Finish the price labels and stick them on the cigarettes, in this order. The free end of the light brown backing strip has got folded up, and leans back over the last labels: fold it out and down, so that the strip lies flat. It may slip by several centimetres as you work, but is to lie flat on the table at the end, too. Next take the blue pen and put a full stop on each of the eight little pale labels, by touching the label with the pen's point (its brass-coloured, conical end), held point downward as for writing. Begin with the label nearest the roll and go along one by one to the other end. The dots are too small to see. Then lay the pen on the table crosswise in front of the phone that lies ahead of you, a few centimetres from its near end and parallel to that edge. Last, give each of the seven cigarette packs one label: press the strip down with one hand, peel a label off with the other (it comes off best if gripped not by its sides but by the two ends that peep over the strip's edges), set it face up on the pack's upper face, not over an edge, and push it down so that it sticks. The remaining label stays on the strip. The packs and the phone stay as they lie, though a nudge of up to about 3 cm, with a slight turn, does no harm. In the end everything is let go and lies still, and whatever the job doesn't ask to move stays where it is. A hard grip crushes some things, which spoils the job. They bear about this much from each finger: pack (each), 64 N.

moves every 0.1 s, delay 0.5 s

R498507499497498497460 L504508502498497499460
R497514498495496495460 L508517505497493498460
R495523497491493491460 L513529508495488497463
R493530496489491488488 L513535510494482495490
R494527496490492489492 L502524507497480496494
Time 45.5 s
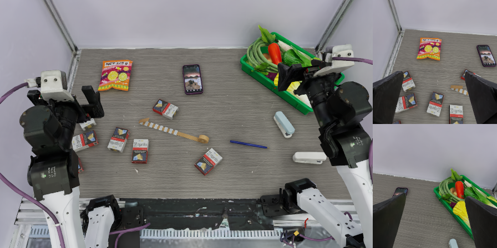C562 R571635369483492598599500517088 L427643351494514599600499506088

R492530495489491488500 L496521509499475496500
R492532495488490487500 L496523511499473495500
R493532496489490487500 L500524512499475495500
R493535496487489486500 L505528513498475494500
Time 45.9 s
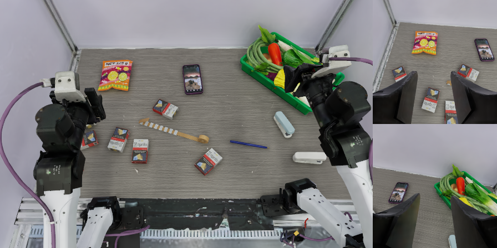C562 R570640369480499598598497520039 L435652353494522597600498506042

R492537496487489485500 L504529512498473494500
R492535496487489486500 L504525510499475494500
R492536495487489486500 L507529509499476494500
R491536494487488485500 L506531508498475494500
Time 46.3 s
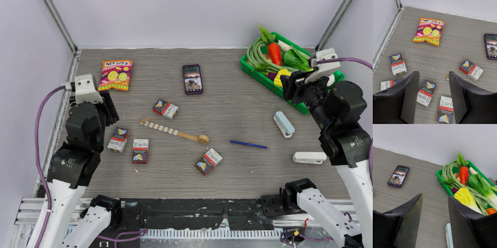C562 R568648367473512595595490529038 L439662356480529594598497522041

R491532494488488487500 L506528506498477494500
R491533494488488486500 L508527506498477494500
R490534493488487486500 L509522507500477494500
R490530493489487487500 L510516508501478494500
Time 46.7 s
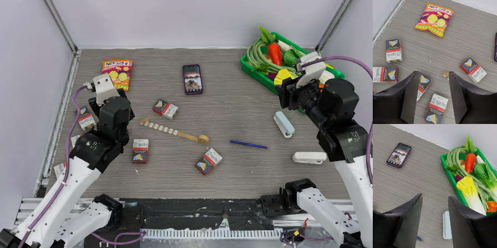C562 R567657366468527591591482538038 L443673361464536586592496539041

R490531492488487487500 L511521507500478495500
R490533492488487487500 L511523506499478496500
R490530492488488488500 L510520506500479497500
R490531492488488487500 L511522506499479497500
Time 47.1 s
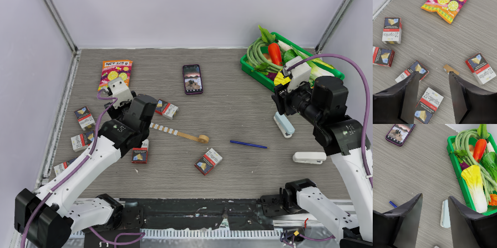C562 R566667365465542584585477547038 L448687364451545575583497556041

R492532491488488487500 L510523505498479497500
R493529492489488488500 L510520505499481498500
R495531492489489487500 L512524504497481497500
R495533492488489486500 L515528502495482497500
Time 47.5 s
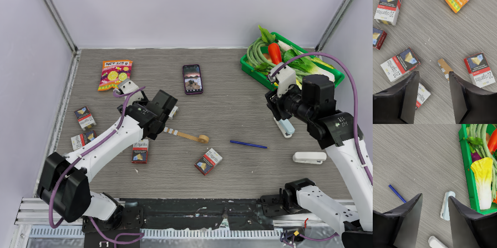C562 R564676364463556574577474558038 L453698368442553562571497570041

R495530492489489487500 L515525502495483497500
R495536491487488485500 L515527502494483497500
R496540490485488483500 L514526500493483497500
R495545489483486481500 L512520499493485497500
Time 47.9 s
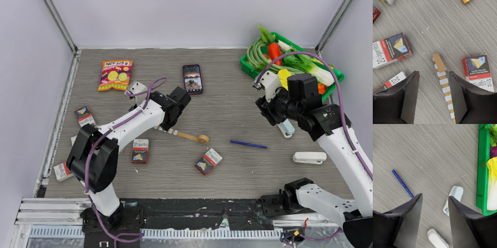C562 R561686362464570562568474569038 L457708372433556549557497582041

R496548488482486480500 L509517497493487498500
R497547488482486480500 L502506493494491500500
R498545488483486480500 L498498493496494502500
R498541488484486481500 L495493492497497503500
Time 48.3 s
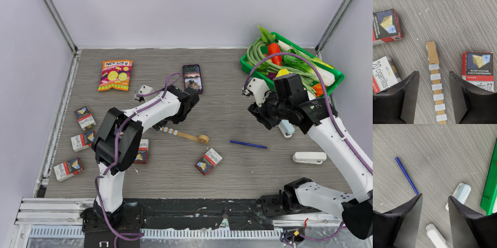C562 R559695361467580549557475578038 L463719375429562535543498590041

R499536489486487483500 L494491494497498503500
R500528490488489486500 L494492495497499503500
R501515493493492491500 L494492495497499503500
R501511495494493492500 L496493495497499503500
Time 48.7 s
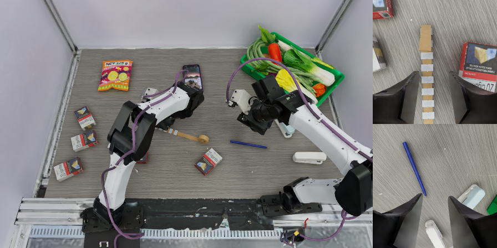C562 R556709359477593529542482589038 L467726376429566526534500594041

R501508496494494493500 L496495495498500503500
R500510495493493492500 L497497496498500503500
R499509496494494493500 L497500497
R499505497495494494500 L498500499
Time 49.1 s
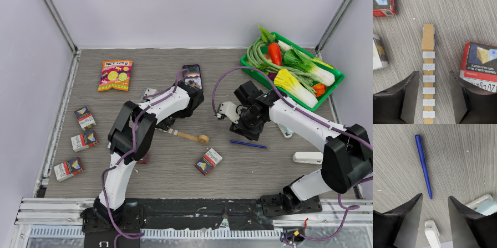C562 R555720356488598514531490595038 L466725376429566525533501594041

R499502498496495495500
R499503498496495495500 L500500502
R499504497495495495500 L500499503
R500502496496495495500 L500499503
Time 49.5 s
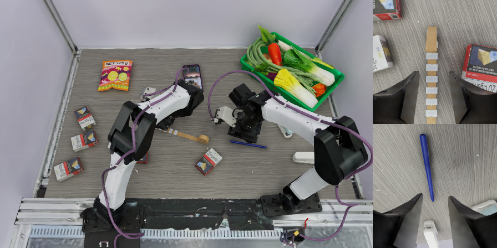C562 R555724355493599508527494596038 L465724374427565522532503595041

R500499497497496496500 L500499503
R501496498498497497500 L501499502
R501495498498497498500 L501500502
R501496498498497498500 L500500502
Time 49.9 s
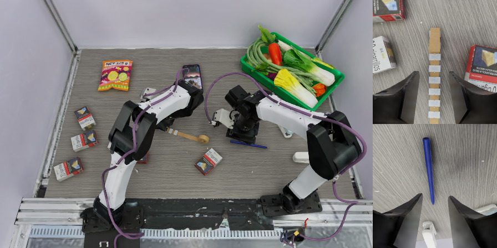C562 R554727355496600505524496597038 L465724374427564522532504595041

R501496498498497498500 L500500502
R501497498498498498500
R501498498
R501499498
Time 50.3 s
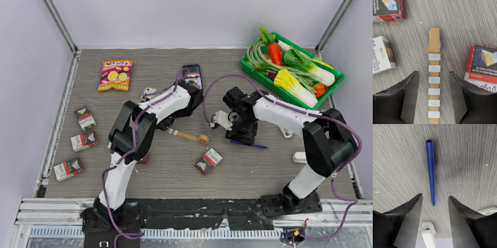C562 R554728355497600504523497597038 L465724374427564522532504595041

hold
hold
hold
hold
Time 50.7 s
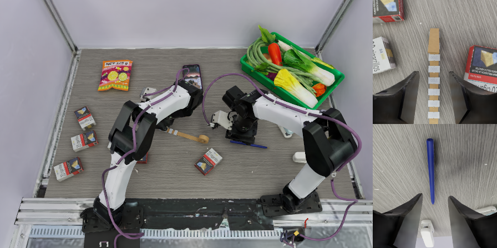C562 R554726354498600503521498598038 L465724374426564522532504595041

hold
L500499499500500500466
L501498499500501500466
L498506499500501500476
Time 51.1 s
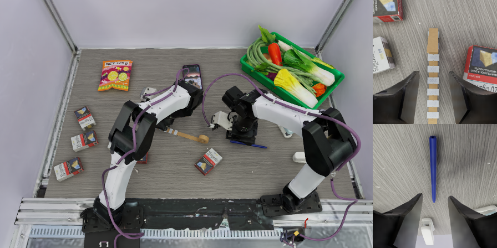C562 R554726354499600502520498598038 L465724375427564523532503595041

L496514500
L491519501
L487521500
L484513501
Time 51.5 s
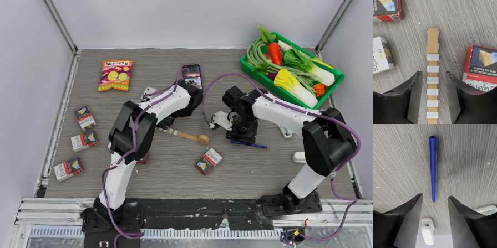C562 R554726354499600502520498598038 L465724375427564523532503595006

L481504503
L479493504
L479485503
L478479503
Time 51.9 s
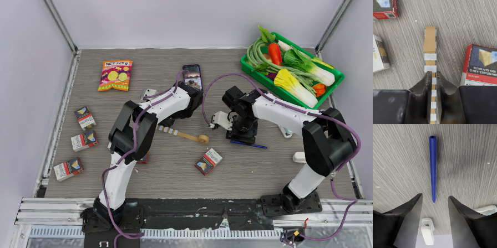C562 R554726354499600502520498598038 L465727375428564525533501594005

L478475503
L475475503
L474478503
L471485504
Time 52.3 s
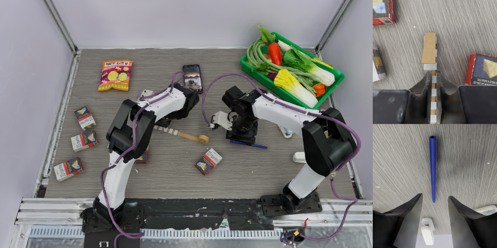C562 R554726354499600502520498598038 L461729377427564523532503595005

L470490505
L470494506
L471497506
L474500507
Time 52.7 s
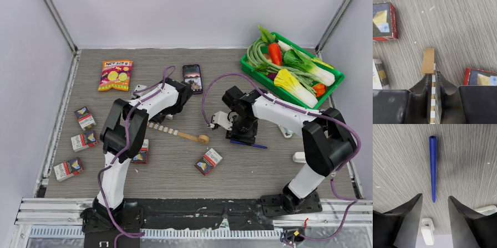C562 R554726354499600502520498598038 L455724379427564523532503595005

L476503507
L480506507
L483508506
L488504505502502499500
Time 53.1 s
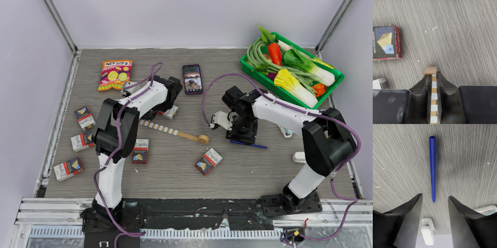C562 R554726354499600502520498598038 L446724381427564521532505595005

L491504504
L493504503
L493505501
L493506499
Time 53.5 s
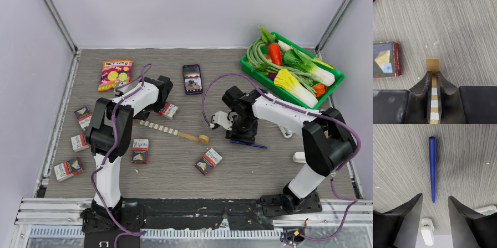C562 R554726354499600502520498598038 L440728383427565521532505595005

L494507499
L494507498
L495509497
L495511496
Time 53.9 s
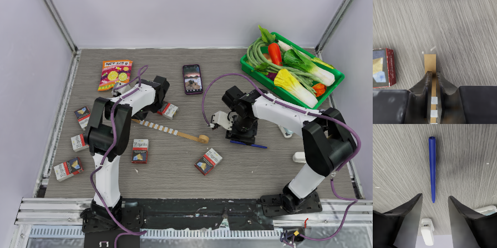C562 R554726354499600502520498598038 L439730384427565523533504594005

L495509495
L495507496
L495506496
L495506495
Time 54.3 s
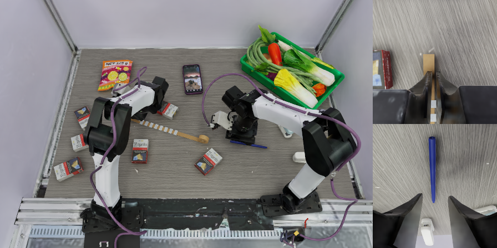C562 R554726354499600502520498598038 L438732385428565524534502594005

L495506495
L495506494
L495505495
L496504496
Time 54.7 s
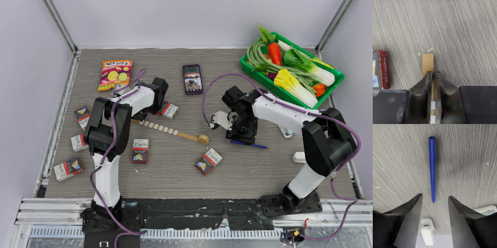C562 R554726354499600502520498598038 L439732385428565525534501594005

L497504496
L498504496
L498504496
L498504496
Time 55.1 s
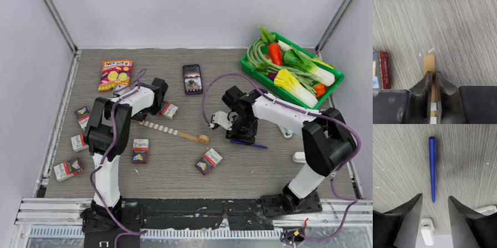C562 R554726354499600502520498598038 L438733385428565525534502594005

L498504496
L498504496
L498504496
L498504496
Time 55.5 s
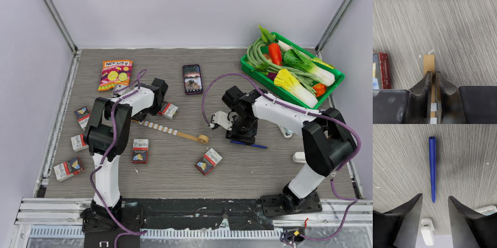C562 R554726354499600502520498598038 L438733385427564525535502594005

L499504496
R500503500 L499489496500499499500
R499505499 L499474496501499498500
R499508499 L499459496503499498500
R499507499 L499459496503499498500
R499513497500501500500 L502463500504499497500
R499518495 L504472503505500497500
R501521493498502498500 L505467505506499496500
R502522493496502497500 L505456505507499495500
R503520494495502496500 L504451499508494490500
R504518495495501496500 L503450494510489484500
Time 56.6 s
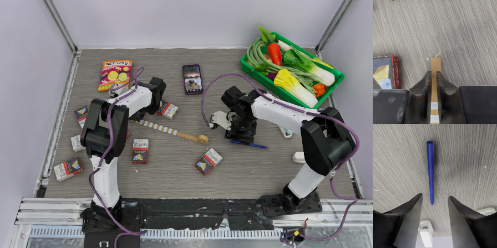C562 R553727355498600503520497598038 L436728383427564524534504594005

R504514495496501497500 L501461486509485480500
R503511496497501497500 L501472481507483477500
R502507497 L503481479505482476500
R502504497 L505487477504481475500
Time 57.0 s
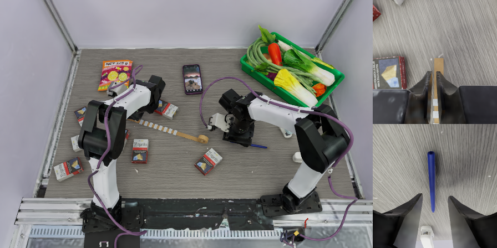C562 R552733355500600501521499598038 L435723382427564524533503594005

R502503497 L506490476504481474500
R502503497 L506491474503480474500
R502503497 L507492472503480474500
R502503497 L508492473503481474500
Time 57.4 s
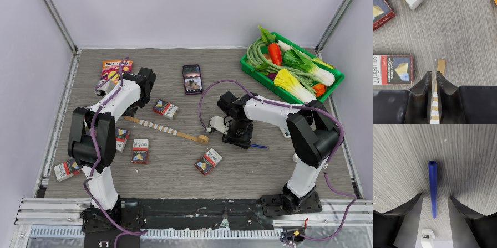C562 R553736354503600498521502598038 L432715378434573517519494598005

R502503497 L509493473503481474500
R502503497 L509492474503481474500
R502503498 L509491476503481474500
R503503498 L509492476503481474500
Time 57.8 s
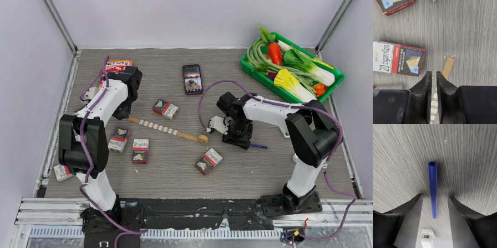C562 R553736354503600498521502598038 L429715372447584508500490600005

R503503498 L510492477503482475500
R503503498 L511492480502484477500
R503502498 L513490484503486480500
R503502498 L514490488503489482500
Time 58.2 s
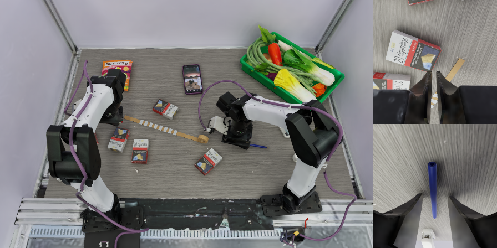C562 R553736354503600498522501598038 L427715364464593501480491598005

R502502498 L513491489502490484500
R502502498 L512490490502490485500
R502502498 L511490492502492488500
R502502498 L511491492502492488500
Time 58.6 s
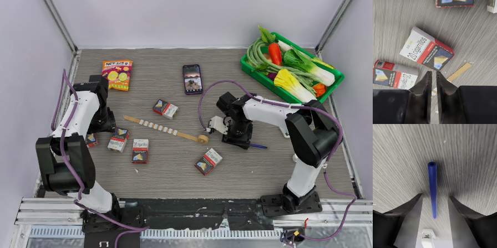C562 R553736354503600498522501598038 L425715358481598497463495593005

R502502498 L511490492502492488500
R502502498 L511490494502494490500
R502502498 L511490496502495492500
R502502498 L512490498502497494500
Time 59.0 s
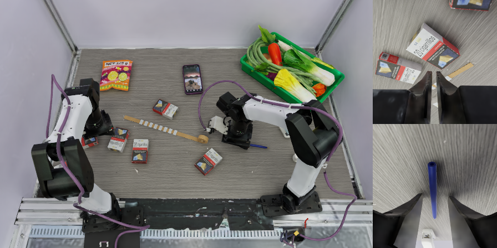C562 R553736354503600498522501598038 L425715355491599496456499590005

R502502498 L512490499502497494500
R502502498 L511490499502497495500
R502502498 L511490499502497495500
R502502498 L509491499502498496500
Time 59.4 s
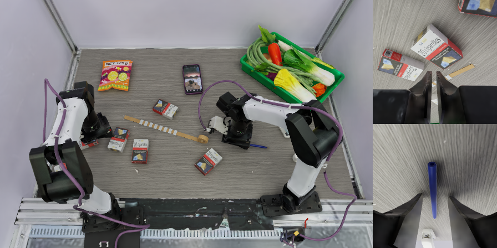C562 R553736354503600498522501598038 L425715353496600497452501588005

R502502498 L507494499501499497500
R503502498 L504497500
R503502498
R502502498
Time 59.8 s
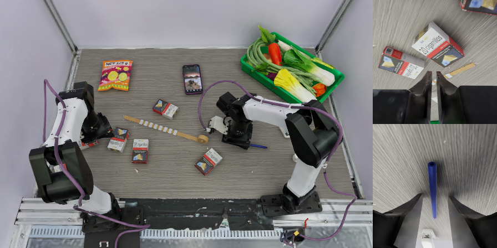C562 R553736354503600498522501598038 L426714353498600497451501587005

R502502498 L499500502
R502502498 L499500502
R502502498 L499500503
R502502498 L499500503
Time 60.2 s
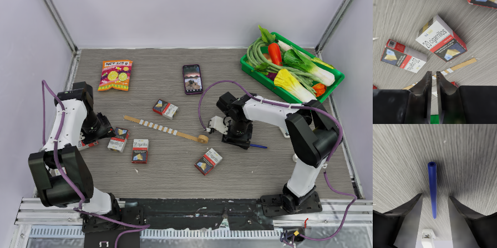C562 R553736354503600498522501598038 L427713352501600498449502586005

R502502498 L499500502
R502502498 L499500502
R502502498 L499500502
R503502498 L499500502
R503502498499500500462 L499500503501500500540
R502502498499500500462 L499500502501500500540
R502502495498500500474 L499499502501500500540
R501502493497500501493 L499499502501500500540
R501502493497500500493 L499499502501500500540
R501502493497500500493 L500500502501500500526
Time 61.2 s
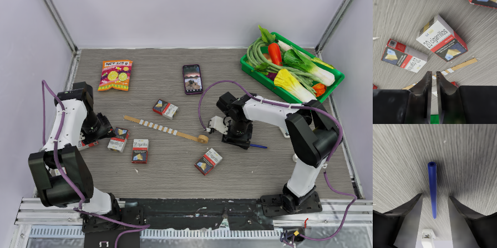C562 R553736355504600499521500598026 L427713352501600498449503586014

R501502493497500501493 L500500501500500500506
R501502494497500501493
R502502494497500501493
R501502493497500500493
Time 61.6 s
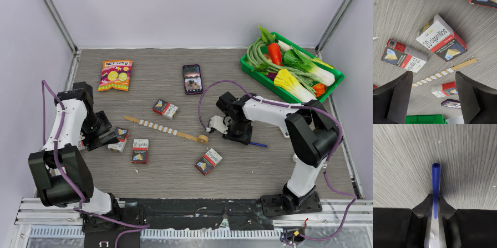C562 R553736355504600500521499598008 L427713353501600498449502586081

R501501493497500501493
R501500493
R501485494499500502493
R500471494501500504493
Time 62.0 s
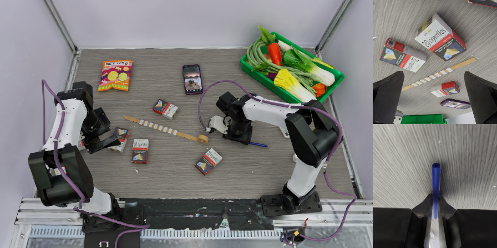C562 R553736355504600500521499598008 L427713353501600498449502586086

R500456494503500505493
R499456497504500505493
R497463500505500505493
R496475503503500504493
R497484502502500503493
R496485503502500504493
R493471504503500505493
R492458505504500506493
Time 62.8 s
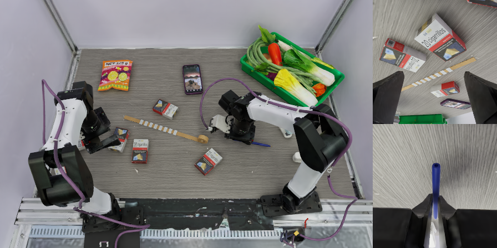C562 R554729353503600501521499598008 L427713353501600498449502586086

R481455507507501512493
R475461506508503517493
R469474503508504521493
R464482504509505524493
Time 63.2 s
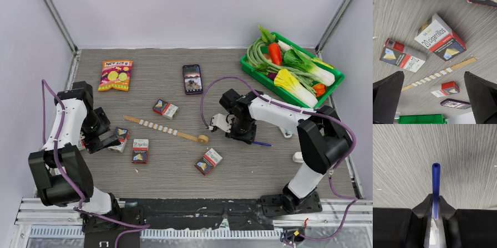C562 R554728353502600500521500598008 L427713353501600498449502586086

R457485508511505527493
R454487510512505529493
R452488511513505530493
R450487513513505531493
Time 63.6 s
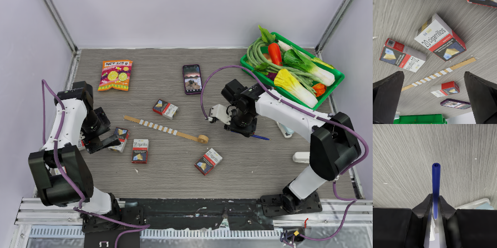C562 R550716354491599507524496597008 L427713353501600498449502586086

R449484515514505532493
R447481516515505532493
R447479518516505533493
R446477518516505533493
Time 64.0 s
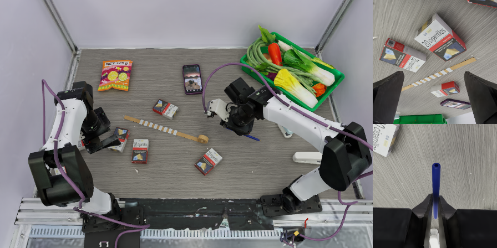C562 R540713355470594516530493595008 L427713353501600498449502586086

R446475519516506534493
R446472519517506534493
R446469519517506535493
R447465520518506536493
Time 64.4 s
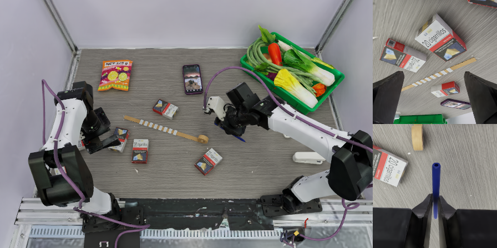C562 R530713357451583526537492593008 L427713353501600498449502586086

R448462521519506536493
R449460522519507536493
R450462522519508536493
R453463521519508536493
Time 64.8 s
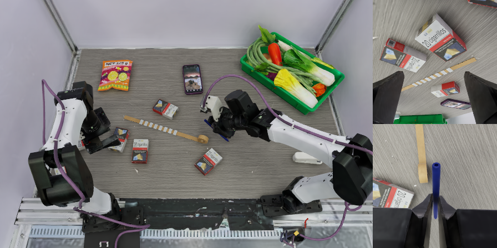C562 R518713358435567536543493590008 L427713353501600498449502586086

R454461521519509537493
R455457520519509537493
R467456518517508531493
R472459516514507526493
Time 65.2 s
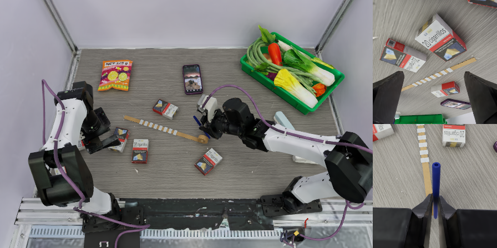C562 R505710361422544545548496588008 L427713353501600498449502586086

R478463515512506521493
R478470514510505518493
R478475513509504516493
R481472512508503515493
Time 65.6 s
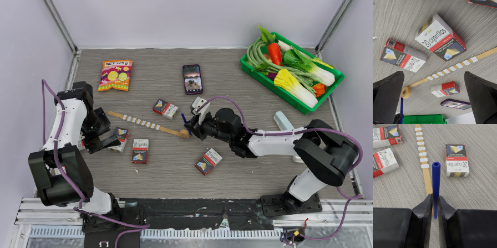C562 R492710364417522551552498585008 L427713353501600498449502586086

R484471511508503513493
R486471510507503512493
R487474508507502510493
R487478508506502509493
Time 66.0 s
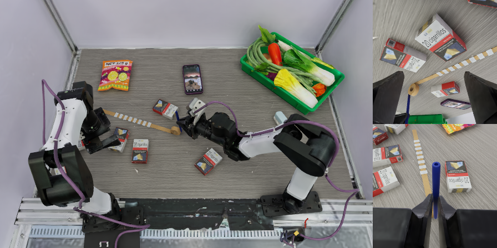C562 R487710366417513554554500584008 L427713353501600498449502586086

R488481507505502508493
R489480507505502508493
R491479506505502509493
R493478506505502509493
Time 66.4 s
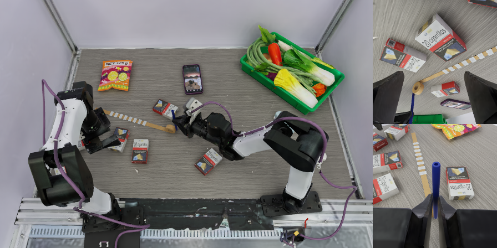C562 R484710368417509554555500584008 L427713353501600498449502586086

R494477505505502509493
R494476505506502509493
R494475505506502509493
R494475505506502509493
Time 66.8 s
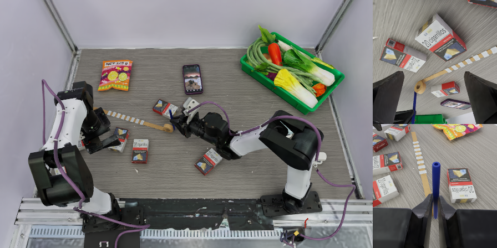C562 R482711368417510554554500584008 L427713353501600498449502586086

R495476505505502508493
R497480504504502507493
R498486503503501505493
R500492501502501503493
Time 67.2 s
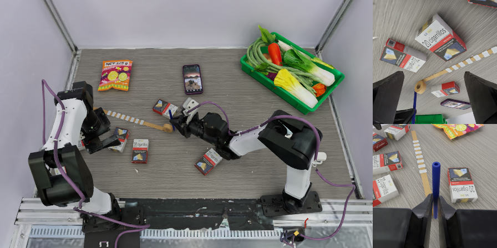C562 R482711368417510554555500584008 L427713353501600498449502586086

R500496500
hold
R500502499
R500503500
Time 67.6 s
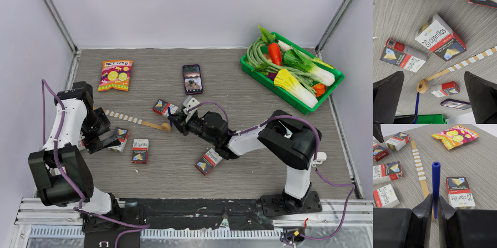C562 R480706370417503556556501583008 L427713353501600498449502586086

R500503500
R500503500
R500503500
R500503500
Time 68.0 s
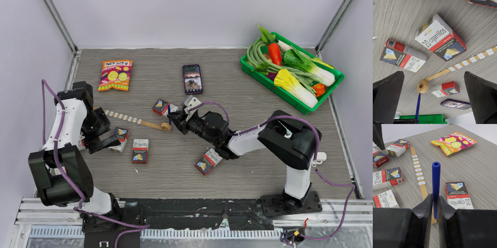C562 R480705370417500556556501583008 L427713353501600498449502586086

R500503500
R500503500
R500502500
R505491498 L505500502500503500460
R510481495 L511501505501506500460
R518479506500502499493 L521501508501512500466
R526476517501506500493 L529502512501516500493
R533484528500509500493 L533501515502519500500
R539496536499511498493 L532501516502519500500
R539499536498511498493 L530501515503518500500
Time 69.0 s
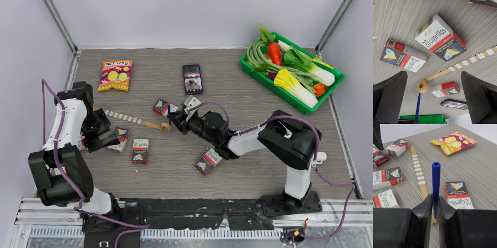C562 R480705370417502556556501583008 L428713353501600498450502586049

R539496534499511499493 L529501515503518500500
R539493532500511499493 L529501515503518500500
R540491532500511500493 L530501516503519500500
R530491522500508500493 L521501513503514500500
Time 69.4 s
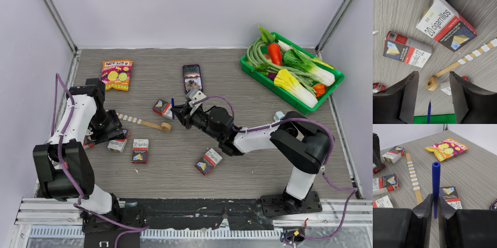C562 R486698376421500562562500579008 L437714356501600497464503593043

R531492522500508500493 L521501512503514500500
R533492522500509500493 L523500512503514500500
R540491528501511500493 L529500514504517500500
R545490531501512501493 L536501516503521500500
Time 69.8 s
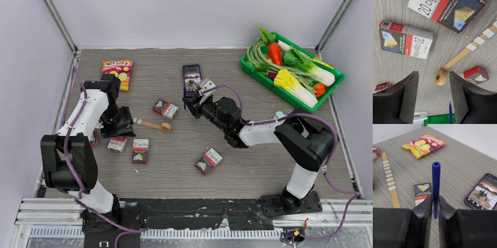C562 R497699387429501571571500571008 L446714360501600497480503598043

R545490531501512501493 L539503517503523500500
R533490521501508501493 L529502515503519500500
R527490516501507501493 L531504514503520500500
R522489513502506501493 L533506514503521500500
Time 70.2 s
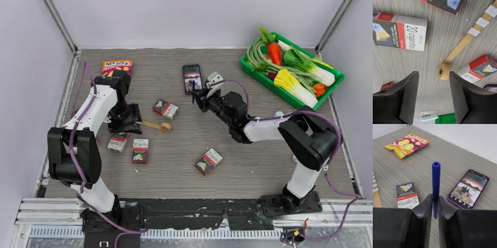C562 R505699394436503576576500564008 L453714363500600498492502600043

R517489510502504501493 L527504513503518500500
R514489507502503501493 L524515510502516500500
R509489504 L517523507502513500500
R506489503 L512521507502509500500
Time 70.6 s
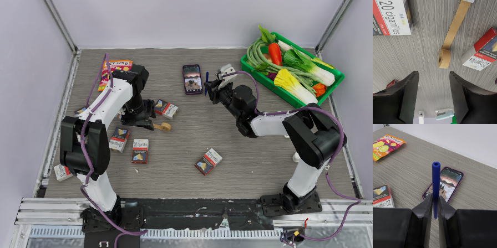C562 R516699402444503583583500556008 L464715367500600499511501599043

R506489502 L510523506503507500500
R506489503 L506524503502505500500
R506489502 L503519501502504500500
R504490502 L501522499500503500500
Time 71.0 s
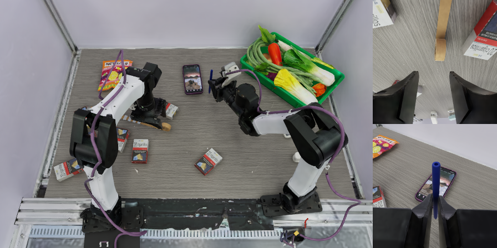C562 R519699403446503584584500554008 L471718370501600500525500597043

R502494500 L501522498
L501523497
R499503499 L500520497
R499504499 L501518497499503501500
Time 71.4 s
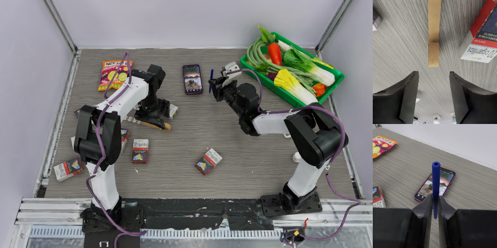C562 R520698404447502585585500553008 L474723372501600501529498596043

R499503499 L501517497499503501500
R499503499 L500518496498502501500
R499503499 L500516496498502501500
R499502499 L500515495497502501500
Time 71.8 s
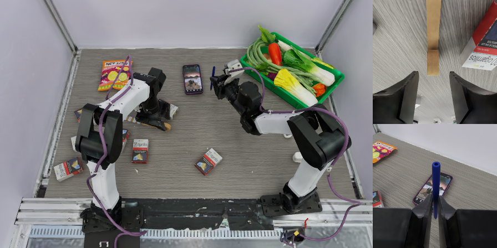C562 R520696404447500585585500553008 L474727372501600501529499596043

R499502499 L500515495497502501500
R499502499 L500512495498502501500
R500502500 L500509496
R499502500 L500506497
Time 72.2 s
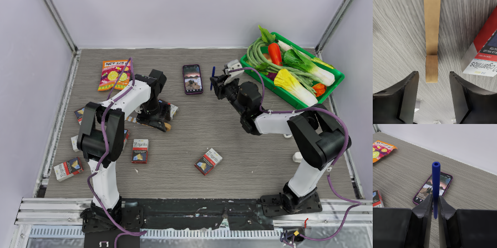C562 R520696404447501585585500553008 L474730372501600500529499596043

R500502500 L500506497
L500506497
L500506497
L500506496
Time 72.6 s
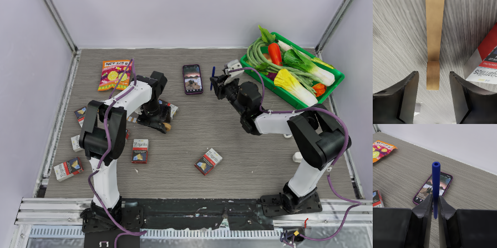C562 R520696404447501585585500553008 L474732372500600498529502596043

L500505496
L500503497
hold
hold
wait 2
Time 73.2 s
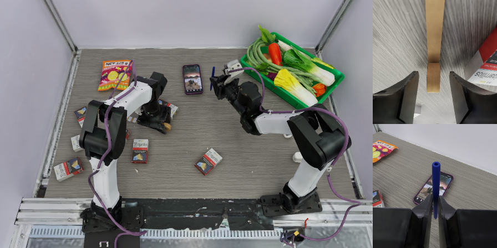C562 R520696404447501585585500553008 L474733371500600498530502595043

hold
L500500500500500501466
L500500500500500501466
L500500500500500500476
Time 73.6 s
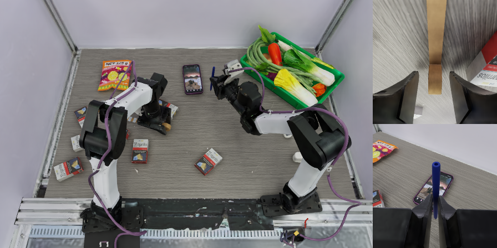C562 R520696404447501585585500553008 L474734371500600498531502595043

L499500500500500501495
L499500500500500501494
L499500500500500500494
hold
L499500500500500500504
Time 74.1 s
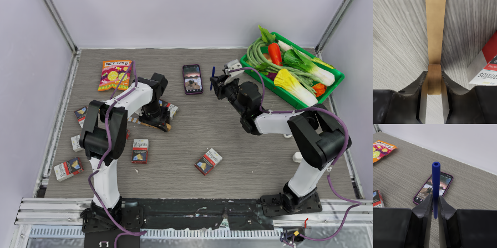C562 R520696404447501585585500553008 L474734371500600498531502595016

hold
L499500500500500500490
L499497500
L499494500500500500504
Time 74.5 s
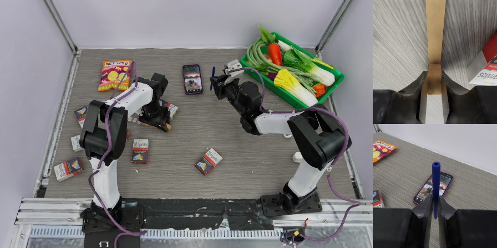C562 R520696404447501585585500553008 L474734371500600498531502595016

L505494498
L510494497
L520494493500500500490
L529494491
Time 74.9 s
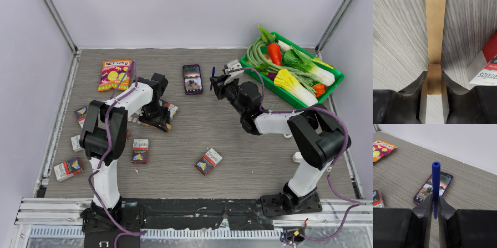C562 R520696404447501585585500553008 L474734371500600498531502595016

L538494490500499500504
L543493490
L545493491501497499500
L546493492501496499490
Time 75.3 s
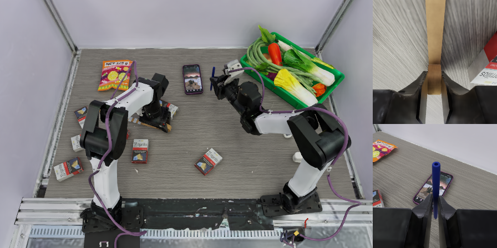C562 R520696404447501585585500553008 L476734370499600498533502594016

L544493492501495499490
L541493494501495499504
L532493496501495499500
L526493497500495499500
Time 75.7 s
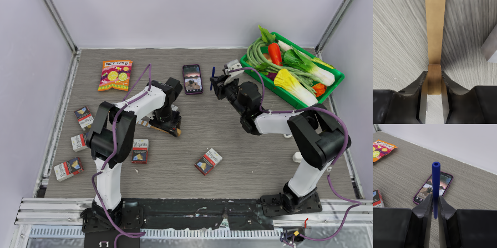C562 R520696404447501585585500553008 L488734365499600497537503593016

L522493498500495500490
L520493499500495500490
L518494499500496499504
L515494499500497499500
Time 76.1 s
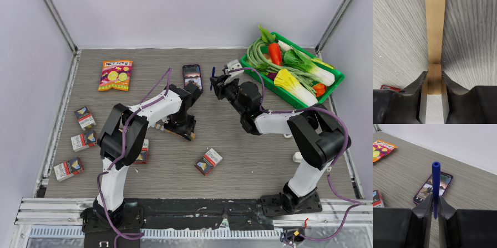C562 R520696404447501585585500553008 L500734361499600498538502593016

L513493501501497499500
L513493501501497499490
L513493501501497499490
L510495502500497499504
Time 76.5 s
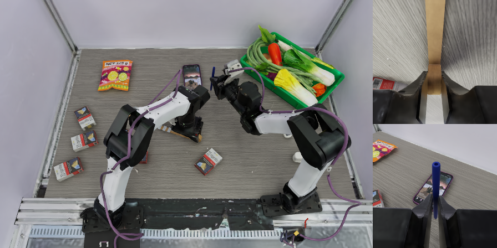C562 R520696404447501585585500553008 L506734359498600498537503593016

L507498503500497499500
L505499504500497499500
L504499503501497499490
L504499503501497499490
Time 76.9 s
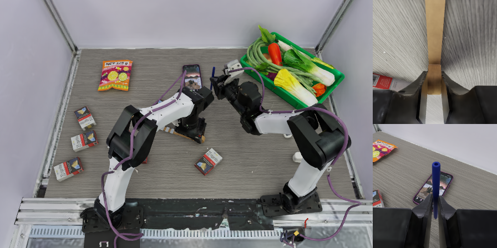C562 R520696404447501585585500553008 L508734358498600498537503593016

L504499503500497499504
L504499503500497499500
L504499503501497499500
L504499503501497499490
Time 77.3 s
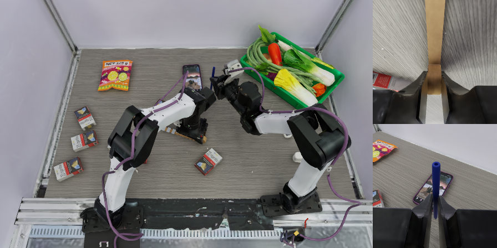C562 R520696404447501585585500553008 L509734358498600498537503593016

L504499503
L504499503501498499504
L504499504
L504499503
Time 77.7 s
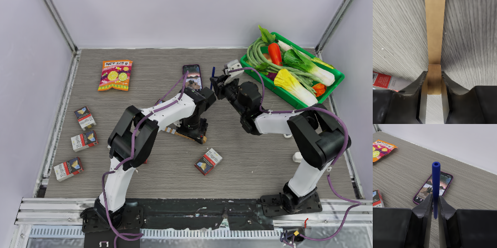C562 R520696404447501585585500553008 L509734358498600497536503593016

L503499503501501499490
L502499501
L501499501500501499504
hold
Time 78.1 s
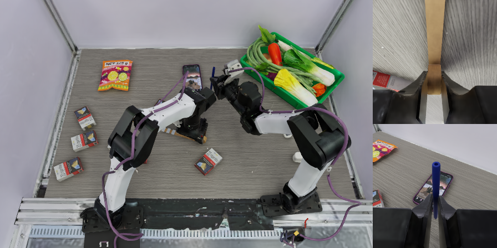C562 R520696404447501585585500553008 L509734358498600497533503594016

L501499500500501500540
L501499500500501500540
L500499500500501500540
L499499498499501500536
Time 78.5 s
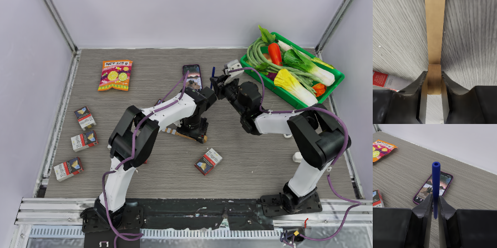C562 R520696404447501585585500553008 L509734359498600498533503594015

L498498498499501500531
L498498498499501500519
L498498498
L498498498
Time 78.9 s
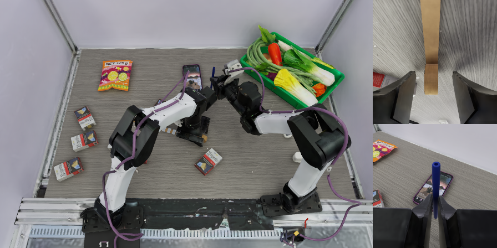C562 R520696404447501585585500553008 L510734360499600499533502594056

L498498498
L498499498
L499497498
L499497499
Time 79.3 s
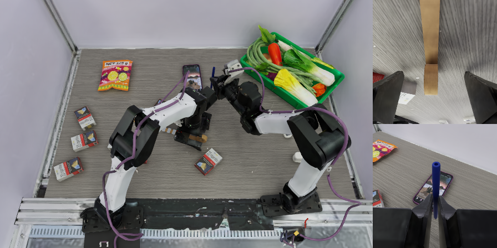C562 R520696404447501585585500553008 L510734360499600499533502594087

L499490499
L499483500
L500470501
L500460500
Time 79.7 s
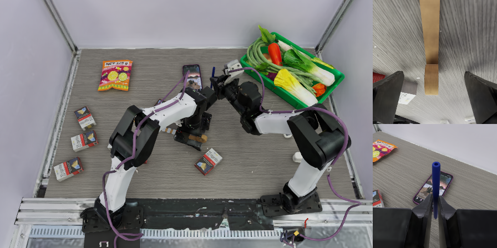C562 R520696404447501585585500553008 L510734359499600498534502594087

L493452499501497500500
L485448497501496500500
L480451495500495500500
L469461494500491500500
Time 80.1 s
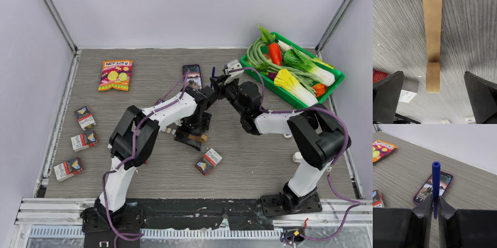C562 R520696404447501585585500553008 L510732359498600498534503594087

L459474497500486500500
L450485496500483500500
R495500496500499500493 L445494494499481501500
R490500493500497500493 L447498495500481501500
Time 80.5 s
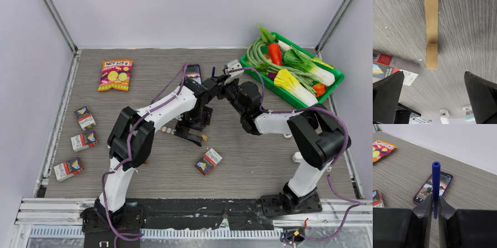C562 R520696404447501585585500553008 L509720359499600498534503594087

R486500490500496500493 L451499498501481500500
R479500484500494500493 L453500500502481499500
R472500479500492500493 L453500501502481499500
R467500475500491500493 L453501501502481499500
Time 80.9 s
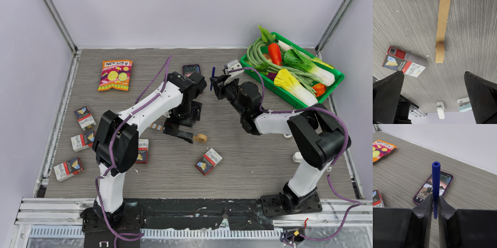C562 R520696404447501585585500553008 L496713358499600497524503597087

R464499473501490501493 L453501500502482499500
R463499471501489501493 L452502499502482499500
R461499470501489501493 L453502498502482499500
R460500469501488501493 L453502498502482500500
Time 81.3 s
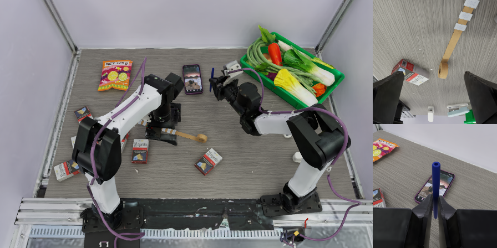C562 R517697402444502583583500556008 L481713356499600496508504600087

R459501469501487501493 L453502498502483500500
R460500470501487501493 L453503497501483500500
R460500469502487501493 L452504496501484500500
R459499469502486502493 L452504495501484500500
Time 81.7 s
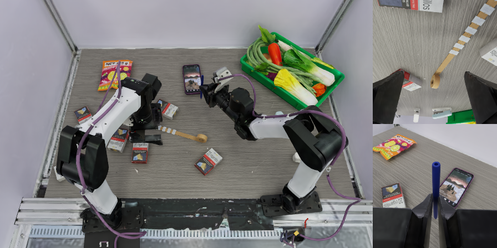C562 R507698394436503577577500564008 L466712356499600497491503599087

R460497470502487503493 L455505495501486500500
R469493479503490503493 L469504496501490500500
R473489482504492504493 L474504496501493500500
R475485485504493505493 L478505496500494500500
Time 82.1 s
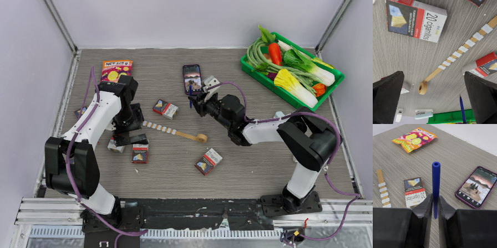C562 R497702385428506569569501572008 L451712355500600497473503596087

R475484485504494505493 L477505496500493500500
R475485485504494505493 L478505496500493500500
R478484488504495505493 L483505495500495500500
R481483491505497506493 L486505495500496500500
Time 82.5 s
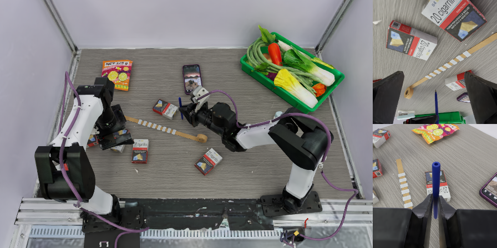C562 R489707377422509561562501579008 L440712355501600498460502592087

R483483493504498506493 L488505495500496500500
R484483493504498506493 L488504495501496500500
R485483493504499505493 L489504495501496500500
R486484493504500505493 L489504495501496500500
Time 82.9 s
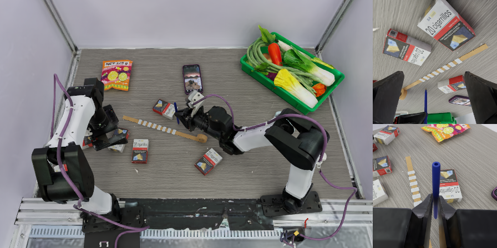C562 R485709373419510557558501582008 L433712355501600498455502589087

R487484494504500505493 L491504497
R489484497504500505493 L494505497
R492485500504501505493 L496505497
R493484502503501505493 L498505497
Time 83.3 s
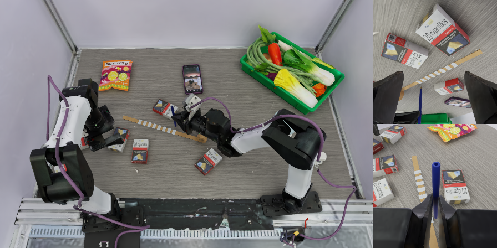C562 R483709371417509555556501583008 L430712354501600498452502588087

R493485501503501504493 L498505497
R493485501503501504493 L498505497
R493486501503501504493 L498504498
R494487501503500504493 L498502500
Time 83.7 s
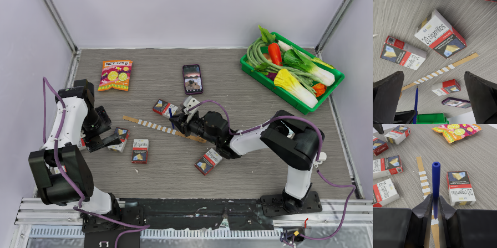C562 R482709369417508555555501584008 L428712354501600498450502587087

R496491501502500502493
R499497501
hold
R501502500
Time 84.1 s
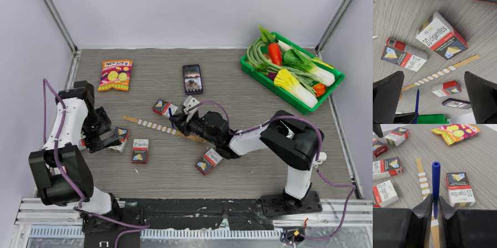C562 R481708369417506555555501583008 L428713353501600498450502587087

R501502499
R501503500
R501502500
R500502499
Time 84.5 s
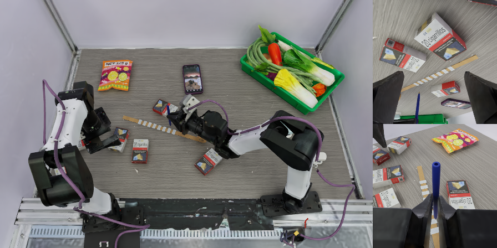C562 R480705369417503556556501583008 L428713353501600499450501586087

R500502499
R501502500
R501502500
R500502500
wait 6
R502511499497500497493
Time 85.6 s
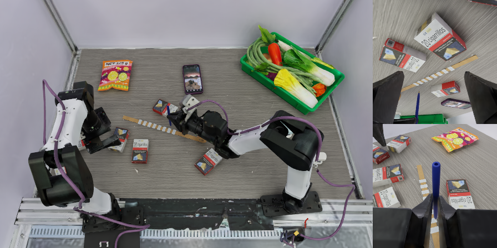C562 R480706369417504556556500583008 L428713353501600499450501586087

R504522497494500492493
R506531496492500489493
R508536495491500487493
R508531495492500489493
R507526496493501491493
R507522496494501492493
R506520496495501493493
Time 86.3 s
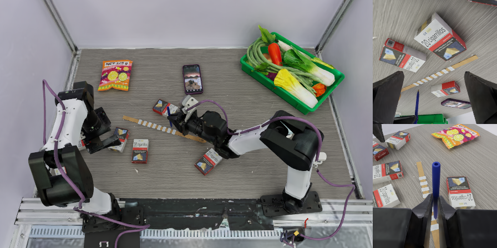C562 R480709369417510555556500583008 L428713353501600499450501586087

R503505498499500499493
R499491500503500505493
R498479501505500509493
R496468503508500513493
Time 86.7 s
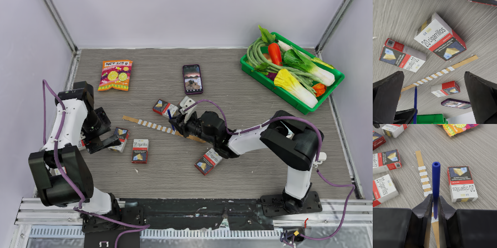C562 R481712369418514555556500583008 L428713353501600499450501586087

R492473503507500511493
R489480503504499507493
R487488503502499504493
R486494502
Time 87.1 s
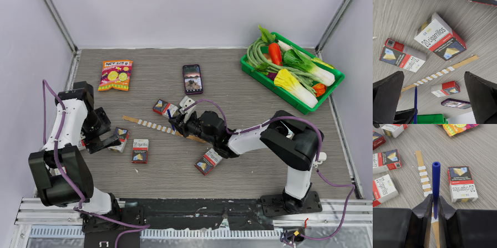C562 R481711369418513555556500583008 L428713353501600499450501586087

R489501500499499500493
R491507499
R491507500
R490506501
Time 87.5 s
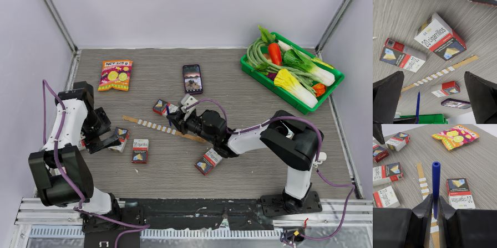C562 R478704370417504556556500583008 L428713353501600499450502586087

R492507500
R495507499
R498506498
R498505498
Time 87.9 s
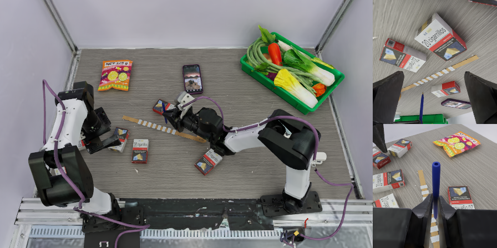C562 R475703371416503555555500584008 L428713353501600499450502586087

R498505499
R499505499
R500504500
R500501500
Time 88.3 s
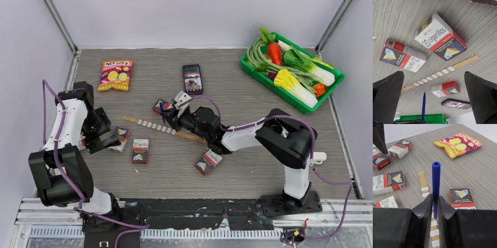C562 R474704371416503554555500584008 L428713353501600499450502586087

hold
hold
R502512498497499495493
R505524497494499491493
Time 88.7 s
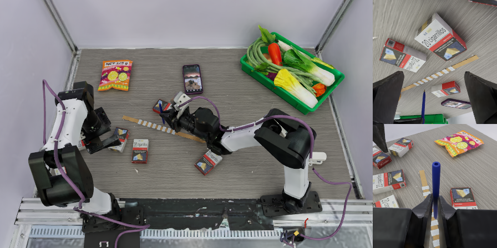C562 R473705371416505554554500584008 L428713353501600499450502586087

R507532495492499487493
R509535494491499486493
R508530495492499488493
R507523495494499491493
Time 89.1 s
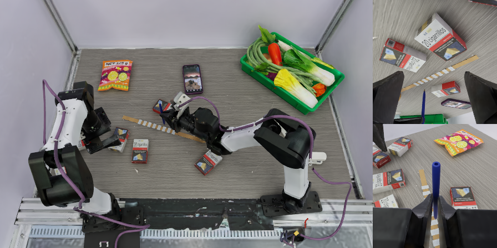C562 R473705371416505555555500584008 L428713353501600499450502586087

R507521495495500492493
R507519496495500493493
R503504498499499499493
R499490500503499505493
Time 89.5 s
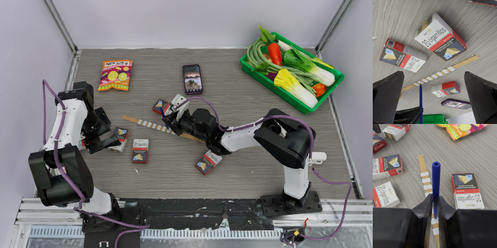C562 R475712370417516554555500584008 L428713353501600499450502586087

R497478501506499509493
R496467503508499513493
R493472503507499511493
R491480502505499508493
R490489501503499505493
R490492501502499504493
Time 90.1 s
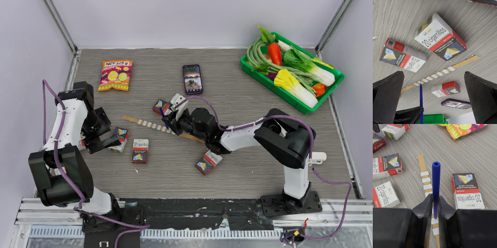C562 R474711370417515554555500584008 L428713353501600499450502586087

R490493501502499503493
R491493502502499503493
R490492503502499503493
R492494502502499503493
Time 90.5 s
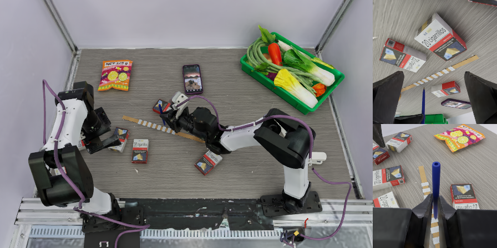C562 R472707371416508554554500584008 L428713353501600499450502586087

R495495501
R497495500
R498494500
R498493500
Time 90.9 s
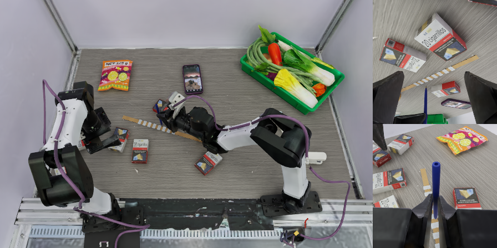C562 R470706372416507554554500584008 L428713353501600499450502586087

R498493500
R498493500
R499494500
R499496500
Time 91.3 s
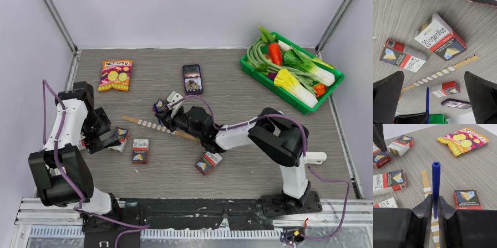C562 R469707372416507553554500584008 L428713353501600499450502586087

R500498500
hold
hold
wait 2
R503515498496500494493
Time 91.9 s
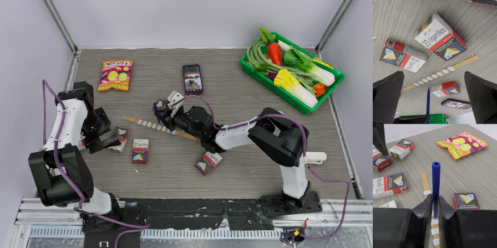C562 R468705372416504554554500584008 L428713353501600499450502586087

R505527497493500489493
R508536495491500486493
R510542494489500483493
R510537494491500485493
R509532495492500487493
R507523496494500491493
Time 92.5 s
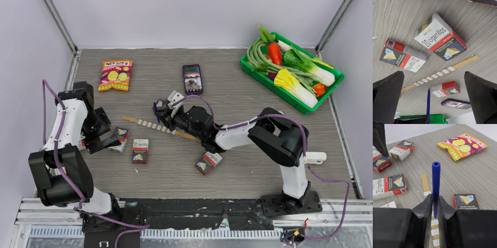C562 R468706372416505554554500584008 L428713353501600499450502586087

R507521496494500492493
R503507498498500498493
R499492501502500503493
R497481502505500508493
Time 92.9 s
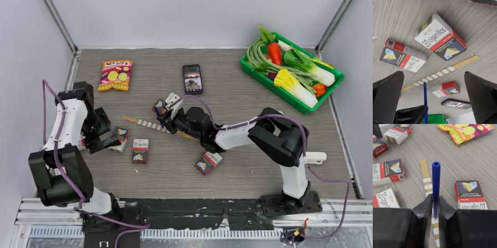C562 R470712371417515553554500584008 L428713353501600499450502586087

R496469503507500512493
R492475503506500510493
R491485502504500506493
R490494502
R491499501
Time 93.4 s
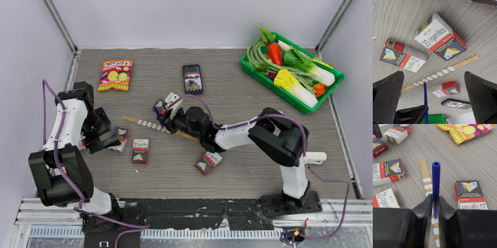C562 R469711372416514553554500584008 L428713353501600499450502586087

R492499501500499500493
R492499502
R491499502
R493501502
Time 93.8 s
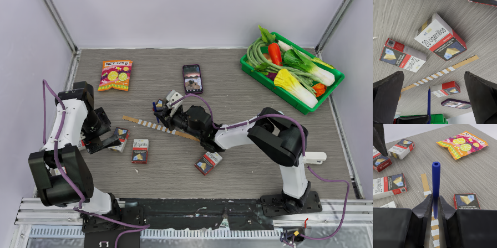C562 R467705373416504553553500585008 L428713353501600499450502586087

R496505500
R499506499
R499505499
R500504499
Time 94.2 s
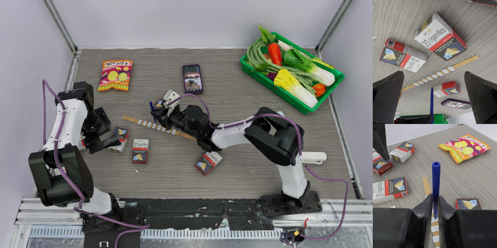C562 R464704374415503553553500585008 L428713353501600499450502586087

R500504499
R500505499
R500504499
R500503499
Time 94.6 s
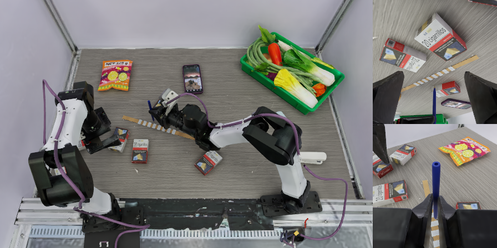C562 R463704374415503553553500585008 L428713353501600499450502586087

R500502499
hold
hold
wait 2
R502510499497500496493
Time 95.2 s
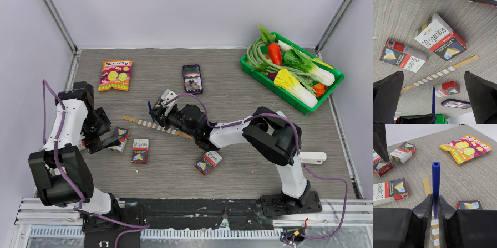C562 R463705373415505552553500585008 L428713353501600499450502586087

R504521498494500491493
R507530496492500488493
R508534495492500487493
R508528496493500489493
R507523496494500491493
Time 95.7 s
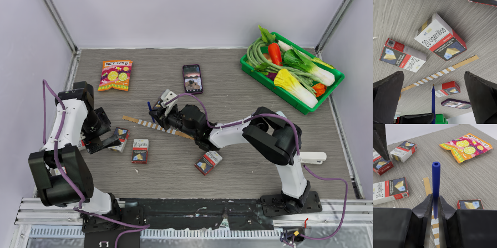C562 R463706373415505552552500585008 L428713353501600499450502586087

R507520496495500492493
R507519497496500493493
R503504499499500499493
R500490501503500505493
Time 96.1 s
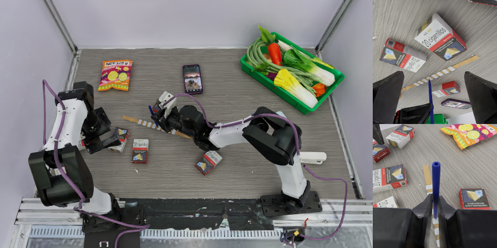C562 R464712373416515552552500585008 L428713353501600499450502586087

R498478502506500510493
R496467504508500514493
R494472505507500512493
R493482504504500508493
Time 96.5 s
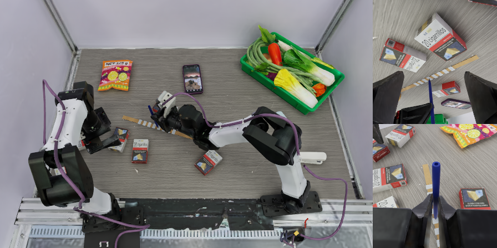C562 R464712373416516552552500585008 L428713353501600499450502586087

R492492504502500504493
R492496504
R492497503
R492498503
R491499503500499501493
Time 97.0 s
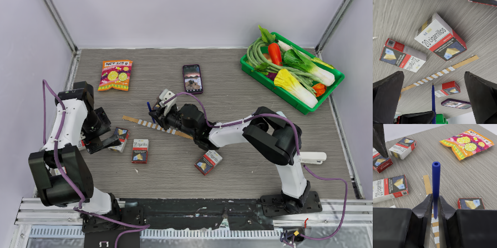C562 R463706374415507552552500585008 L428713353501600499450502586087

R493499502
R496500501
R499502500
R499503499
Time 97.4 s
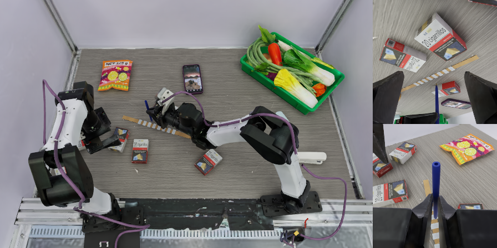C562 R460705375415505552552500585008 L428713353501600499450502586087

R499503499
R499502499
R499502499
hold
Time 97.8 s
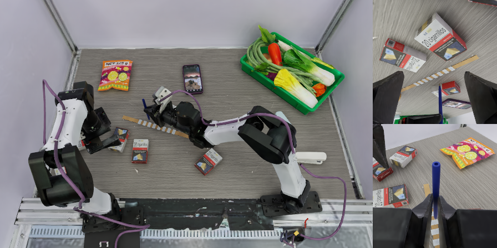C562 R458705376415504552552500585008 L428713353501600499450502586087

hold
hold
hold
hold
R502511498498500495493
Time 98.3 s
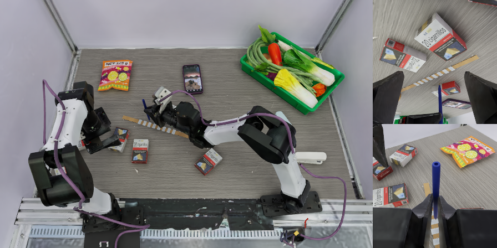C562 R458705376415505552552500585008 L428713353501600499450502586087

R504523497495500491493
R507532496493500487493
R509536495492500486493
R509531496493500487493
R508525496494500490493
R507522497495500492493
R507520497496500493493
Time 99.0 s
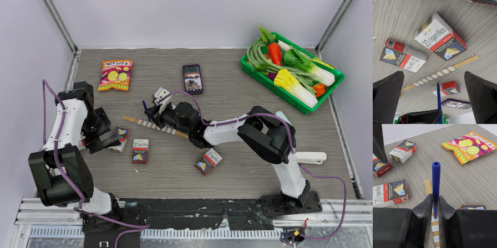C562 R459709375415511552552501585008 L428713353501600499450502586087

R504505499500500499493
R500490501503500505493
R498479502506500509493
R496468503509500513493
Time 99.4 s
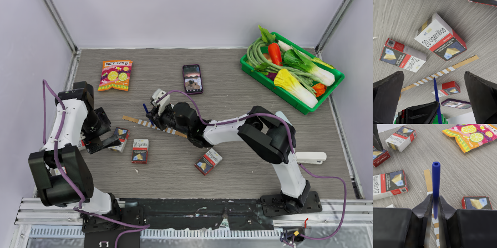C562 R459712374416516551552501585008 L428713353501600499450502586087

R493473504507500511493
R492482503505500508493
R491491503503500504493
R492494502502500503493
R492494503
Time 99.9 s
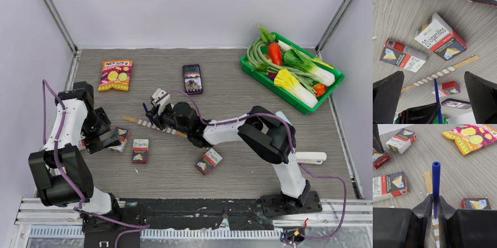C562 R459709375415512552552501585008 L428713353501600499450502586087

R493494503
R492495504501500501493
R494497504
R497498502
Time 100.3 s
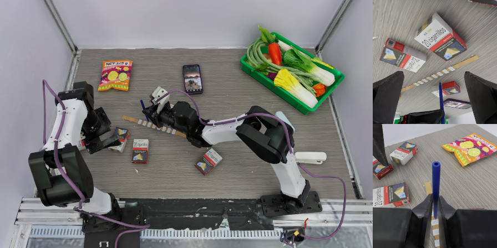C562 R456707376414507551552501586008 L428713353501600499450502586087

hold
R501502500
R501502500
hold
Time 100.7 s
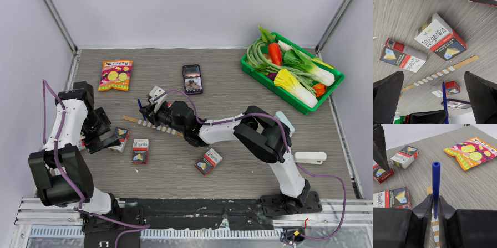C562 R453705376414505551551501586008 L428713353501600499450502586087

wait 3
R503513499498500495493
R506526498495500490493
R508534496493500487493
R510538495492500485493
R509533495493500487493
R508527496494500490493
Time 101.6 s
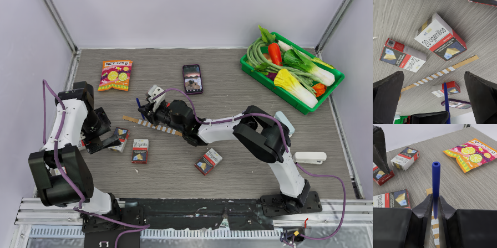C562 R453705377414505551551501586008 L428713353501600499450502586087

R507522497495500492493
R507520497496500493493
R503506499500500499493
R499491502503500504493
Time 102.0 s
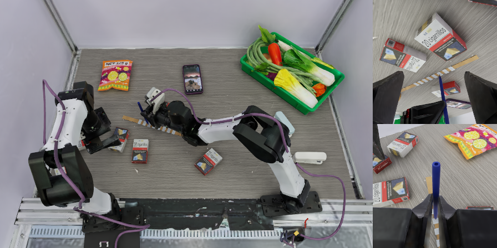C562 R455712376415516550551501586008 L428713353501600499450502586087

R497480503506500509493
R495469504508500513493
R492472505507500512493
R491481505505500508493
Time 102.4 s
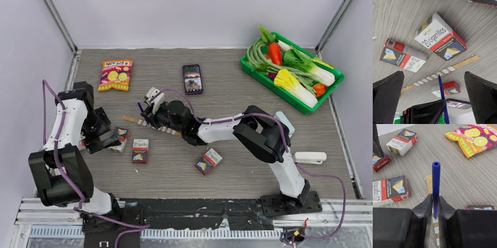C562 R455712376415516550551501586008 L428713353501600499450502586087

R490489505503500505493
R491492505502500503493
R491491504502500503493
R491492504502500503493
R490494504
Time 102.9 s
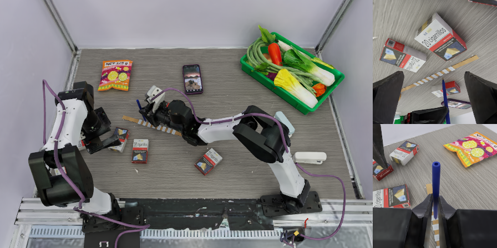C562 R453707377414508551551501586008 L428713353501600499450502586087

R492496503
R495497502
R498496502
R499496502
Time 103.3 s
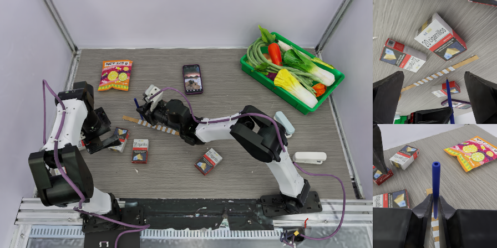C562 R450706378414506551551501586008 L428713353501600499450502586087

R499496502
R500497502
R500498502
hold
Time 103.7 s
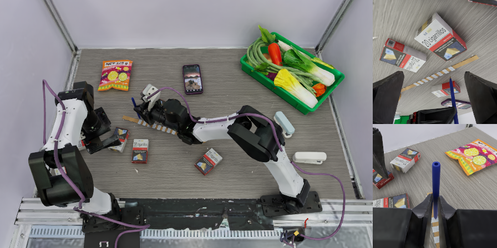C562 R449706378414506550551501586008 L428713353501600499450502586087

hold
R502510500498500496493
R504521498495500491493
R507529497493500488493
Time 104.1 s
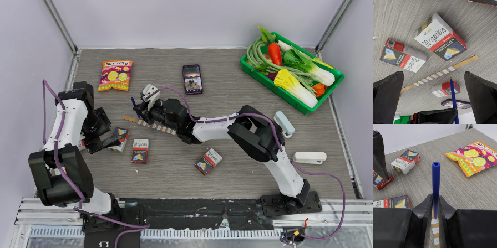C562 R448706378414505550551501586008 L428713353501600499450502586087

R509536495492500485493
R509532495493500487493
R508526496494500489493
R507520497495500492493
R507519497496500493493
R503504499500500499493
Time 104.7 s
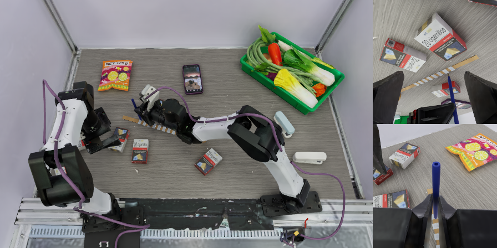C562 R449711378414513550551501586008 L428713353501600499450502586087

R499490501503500505493
R498478502506500509493
R496467503508500514493
R494474504507500511493
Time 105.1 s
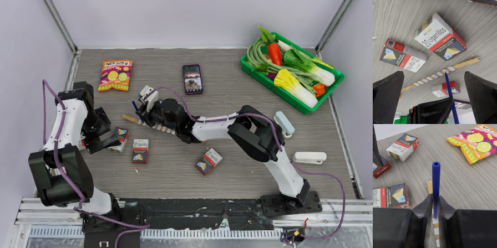C562 R449712378415516550551501586008 L428713353501600499450502586087

R493484504504499507493
R492495504502499502493
R493498503
R494499503
R494500502
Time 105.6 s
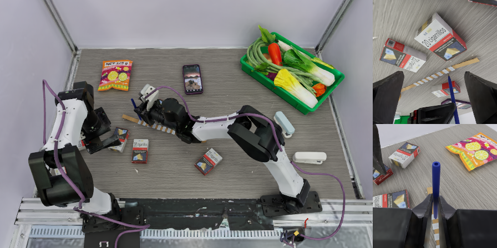C562 R448706378414507550551501586008 L428713353501600499450502586087

R492502502
R494504501
R497505500
R499505499
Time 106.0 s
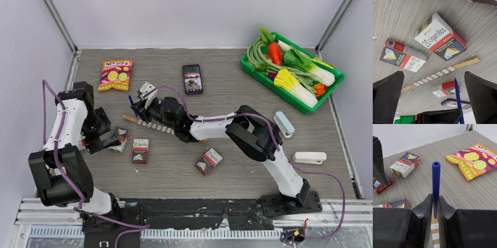C562 R446705380414504550551501586008 L428713353501600499450502586087

R500504498
R500503498
R500503498
R500502499
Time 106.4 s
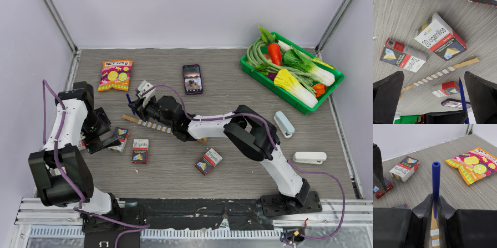C562 R444704381414503550551501586008 L428713353501600499450502586087

hold
hold
hold
hold
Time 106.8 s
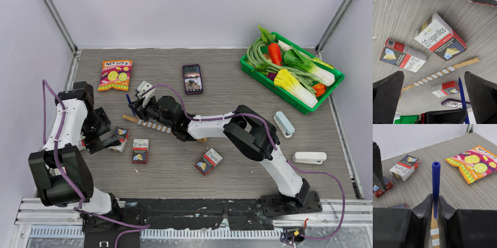C562 R444705381414504550550501586008 L428713353501600499450502586087

hold
R502511499497500496493
R504522497494500491493
R507531496492500488493
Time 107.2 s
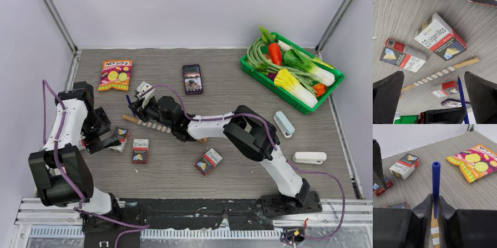C562 R444705380414505550550500586008 L428713353501600499450502586087

R509534495491500486493
R508528496493500488493
R507522496494500491493
R507521496495500492493
R506519497495500493493
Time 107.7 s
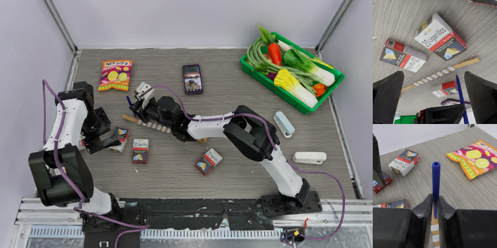C562 R445709380414511550550500586008 L428713353501600499450502586087

R503504499499500499493
R499490501502500505493
R497478502505500510493
R495467503508500514493
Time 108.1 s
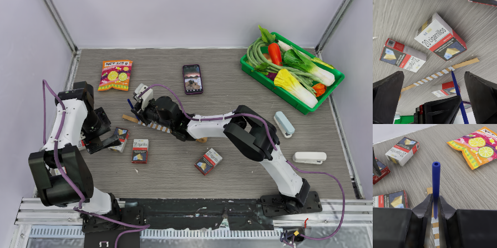C562 R445712380415516550550500586008 L428713353501600499450502586087

R496470503507500513493
R498478502505500510493
R499487500503500506493
R500492500502500504493
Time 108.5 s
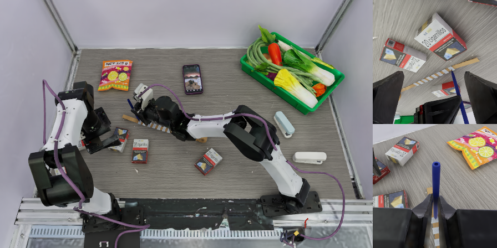C562 R445711380414515550550500586008 L428713353501600499450502586087

R501494500501500503493
R501495499501500503493
R501496500
R501498499
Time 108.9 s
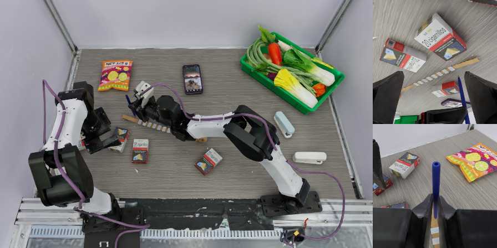C562 R443705381414505550550500586008 L428713353501600499450502586087

hold
R501503499
R501503499
hold
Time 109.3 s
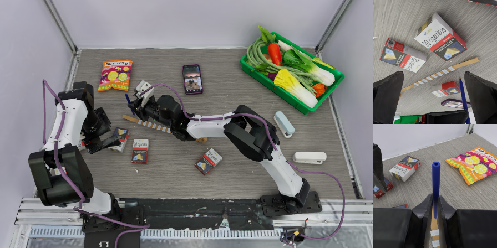C562 R443703381414503550550500586008 L428713353501600499450502586087

hold
hold
hold
hold
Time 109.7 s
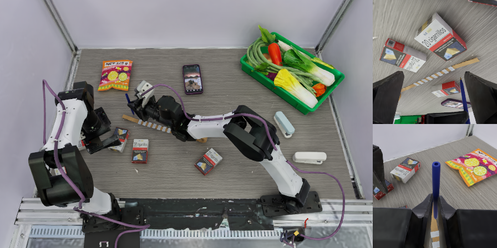C562 R443703381414502550550500586008 L428713353501600499450502586087

R504496502500499497493
R509492503500499494493
R516486506500498488493
R524477509500497483493
R531468512501496479493
R538464518502496476493
R540473521502496473493
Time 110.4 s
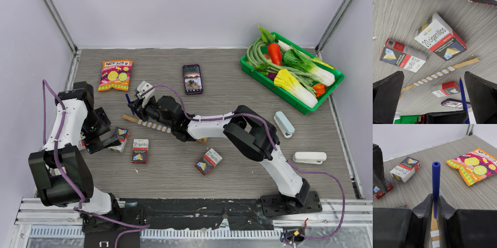C562 R443704380413503550550500587008 L428713353501600499450502586087

R540485518501495471493
R541501514500495469493
R543512511499494467493
R544515510498494467493
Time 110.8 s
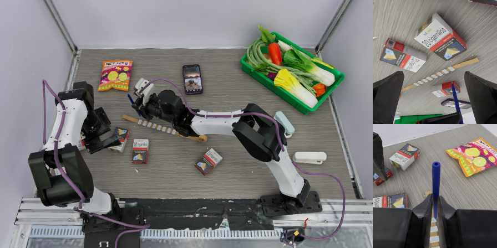C562 R449701381414518547547494588008 L428713353501600499450502586087

R545513512498494468493
R545514513498494468493
R545522512498494467493
R546534511496495466493
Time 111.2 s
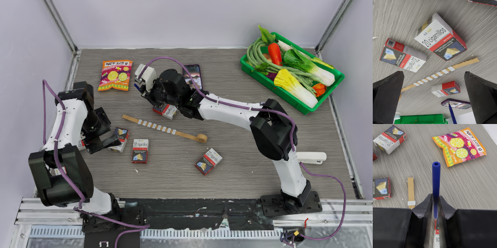C562 R459698387419539545541482589008 L428713353501600499450502586087

R549542511495495464493
R551542511495496464493
R552537513496496464493
R553532513497497465493
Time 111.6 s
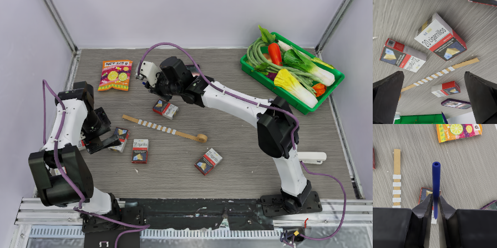C562 R468696391429556542531472591008 L428713353501600499450502586087

R554530513497497465493
R555530512496496465493
R556530511496496464493
R557531511495496464493
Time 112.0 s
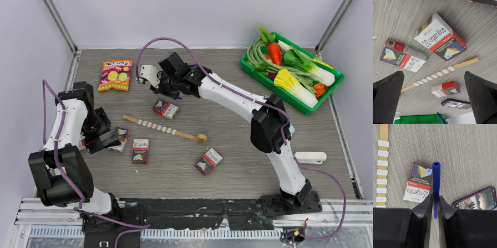C562 R477706394445575537518468593008 L428713353501600499450502586087

R559533509495497463493
R553535506495497468493
R547535502495498474493
R540531500496498480493
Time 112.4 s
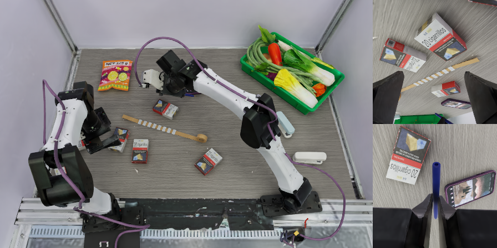C562 R486713399465587535506465593008 L428713353501600499450502586087

R531521501497499485493
R523517503499500490493
R515509506501500494493
R515512505500500495493
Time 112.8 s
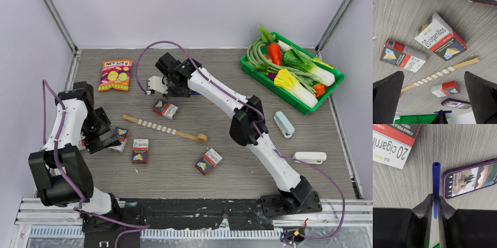C562 R495722402486594533495466594008 L428713353501600499450502586087

R515509504500500495493
R513506505500500496493
R513504505500501496493
R513502505500501496493
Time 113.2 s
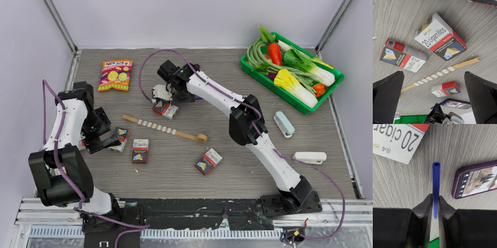C562 R500729401494595530491469595008 L428713353501600499450502586087

R514504504499501495493
R515507503498501494493
R515507502498501494493
R516506502498501494493
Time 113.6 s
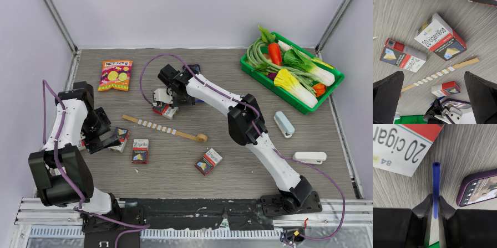C562 R500733401495595530490470595008 L428713353501600499450502586087

R515505503498501494493
R515504503498501495493
R515503503498501495493
R515503503498501495493
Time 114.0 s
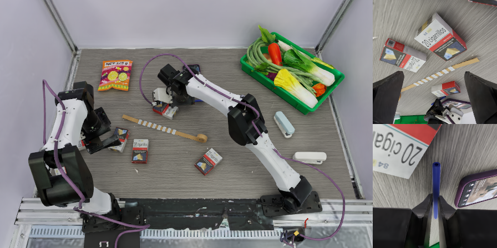C562 R499734401495595530490469595008 L428713353501600499450502586087

R514502502498501495493
R512502500499500495493
R507501498499500497493
R502499497
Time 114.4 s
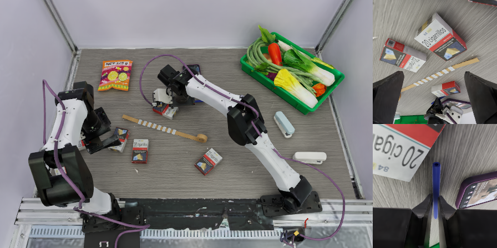C562 R500734401495595530490469595008 L428713353501600499450502586087

R500499496
R500500497
R499499498
R499499498
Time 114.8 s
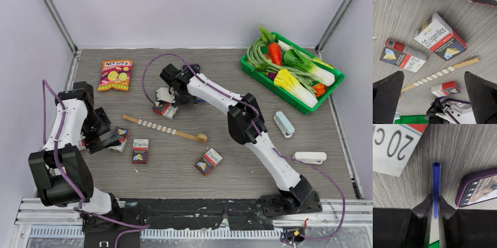C562 R503735403499595530490470595008 L428713353501600499450502586087

R499499498
R499499499
R499499499
hold
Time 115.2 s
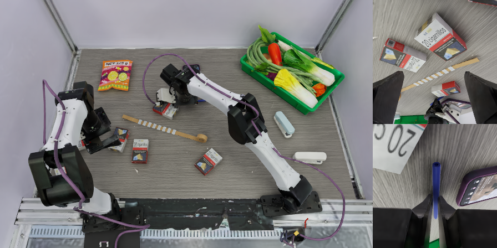C562 R504735402500596529490471595008 L428713353501600499450502586087

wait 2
R499499499500500500517 L500500500500500500460
R500499499500500500517 L500500500500500500460
R500499499500500500515 L500500500500500500461
R500501498 L500500500500500500489
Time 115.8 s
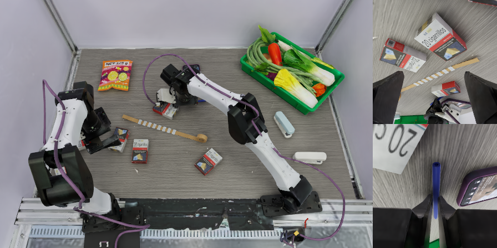C562 R504735402500596529490471595008 L428713353501600499450502586087

R499501498 L500500500500500500493
R500501498
R500501498
R500501498
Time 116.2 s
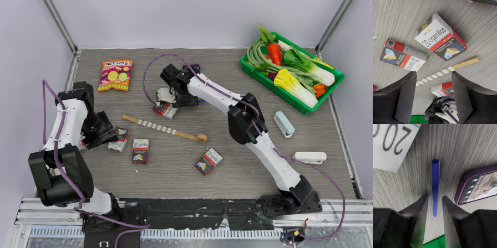C562 R504734403500595531490469595023 L428713353501600499450502586046

R499497498
R499493498499500501500
R499478498500500502500
R498463501502500503500
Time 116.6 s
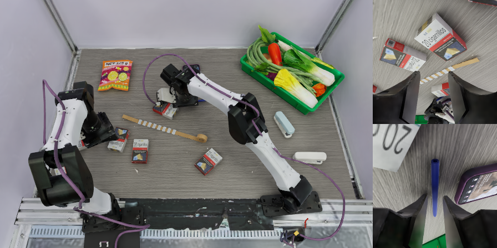C562 R504734403500595531490469595023 L428713353501600499450502586039

R497459503503500503500
R495463506504500504500
R497477505503500503500
R499489503
R499493503
R496481503503502503500
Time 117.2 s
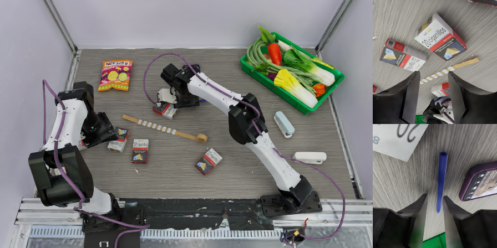C562 R505730401501596528489472595023 L428713353501600499450502586039

R494470502504503505500
R492469495504508510500 L502501503500503500500
R493480486503512514500 L504501506500506500500
R494492476501516517500 L508503512500511500500
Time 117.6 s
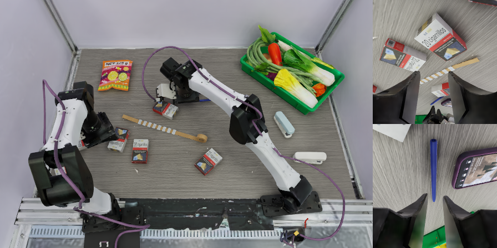C562 R505726401500596528489472596023 L428713353501600499450502586039

R485485479505518523500 L512504518500516501500
R473478486509519528500 L516504526502522501500
R468478488510520530500 L519504530503526501500
R469484487509520529500 L519504532504528501500
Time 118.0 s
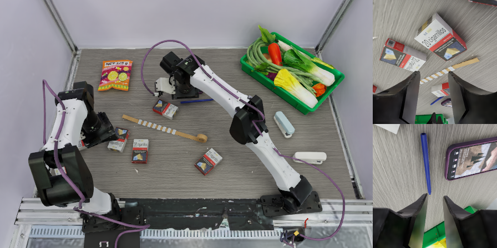C562 R505720399498596528495472596023 L428713353501600499450502586039

R472488485508521529500 L519504533504528501500
R472488485508521529500 L519504533505529501500
R472485486508521529500 L519504533505529501500
R471482488508521530500 L519505532505530501500
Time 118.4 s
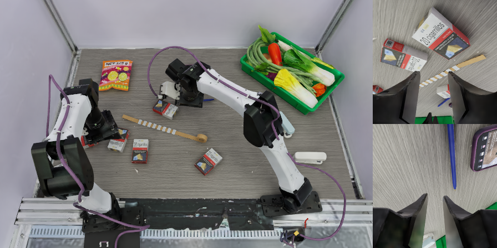C562 R506719389490595529515473595023 L432715357501600496463504593039

R470481488508521530500 L520505533504530501500
R472483487508521530500 L520507532504530501500
R472483487508521530500 L521509532504530501500
R473483487508521530500 L518516527504526501500
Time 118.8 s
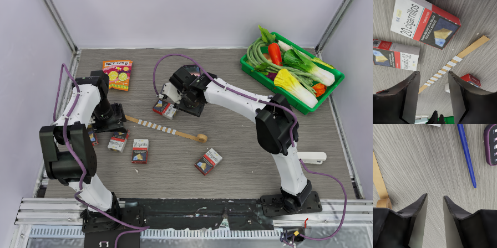C562 R505720380479592534537475590023 L437718366501600497487503599039

R473482489508522529500 L515522524504523501500
R474485491508523529500 L510525517503516501500
R476488491508523528500 L506525514504511500500
R480489499508518523500 L504516511504507500500
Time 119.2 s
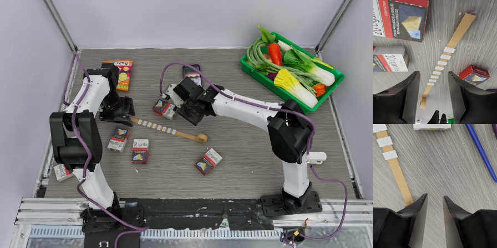C562 R501720372468586540556483581023 L443720374500600499513501599039

R482493505508514518500 L504510508504505500500
R483494512508511514500 L504507504502504500500
R486497513508509511500 L503507501501503500500
R488500510507507509500 L503507500500503501500
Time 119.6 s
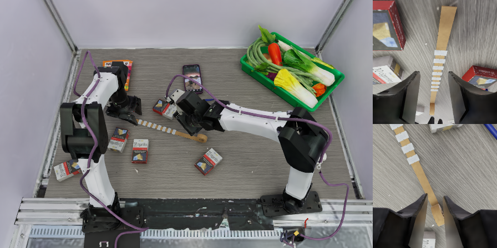C562 R498721363460579547571494570023 L446727378500600498528501596039

R489502508506506507500 L503507499500503501500
R489502508505505506500 L503505499
R490503509505504505500 L503505499
R491505509505503504500 L501503500
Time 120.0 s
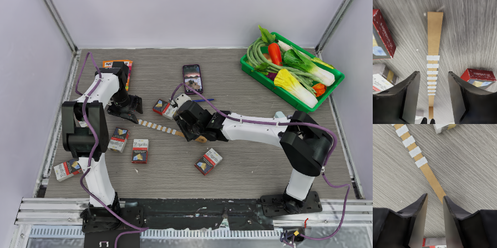C562 R496723362458574552578500563023 L446728380500600502530498596039

R492509508505503503500
R493511508504503502500
R493508508504503502500
R493504508505503503500
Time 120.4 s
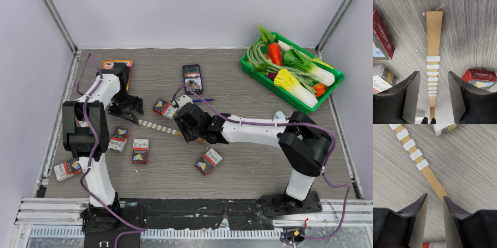C562 R495723362457572554579502561023 L447729380500600502532498595039

R492501508505503503500
R492500508505503503500
R493500508505503503500
R493500508505503503500
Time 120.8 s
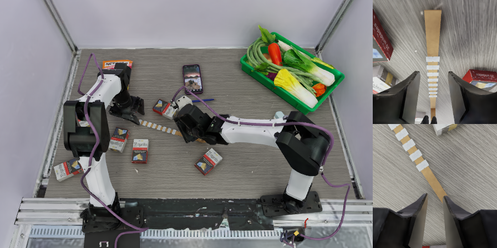C562 R495726362457573554579502561023 L448730380500600502532498595039

R493500507504502503500
R495500506503502503500
R496499504502501502500
R498499502
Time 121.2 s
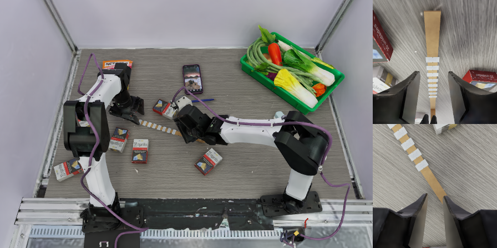C562 R495726362457572554580502560023 L447730380500600502532498595039

hold
hold
hold
hold
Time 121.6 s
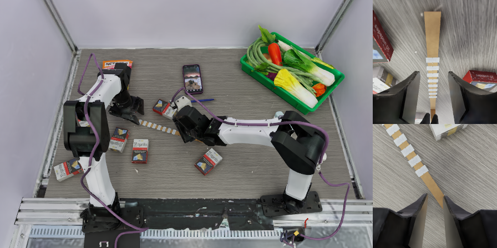C562 R493726363457569558581501559023 L447730380500600502532498595039

R501505499499500500476 L498502500499501500500
R502510499499501500476 L497505501
R502513499499501500484 L497509500
R501514500 L497512501
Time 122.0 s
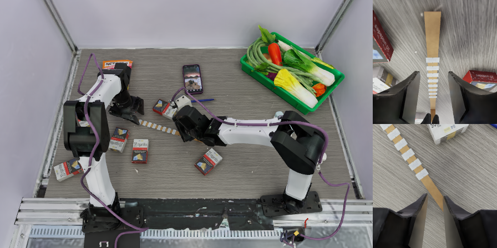C562 R493726364457569558581502558023 L447730380500600502532498595039

R500511501500501499500 L498513501499502500500
R499508502 L498514501498501500500
R499507502500501499500 L499512501
R499506501 L499510501
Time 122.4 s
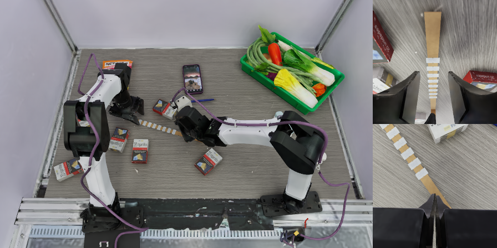C562 R494728364457569558581502558000 L447731380500600501533499594039

R499506501 L499505502
R499505501499500499500 L498503503
R499504501 L498502502
R499504501 L498502501
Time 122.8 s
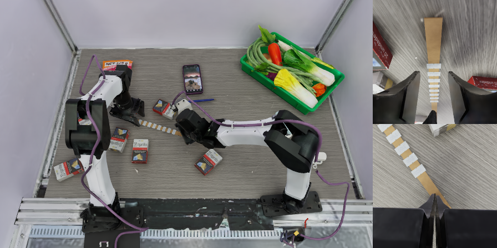C562 R494732363458570558582501558000 L447734379500600499533501594039

R499505501 L498505501499501499500
R499506501499500498500 L498507501
R500506501 L499507501
R500506500 L499504502
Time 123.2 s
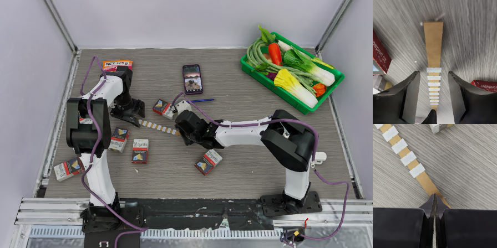C562 R494734363459571558582500557000 L447735380500600499533501594039

R500506500 L499502502
R500506500 L499502502
R500506500 L499502502
R501506500 L499502502
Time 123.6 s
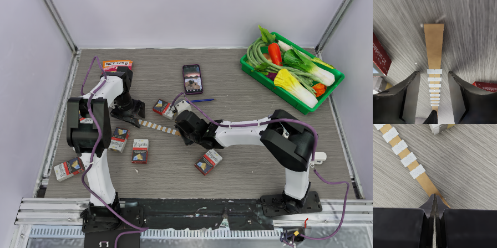C562 R494734364459571558582500557000 L447736379499600498534502594039

R502506498 L499502502
R503506497 L499502501
R504506497 L499502501
R504506497
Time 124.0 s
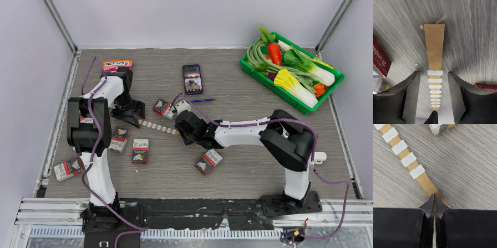C562 R493734364459570558582500557000 L447736379499600498535502594039

R504506497
R504506497
R504506497
R504505497
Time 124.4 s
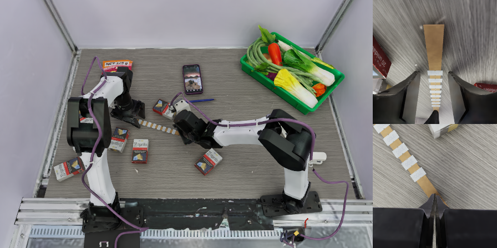C562 R493734364460570559582500557000 L447736379500600498535502594039

R504505497 L500488501502500501500
R504506497 L500475501504499501500
R504505497 L500476501504499501500
R504505497 L499476502504499501500
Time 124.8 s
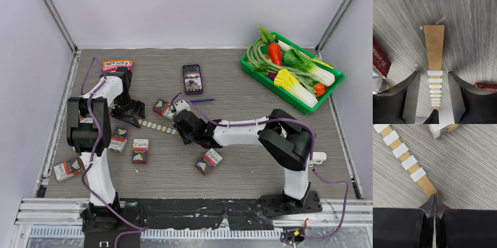C562 R493734364460570559582500557000 L447736379501600498535502594039

R503505497 L499476502505500501500
R504505497 L500476502504500501500
R504505497 L500477502504500501500
R504505497 L500477502504499501500
R503505497 L498480504504499501500
R503505497 L498487505504500500500
R504505497 L498495505
R504505497 L499501503
R503505497 L499506502499500500500
R503505497 L500510502
R504505497 L500513502
R504505497 L500513502
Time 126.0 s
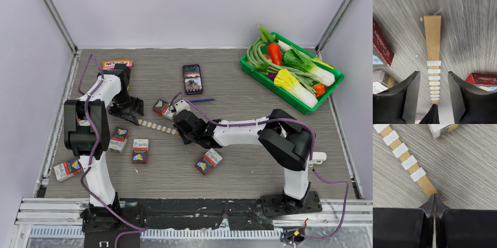C562 R493734364460570558582500557000 L447731380500600502535499594039

R504505497 L500515502498500500500
R503505497 L500518501496500500500
R504505497 L500519500496500500500
R504505497 L500521501496500500500
R504505497 L500519502496500500500
R504505497 L500517502
R504505497 L500515503
R504505497 L500512503
R504505497 L500511503
R504506497 L500511503
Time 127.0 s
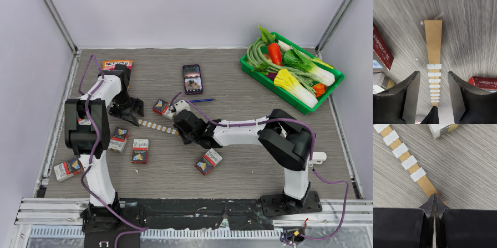C562 R493734364460570558582500557000 L447733380500600500535500594039

R504505497 L500511503
R504505497 L500511503
R503505497 L500507502
R504505498 L500503502
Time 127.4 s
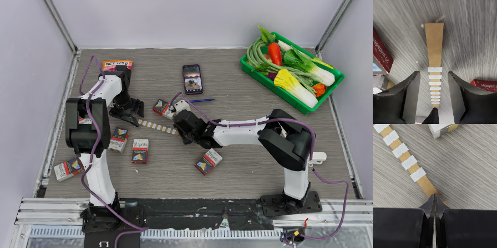C562 R493734364460570558582500557000 L447734380500600499535501594039

R504505498 L500503501
R503505498 L500503501
R503505497 L500503500
R503505497 L500503500
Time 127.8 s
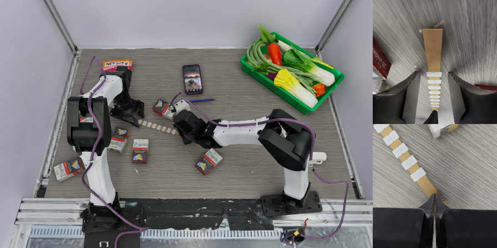C562 R493734364460570558582500557000 L447736380500600498534502594039

R503505497 L500503499
R504505497 L500503499
R504505498 L500503499
R504505498 L500503499
R503505497 L500503499
R503505497 L500502499500500500476
R503505497 L500502499500500500476
R504505498 L499502498499500500482
R504505497 L498502494
R504505497 L498502494
R503505497 L499502495
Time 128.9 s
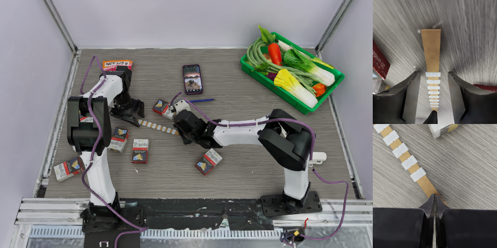C562 R493734364460570558582500557000 L447736381500600499534501594033

R504505497 L499501495498500501506
R504505497 L499501495
R504505497 L499493495500500501500
R504505497 L499485495502500501500
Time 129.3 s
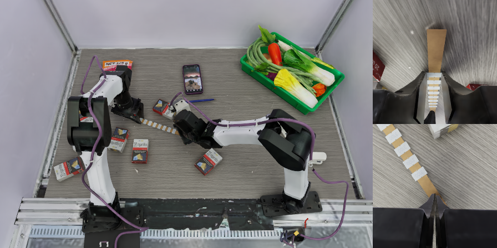C562 R493734365460570559582500557000 L447736382501600500534500594019

R504505497 L499485495
R504505497 L499486495
R504505497 L499486495
R504505497 L499486495
R504505497 L499486495
R504505497 L499486495
R504505497 L499482496
R504505497 L500478498
R504505497 L500476500
R504505497 L500476501
R504505497 L500474503
R504505497 L500470505
R504505497 L501473506503500499500
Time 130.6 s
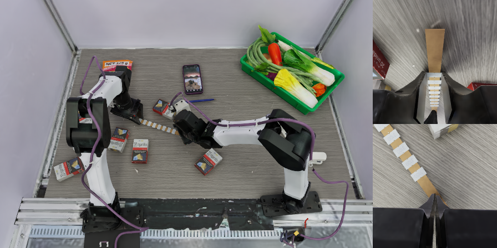C562 R493734365460570559582500557000 L446734380500600500534500594019

R504505497 L501477507504500499500
R504505497 L501482508504500499500
R504505497 L501485509504500499500
R504505497 L501485510505500499500
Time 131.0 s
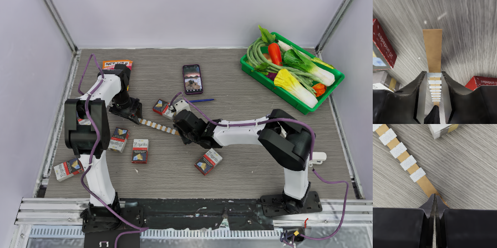C562 R493734365460570559582500557000 L446731379499600498534502594019

R504505497 L501486510505500499500
R504505497 L501487510505500499500
R504505497 L500490510504500499500
R504504497 L500493510504500499500
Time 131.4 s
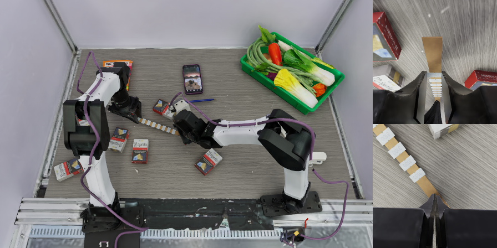C562 R493734365460570559582500557000 L446729378499600498534503594019

R504505497 L499497509504500500500
R504505496 L499500508504500500500
R504505496 L499501507503500500500
R504504496 L499501506503500500500
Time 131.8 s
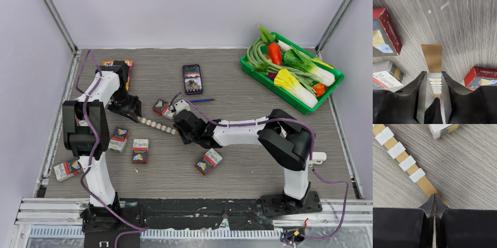C562 R493734365460570559582500557000 L447726378500600498534502594019

R505504497 L499501506
R505504497 L499501505
R504504497 L499501503
R503504497 L502501496
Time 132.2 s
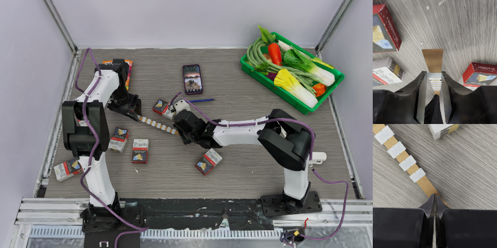C562 R492734365459570559582500557000 L447725379500600498535501594019

R504504497 L505502491496501499500
R504504498 L505502491496501499500
R504503498 L505502491496501499500
R503503498 L504502492496501499500
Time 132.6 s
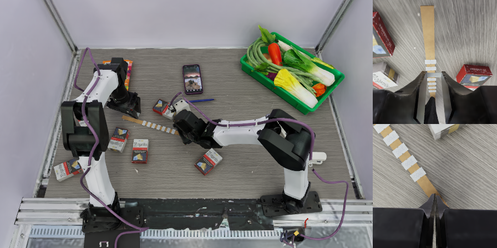C562 R492734365459570559582500557000 L445725383499600505533496594019

R503503497 L503502493497501499500
R503503497 L503501495
R503503498 L503502496
R504503498 L503501497
R504503498 L503501498
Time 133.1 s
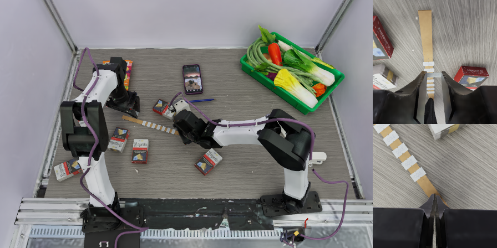C562 R492734365459570559582500557000 L445725382499600504533497594019

R503503497 L502502498
R503503498 L502502498
R503503497 L501502498
R504503498 L501502499
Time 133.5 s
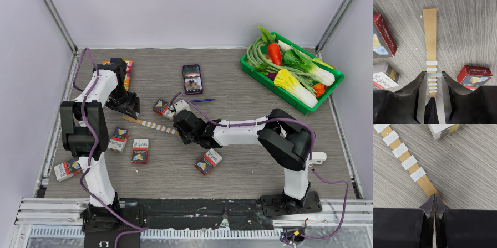C562 R492734365459570559582500557000 L445725381500600502534498594019

R503503498
R503503498 L505498503
R503503497 L511496506502499500500
R503503497 L522495513
R503503498 L530495520503499499500
R504503498 L537494527504498499500
R504503498 L539499530503496498500
R503503498 L533506524500495499500
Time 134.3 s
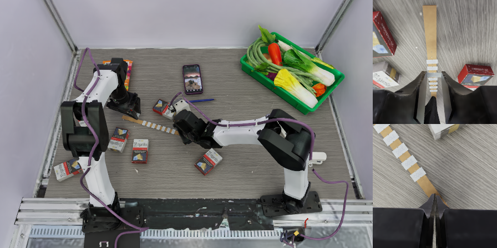C562 R492734365459570559582500557000 L447725381500600502535498594019

R503503497 L530507522499495499500
R503503497 L526506520499495499500
R503503498 L521504519500495499500
R504503498 L518508516499495499500
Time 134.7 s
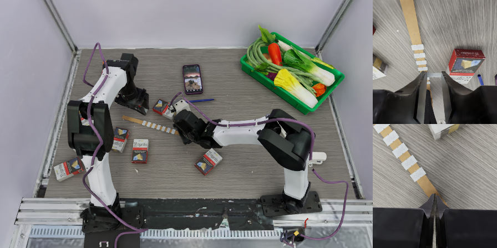C562 R492734365459570559582500557000 L457721386501600507539493592019

R504503498 L515512513499495500500
R503503498 L512514512499495500500
R503503497 L508516510498496500500
R503503497 L504516509499496500500
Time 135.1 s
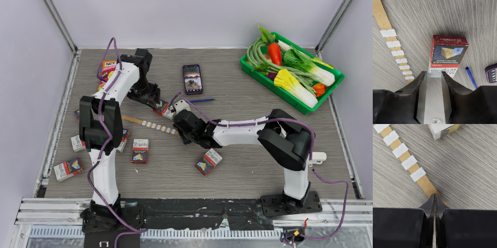C562 R492734365459570559582500557000 L467721391502600508538491592019

R503503498 L501515510500496500500
R504503498 L500515509499496500500
R503503498 L500518508498496500500
R503503497 L500519508498496501500
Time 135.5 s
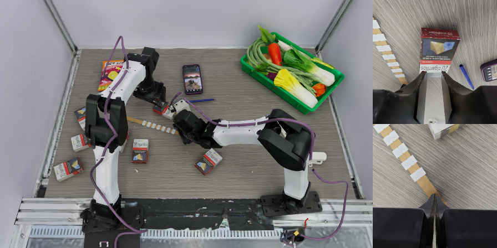C562 R492734365459570559582500557000 L471724393503600507537492592019

R503503497 L500519508498497501500
R503503498 L500514508499497500500
R504503498 L500511509500497500500
R504503498 L500509509501497500500
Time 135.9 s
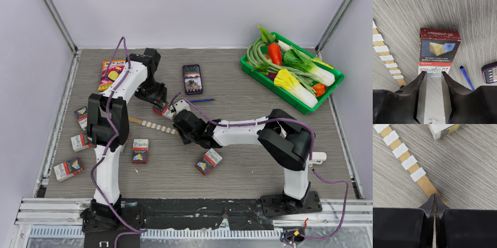C562 R492734365459570559582500557000 L471725393503600506537493593019

R503503498 L500509509501497500500
R503503497 L500509509500497500500
R503503497 L500509509500497500500
R503503497 L500508508500497500500
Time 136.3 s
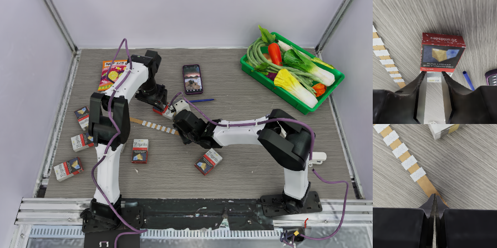C562 R492734365459570559582500557000 L471727392502600504537496593019

R503503498 L500505507
R504503498 L499499505
R504503498 L499496505
R503503498 L499498503
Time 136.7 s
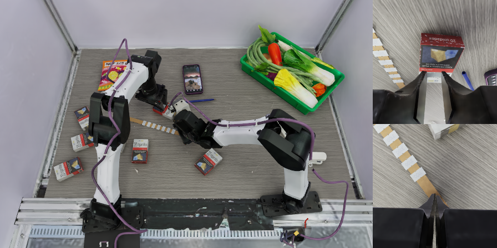C562 R492734365459570559582500557000 L471728393502600504536496593019

R503503498
R503503497
R503503497
R503503497
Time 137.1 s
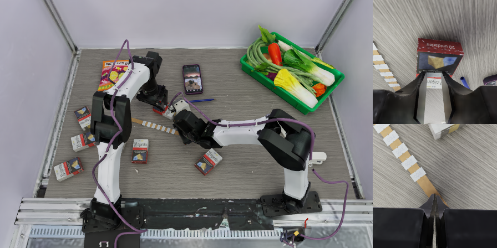C562 R492734365459570559582500557000 L471730394502600504535496594019

R503503498 L499499499500500500520
R504503498 L499498499500500500520
R504503498 L500496499501500500516
R503503498 L500493499
R503503497 L502493504502500500500
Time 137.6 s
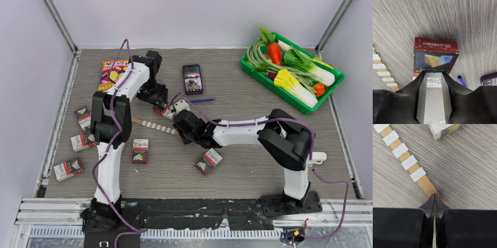C562 R492734365459570559582500557000 L471730395502600505534495594019

R503503497 L503493510503500499500
R503503498 L504494515504500499500
R504503498 L504498516504500499500
R504503498 L504504511
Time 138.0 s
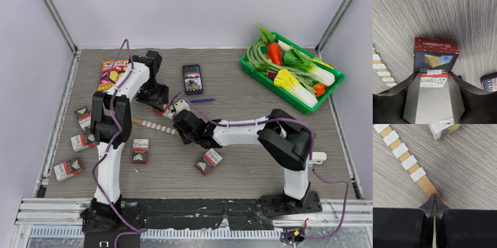C562 R492734365459570559582500557000 L471730395502600505534495594038

R503503497 L502506506
R503503497 L501504504
R503503497
R504503498
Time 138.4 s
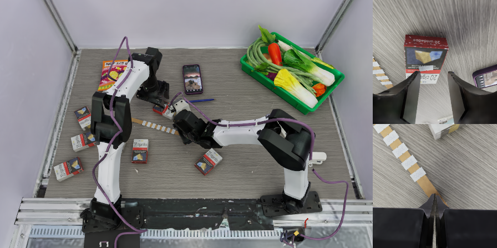C562 R492734365459570559582500557000 L472727399503599510534490593038

R504503498
R504503498
R503503498
R503503497 L500504499
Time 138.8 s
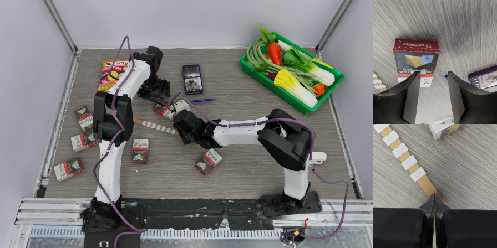C562 R492734365459570559582500557000 L473729400503599510534490593038

R503503497 L500506499
R503503497 L500508499498500501500
R504503498 L499511498
R503503498 L499511498
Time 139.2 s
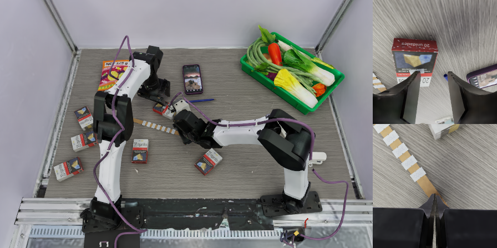C562 R492734365459570559582500557000 L473728401504599510534489593038

R504503498 L499507498
R503503498 L499506498
R503503498 L499506497
R503503497 L499507497
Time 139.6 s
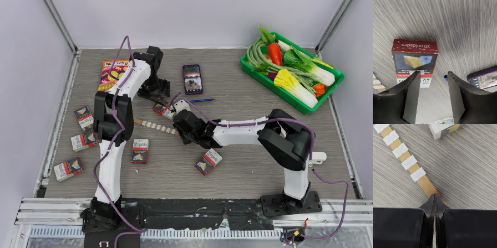C562 R492734365459570559582500557000 L473730401503600509534490593038

R503503497 L499507497
R503503498 L499506497
R504503498 L499506497
R504503498 L499506497
R503503497 L499506497
R503503497 L499506497
R503503497 L499506497
R503503498 L499505498
R503503498 L499505497
R504503498 L499505498
R503503498 L499505498
R503503498 L499505498
R503503498 L499505497
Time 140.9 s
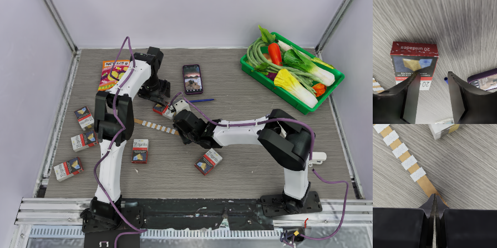C562 R492734365459570559582500557000 L473730401503600509534490594038

R503503498 L499505498
R503503498 L499505498
R503503497 L499505498
R503503498 L499505497
R503503498 L499486498500501500500
R503503498 L499467498502501500500
R503503497 L499467498
R503503497 L499470499
R503503498 L499473501
R504503498 L500474503504501499500
R504503498 L501474504504501499500
R503503497 L501474505505501499500
R503503497 L496475500504500499500
R503503497 L490481493
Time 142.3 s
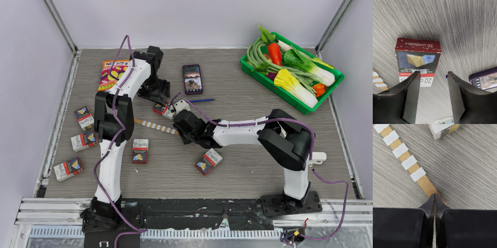C562 R492734365459570559582500557000 L473729400503600507534493594038

R504503498 L480485481500500500500
R504503498 L473489472499501501500
R503503498 L465494469498501501500
R503503497 L462496470499501501500
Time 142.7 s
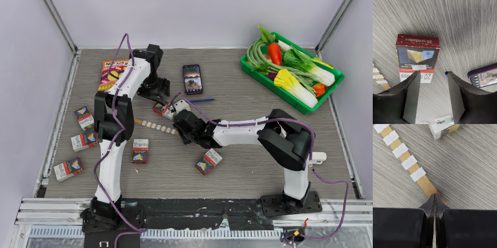C562 R492734365459570559582500557000 L473726400503600508534491594038

R503503497 L466498475500501501500
R504503498 L468499475500502501500
R504503498 L469500475500502501500
R504503498 L472510478499502501500
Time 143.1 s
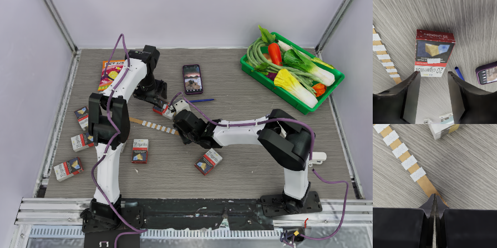C562 R492734365459570559582500557000 L467723392502600504534495594038

R503503497 L476517481
R503503497 L484517490
R503503498 L491520495
R504503498 L495518501503502500500
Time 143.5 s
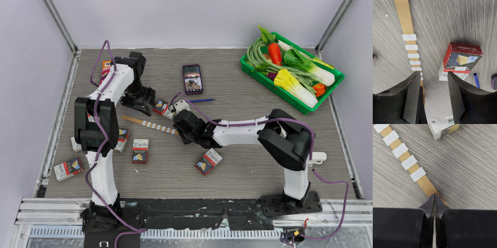C562 R492734365459570559582500557000 L458722384501600502533498594038

R504503498 L496518502503502500500
R503503497 L496517501
R503503497 L496517500501501500500
R503503497 L496518499
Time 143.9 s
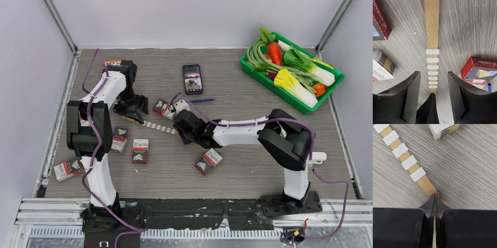C562 R492734365459570559582500557000 L452727378500600499533501594038

R504503498 L496515498
R504503498 L496517497497501501500
R504503498 L496519496496501501500
R503503498 L496519496495501501500
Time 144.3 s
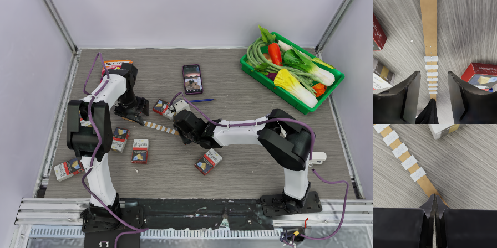C562 R492734365459570559582500557000 L452730379500600502534498594038

R503503498 L496519496496501500500
R503503497 L496517497496501500500
R503503497 L497513498
R503503497 L497512499
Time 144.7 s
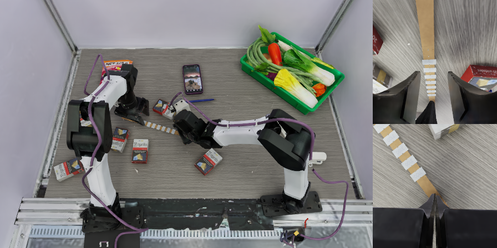C562 R492734365459570559582500557000 L452731380500600502534498594038

R503503498 L497511499
R504503498 L497509500
R504503498 L497508500
R503503498 L497508500
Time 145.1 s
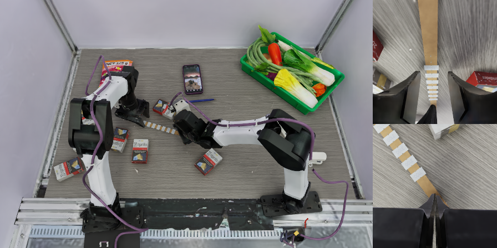C562 R492734365459570559582500557000 L452734379500600499534501594038

R503503498 L497507500
R503503497 L498505501
R503503498 L498503501
R503503497 L499503500
R503503498 L499503500
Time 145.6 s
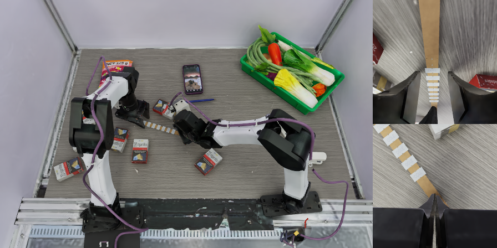C562 R492734365459570559582500557000 L452736379500600498534502594038

R503503498 L499503500
R503503498 L499503499
R504503498 L499502499
R503503498 L499502499
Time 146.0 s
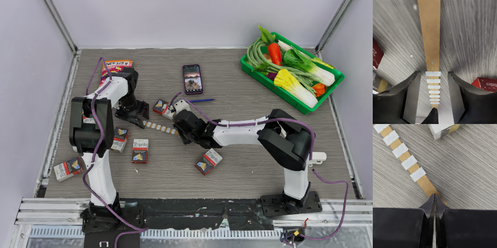C562 R492734365459570559582500557000 L452736379500600498535502594038

R503503498 L499502499
R503503497 L499502499
R503503497 L499502499
R503503498 L499502499500499501476
R503503498 L499502499500499501476
R503503498 L499502498499499501482
R503503498 L498502495498500501495
R503503498 L498502495498500501495
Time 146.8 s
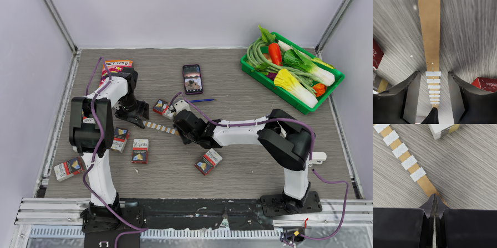C562 R492734365459570559582500557000 L452736379501600498535502594038

R503503498 L498502495498500501495
R503503497 L499501495498500501505
R503503498 L499501495
R503503498 L499493495501500501500
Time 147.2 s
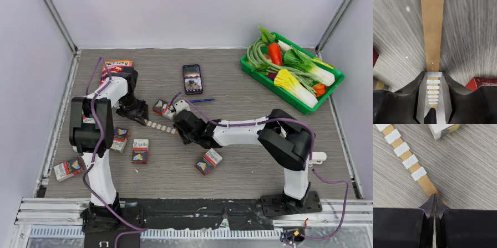C562 R492734365459570559582500557000 L452736380501600500535500594020

R503503498 L499485496503500501500
R503503498 L499485496
R503503498 L499486496
R503503498 L500486497
R503503498 L500486497
R503503498 L500486497
R503503498 L500486497
R503503498 L500481498
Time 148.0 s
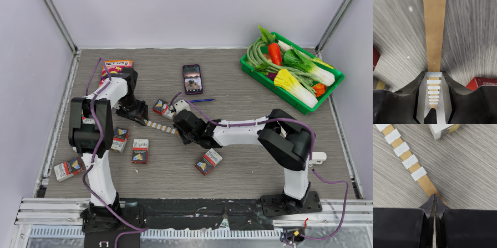C562 R492734365459570559582500557000 L452736379501600500534500594019

R503503498 L501477501
R503503498 L501475502
R503503498 L502474503
R503503498 L501472505
R503503498 L501470506
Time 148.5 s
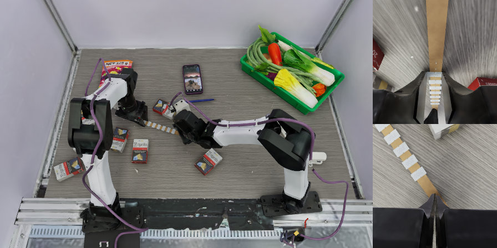C562 R492734365459570559582500557000 L451735378500600500534500594019

R503503498 L501473507503500499500
R504503498 L502477508504500499500
R504503498 L502481509504500499500
R504503498 L502483510505500499500
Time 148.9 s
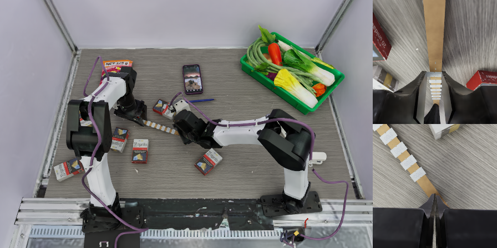C562 R492734365459570558582500557000 L451732377500600499534501594019

R504503498 L502483511505500499500
R504504499 L502484511505500499500
R505503499 L502485511505500499500
R504503499 L502489510505500499500
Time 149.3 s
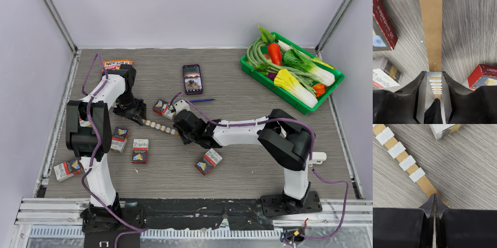C562 R492734364459570558582501557000 L451729376499600497534503594019

R504503499 L504495507504501497500
R504503498 L504500504502501497500
R504503499 L504503503
R504503498 L504503503
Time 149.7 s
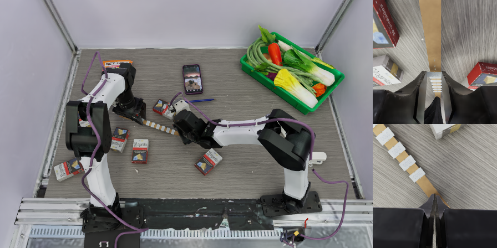C562 R492734364459570558582501557000 L450727377498600498534502594019

R504503499 L504503503
R504504498 L503503502
R504503499 L502503500
R504503499 L501504499
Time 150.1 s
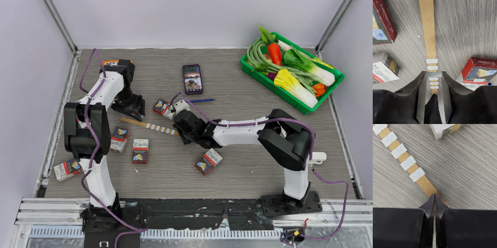C562 R492734364459570558582501557000 L450724378498600501534500594019

R504503499 L500504498
R504503499 L499504497
R504503498 L499504497
R504503498 L499504497
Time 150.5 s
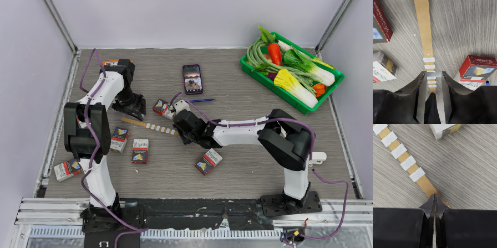C562 R492734364459570558582501557000 L451724379500600503534497594019

R504503498 L499504497
R504503499 L500503497
R505504499 L500501489499499500500
R504503499 L500498482501499500500
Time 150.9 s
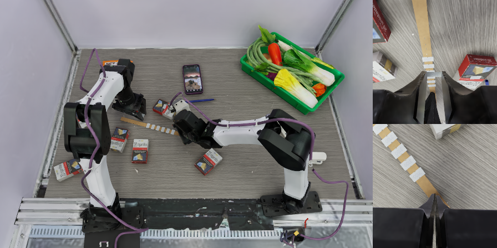C562 R492734364459570558582501557000 L451724380501600503535497594019

R504503498 L500497469502498500500
R504503498 L502489464506498499500
R504503499 L503484477508498499500
R505503499 L504485478509498499500
R504503499 L505491476508497498500
R504503498 L505497463506497498500
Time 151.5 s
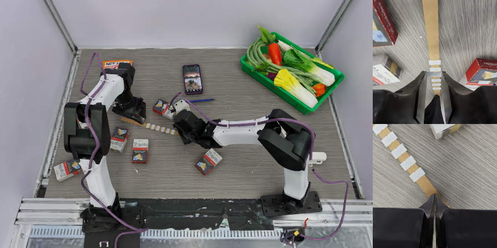C562 R492734364459570558582501557000 L451728373500600498535501594019

R504503498 L506494460506496498500
R504503499 L507491468508497498500
R505503499 L507492477507497498500
R504503499 L507499482506497498500
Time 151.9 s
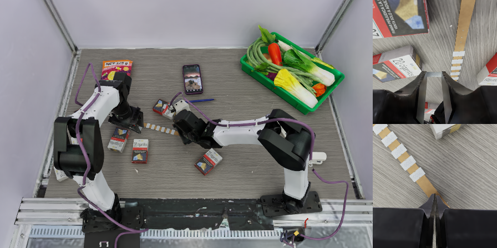C562 R492734364459570558582501557000 L450725363501600504534496594019

R504504498 L506503486504498499500
R504503498 L506506488503498499500
R504503499 L506502495503498499500
R504503499 L505503501503498499500
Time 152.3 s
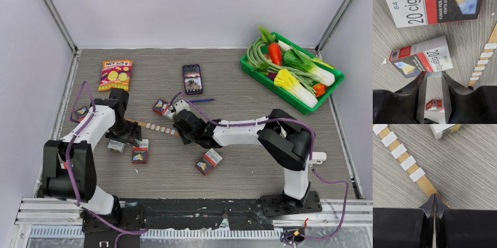C562 R492734364459570558582501557000 L450724349501600508533492594019

R504503499 L505504504
R504504498 L505506504501499499500
R504503498 L505507503499499500500
R504503498 L505508503497499500500
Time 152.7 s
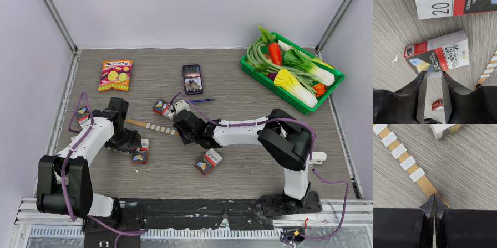C562 R492734364459570558582501557000 L450726344502600509532491594019

R504504499 L505509502497499500500
R505503499 L505507502497499500500
R505503499 L505503504
R504503498 L505501504
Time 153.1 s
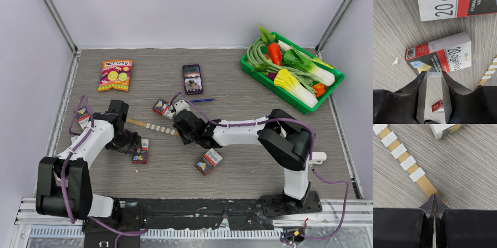C562 R492734364459570558582501557000 L450727344502599510531490594019

R504503498 L505499504
R504503498 L505498504
R504503499 L505498504
R504503499 L505498504
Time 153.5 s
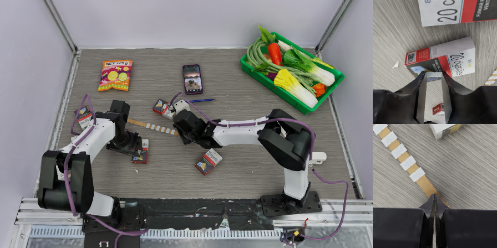C562 R492734364459570558582501557000 L450730343502600506531494595019

R504503499 L503498505
R504503499 L502498505
R504503498 L501497505
R504503498 L501497504
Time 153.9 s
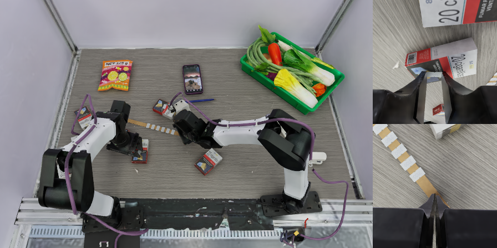C562 R492734364459570558582501557000 L451730343502600505531495595019

R504503498 L500498503
R504503499
R504503499
R504503499
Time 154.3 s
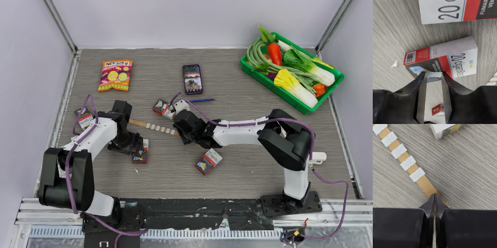C562 R492734364459570558582501557000 L451730344502600505530495595019

R504503499 L500499500501500500520
R504503499 L500498500501500500520
R504503499 L500496500502500500516
R504503498 L500493499503500499500
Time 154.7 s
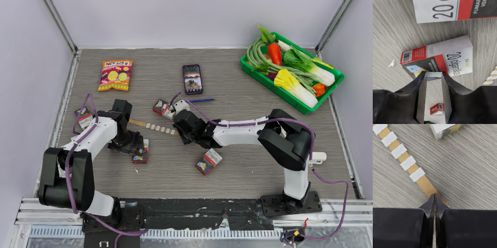C562 R492734364459570558582501557000 L451730345502600506530494595019

R504503498 L501493505503500499500
R504503498 L502494511
R504504499 L502497515
R504503499 L502500515500501500500
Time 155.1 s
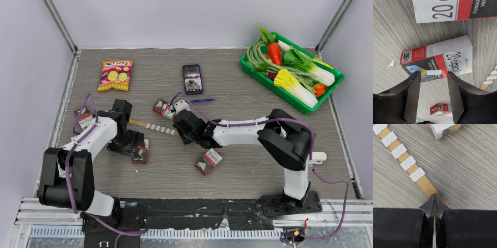C562 R492734364459570558582501557000 L451730345502600506530494595038

R504503499 L502503512
R504503498 L501503507
R504503498 L501501504
R504503499
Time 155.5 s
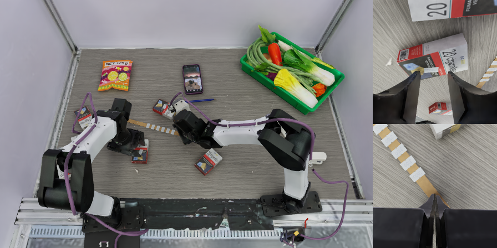C562 R492734364459570558582501557000 L452728347502600509530491595038

R505503499
R505503499
R504503498
R504503498
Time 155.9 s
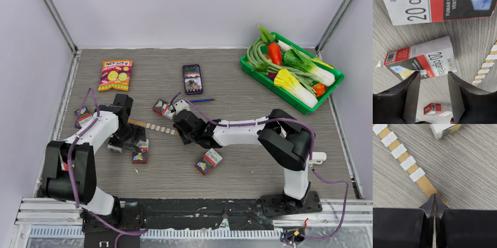C562 R492734364459570558582501557000 L452729350502600508530492595038

R504503498 L500503499498500501500
R504503499 L500506499497500501500
R504503499 L500508499496500501500
R504503499 L499509498495500501500
R504503498 L499508498496500501500
R504503499 L499506498497500500500
R504503499 L499506498
R504503499 L499506498
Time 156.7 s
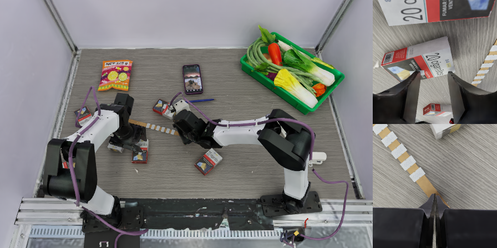C562 R492734364459570558582501557000 L453730351502600506531493595038

R504503498 L499506498
R504503498 L499506498
R504503499 L499505498
R504503499 L499505498
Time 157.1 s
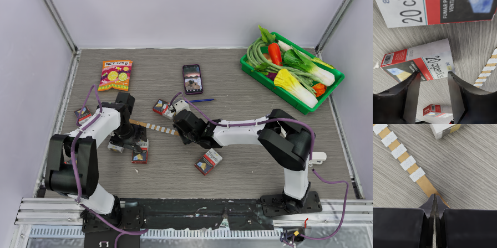C562 R492734364459570558582501557000 L453730351502600504531496595038

R504503499 L499505498
R504503498 L499505498
R504503498 L499505498
R504503498 L499505498
R504503499 L499505498
R504503499 L499505498
R504503499 L499486498502500500500
R504503499 L499467498506500500500
R504503499 L499468498506500499500
R504503499 L499472499505500500500
R504503498 L499483496
R504503499 L498493494
R504504498 L498495493
R504503499 L498495494
R504503498 L499494504
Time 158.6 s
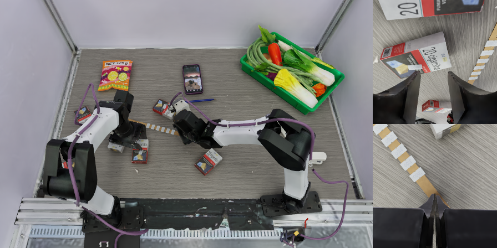C562 R492734364459570558582501557000 L453724352503599510530489595038

R504503499 L501493515
R504503499 L502494531499500501500
R504503499 L503500540497500501500
R504503499 L502505532495500502500
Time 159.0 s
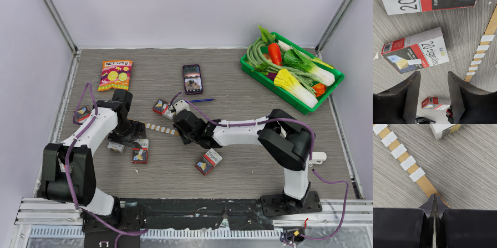C562 R492734364459570558582501557000 L453723351503600509531491595038

R504503498 L501506531495500502500
R504503498 L501504532494500502500
R504503499 L500502529495500502500
R504503499 L499514525495501502500
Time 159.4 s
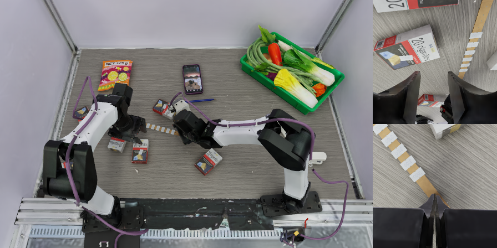C562 R492734364459570558582501557000 L454720359503600509531490595038

R504503499 L497522515495501502500
R504503498 L497521509496501502500
R504503498 L496523507497500502500
R504503499 L496522504
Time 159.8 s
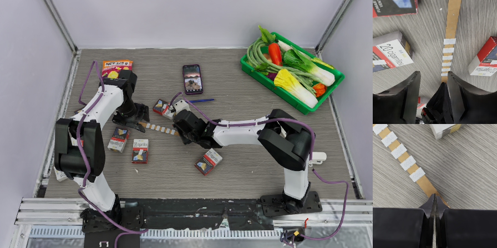C562 R492734364459570558582501557000 L456721372502600507531493595038

R504503499 L496520505
R504503499 L496521503
R504503499 L495523500
R504503499 L495524497497500502500
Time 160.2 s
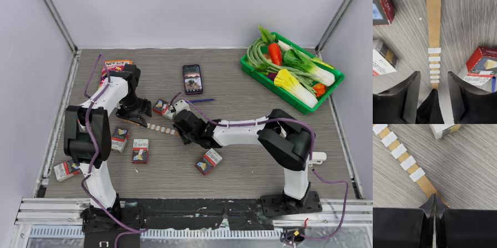C562 R492734364459570558582501557000 L456726375502600501531499595038

R504503499 L495521496497500502500
R504503498 L495521496496500502500
R504503498 L495519496497500502500
R504503498 L495518496497500502500
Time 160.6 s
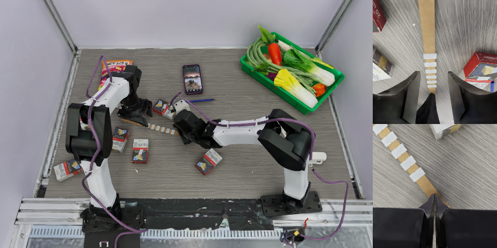C562 R492734364459570558582501557000 L456729377502600503531496595038

R504503499 L495518496496500502500
R504503499 L494518496496500502500
R504503499 L495516496497500502500
R504503498 L495513497
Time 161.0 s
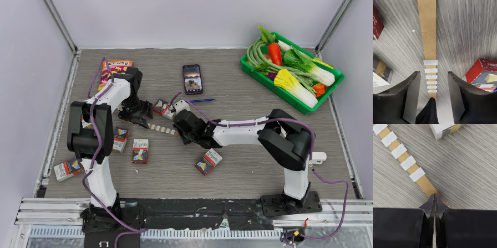C562 R492734364459570558582501557000 L456732377502600502531498595038

R504503498 L495509498
R504503499 L495509498
R504503499 L495509497
R505503499 L495509497
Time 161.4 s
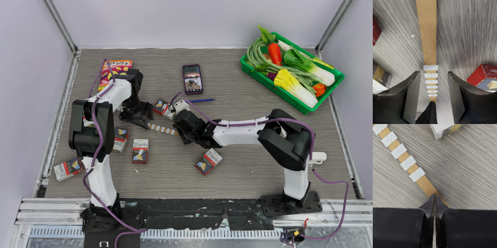C562 R492734364459570558582501557000 L456735376501600499531501595038

R504503498 L495509497
R504504498 L496508496
R504503498 L497506496
R504503499 L498503497
R505503499 L499503497
R504503499 L499503497
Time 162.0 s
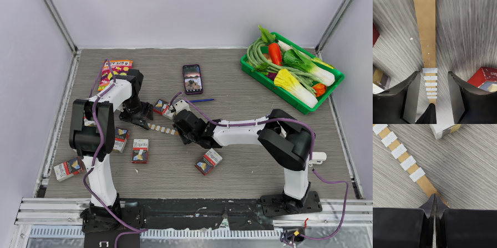C562 R492734364459570558582501557000 L456735377501600500531500595038

R504503499 L499503497
R504503498 L499503497
R504503499 L499503497
R504503498 L499503497
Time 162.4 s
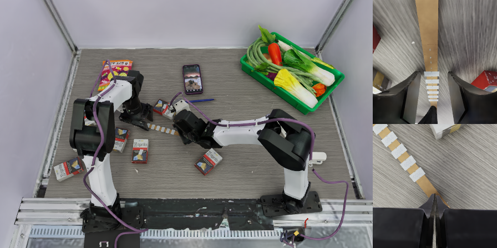C562 R492734364459570558582501557000 L456736376500600499531501595038

R504503499 L499503497
R504503498 L498503497
R504503499 L498503497
R504503498 L499503497499500500476
R504503499 L499503497499500500476
R504503499 L498503496498500501482
R504503499 L498503496498500501495
R504504498 L498502496498500501495
R504503498 L498502496498500501495
R504503498 L499502496498500501505
R504503499 L499501496
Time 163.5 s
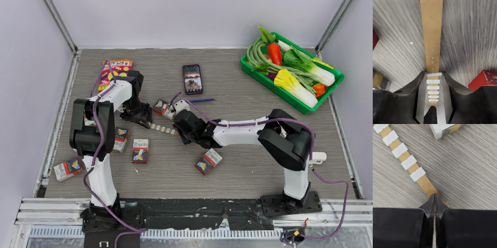C562 R492734364459570558582501557000 L456736376501600500532500595020

R504504499 L499493496500500500500
R504503499 L499485496503500500500
R504503498 L499486496
R504503498 L499486496
R504503498 L499486499
R504503499 L499486500
R504503499 L500486500
R504503498 L500486500
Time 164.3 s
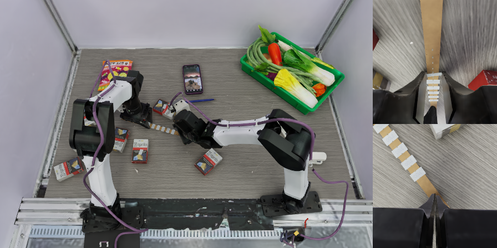C562 R492734364459570558582501557000 L456736376501600500532500595020

R504503498 L500483500
R504504498 L499480500
R504503499 L499480501
R504503499 L499480501
R504503499 L499478502
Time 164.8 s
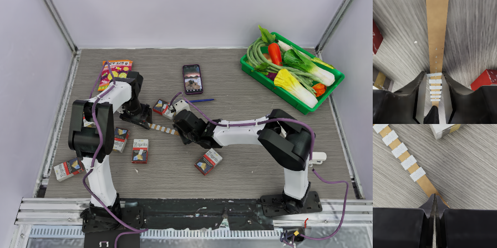C562 R492734364459570558582501557000 L456735375501600501532499595020

R504503498 L498475502
R504503498 L500478506
R504503498 L502482508
R504503499 L502487508
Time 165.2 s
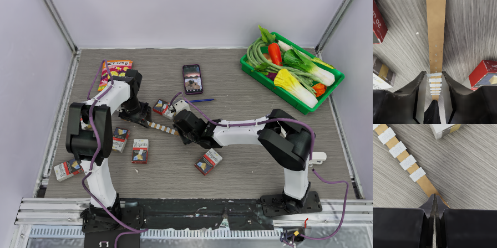C562 R492734364459570558582501557000 L456732375501600502532498595020

R504503499 L502490509
R504503499 L502490511503500499500
R504503499 L502490511503500498500
R504503499 L502492510503500498500
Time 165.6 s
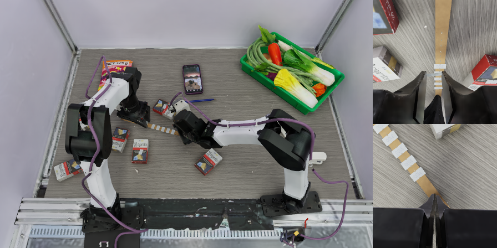C562 R492734364459570558582501557000 L455728373499600500532501595020

R504503499 L502497505
R504503498
R504503498
R504503498
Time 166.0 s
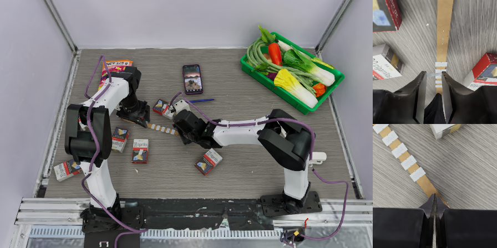C562 R492734364459570558582501557000 L455726374499600500532500595020

R504503499
R504503499
R504503499
R504503498
R504503499
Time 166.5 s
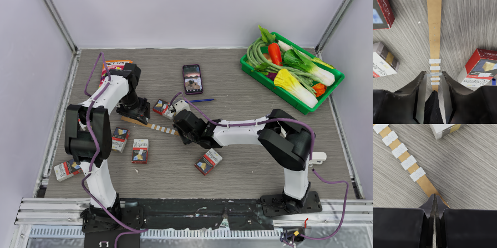C562 R492734364459570558582501557000 L455725375500600502532498595020

R504503499 L494498498501497500500
R504503499 L488496495503495500500
R504503498 L478496488503491500500
R504503498 L470496481504488500500
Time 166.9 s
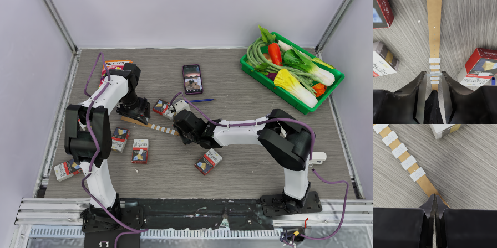C562 R492734364459570558582501557000 L456725376501600502532498595020

R504503499 L464497476504485500500
R504503499 L462500476505483500500
R504503499 L468502481504484500500
R504503498 L471504483504485500500
R504503498 L475504486504487500500
R504503499 L479505486503489500500
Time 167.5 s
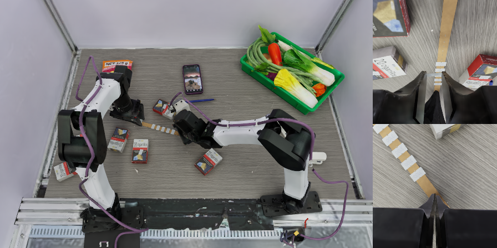C562 R492734364459570558582501557000 L447723371501600504523496597020

R504503499 L482508488502490500500
R504503499 L487510491502492500500
R504503498 L490513492501493500500
R504503498 L495515494501495500500
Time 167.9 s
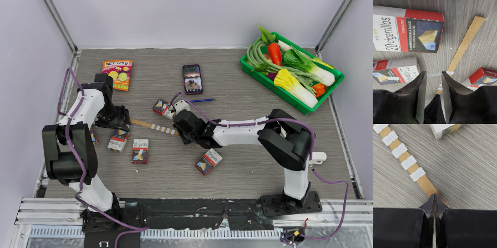C562 R492734364459570558582501557000 L436722365500600507509493599020

R504503499 L498514497501496500500
R504503499 L500514499501497500500
R504504499 L500514499499497499500
R504503498 L501515498497497499500
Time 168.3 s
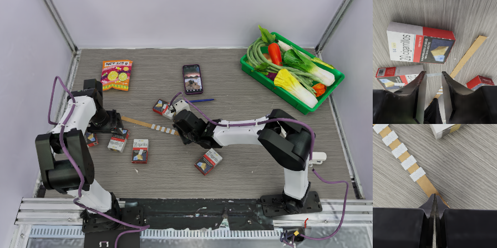C562 R492734364459570558582501557000 L431723362499600509502491600020

R504503498 L501516496496497499500
R504503499 L501518496496497499500
R504503499 L501515496496498499500
R504503499 L501513497497498499500
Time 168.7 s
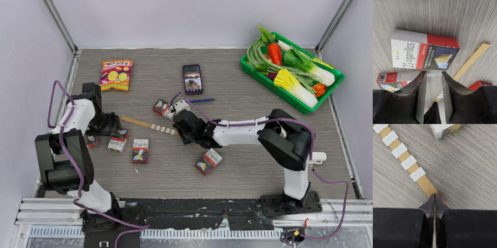C562 R492734364459570558582501557000 L430725362499600510501490600020

R504504498 L501512496497498500500
R504503498 L501511496498498500500
R504503499 L500510497498498500500
R504503499 L501510497498498499500
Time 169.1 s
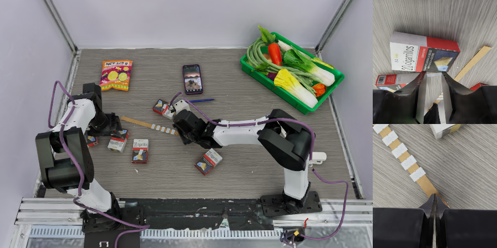C562 R492734364459570558582501557000 L430727362499600508500492600020

R504503499 L501510496498498499500
R504503498 L501509496498498499500
R504503498 L501505497
R504503499
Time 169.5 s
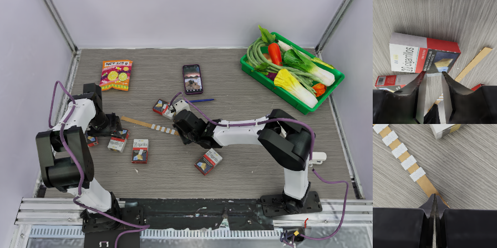C562 R492734364459570558582501557000 L430727362499600508500492600020

R504503499
R504503499
R504503498
R504503499
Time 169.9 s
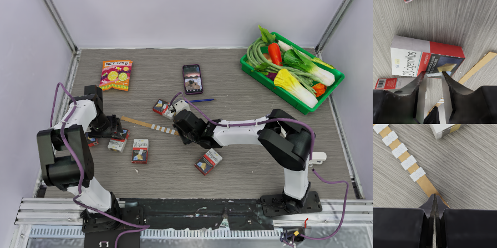C562 R492734364459570558582501557000 L430730361500600506499494600020

R504503499 L500499499500500500519
R504503499 L500499499500500500519
R504503498 L500496499501500501516
R504503498 L500492499503500501500
R504503498 L499490504504500501500
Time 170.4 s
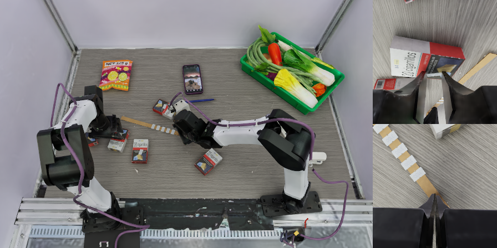C562 R492734364459570558582501557000 L430730361500600506498494600020

R504503499 L499487509505500501500
R504503499 L498486513505500501500
R504503499 L498486514505500501500
R504503498 L498486517506500501500
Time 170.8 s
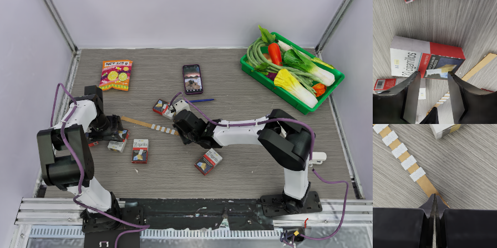C562 R492734364459570558582501557000 L430730361500600506498494600038

R504503499 L498486519506501501500
R504503499 L498487520506501501500
R504503499 L498487521505501501500
R504503498 L498490517504501501500
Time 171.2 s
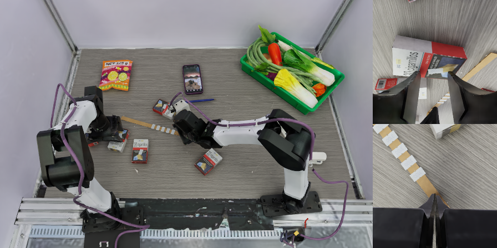C562 R492734364459570558582501557000 L430729361500600507498493600038

R504503498 L499492514503501501500
R504503498 L499493510
R504503499 L500493509
R504503499 L500493509
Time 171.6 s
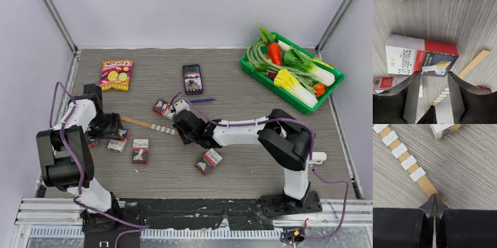C562 R492734364459570558582501557000 L430727363499600510498490600038

R504503499 L500493509
R504503498 L500493508
R504503498 L500496505
R504503499 L500499502
R504503499
R504503499
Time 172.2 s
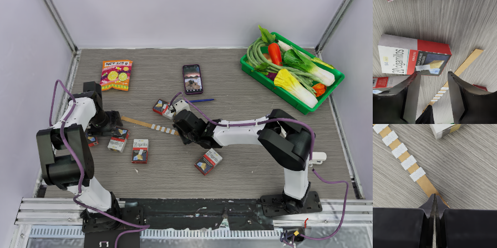C562 R492734364459570558582501557000 L429727366499599511498489599038

R504503498
R504503498
R504504499
R504503499 L502502499499500500500
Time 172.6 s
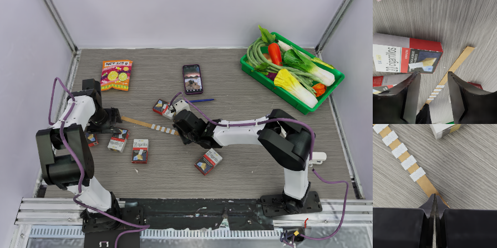C562 R492734364459570558582501557000 L429725367499599513498487599038

R504503499 L504504498498501500500
R504503498 L504507498
R504503499 L504509499497501499500
R504503499 L502507499
R504503499 L502505499
R504503498 L502502500
R504503498
R504503498
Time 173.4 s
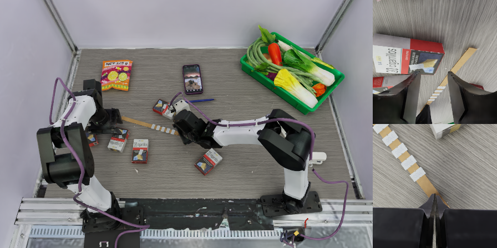C562 R492734364459570558582501557000 L430727367499599511499489599038

R504504499
R504503499 L501502500499501500500
R504503499 L502505500
R504503499 L501508500497501499500
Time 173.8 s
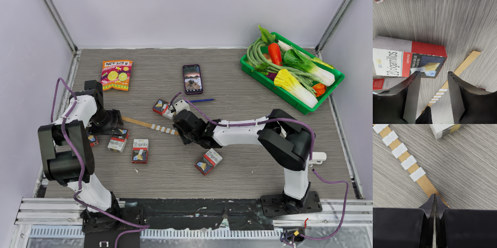C562 R492734364459570558582501557000 L430728367499600509499491600038

R504503498 L501510500496500499500
R504503499 L501508500497500499500
R504503498 L501505499
R504503499 L501505498
R504503498 L501505499
R504503499 L501505498
R504503499 L501505498
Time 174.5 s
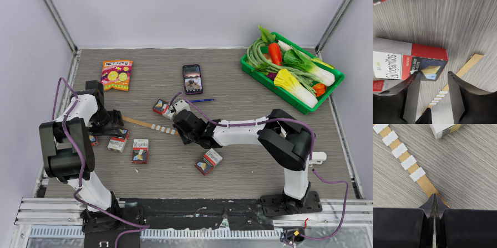C562 R492734364459570558582501557000 L430730367500600506499494600038

R504503499 L501505498
R504503499 L501505499
R504503498 L501504499
R504503498 L501504499
R504503498 L500504499
R504503499 L500504498
R504503499 L500503498
R504503499 L500503498
R504503498 L500503498
R504503499 L500503498
R504503499 L500503498
R504503499 L500503498
R504503498 L500484499502500501500
R504503498 L500465499505500501500
R504503498 L500466499505500501500
R504503499 L500468500505500501500
R504504499 L500474500504500501500
R504503499 L500480500
R504503499 L500481500
R504503499 L500481501503500501500
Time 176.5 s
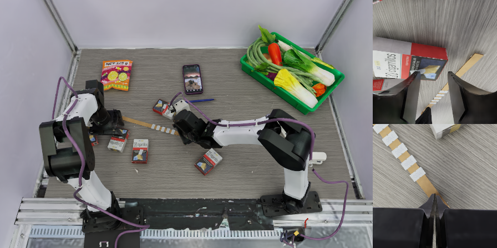C562 R492734364459570558582501557000 L430728367500600507499493600038

R504503499 L506481503502502501500
R504503498 L513485504501505501500
R504503498 L525493506499509501500
R504503498 L534501506496511501500
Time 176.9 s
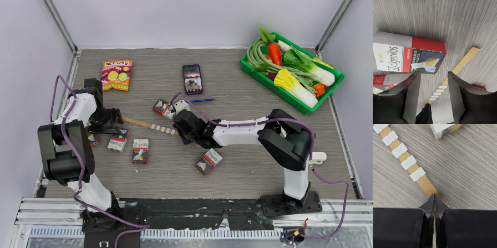C562 R492734364459570558582501557000 L430726366500600508499492600038

R504503499 L539506508494513501500
R504503499 L541510509493513501500
R504503499 L535512507493511502500
R504503499 L534512505493511502500
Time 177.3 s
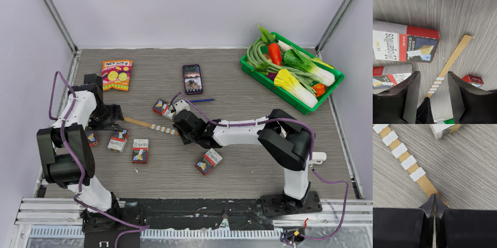C562 R492734364459570558582501557000 L434720369500599512503488599038

R504503498 L533510506493511502500
R504503498 L528519507493509502500
R504503498 L523528504494508503500
R504503499 L511528499494504503500
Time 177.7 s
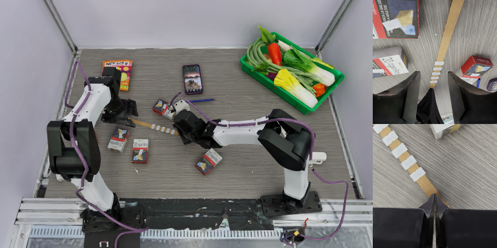C562 R492734364459570558582501557000 L448720372502600509520491598038

R504503499 L503530499496502502500
R504503499 L498528501
R504503499 L496529502
R504503498 L495532499497500502500
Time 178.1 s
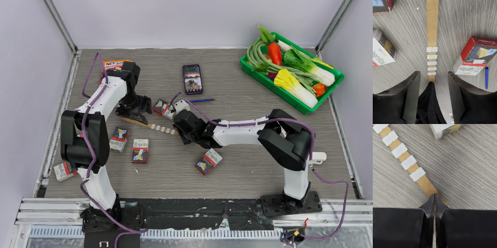C562 R492734364459570558582501557000 L459721375502600505531494595038

R504503499 L495533496496500502500
R504503498 L495531495495500503500
R504503499 L495526495496500502500
R504503498 L495525495495500502500
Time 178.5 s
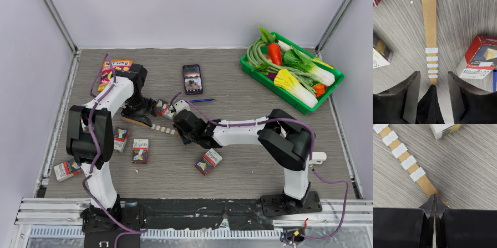C562 R492734364459570558582501557000 L461725376502600505533495594038

R504503499 L495525495495500503500
R504503499 L494525494494500503500
R504503499 L494525494494500503500
R504503498 L495523495495500502500
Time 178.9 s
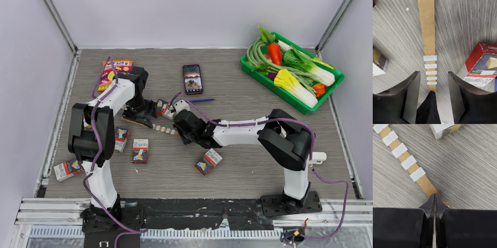C562 R492734364459570558582501557000 L461729376502600503533496594038

R504503498 L495520496496500502500
R504503499 L495517497497500502500
R504503499 L495516496497500502500
R504503499 L495515496497500502500
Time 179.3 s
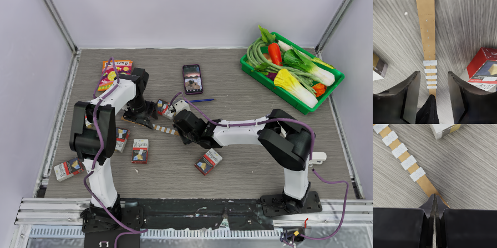C562 R492734364459570558582501557000 L461732376502600501533498594038

R504503498 L495515496497500502500
R504504499 L495515496497500502500
R504503499 L495514496497500502500
R504503499 L495511496498500502500
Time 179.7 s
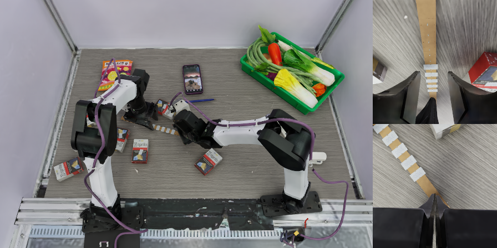C562 R492734364459570558582501557000 L461733376502600500533499594038

R504503498 L496507496
R504503498 L497503498
R504503499 L497503497
R504503499 L498503496
R504503499 L498503496
R504503498 L498503496
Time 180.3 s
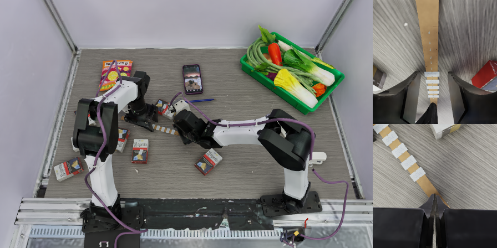C562 R492734364459570558582501557000 L461736375501600499533501594038

R504503498 L497503496
R504503499 L497503496
R504503499 L497503497
R504503499 L498503497
R504503498 L498503497
R504503499 L498503497499500501476
R504503499 L497503497499500501476
R504503499 L497503496498500501482
R504503498 L498503496498500501495
R504503498 L498503496498500501495
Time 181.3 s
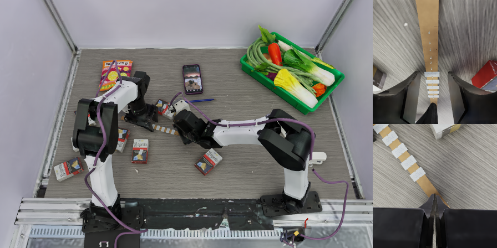C562 R492734364459570558582501557000 L461736375501600499533501594038

R504504498 L498502496498500501495
R504503498 L499502496499500501505
R504503499 L500501496
R504503499 L500494496501500501500
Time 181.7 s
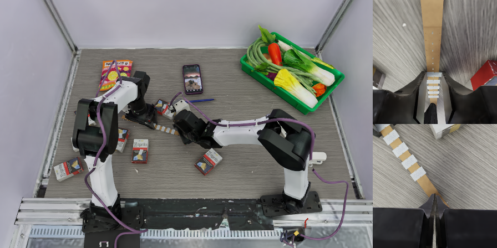C562 R492734364459570558582501557000 L461736375501600499533500594019

R504504499 L499486497503500500500
R504503498 L498486497
R504503498 L498486497
R504503498 L498487497
R504503499 L498487497
R504503499 L498487497
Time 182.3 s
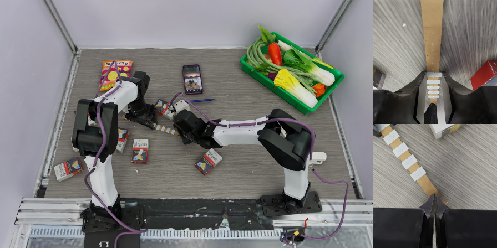C562 R492734364459570558582501557000 L461736375501600501533499594019

R504503498 L499487497
R504503498 L499483497
R504503498 L499480497
R504504499 L499479500
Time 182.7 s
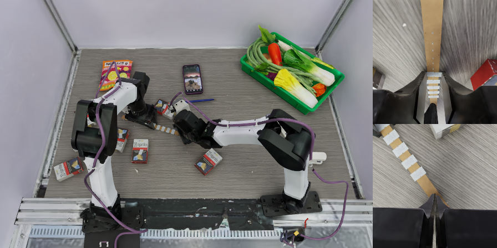C562 R492734364459570558582501557000 L461736375501600502533498594019

R504503499 L499478501
R504503499 L499476502
R504503499 L499473504
R504503499 L499476504
R504503499 L499481504
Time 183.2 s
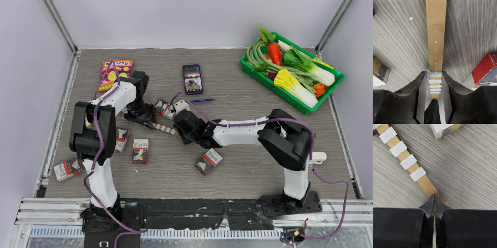C562 R492734364459570558582501557000 L461733374501600502533498594019

R505503499 L498486505
R505503500 L498487506
R505503500 L498488507
R505503500 L498488507
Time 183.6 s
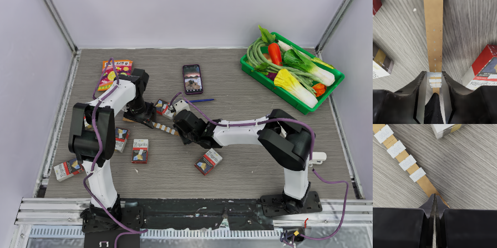C562 R492734364459570558582501558000 L461729373501600501533499594019

R505503499 L499489507
R505503500 L498492507
R505503499 L500495508503499499500
R505503500 L504499507502500498500
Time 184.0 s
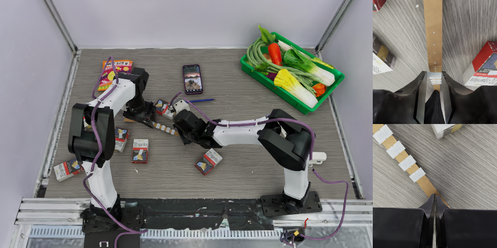C562 R492734364458570558582501558000 L461728373501600500534500594019

R505503500 L505501506
R505503500 L505503504
R505503499 L505504503
R505503499 L504504502
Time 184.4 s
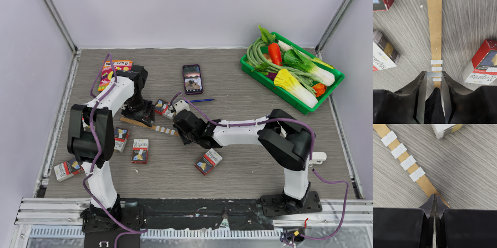C562 R492734364458570558582501558000 L459725373499600500533500594019

R505503500 L504504502
R505503500 L504504501
R505503500 L503504501
R505503499 L502504500
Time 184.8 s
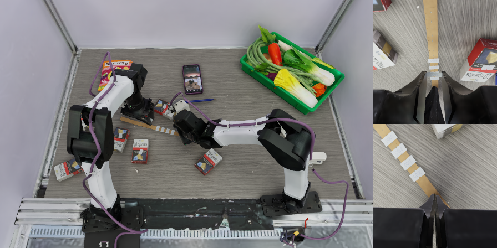C562 R492734364458570558582501558000 L460724374499600502533499594019

R505503499 L501504499
R505503500 L501503499
R505503500
R505503500
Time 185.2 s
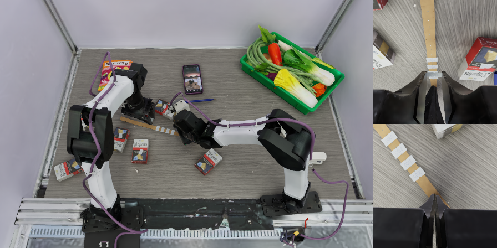C562 R492734364458570558582501558000 L460724375500600502533498594019

R505503499
R505503500 L494498498501502500500
R505503500 L488495497502505500500
R505503500 L479495494502510500500
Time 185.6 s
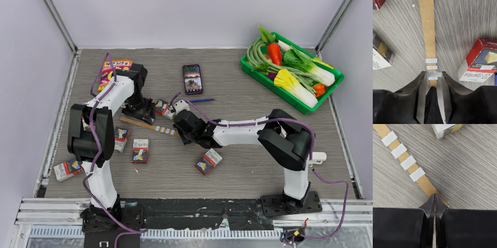C562 R492734364458570558582501558000 L460725375501600502533498594019

R505503499 L469495491502514500500
R505503499 L459495486501519500500
R505503500 L454494483502523500500
R505503500 L466493486502519500500
R505503500 L466493485502521500500
R505503499 L465494484502524501500
R505503500 L471495485502520500500
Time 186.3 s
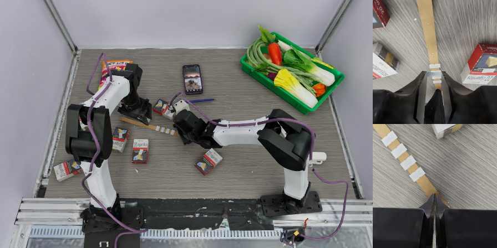C562 R492734364458570558582501558000 L454726374501600502542498591019

R505503500 L465494484502521500500
R505503500 L462494484502522500500
R505503499 L470494486502519500500
R505503499 L466495484502521501500
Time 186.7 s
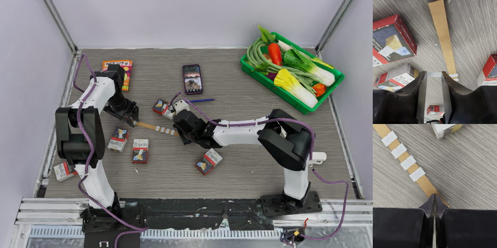C562 R492734364458570558582501558000 L443725372502600502558497581019

R505503500 L465495483502523500500
R505503500 L473494484502520500500
R505503500 L466494484502521500500
R505503499 L464494483502523500500
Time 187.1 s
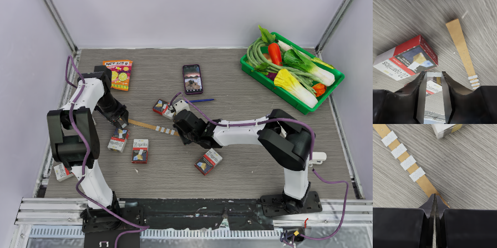C562 R492734364458570558582501558000 L432725369502600502571497570019

R505503500 L473494485502520500500
R505503499 L467494485502520500500
R505503500 L466494485502522500500
R505503500 L472493487501519500500
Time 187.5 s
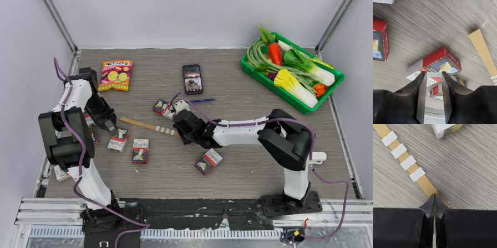C562 R492734364458570558582501558000 L422725366502600503582496557019

R505503500 L471493488501519500500
R505503500 L475493490501518500500
R505503499 L480493493501516500500
R505503500 L482499493501513499500
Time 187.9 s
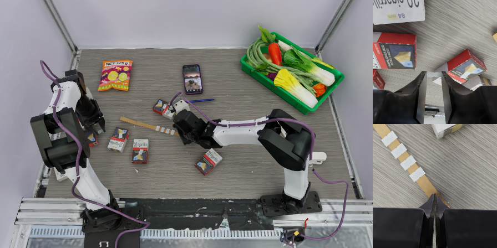C562 R492734364458570558582501558000 L413725363503600503591496541019

R505503499 L486503493500511499500
R505503500 L489505494500508499500
R505503499 L494508496499505498500
R505503500 L497509497499503498500
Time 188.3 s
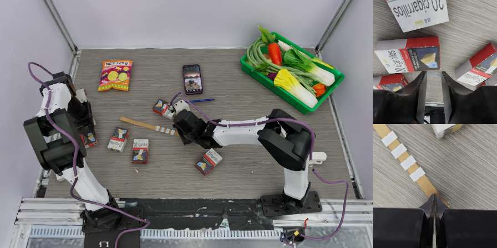C562 R492734364458570558582501558000 L404724360503600504596496526019

R505503500 L500510498
R505503500 L500511498
R505503499 L500511498499500498500
R505503499 L501511497498500497500
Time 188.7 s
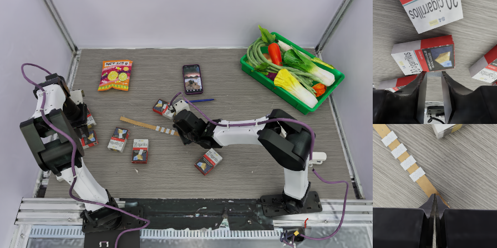C562 R492734364458570558582501558000 L400725359503600504598496518019

R505503499 L502512495497500497500
R505503500 L502509495498500497500
R505503500 L501505496
R505503500 L501503497
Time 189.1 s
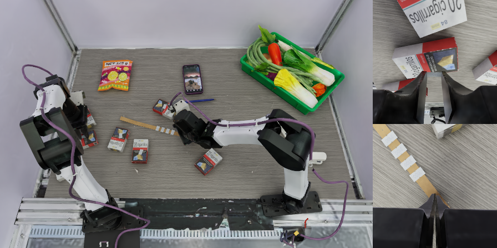C562 R492734364458570558582501558000 L400727359503600503599496516019

R505503500 L501502496
R505503499 L501502496
R505503500 L501502496
R505503500 L502502496
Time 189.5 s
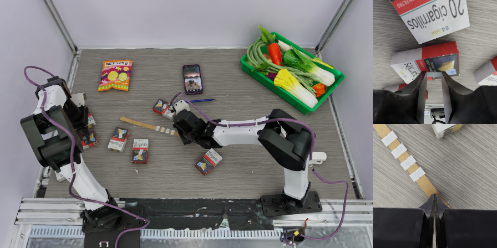C562 R492734364458570558582501558000 L400729359505600501599495516019

R505503500 L502502497
R505503499 L502501498
R505503499
R505503500
R505503500
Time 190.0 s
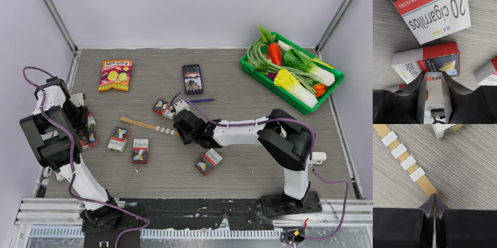C562 R492734364458570558582501558000 L400729359506600501598494516019

R505503500
R505503499 L500499500500500501520
R505503500 L500498500500500501520
R505503500 L500496500501500501516
R505503500 L500493501
R505503499 L505493503502502502500
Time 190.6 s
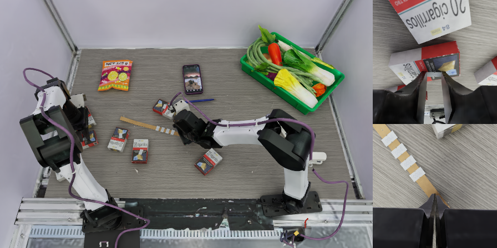C562 R492734364458570558582501558000 L400730358507600501598493516019

R505503499 L511493505502504502500
R505503500 L515494506502505501500
R505503500 L516494507501506501500
R505503500 L515495507501505501500
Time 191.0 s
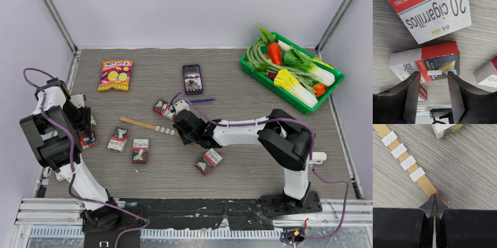C562 R492734364458570558582501558000 L400730358507600501598493516038

R505503499 L510495505501503501500
R505503500 L506495504
R505503500 L503495503
R505503500 L503495502
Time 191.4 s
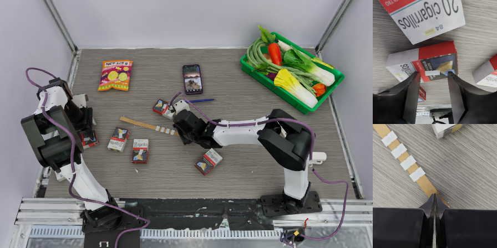C562 R492734364458570558582501558000 L403730359507600500599493513038

R505503499 L503495502
R505503499 L503495502
R505503500 L502495502
R505503500 L501497502
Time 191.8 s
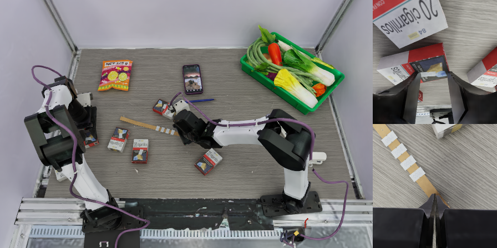C562 R492734364458570558582501558000 L405730359507600500599493511038

R505503500 L500500501500500500500
R505503499 L500504501498500500500
R505503500 L499507500
R505503500 L499508500
R505503500 L499508500
R505503499 L499508500
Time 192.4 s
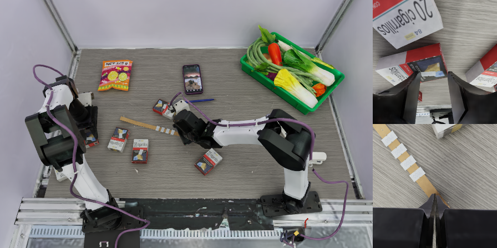C562 R492734364458570558582501558000 L405730360506600501599494510038

R505503499 L499508500
R505503500 L499508500
R505503500 L499508500
R505503500 L499507500
R505503499 L499504500
R505503499 L499503500
R505503499 L500503500
R505503500 L500502500
R505503500 L500502500
R505503500 L500502499
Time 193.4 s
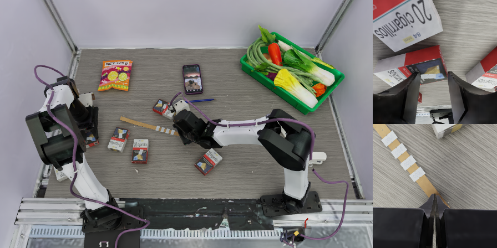C562 R492734364458570558582501558000 L406731360507600500599493510038

R505503499 L500502499
R505503500 L500502499
R505503500 L500502500
R505503500 L500502499
R505503499 L500502500
R505503499 L500489500503500501500
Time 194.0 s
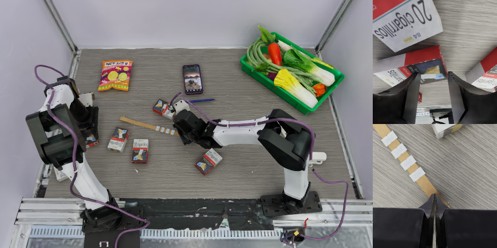C562 R492734364458570558582501558000 L406731360507600499599494510038

R505503500 L499476500507500503500
R505503500 L500477500507500502500
R505503500 L499478501507500502500
R505503499 L500481500506500502500
R505503500 L500485499504500502500
R505503500 L508488496503502501500
R505503500 L514490494502504501500
R505503499 L516491494501505500500
R505503499 L511496498500503500500
R505503499 L505501499499501500500
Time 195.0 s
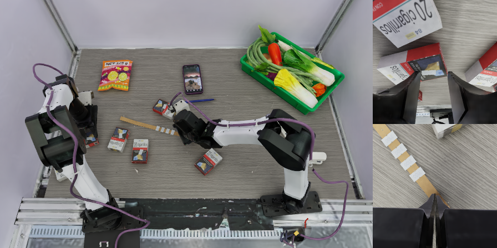C562 R492734364458570558582501558000 L405729360506600502599494510038

R505503500 L501502498
R505503500 L501501498
R505503500 L501501498
R505503500 L501501497
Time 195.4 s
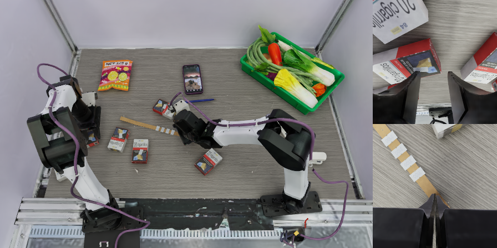C562 R492734364458570558582501558000 L409728359506600501600494506038

R505503500 L501501497
R505503500 L501501498
R505503499 L501501498
R504503499 L501504498498500499500
R505503499 L501507499
R505503500 L501507499497500499500
R505503500 L501508499497500499500
R505503500 L500508500497500499500
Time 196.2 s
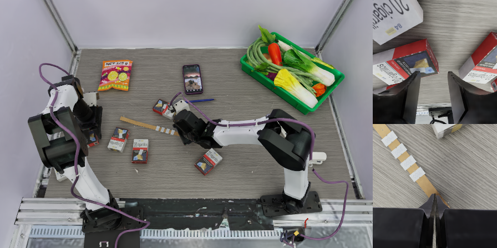C562 R492734364458570558582501558000 L410729359506600500600494506038

R505503500 L500508500497500499500
R505503500 L500507500497500499500
R505503500 L500506500
R505503499 L500506500
R505503499 L500506500
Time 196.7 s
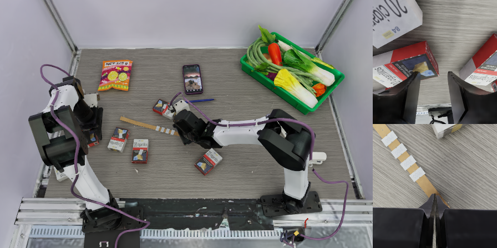C562 R492734364458570558582501558000 L410730359507600499600494506038

R505503500 L500506500
R505503500 L500506500
R505503500 L500506500
R505503499 L500506500
R505503500 L500506500
R505503500 L500506500
R505503500 L500506500
R505503499 L500506500
R505503499 L500506500
R505503499 L500487500500501500500
R505503500 L500468500503501501500
R505503500 L500469500503501500500
R505503500 L500472500503501500500
R505503500 L499477503504501501500
R505503500 L499481504504501501500
R505503499 L498483505504501501500
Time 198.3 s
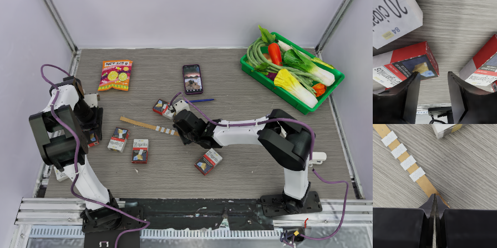C562 R492734364458570558582501558000 L410730358506600498600494506038

R504503499 L498484505504500501500
R505503499 L503487506503497501500
R505503500 L509493504501495500500
R505503500 L520499504500489500500
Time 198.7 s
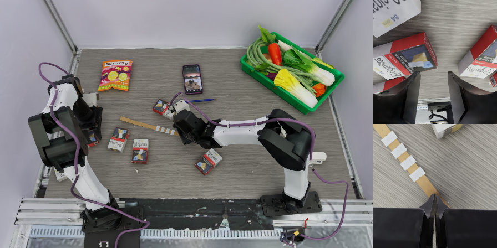C562 R492734364458570558582501558000 L410727357507600497600493507038

R505503500 L528502505499484499500
R505503500 L537502507499477500500
R505503500 L542504508499472500500
R505503500 L545506508499469500500
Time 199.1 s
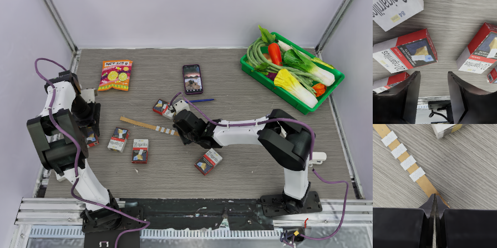C562 R492734364458570558582501558000 L410722359505600501600495507038

R505503499 L546507508498466500500
R505503499 L545509507498465500500
R505503499 L545510507498464500500
R505503500 L544510508498464500500
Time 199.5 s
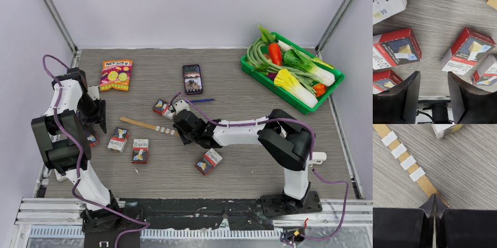C562 R492734364458570558582501558000 L419720362505600502598495521038

R505503500 L544510508498464501500
R505503500 L543510509498464501500
R505503500 L542510510498463502500
R505503500 L542510511499463502500
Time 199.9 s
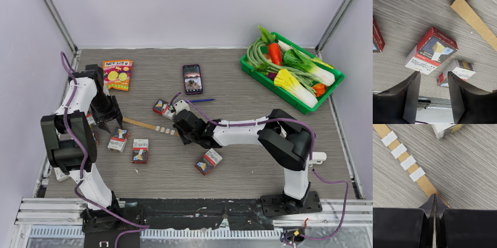C562 R492734364458570558582501558000 L434720365505600502589495546038

R505503500 L541510513499463503500
R505503500 L537510515499466503500
R505503499 L533510516499468503500
R505503499 L524521515499473502500
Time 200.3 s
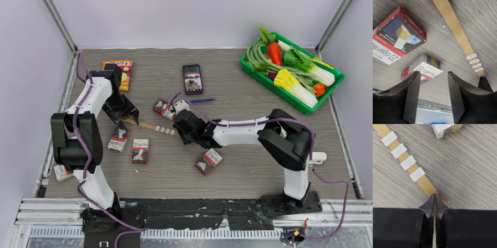C562 R492734364458570558582501558000 L448720367505600501572495569038

R505503499 L516533511498478503500
R505503500 L507534508497484503500
R505503500 L501538505497490503500
R505503500 L498541500497494503500
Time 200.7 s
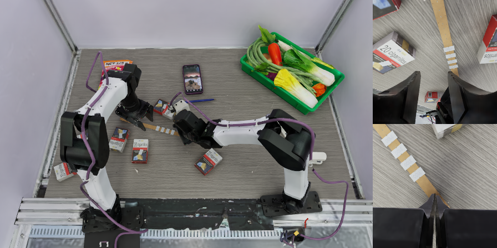C562 R492734364458570558582501558000 L461718369504600504550495587038

R505503500 L496540498497496503500
R505503499 L496539497496497504500
R505503499 L496536499496498504500
R505503499 L496535498496498504500
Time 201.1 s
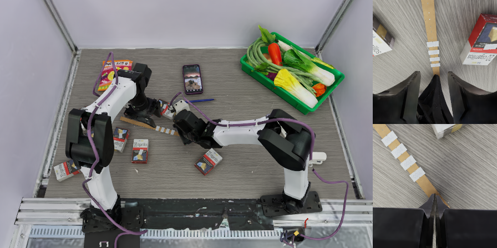C562 R492734364458570558582501558000 L466721373504600504535495593038

R505503500 L496531496495499504500
R505503500 L496531494495499504500
R505503500 L496530494494499504500
R505503500 L496529495494499504500
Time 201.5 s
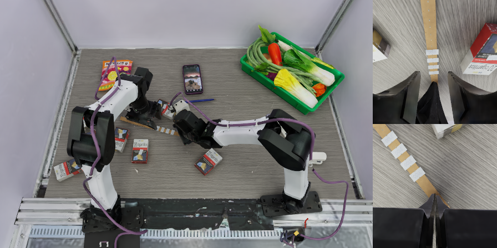C562 R492734364458570558582501558000 L466726373504600504533495594038

R505503500 L496530494494499504500
R505503500 L496528495494499504500
R505503499 L496525496496499504500
R505503499 L496523496496499503500
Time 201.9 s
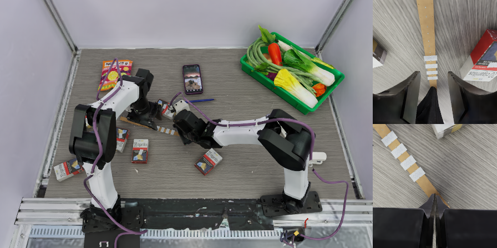C562 R492734364458570558582501558000 L466729373503600503533496594038

R505503499 L496521496497499503500
R505503500 L496520496497499503500
R505503500 L496520496496499503500
R505503500 L496520495496499503500
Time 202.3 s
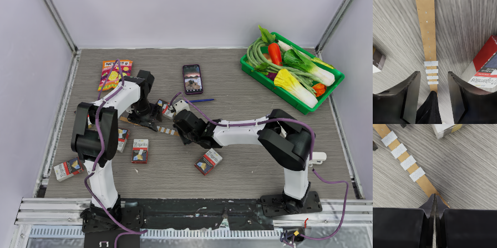C562 R492734364458570558582501558000 L466732373503600501533498594038

R505503500 L496519495496499503500
R505503500 L497514495497499503500
R505503499 L498506497
R505503499 L498503498
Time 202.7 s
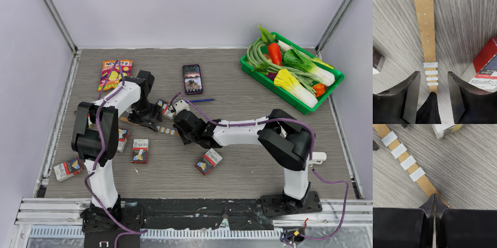C562 R492734364458570558582501558000 L466732373503600501533498594038

R505503499 L499503498
R505503500 L499503498
R505503500 L499503498
R505503500 L498503498
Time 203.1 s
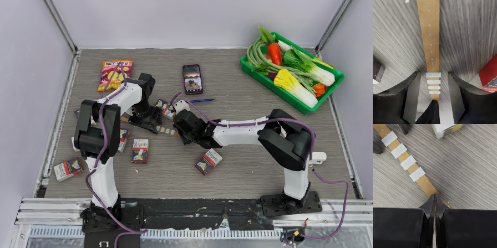C562 R492734364458570558582501558000 L465736372501600498532501595038

R505503499 L498503498
R505503499 L499503498
R505503500 L499503498
R505503500 L498503498
R505503500 L498503498
R505503499 L499503498500500501476
R505503500 L499503498500500501476
R505503500 L498503497499500501482
R504503499 L498503495
R504503499 L498503495
R504503499 L498503495
R505503500 L499502495498500501506
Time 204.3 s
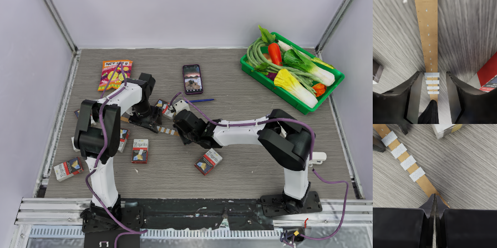C562 R492734364459570558582501558000 L465736373501600500532500595019

R505503500 L499502495
R504503500 L499494495501500501500
R504503499 L499486495503500500500
R504503499 L499486495
R504503499 L499487495
R505503500 L500487497
R505503500 L500487497
R505503500 L500487497
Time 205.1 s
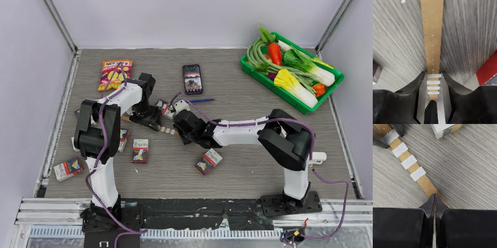C562 R492734364459570558582501558000 L465736373501600501531499595019

R504503499 L500487497
R504503499 L500483497
R504503499 L500481497
R504503499 L500481498
R504503499 L499481499
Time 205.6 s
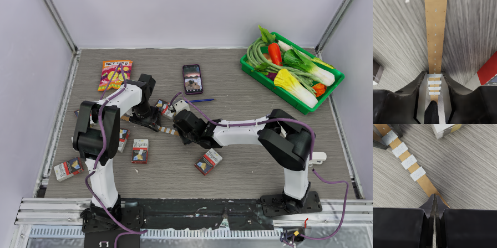C562 R492734364459570558582501558000 L465736373500600501531499595019

R505503499 L498479499
R505503500 L497476500
R505503500 L496479500
R505503500 L496483500
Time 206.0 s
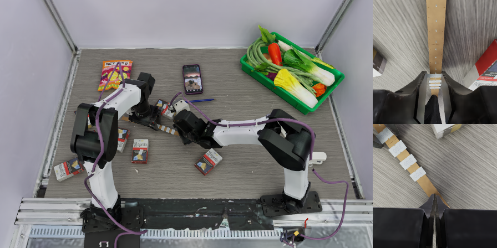C562 R492734364459570558582501558000 L465732372501600504532496595019

R504503499 L496487501
R504503499 L498489507
R504503499 L499490511503500499500
R505503500 L500491512504500499500
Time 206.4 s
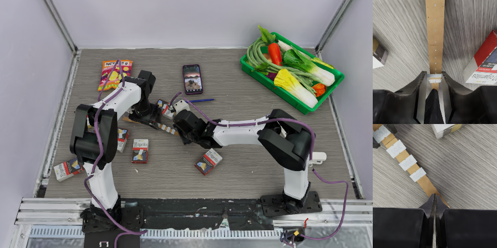C562 R492734364459570558582501558000 L466729372501600502533498595019

R505503500 L500495509503500499500
R505503500 L499499504
R504503499
R504503499
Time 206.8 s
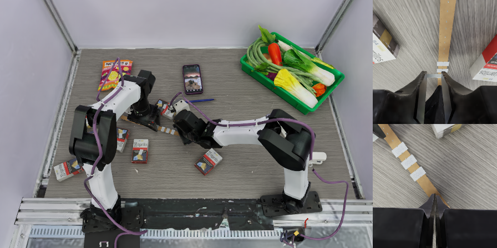C562 R492734364459570558582501558000 L465727370500600499532501595019

R504503499
R505503500
R505503500
R505503500
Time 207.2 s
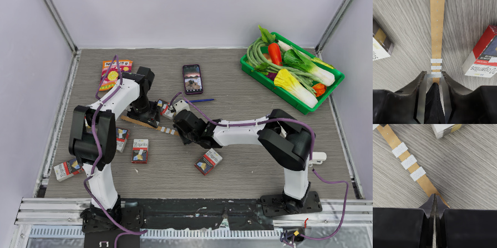C562 R492734364459570558582501558000 L465725372500600501532499595019

R504503499
R504503499
R504503499
R505503500
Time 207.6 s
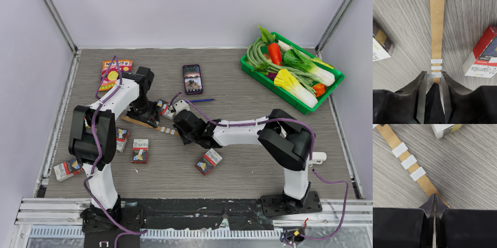C562 R492734364459570558582501558000 L465725372500600501532499595019

R505503500
R505503500
R504503499
R504503499 L495498500500503500500
R504503499 L490495501501505499500
R505503500 L480495503501511499500
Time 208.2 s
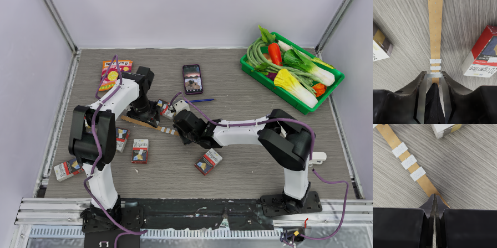C562 R492734364459570558582501558000 L465725372500600502532498595019

R505503500 L473495505501515499500
R505503500 L465495507501521499500
R504503499 L461495508501525499500
R504503500 L472497504500521499500
R504503499 L471502501498523500500
R505503500 L469506499496526500500
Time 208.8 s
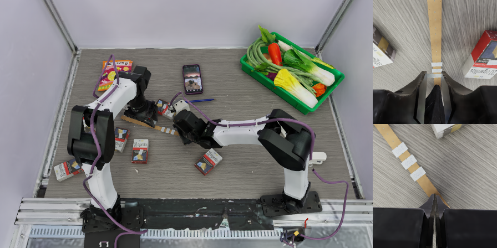C562 R492734364459570558582501558000 L460725373500600502538498592019

R504503500 L476507498495521500500
R505503500 L470508499495522499500
R504503500 L466508498495524500500
R504503499 L476507498495520499500
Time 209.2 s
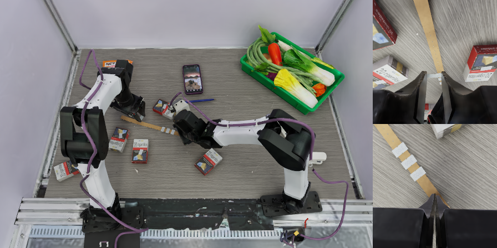C562 R492734364459570558582501558000 L449722377501600507553493585019

R504503499 L470507500496522499500
R504503499 L468507499495524499500
R505503500 L477507498495520499500
R505503500 L471508499496522499500
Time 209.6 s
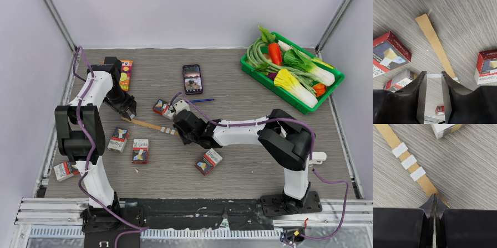C562 R492734364459570558582501558000 L440722378501600507569494572019

R505503500 L468508499495524498500
R504503499 L477507499495520498500
R504503499 L470508501496521498500
R504503499 L468508498495524498500
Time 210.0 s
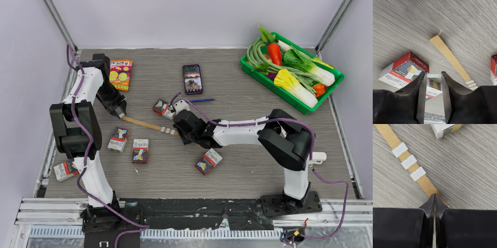C562 R492734364459570558582501558000 L430721381501600507581495559019

R505503500 L477507498495520498500
R505503500 L472508500496522498500
R505503500 L469509498495524497500
R504503499 L478508499495520497500
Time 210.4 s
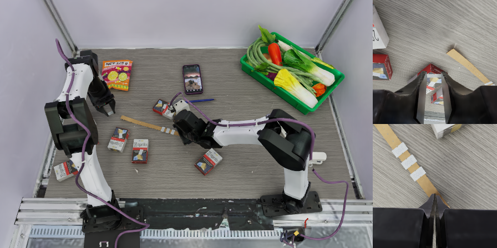C562 R492734364459570558582501558000 L420721382501600506590496544019

R504503499 L472509500495521497500
R504503499 L471509498495522497500
R505503500 L478508498495520497500
R505503500 L477509498495519497500
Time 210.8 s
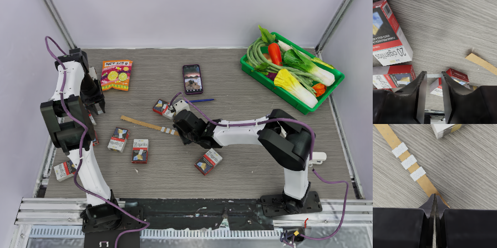C562 R492734364459570558582501558000 L411721383501600506597497526019

R505503500 L481510496495518496500
R504503500 L487509497495515496500
R504503500 L489514496495513496500
R504503499 L492517495495511496500
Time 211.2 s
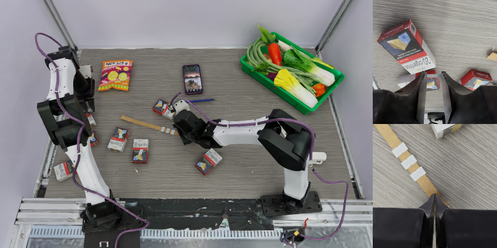C562 R492734364459570558582501558000 L400721386501600506600499508019

R504503499 L495517496495509496500
R504503500 L498519496496506496500
R505503500 L501519497496503496500
R505503500 L503519497496502496500
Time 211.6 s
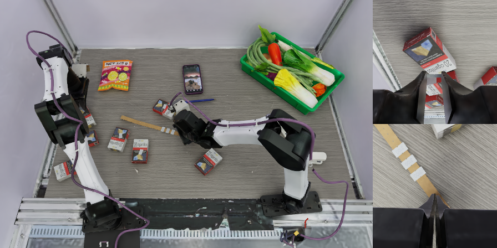C562 R492734364459570558582501558000 L394721386501600505600499494019

R504503499 L504522497496501496500
R504503499 L505524496495501495500
R504503500 L505524496495500495500
R505503500 L505524495495500495500
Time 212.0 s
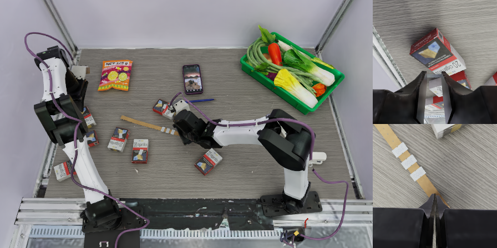C562 R492734364459570558582501558000 L392723386502600503599499487019

R505503500 L505522496495500495500
R504503499 L505519496496500496500
R504503499 L505518495496500496500
R505503499 L505517496496500496500
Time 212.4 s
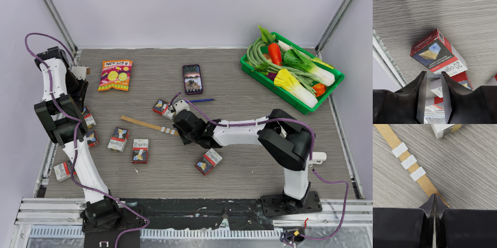C562 R492734364459570558582501558000 L392724386502600502599498487019

R505503500 L505517495496500496500
R505503500 L505516495496500496500
R505503500 L504512496497500497500
R504503499 L502506498
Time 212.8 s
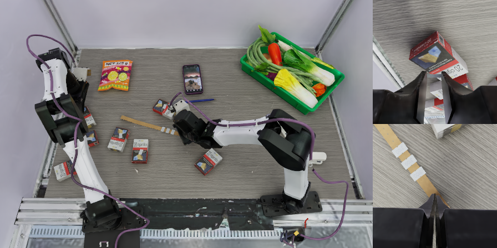C562 R492734364459570558582501558000 L392725386503600501599498487019

R504503499
R504503499 L500498500
R505503500 L500497500
R505503500 L500497500
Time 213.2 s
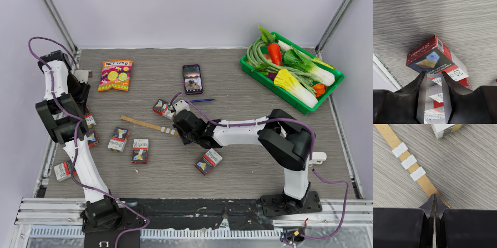C562 R492734364459570558582501558000 L393729385505600498599495487019

R505503500 L500497500
R504503499 L500497500
R504503499 L500496500
R504503499 L500496500
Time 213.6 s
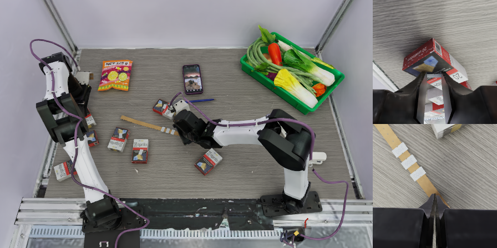C562 R492734364459570558582501558000 L393731385506600498599494487019

R505503500 L500496500
R505503500 L500496500
R505503500 L500494500501500500520
R504503499 L500491500501500500520
R504503499 L500486500502500501516
R504503499 L499482501504500502500
R505503500 L502482501503501502500
R505503500 L506483500503502502500
R505503500 L512489500501503501500
R504503499 L517494499499505500500
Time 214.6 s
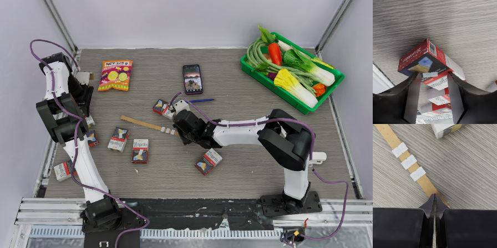C562 R492734364459570558582501558000 L393730385507600498599493487038

R504503499 L517497501499505500500
R504503499 L515496503500504500500
R505503500 L511496502500503501500
R505503500 L507494502
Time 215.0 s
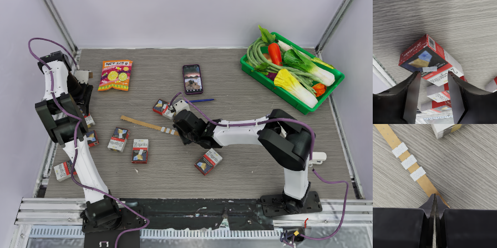C562 R492734364459570558582501558000 L393728384506600499599494487038

R504503500 L505494501
R504503499 L505493502
R504503499 L504493502
R504503500 L504497502500501501500
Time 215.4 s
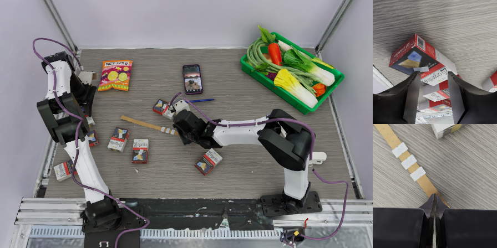C562 R492734364459570558582501558000 L397728384507600497598493484038

R505503500 L503501502
R505503500 L501506501498500500500
R504503499 L499507500
R504503499 L498510500
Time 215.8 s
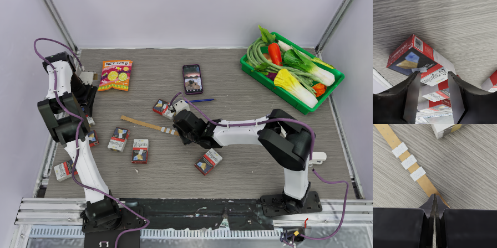C562 R492734364459570558582501558000 L397728384507600497598493484038

R504503499 L498513500497500499500
R505503500 L499515500496500499500
R505503500 L499515500496500499500
R505503500 L498515500497500499500
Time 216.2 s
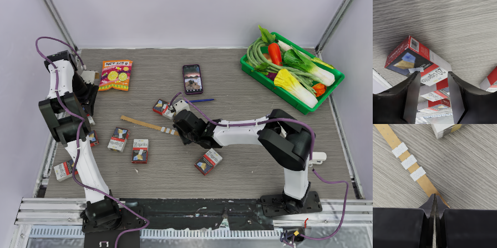C562 R492734364459570558582501558000 L398728384507600497598493482038

R504503499 L498514500497500499500
R504503499 L498513500497500499500
R504503499 L498514500497500499500
R505503500 L499513500497500499500
R505503500 L499512500
R505503500 L499508500
R504503499 L498506500
R504503499 L499506500
R504503500 L499505500
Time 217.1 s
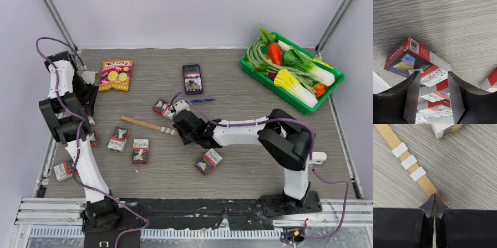C562 R492734364459570558582501558000 L398730384507600496598492482038

R505503500 L499505500
R505503500 L499505500
R504503499 L499505500
R504503500 L500504500
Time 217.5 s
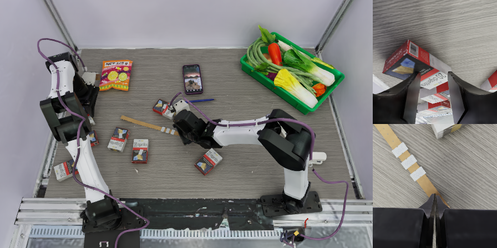C562 R492734364459570558582501558000 L398730384508600495598492483038

R504503500 L500504500
R505503500 L501504500
R504503499 L500503500
R504503499 L500503500
R504503499 L500503499
R505503500 L500503500
R505503500 L500503500
R505503500 L500504500
R504503499 L500503500
R504503499 L500503500
R504503500 L501484500501500501500
R505503500 L501466500503499501500
R505503500 L500467500503499501500
R504503499 L499470500503499501500
R504503499 L501476497
R504503499 L502479496
R505503500 L502481497
R505503500 L501481497
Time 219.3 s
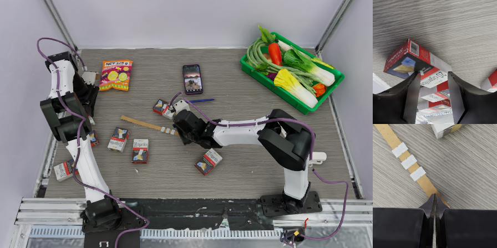C562 R492734364459570558582501558000 L398728385507600496598492482038

R505503500 L506482497502497501500
R504503499 L511484496502494501500
R504503500 L520485496502488501500
R505503500 L529486494502484502500
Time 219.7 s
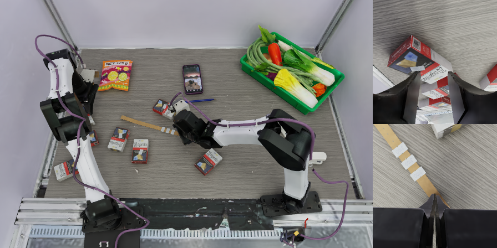C562 R492734364459570558582501558000 L398726385507600496598492482038

R505503500 L540487495503478502500
R504503499 L547488496504474503500
R504503499 L549489498505470503500
R504503499 L549490499506468503500
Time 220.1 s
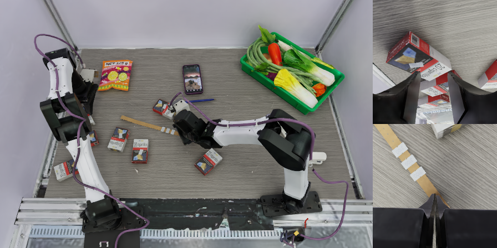C562 R492734364459570558582501558000 L399725383508600494599492485038

R505503500 L548492500506467503500
R505503500 L548494499506466503500
R505503500 L549494499506466503500
R504503499 L549495498505465503500
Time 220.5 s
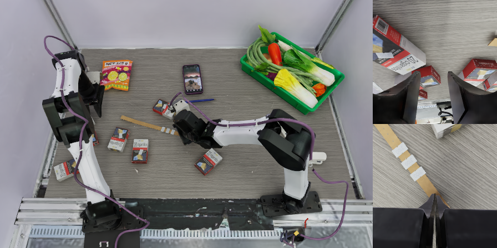C562 R492734364459570558582501558000 L412724380507599492600493503038

R504503499 L549494499505465503500
R504503500 L548494499505465502500
R505503500 L548495498505465502500
R505503500 L547496497505465502500
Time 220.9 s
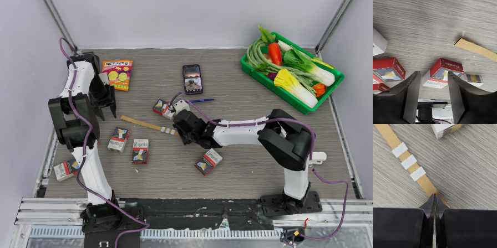C562 R492734364459570558582501558000 L426724377506600494596496529038

R504503499 L547496496504465503500
R504503499 L547496497504465503500
R504503499 L546496497504464503500
R505503500 L545497496504464503500
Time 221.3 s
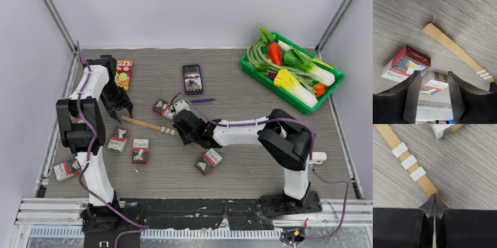C562 R492734364459570558582501558000 L441723375505600496584498554038

R505503500 L540497496504466503500
R505503500 L535497497504469502500
R504503499 L526506499504474502500
R504503499 L519515499504478502500
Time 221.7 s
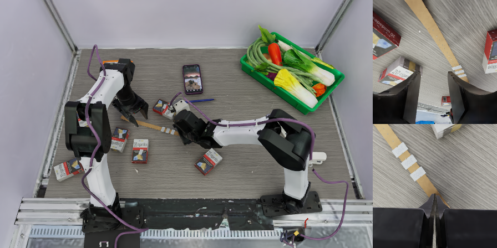C562 R492734364459570558582501558000 L456723373504600497567499574038

R504503499 L510514501504484502500
R505503500 L504516503504489502500
R505503500 L501516506505492501500
R505503500 L499517504504495502500
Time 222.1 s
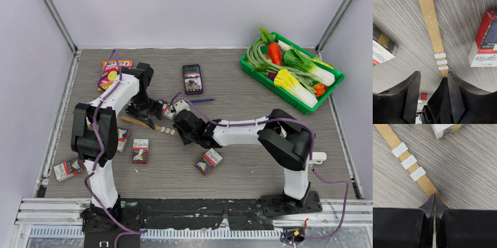C562 R492734364459570558582501558000 L468723371503600498547500589038

R504503499 L498519502502496502500
R504503499 L498517502502497502500
R504503499 L498518501501497502500
R505503500 L498517499500498503500
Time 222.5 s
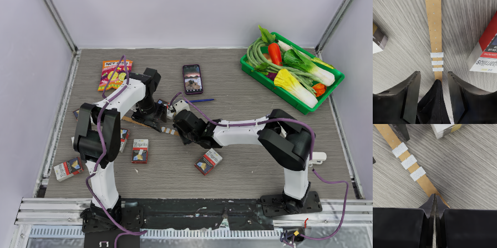C562 R492734364459570558582501558000 L471728371503600499537500593038

R505503500 L497517498499498503500
R505503500 L497517498498498503500
R504503499 L497516498498498503500
R504503499 L497516498498498503500
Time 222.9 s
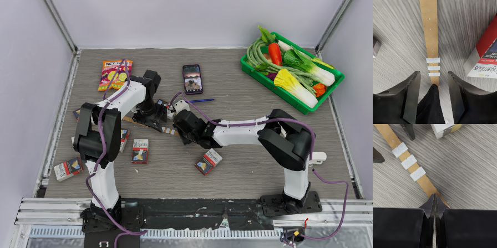C562 R492734364459570558582501558000 L471730372503600501536498593038

R504503499 L498515498498498503500
R505503500 L498511499499498503500
R505503500 L498509500500498503500
R505503500 L498507501501498502500
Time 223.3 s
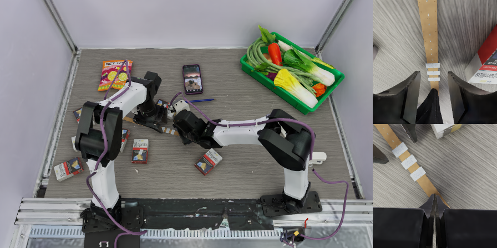C562 R492734364459570558582501558000 L471733372502600499535500594038

R504503499 L498506501501498502500
R504503499 L498506501501498502500
R504503499 L498506500501498502500
R505503500 L498506500501498502500
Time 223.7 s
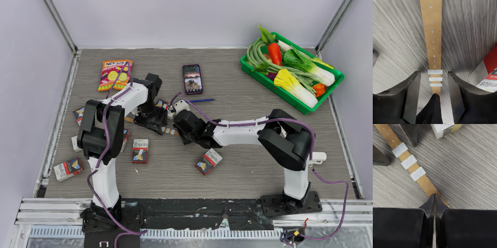C562 R492734364459570558582501558000 L470735371502600497535502593038

R505503500 L498505498
R505503500 L499504497
R504503499 L500503497
R504503499 L499503497
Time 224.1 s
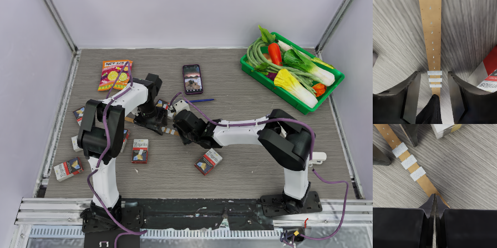C562 R492734364459570558582501558000 L470735372501600498535502594038

R504503499 L499503497
R505503500 L499503497
R505503500 L499503497
R505503500 L499503497
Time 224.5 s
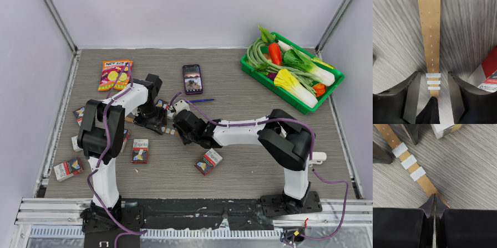C562 R492734364459570558582501558000 L470736372501600498534501594038

R504503499 L499503496
R504503499 L499503497
R504503499 L499503497
R505503500 L499503496499500501476
R505503500 L499503496499500501476
R505503500 L499503496499501501482
R504503499 L499503496
R504503499 L499503495
R504503499 L499502496
R504503499 L499502495498501501506
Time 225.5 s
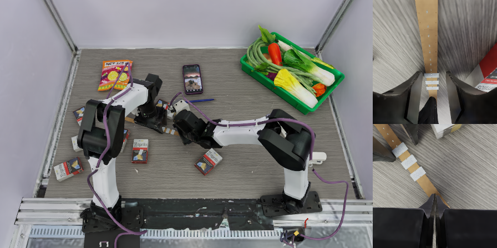C562 R492734364459570558582501557000 L470736372501600500533500594019

R504503499 L499502496
R504503499 L499493496500501501500
R503503499 L499485496503501500500
R503503499 L499486496
R503503499 L499486496
R503503499 L499487496
R503503499 L499487496
R503503498 L499487496
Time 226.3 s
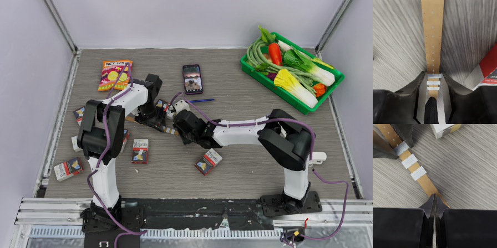C562 R492734364459570558582501557000 L470736372501600500533500594019

R503503499 L499487496
R503503499 L499483496
R503503499 L499481496
R503503498 L498481498
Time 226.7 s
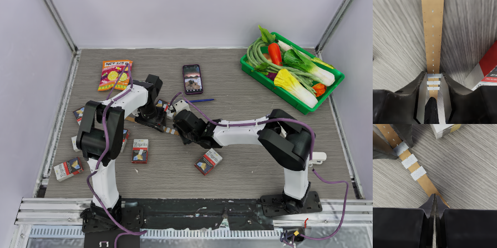C562 R492734364459570558582501557000 L470736372500600502533498594019

R503503498 L498481500
R503503499 L497478500
R503503499 L496475501
R503503499 L496478501
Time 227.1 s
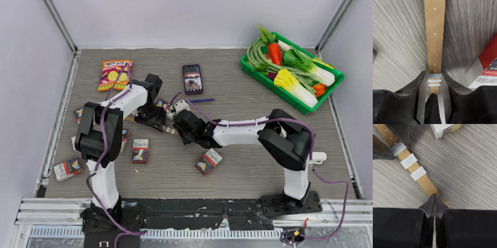C562 R492734364459570558582501557000 L470733371501600503533497594019

R503503499 L495482501
R503503499 L494486502
R503503499 L494488502
R503503499 L494489503
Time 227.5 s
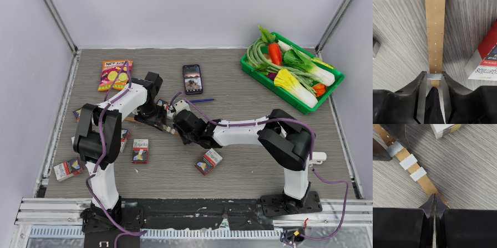C562 R492734364459570558582501557000 L471730371501600503534497594019

R503503499 L494489503
R503503499 L494490503
R503503498 L496494505
R503503499 L501498508
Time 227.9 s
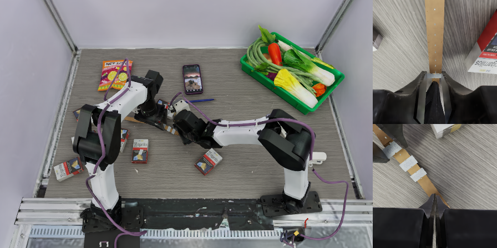C562 R492734364459570558582501558000 L472728371501600502534498594019

R503503499 L504501508503500498500
R503503499 L505502508502500498500
R503503498 L505502508502500498500
R503503498 L505502507
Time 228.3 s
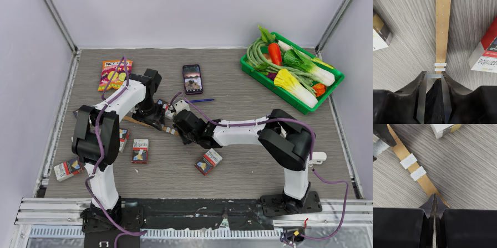C562 R492734364459570558582501558000 L469725369499600499534501594019

R503503499 L504504504
R503503499 L503505501
R503503499 L502505499
R503503499 L501505498
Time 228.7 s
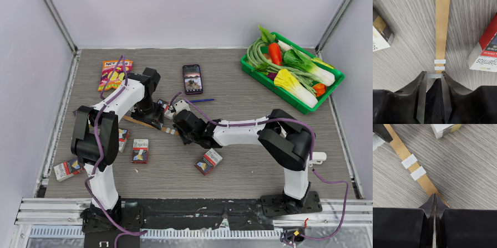C562 R492734364459570558582501558000 L469724370500600501534499594019

R503503499 L501504498
R503503499 L500504497
R503503499 L500502498
R503503499
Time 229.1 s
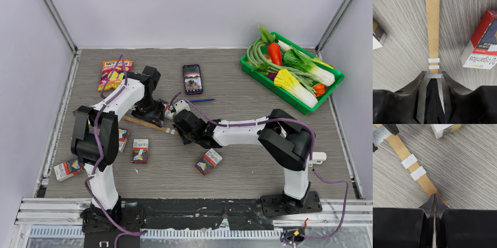C562 R492734364459570558582501558000 L470724372501600503534497594019

R503503499
R503503498
R503503499
R503503499
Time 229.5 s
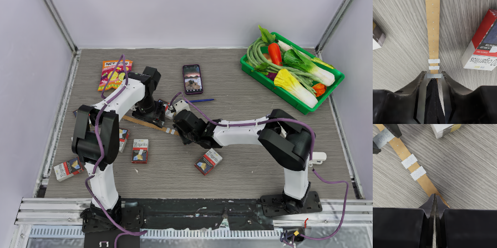C562 R492734364459570558582501558000 L470725372501600502534498594019

R503503499 L493498496501503500500
R503503498 L487495493501506500500
R503503498 L475495487501511500500
R503503499 L465495481502515500500
R503503499 L459493476502519500500
R503503499 L457492477504523500500
R503503499 L463493480504523500500
R503503499 L462496479504524500500
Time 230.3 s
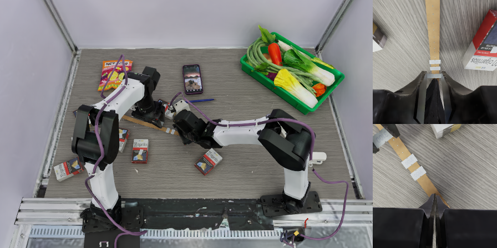C562 R492734364459570558582501558000 L468726371501600501537499593019

R503503499 L462497478503524500500
R503503498 L464498479503523500500
R503503499 L462497479503524501500
R503503499 L462497479503525501500
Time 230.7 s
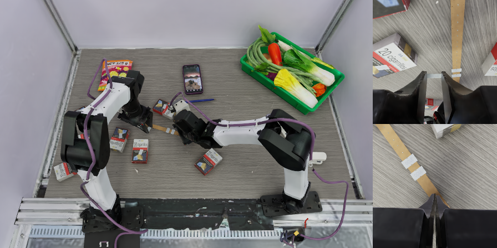C562 R492734364459570558582501558000 L455724364501600501551499586019

R503503499 L464498479503524501500
R503503498 L462498478503524500500
R503503499 L461498477503525500500
R503503499 L464498479503523500500
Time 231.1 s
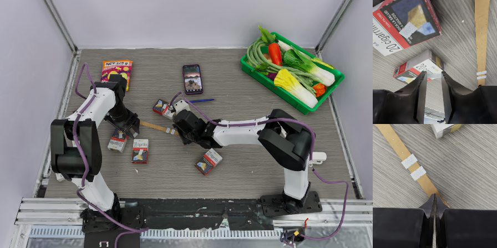C562 R492734364459570558582501558000 L444724359501600501566499575019

R503503499 L463499479503524501500
R503503499 L463499478502525501500
R503503499 L465500478502524501500
R503503499 L463499478502525500500
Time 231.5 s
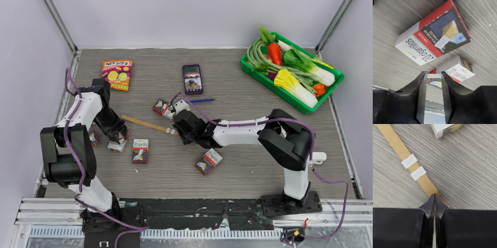C562 R492734364459570558582501558000 L432724352501600501579498561019

R503503498 L463499477502525500500
R503503498 L466499479503524500500
R503503499 L465500477502525500500
R503503499 L465500476502526500500
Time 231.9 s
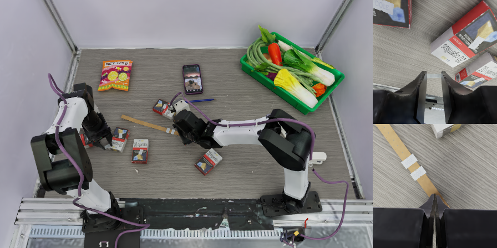C562 R492734364459570558582501558000 L420723347501600501589498545019

R503503499 L467500478502525500500
R503503498 L468500478501524500500
R503503499 L473499480501522500500
R503503499 L479499483501519500500
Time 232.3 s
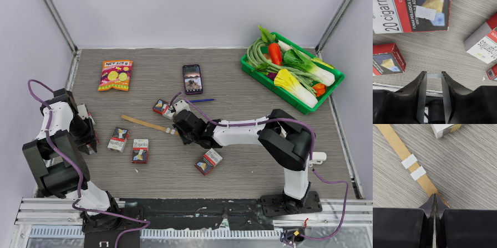C562 R492734364459570558582501558000 L409723341502600502596498528019

R503503499 L483503486501517500500
R503503498 L487505489501514499500
R503503498 L490507491501512499500
R503503499 L494510494501508499500
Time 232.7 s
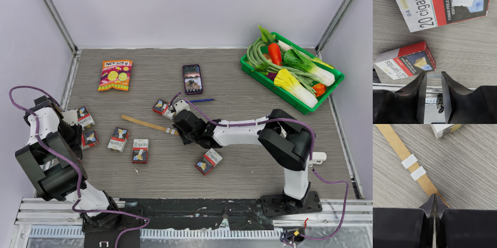C562 R492734364459570558582501558000 L397723335501600503600498509019

R503503499 L499513496500505499500
R503503499 L503515497500503498500
R503503499 L504517498499502497500
R503503499 L503516498498501496500
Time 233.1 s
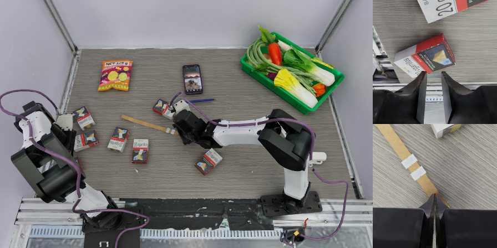C562 R492734364459570558582501558000 L392723331501600503600499497019

R503503499 L503515498498501496500
R503503498 L503513498498500497500
R503503499 L503508499
R503503499 L503505499
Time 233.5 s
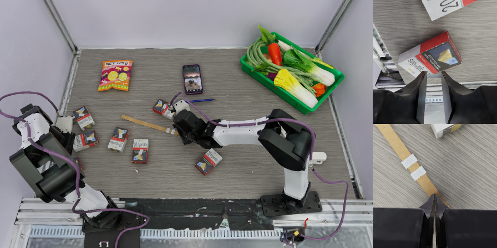C562 R492734364459570558582501558000 L391725331502600502600498493019

R503503499 L503505499
R503503499 L503505499
R503503499 L503504499
R503503499 L503504498
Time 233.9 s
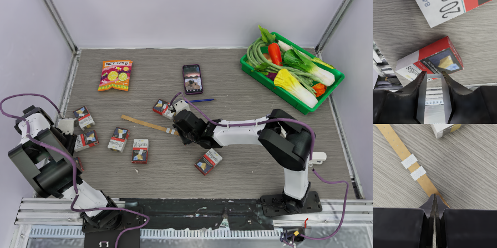C562 R492734364459570558582501558000 L391728331504600500600496492019

R503503498 L503504498
R503503498 L502502499
R503503499
R503503499
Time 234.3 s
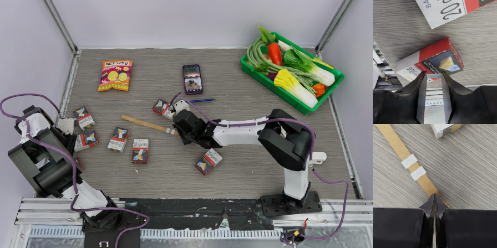C562 R492734364459570558582501558000 L391728331504600500600496492019

R503503499
R503503499
R503503499
R503503499 L500499500500500500520
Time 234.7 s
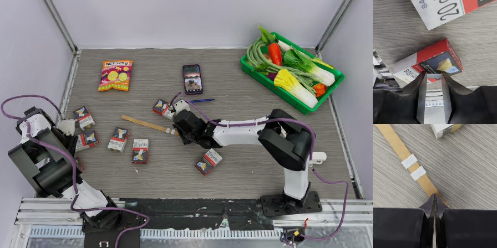C562 R492734364459570558582501558000 L391729330505600500600495492019

R503503499 L500499499500500500520
R503503498 L500494500502500502516
R503503499 L500489500504500503500
R503503498 L504489500504502503500
R503503499 L507489501504503503500
R503503499 L512493501502505501500
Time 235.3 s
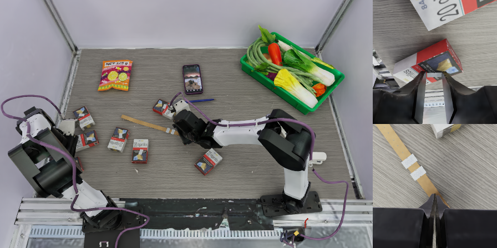C562 R492734364459570558582501558000 L391729330505600500600495492037

R503503499 L515498501500506500500
R503503499 L517501501499507499500
R503503499 L514499502500506500500
R503503499 L508497502501504501500
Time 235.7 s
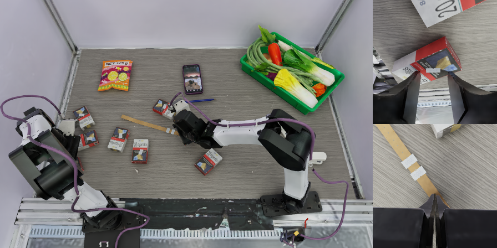C562 R492734364459570558582501558000 L392728330503600502600497492038

R503503499 L504495503502503501500
R503503498 L503495503502502501500
R503503498 L503495503502502501500
R503503498 L502495503502502501500
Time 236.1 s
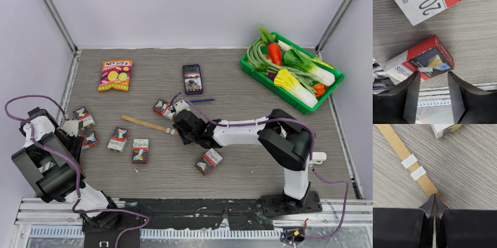C562 R492734364459570558582501558000 L396729329505600500599495488038

R503503499 L502496502
R503503499 L502501501499502500500
R503503499 L502506500497501498500
R503503499 L501508499496501498500
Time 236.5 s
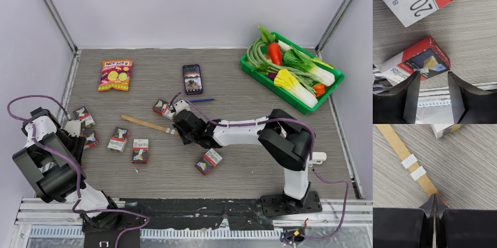C562 R492734364459570558582501558000 L396729329505600501599495488038

R503503499 L500511498495500497500
R503503499 L500513498494500496500
R503503499 L499513499495500496500
R503503499 L499509500496500498500
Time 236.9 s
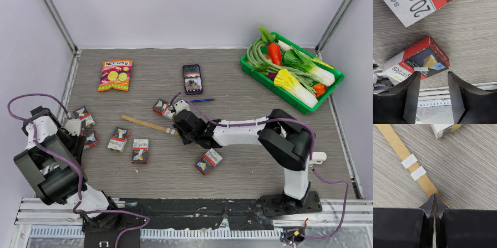C562 R492734364459570558582501558000 L397727330504600502599497486038

R503503499 L498506501497500498500
R503503498 L498505501497500499500
R503503498 L498505501
R503503499 L498505501
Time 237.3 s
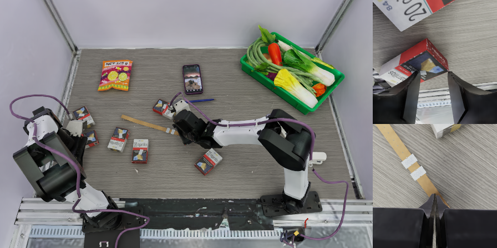C562 R492734364459570558582501558000 L397730329506600499599493486038

R503503499 L498505501
R503503499 L498505501
R503503499 L499505500
R503503499 L499505500
R503503499 L499505500
R503503498 L498505501
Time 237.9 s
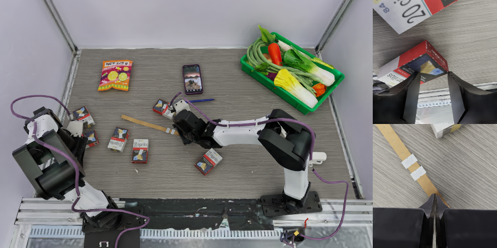C562 R492734364459570558582501558000 L397730329507600497599492486038

R503503499 L499505501
R503503499 L499505501
R503503499 L498486501503500502500
R503503499 L498467501506500504500
R503503498 L498468501506500504500
R503503499 L498472502505500504500
R503503499 L498482502504500502500
R503503499 L499490500
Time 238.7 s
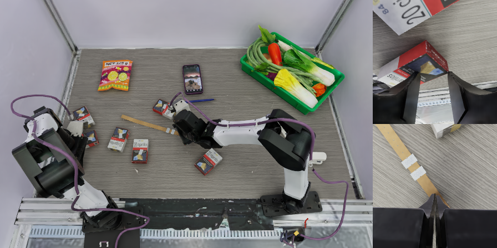C562 R492734364459570558582501558000 L397730329507600496599492486038

R503503499 L499492500
R503503499 L498492501
R503503499 L503491504502497501500
R503503499 L509491507502494502500
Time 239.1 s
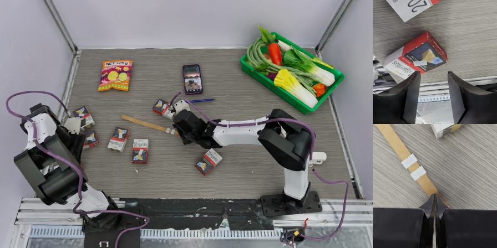C562 R492734364459570558582501558000 L397724330504600501599496486038

R503503498 L520493512501489501500
R503503498 L530496515500484501500
R503503498 L537498518500479500500
R503503499 L541498519500474500500
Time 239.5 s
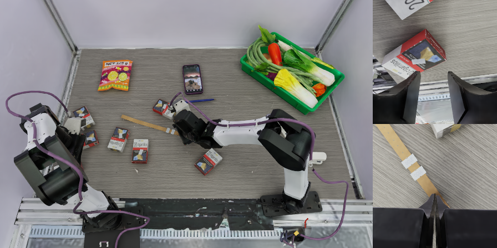C562 R492734364459570558582501558000 L397723329505600500599495486038

R503503499 L534499516500475500500
R503503499 L535499517500474501500
R503503499 L536499519501473501500
R503503499 L531499518501476501500
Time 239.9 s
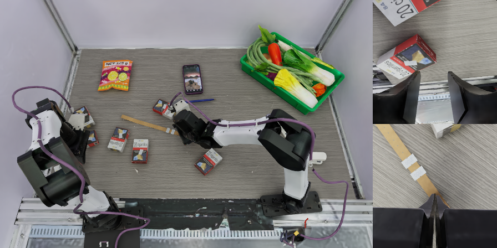C562 R492734364459570558582501558000 L404722334504600501600496492038

R503503499 L533500521501474501500
R503503499 L533500523501472501500
R503503499 L530501521501475501500
R503503499 L533503522500475501500
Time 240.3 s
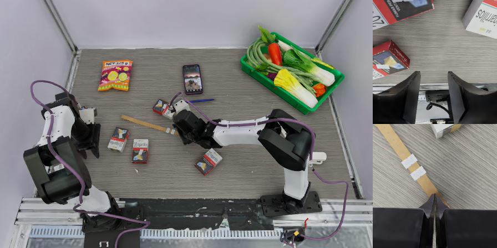C562 R492734364459570558582501558000 L416722338504600500599496510038

R503503498 L534505523500473501500
R503503499 L530505522500476502500
R503503499 L533505523500475502500
R503503499 L534505524500473502500
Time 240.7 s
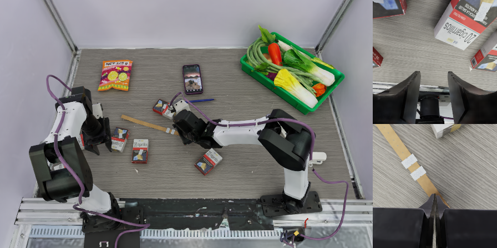C562 R492734364459570558582501558000 L427721343504600502596496528038

R503503498 L530504523501475502500
R503503498 L532505524500474502500
R503503499 L533505524500473502500
R503503499 L528505523500476502500
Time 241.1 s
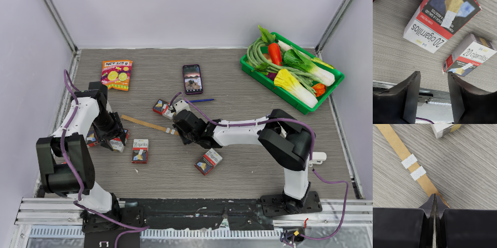C562 R492734364459570558582501557000 L437721348504600501589496545038

R503503499 L531506523500475503500
R503503499 L532506523500474503500
R503503499 L529505522500476503500
R503503499 L531506522500475503500
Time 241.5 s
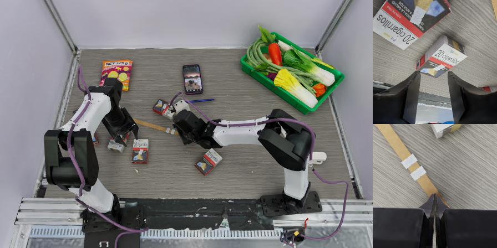C562 R492734364459570558582501557000 L447720354505600501579496561038

R503503499 L531506522499474503500
R503503499 L526506519499476503500
R503503499 L527507519499477504500
R503503498 L526507517498476504500
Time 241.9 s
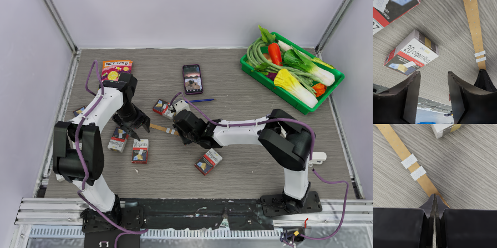C562 R492734364459570558582501557000 L459721360505600502567495574038

R503503499 L523516516499478504500
R503503499 L519525514499481504500
R503503499 L508525508499485504500
R503503498 L501528509500489504500
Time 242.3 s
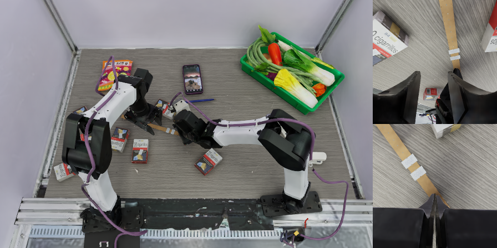C562 R492734364459570558582501557000 L468720365505600502553495585038

R503503498 L497528507501493504500
R503503499 L496529505501495504500
R503503499 L495531501499496505500
R503503499 L494530500498497505500
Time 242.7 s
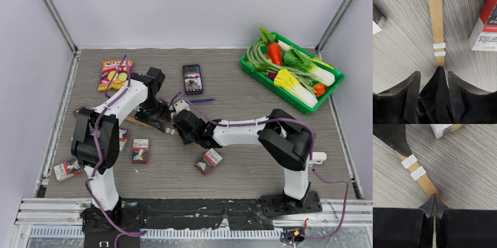C562 R492734364459570558582501557000 L476723368505600500540498592038

R503503499 L494528500498497505500
R503503499 L494524499499497505500
R503503499 L494523498498497505500
R503503499 L494523497497497505500
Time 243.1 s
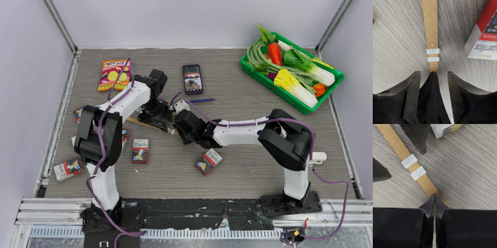C562 R492734364459570558582501557000 L477727370505600502536497593038

R503503499 L494522498497497506500
R503503499 L494523497497498506500
R503503498 L494521498498498505500
R503503498 L494517499499498505500
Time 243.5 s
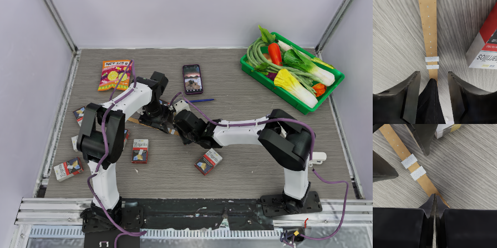C562 R492734364459570558582501557000 L477730370505600501536497593038

R503503499 L495515499499498505500
R503503499 L494515499499498505500
R503503499 L494515499499498505500
R503503499 L494514499499498505500
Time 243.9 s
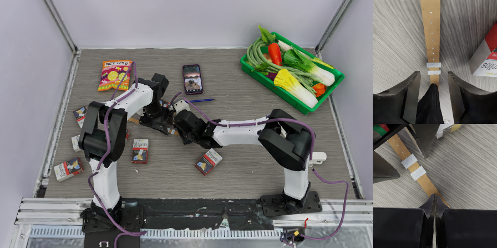C562 R492734364459570558582501557000 L476733370504600499535500594038

R503503499 L495512498499498504500
R503503499 L496509498499498503500
R503503498 L498505497
R503503499 L498503498
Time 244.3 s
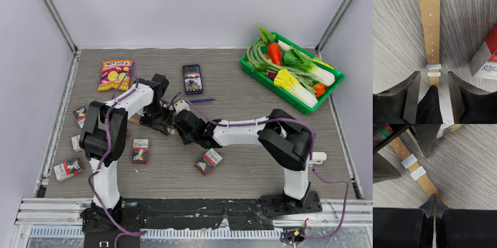C562 R492734364459570558582501557000 L476734370503600499535500594038

R503503499 L498503498
R503503499 L498503498
R503503499 L498503498
R503503499 L498503498
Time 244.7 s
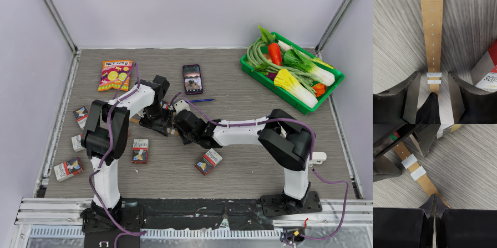C562 R492734364459570558582501557000 L475736370500600498534502594038

R503503499 L498503498
R503503498 L498503498
R503503498 L498503498
R503503498 L498503498
R503503499 L498503498
R503503499 L498503498500500501476
R503503499 L498503498500500501476
R503503499 L498503497499500501482
R503503499 L497503495498500501495
R503503499 L497503495498501501495
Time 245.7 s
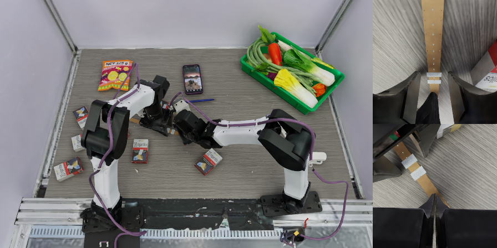C562 R492734364459570558582501557000 L475736370500600498534502594038

R503503499 L497503495498501501495
R503503499 L498502495498500501505
R503503498 L498502495
R503503498 L498494495500501500500
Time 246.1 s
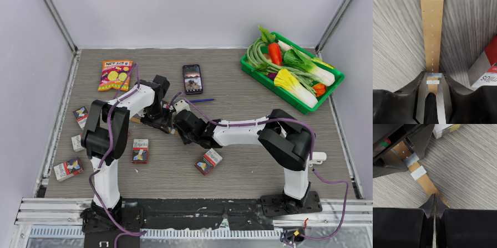C562 R492734364459570558582501557000 L476736371501600500533500594020

R503503499 L498486495502500500500
R503503499 L498486495
R503503499 L498486495
R503503498 L499487497
R503503499 L499487497
R503503499 L499487497
R503503499 L499487497
R503503499 L499483498
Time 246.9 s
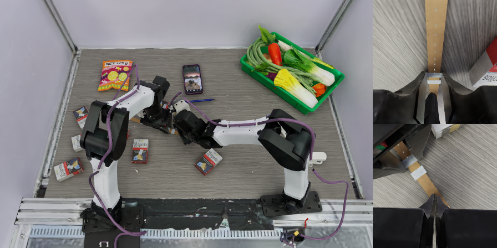C562 R492734364459570558582500557000 L476736370500600501533499594019

R503503499 L499480498
R503503499 L499479499
R503503498 L498479499
R503503498 L497476500
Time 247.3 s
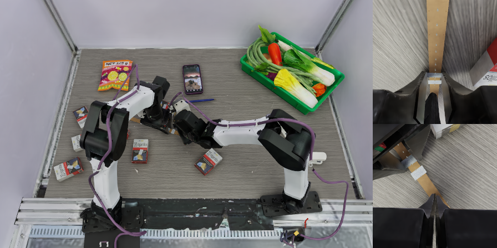C562 R492734364459570558582500557000 L475735370500600501533499594019

R503503498 L496473500
R503503499 L496476500
R503503499 L495479502
R503503499 L497484505
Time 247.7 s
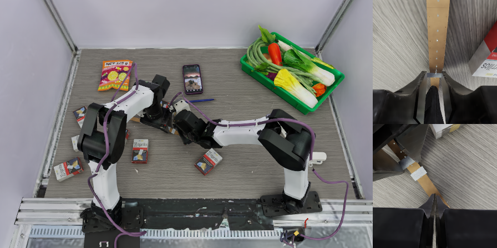C562 R492734364459570558582500557000 L476732370501600502534498594019

R503503499 L500488511503500498500
R503503499 L501490514505500497500
R503503499 L502490515505500497500
R503503499 L502491515505500497500
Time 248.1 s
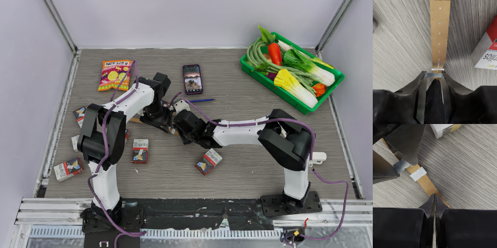C562 R492734364459570558582501557000 L476728367499600498534502594019

R503503499 L502493511504500497500
R503503499 L502497506503501498500
R503503499 L502500502
R503503499 L503500502
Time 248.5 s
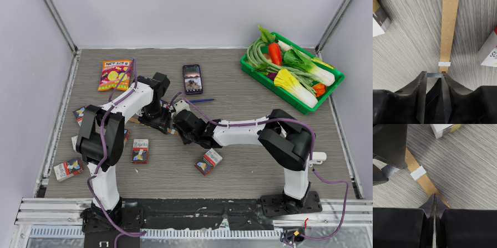C562 R492734364459570558582501557000 L475727367498600498534503594019

R503503499 L502501500
R503503498 L502501499
R503503499 L501501498
R503503499 L501501497
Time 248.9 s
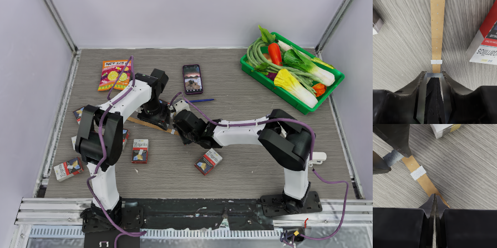C562 R492734364459570558582501557000 L475725370500600501534499594019

R503503499 L500501497
R503503498 L500502497
R503503498 L500502497
R503503499 L500503497
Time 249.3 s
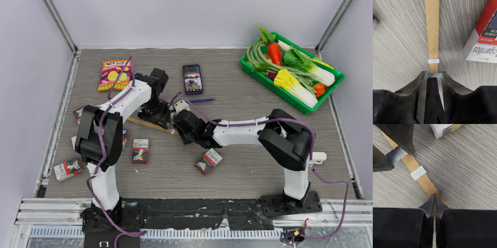C562 R492734364459570558582501557000 L475725370501600503534497594019

R503503499 L500503497
R503488499500500500500 L500503497
R503473499501500501500 L500502498
R503459499502500502500
R501459500502500503500
R492459505504500507500
R482459511507500511500
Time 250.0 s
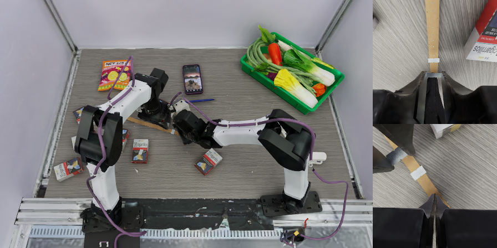C562 R492734364459570558582501557000 L475725370501600502534498594019

R476458514508500514500
R475458515509500514500
R480447522509502514500
R484437528509504514500
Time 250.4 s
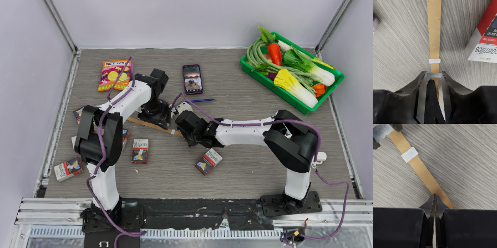C562 R499734360467578553581496558000 L475725370501600502534498594019

R493432535510508515500 L503498498500501500500
R505435541510511515500 L507495495501503499500
R513444540510512513500 L508493493502504499500
R519454538509513511500 L516493486502508499500
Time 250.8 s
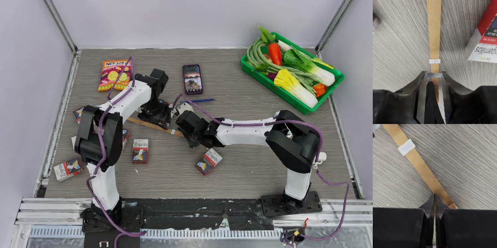C562 R500734359468579552581495558000 L475725370501600502534498594019

R522460536509513511500 L523493482502511499500
R525463535510514511500 L527495479502513499500
R529465536510515510500 L530498476502516499500
R531468535510515509500 L532499474502517499500
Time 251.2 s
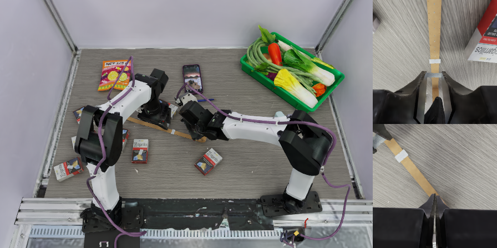C562 R505723365469578555585497552000 L476725369501600502535498594019

R531470535510515509500 L534498473502518498500
R533471535511515508500 L535497472502519498500
R535471536511516508500 L535497472502519498500
R534470537512515508500 L534498473502519498500
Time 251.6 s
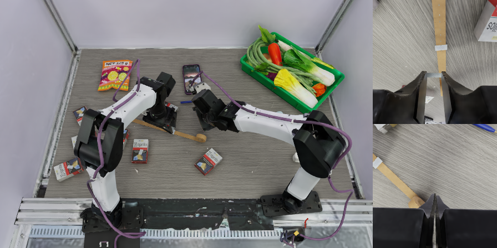C562 R516718370475577558591497542000 L483723363502600503544496590019

R531470536512514507500 L535498471502520499500
R528472534512513507500 L536499470502520499500
R523472531512511506500 L534499472502519499500
R518473529512510506500 L532499475502518498500
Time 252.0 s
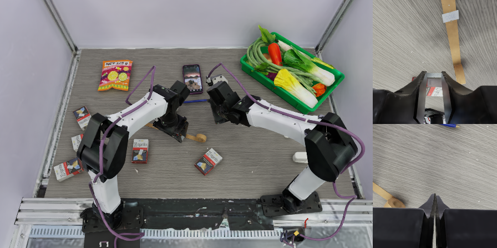C562 R529716376483578561595497530000 L493723354503600504559495580019

R514474527512508506500 L529500480502515498500
R509474526512507506500 L526500484502513498500
R504474525513505506500 L520501491501510499500
R499474523513504506500 L517505495501508499500
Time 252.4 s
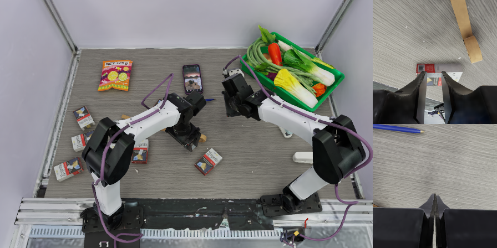C562 R540714381491577563598497518000 L504723344505600504574494567019

R496474523513503506500 L515508498501507499500
R495474522513503506500 L515509499501506499500
R495474522514502506500 L513512500500505500500
R494473523514502506500 L510513501500503500500
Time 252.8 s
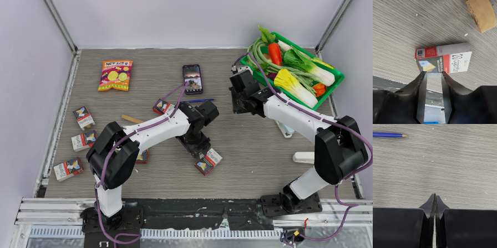C562 R546714382495578562599497512000 L510723337506600504582493557019

R494474523513502506500 L508512502
R494478522512502506500 L507513501499502501500
R494483519510502505500 L505515500498502502500
R493486516509501504500 L504516499498502503500
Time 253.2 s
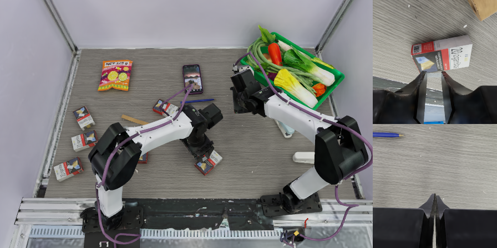C562 R546714382495578562599497512000 L512724335507600505584492554019

R493489512507501503500 L504515499498502503500
R494491508505500502500 L504511500499502502500
R496494504502500502500 L505509500
R496497502 L505507500
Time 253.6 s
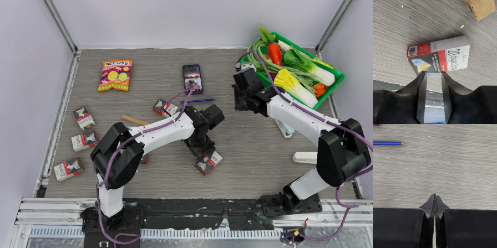C562 R546710385494574567600499510000 L513726336507600505584491554019

R497499500 L505507500
R498501498 L504507500
R499503497 L504507500
R499503497 L504506500
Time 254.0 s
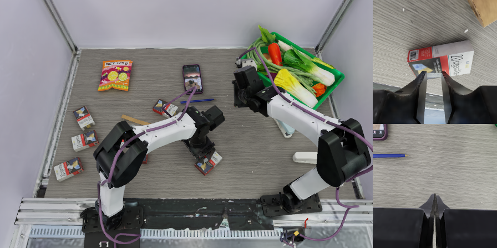C562 R545708388493570571600500509000 L513728336506600504584493554019

R499503497 L504502501
R499503497 L504498503
R500503498 L503496503
R500503498 L502497503
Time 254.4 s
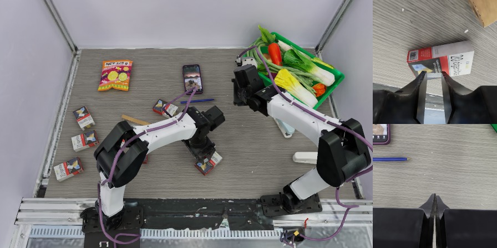C562 R545707389493569572600501509000 L513729335505600503584494553019

R500503498
R500503498
R500503498
R500503498 L499499500500500500520
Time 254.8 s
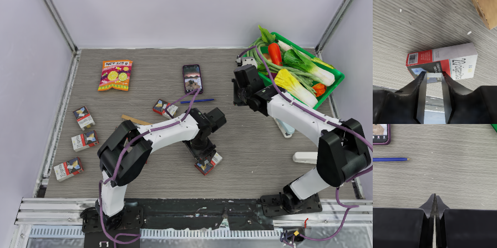C562 R545707389493569572600501508000 L514730335505600503585495552019

R500502498 L499498500500500500520
R501502498 L500493501501500499516
R501502499 L500488501502500497500
L503488503502500497500
L506489505503500497500
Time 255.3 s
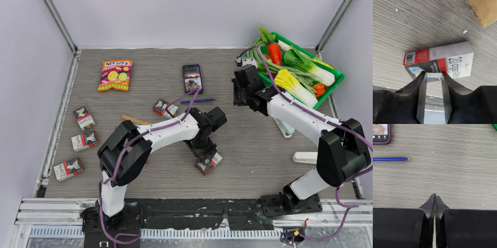C562 R545707389493569572600502509000 L514729336505600503585494552022

L511491508503500496500
L514494510502500497500
L514498509
L509502505
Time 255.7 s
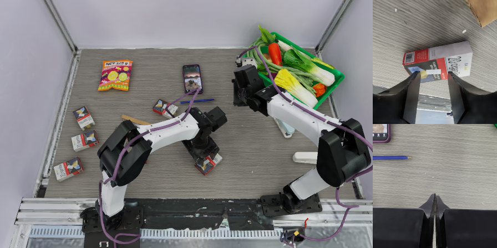C562 R545707388493570571600502509000 L514729336505600503585494552038

L502505500
L499504497
L499502497
L499502497
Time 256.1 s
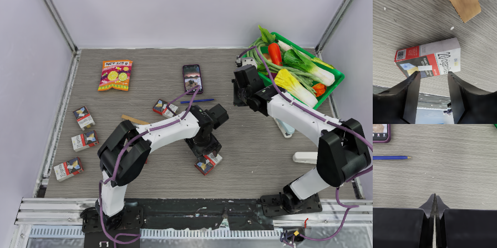C562 R545707388493570571600502509000 L519726339509599506585489552038

L499501498
L499501498
L498505499
L498508499499500502500
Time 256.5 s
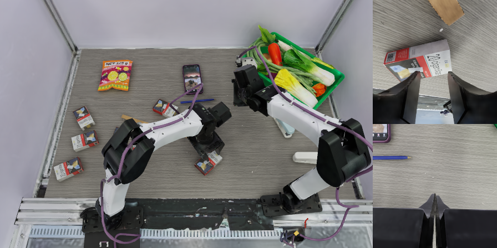C562 R545707388493570571600502509000 L520727340509599506585489551038

L498509499
L498511499498500502500
L499510499498500502500
L499510500
L500507500
L500507500
L499507500
L499507499
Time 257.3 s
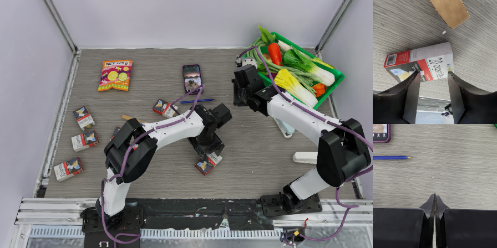C562 R545707388493570571600502509000 L519730339507600505585492551038

L499507499
L499507499
L498506499
L499506499
L499506499
L499505499
L498505499
L498505499
L498505499
L498505499
L498505499
L498505499
L498505499
R500500500500500500540 L499490499
R500500500500500500540 L498475499501500499500
R500500500500500500540 L499461500502500498500
R500500500500500500513 L499463500502500497500
R500500500500500500509 L500466500503500497500
L499472500503500497500
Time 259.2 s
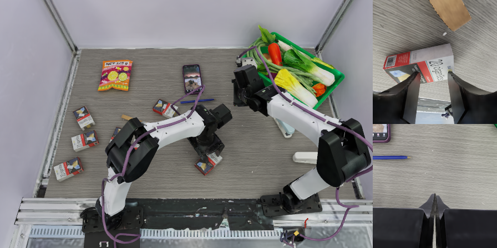C562 R545707388493570571600501509005 L520730339507600504585492551038

L498462498503500497500
L499450497503500496500
L498444486504500496500
L495445476504500495500
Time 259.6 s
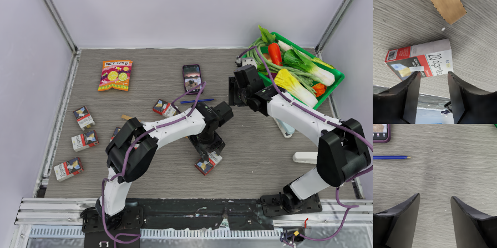C562 R545707388493570571600501509049 L520727339506600503585493552038

L492452469503500496500
L490461470502498498500
L486473474501497500500
L485483478500496501500
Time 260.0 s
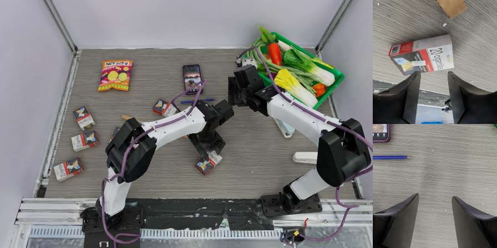C562 R545707388493570571600501509049 L520722339506600503586494551038

L486485482500496501500
L488484486501496500500
L490482488502497499500
L489483488502497499500
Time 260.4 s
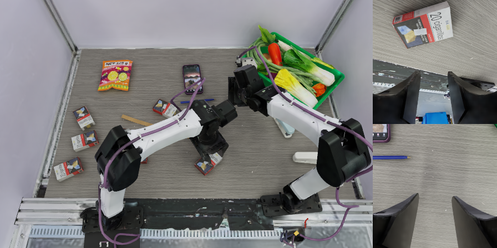C562 R545707388493570571600501509049 L520711331510599505587489548038

L489483488502497499500
L489483488502497499500
L489484491502497499500
L490486494502497499500
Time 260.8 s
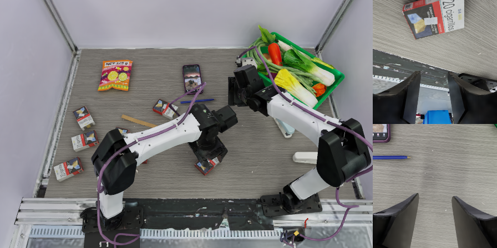C562 R545707388493570571600501509049 L519711327508600504587491549038

L490487496502497499500
L491488497502497499500
L491488497502497499500
L491488498502497499500
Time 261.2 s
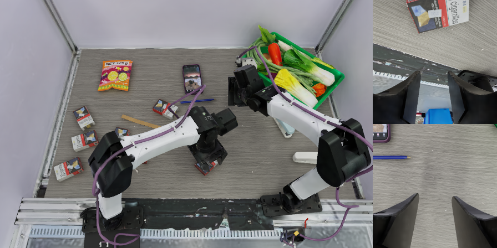C562 R545707388493570571600501509049 L519709324508600504587491549038

L492488498502498499500
L495492499
L497498500
L499503500
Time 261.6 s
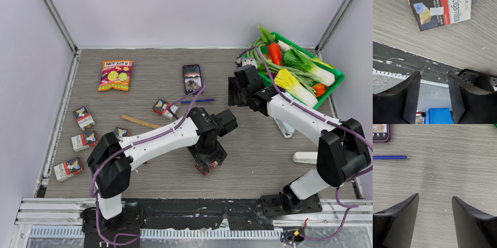C562 R545707388493570571600501509049 L518709323508600504587491549038

L500504500
L501503500
L501503500
L501503500
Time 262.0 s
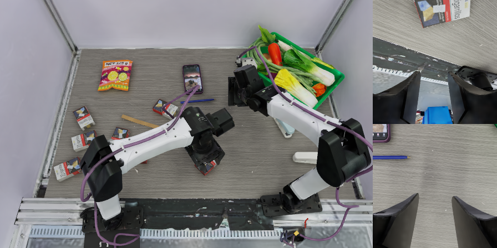C562 R545707388493570571600501509049 L516705323510599506585489551038

L501503500
L501503500
L501503500
L501503500
L501502500
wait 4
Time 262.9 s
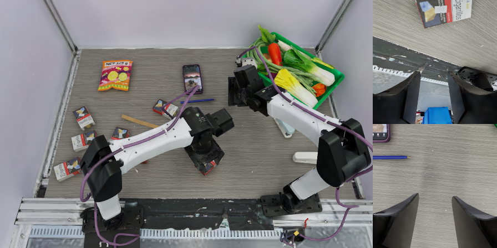C562 R545707388493570571600501509049 L516706323509599506585490551038

hold
hold
hold
hold
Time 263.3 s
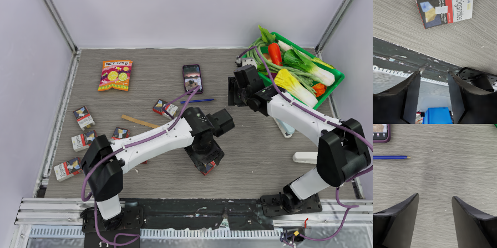C562 R545707388493570571600501509049 L516706323508599506585490551038

hold
hold
hold
hold
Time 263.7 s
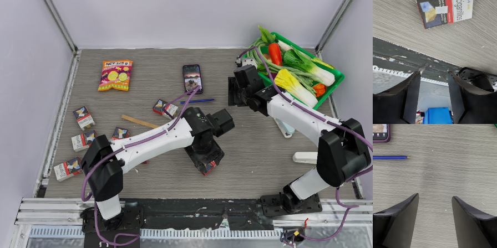C562 R545707388493570571600501509049 L516706323508599506585490551038

hold
hold
hold
hold
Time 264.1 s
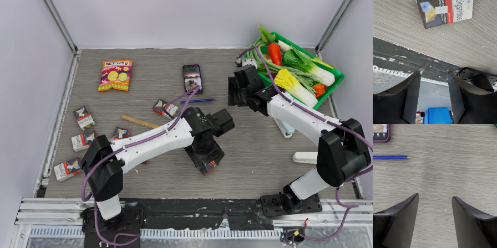C562 R545707388493570571600501509049 L516706323508599506585490551038

done
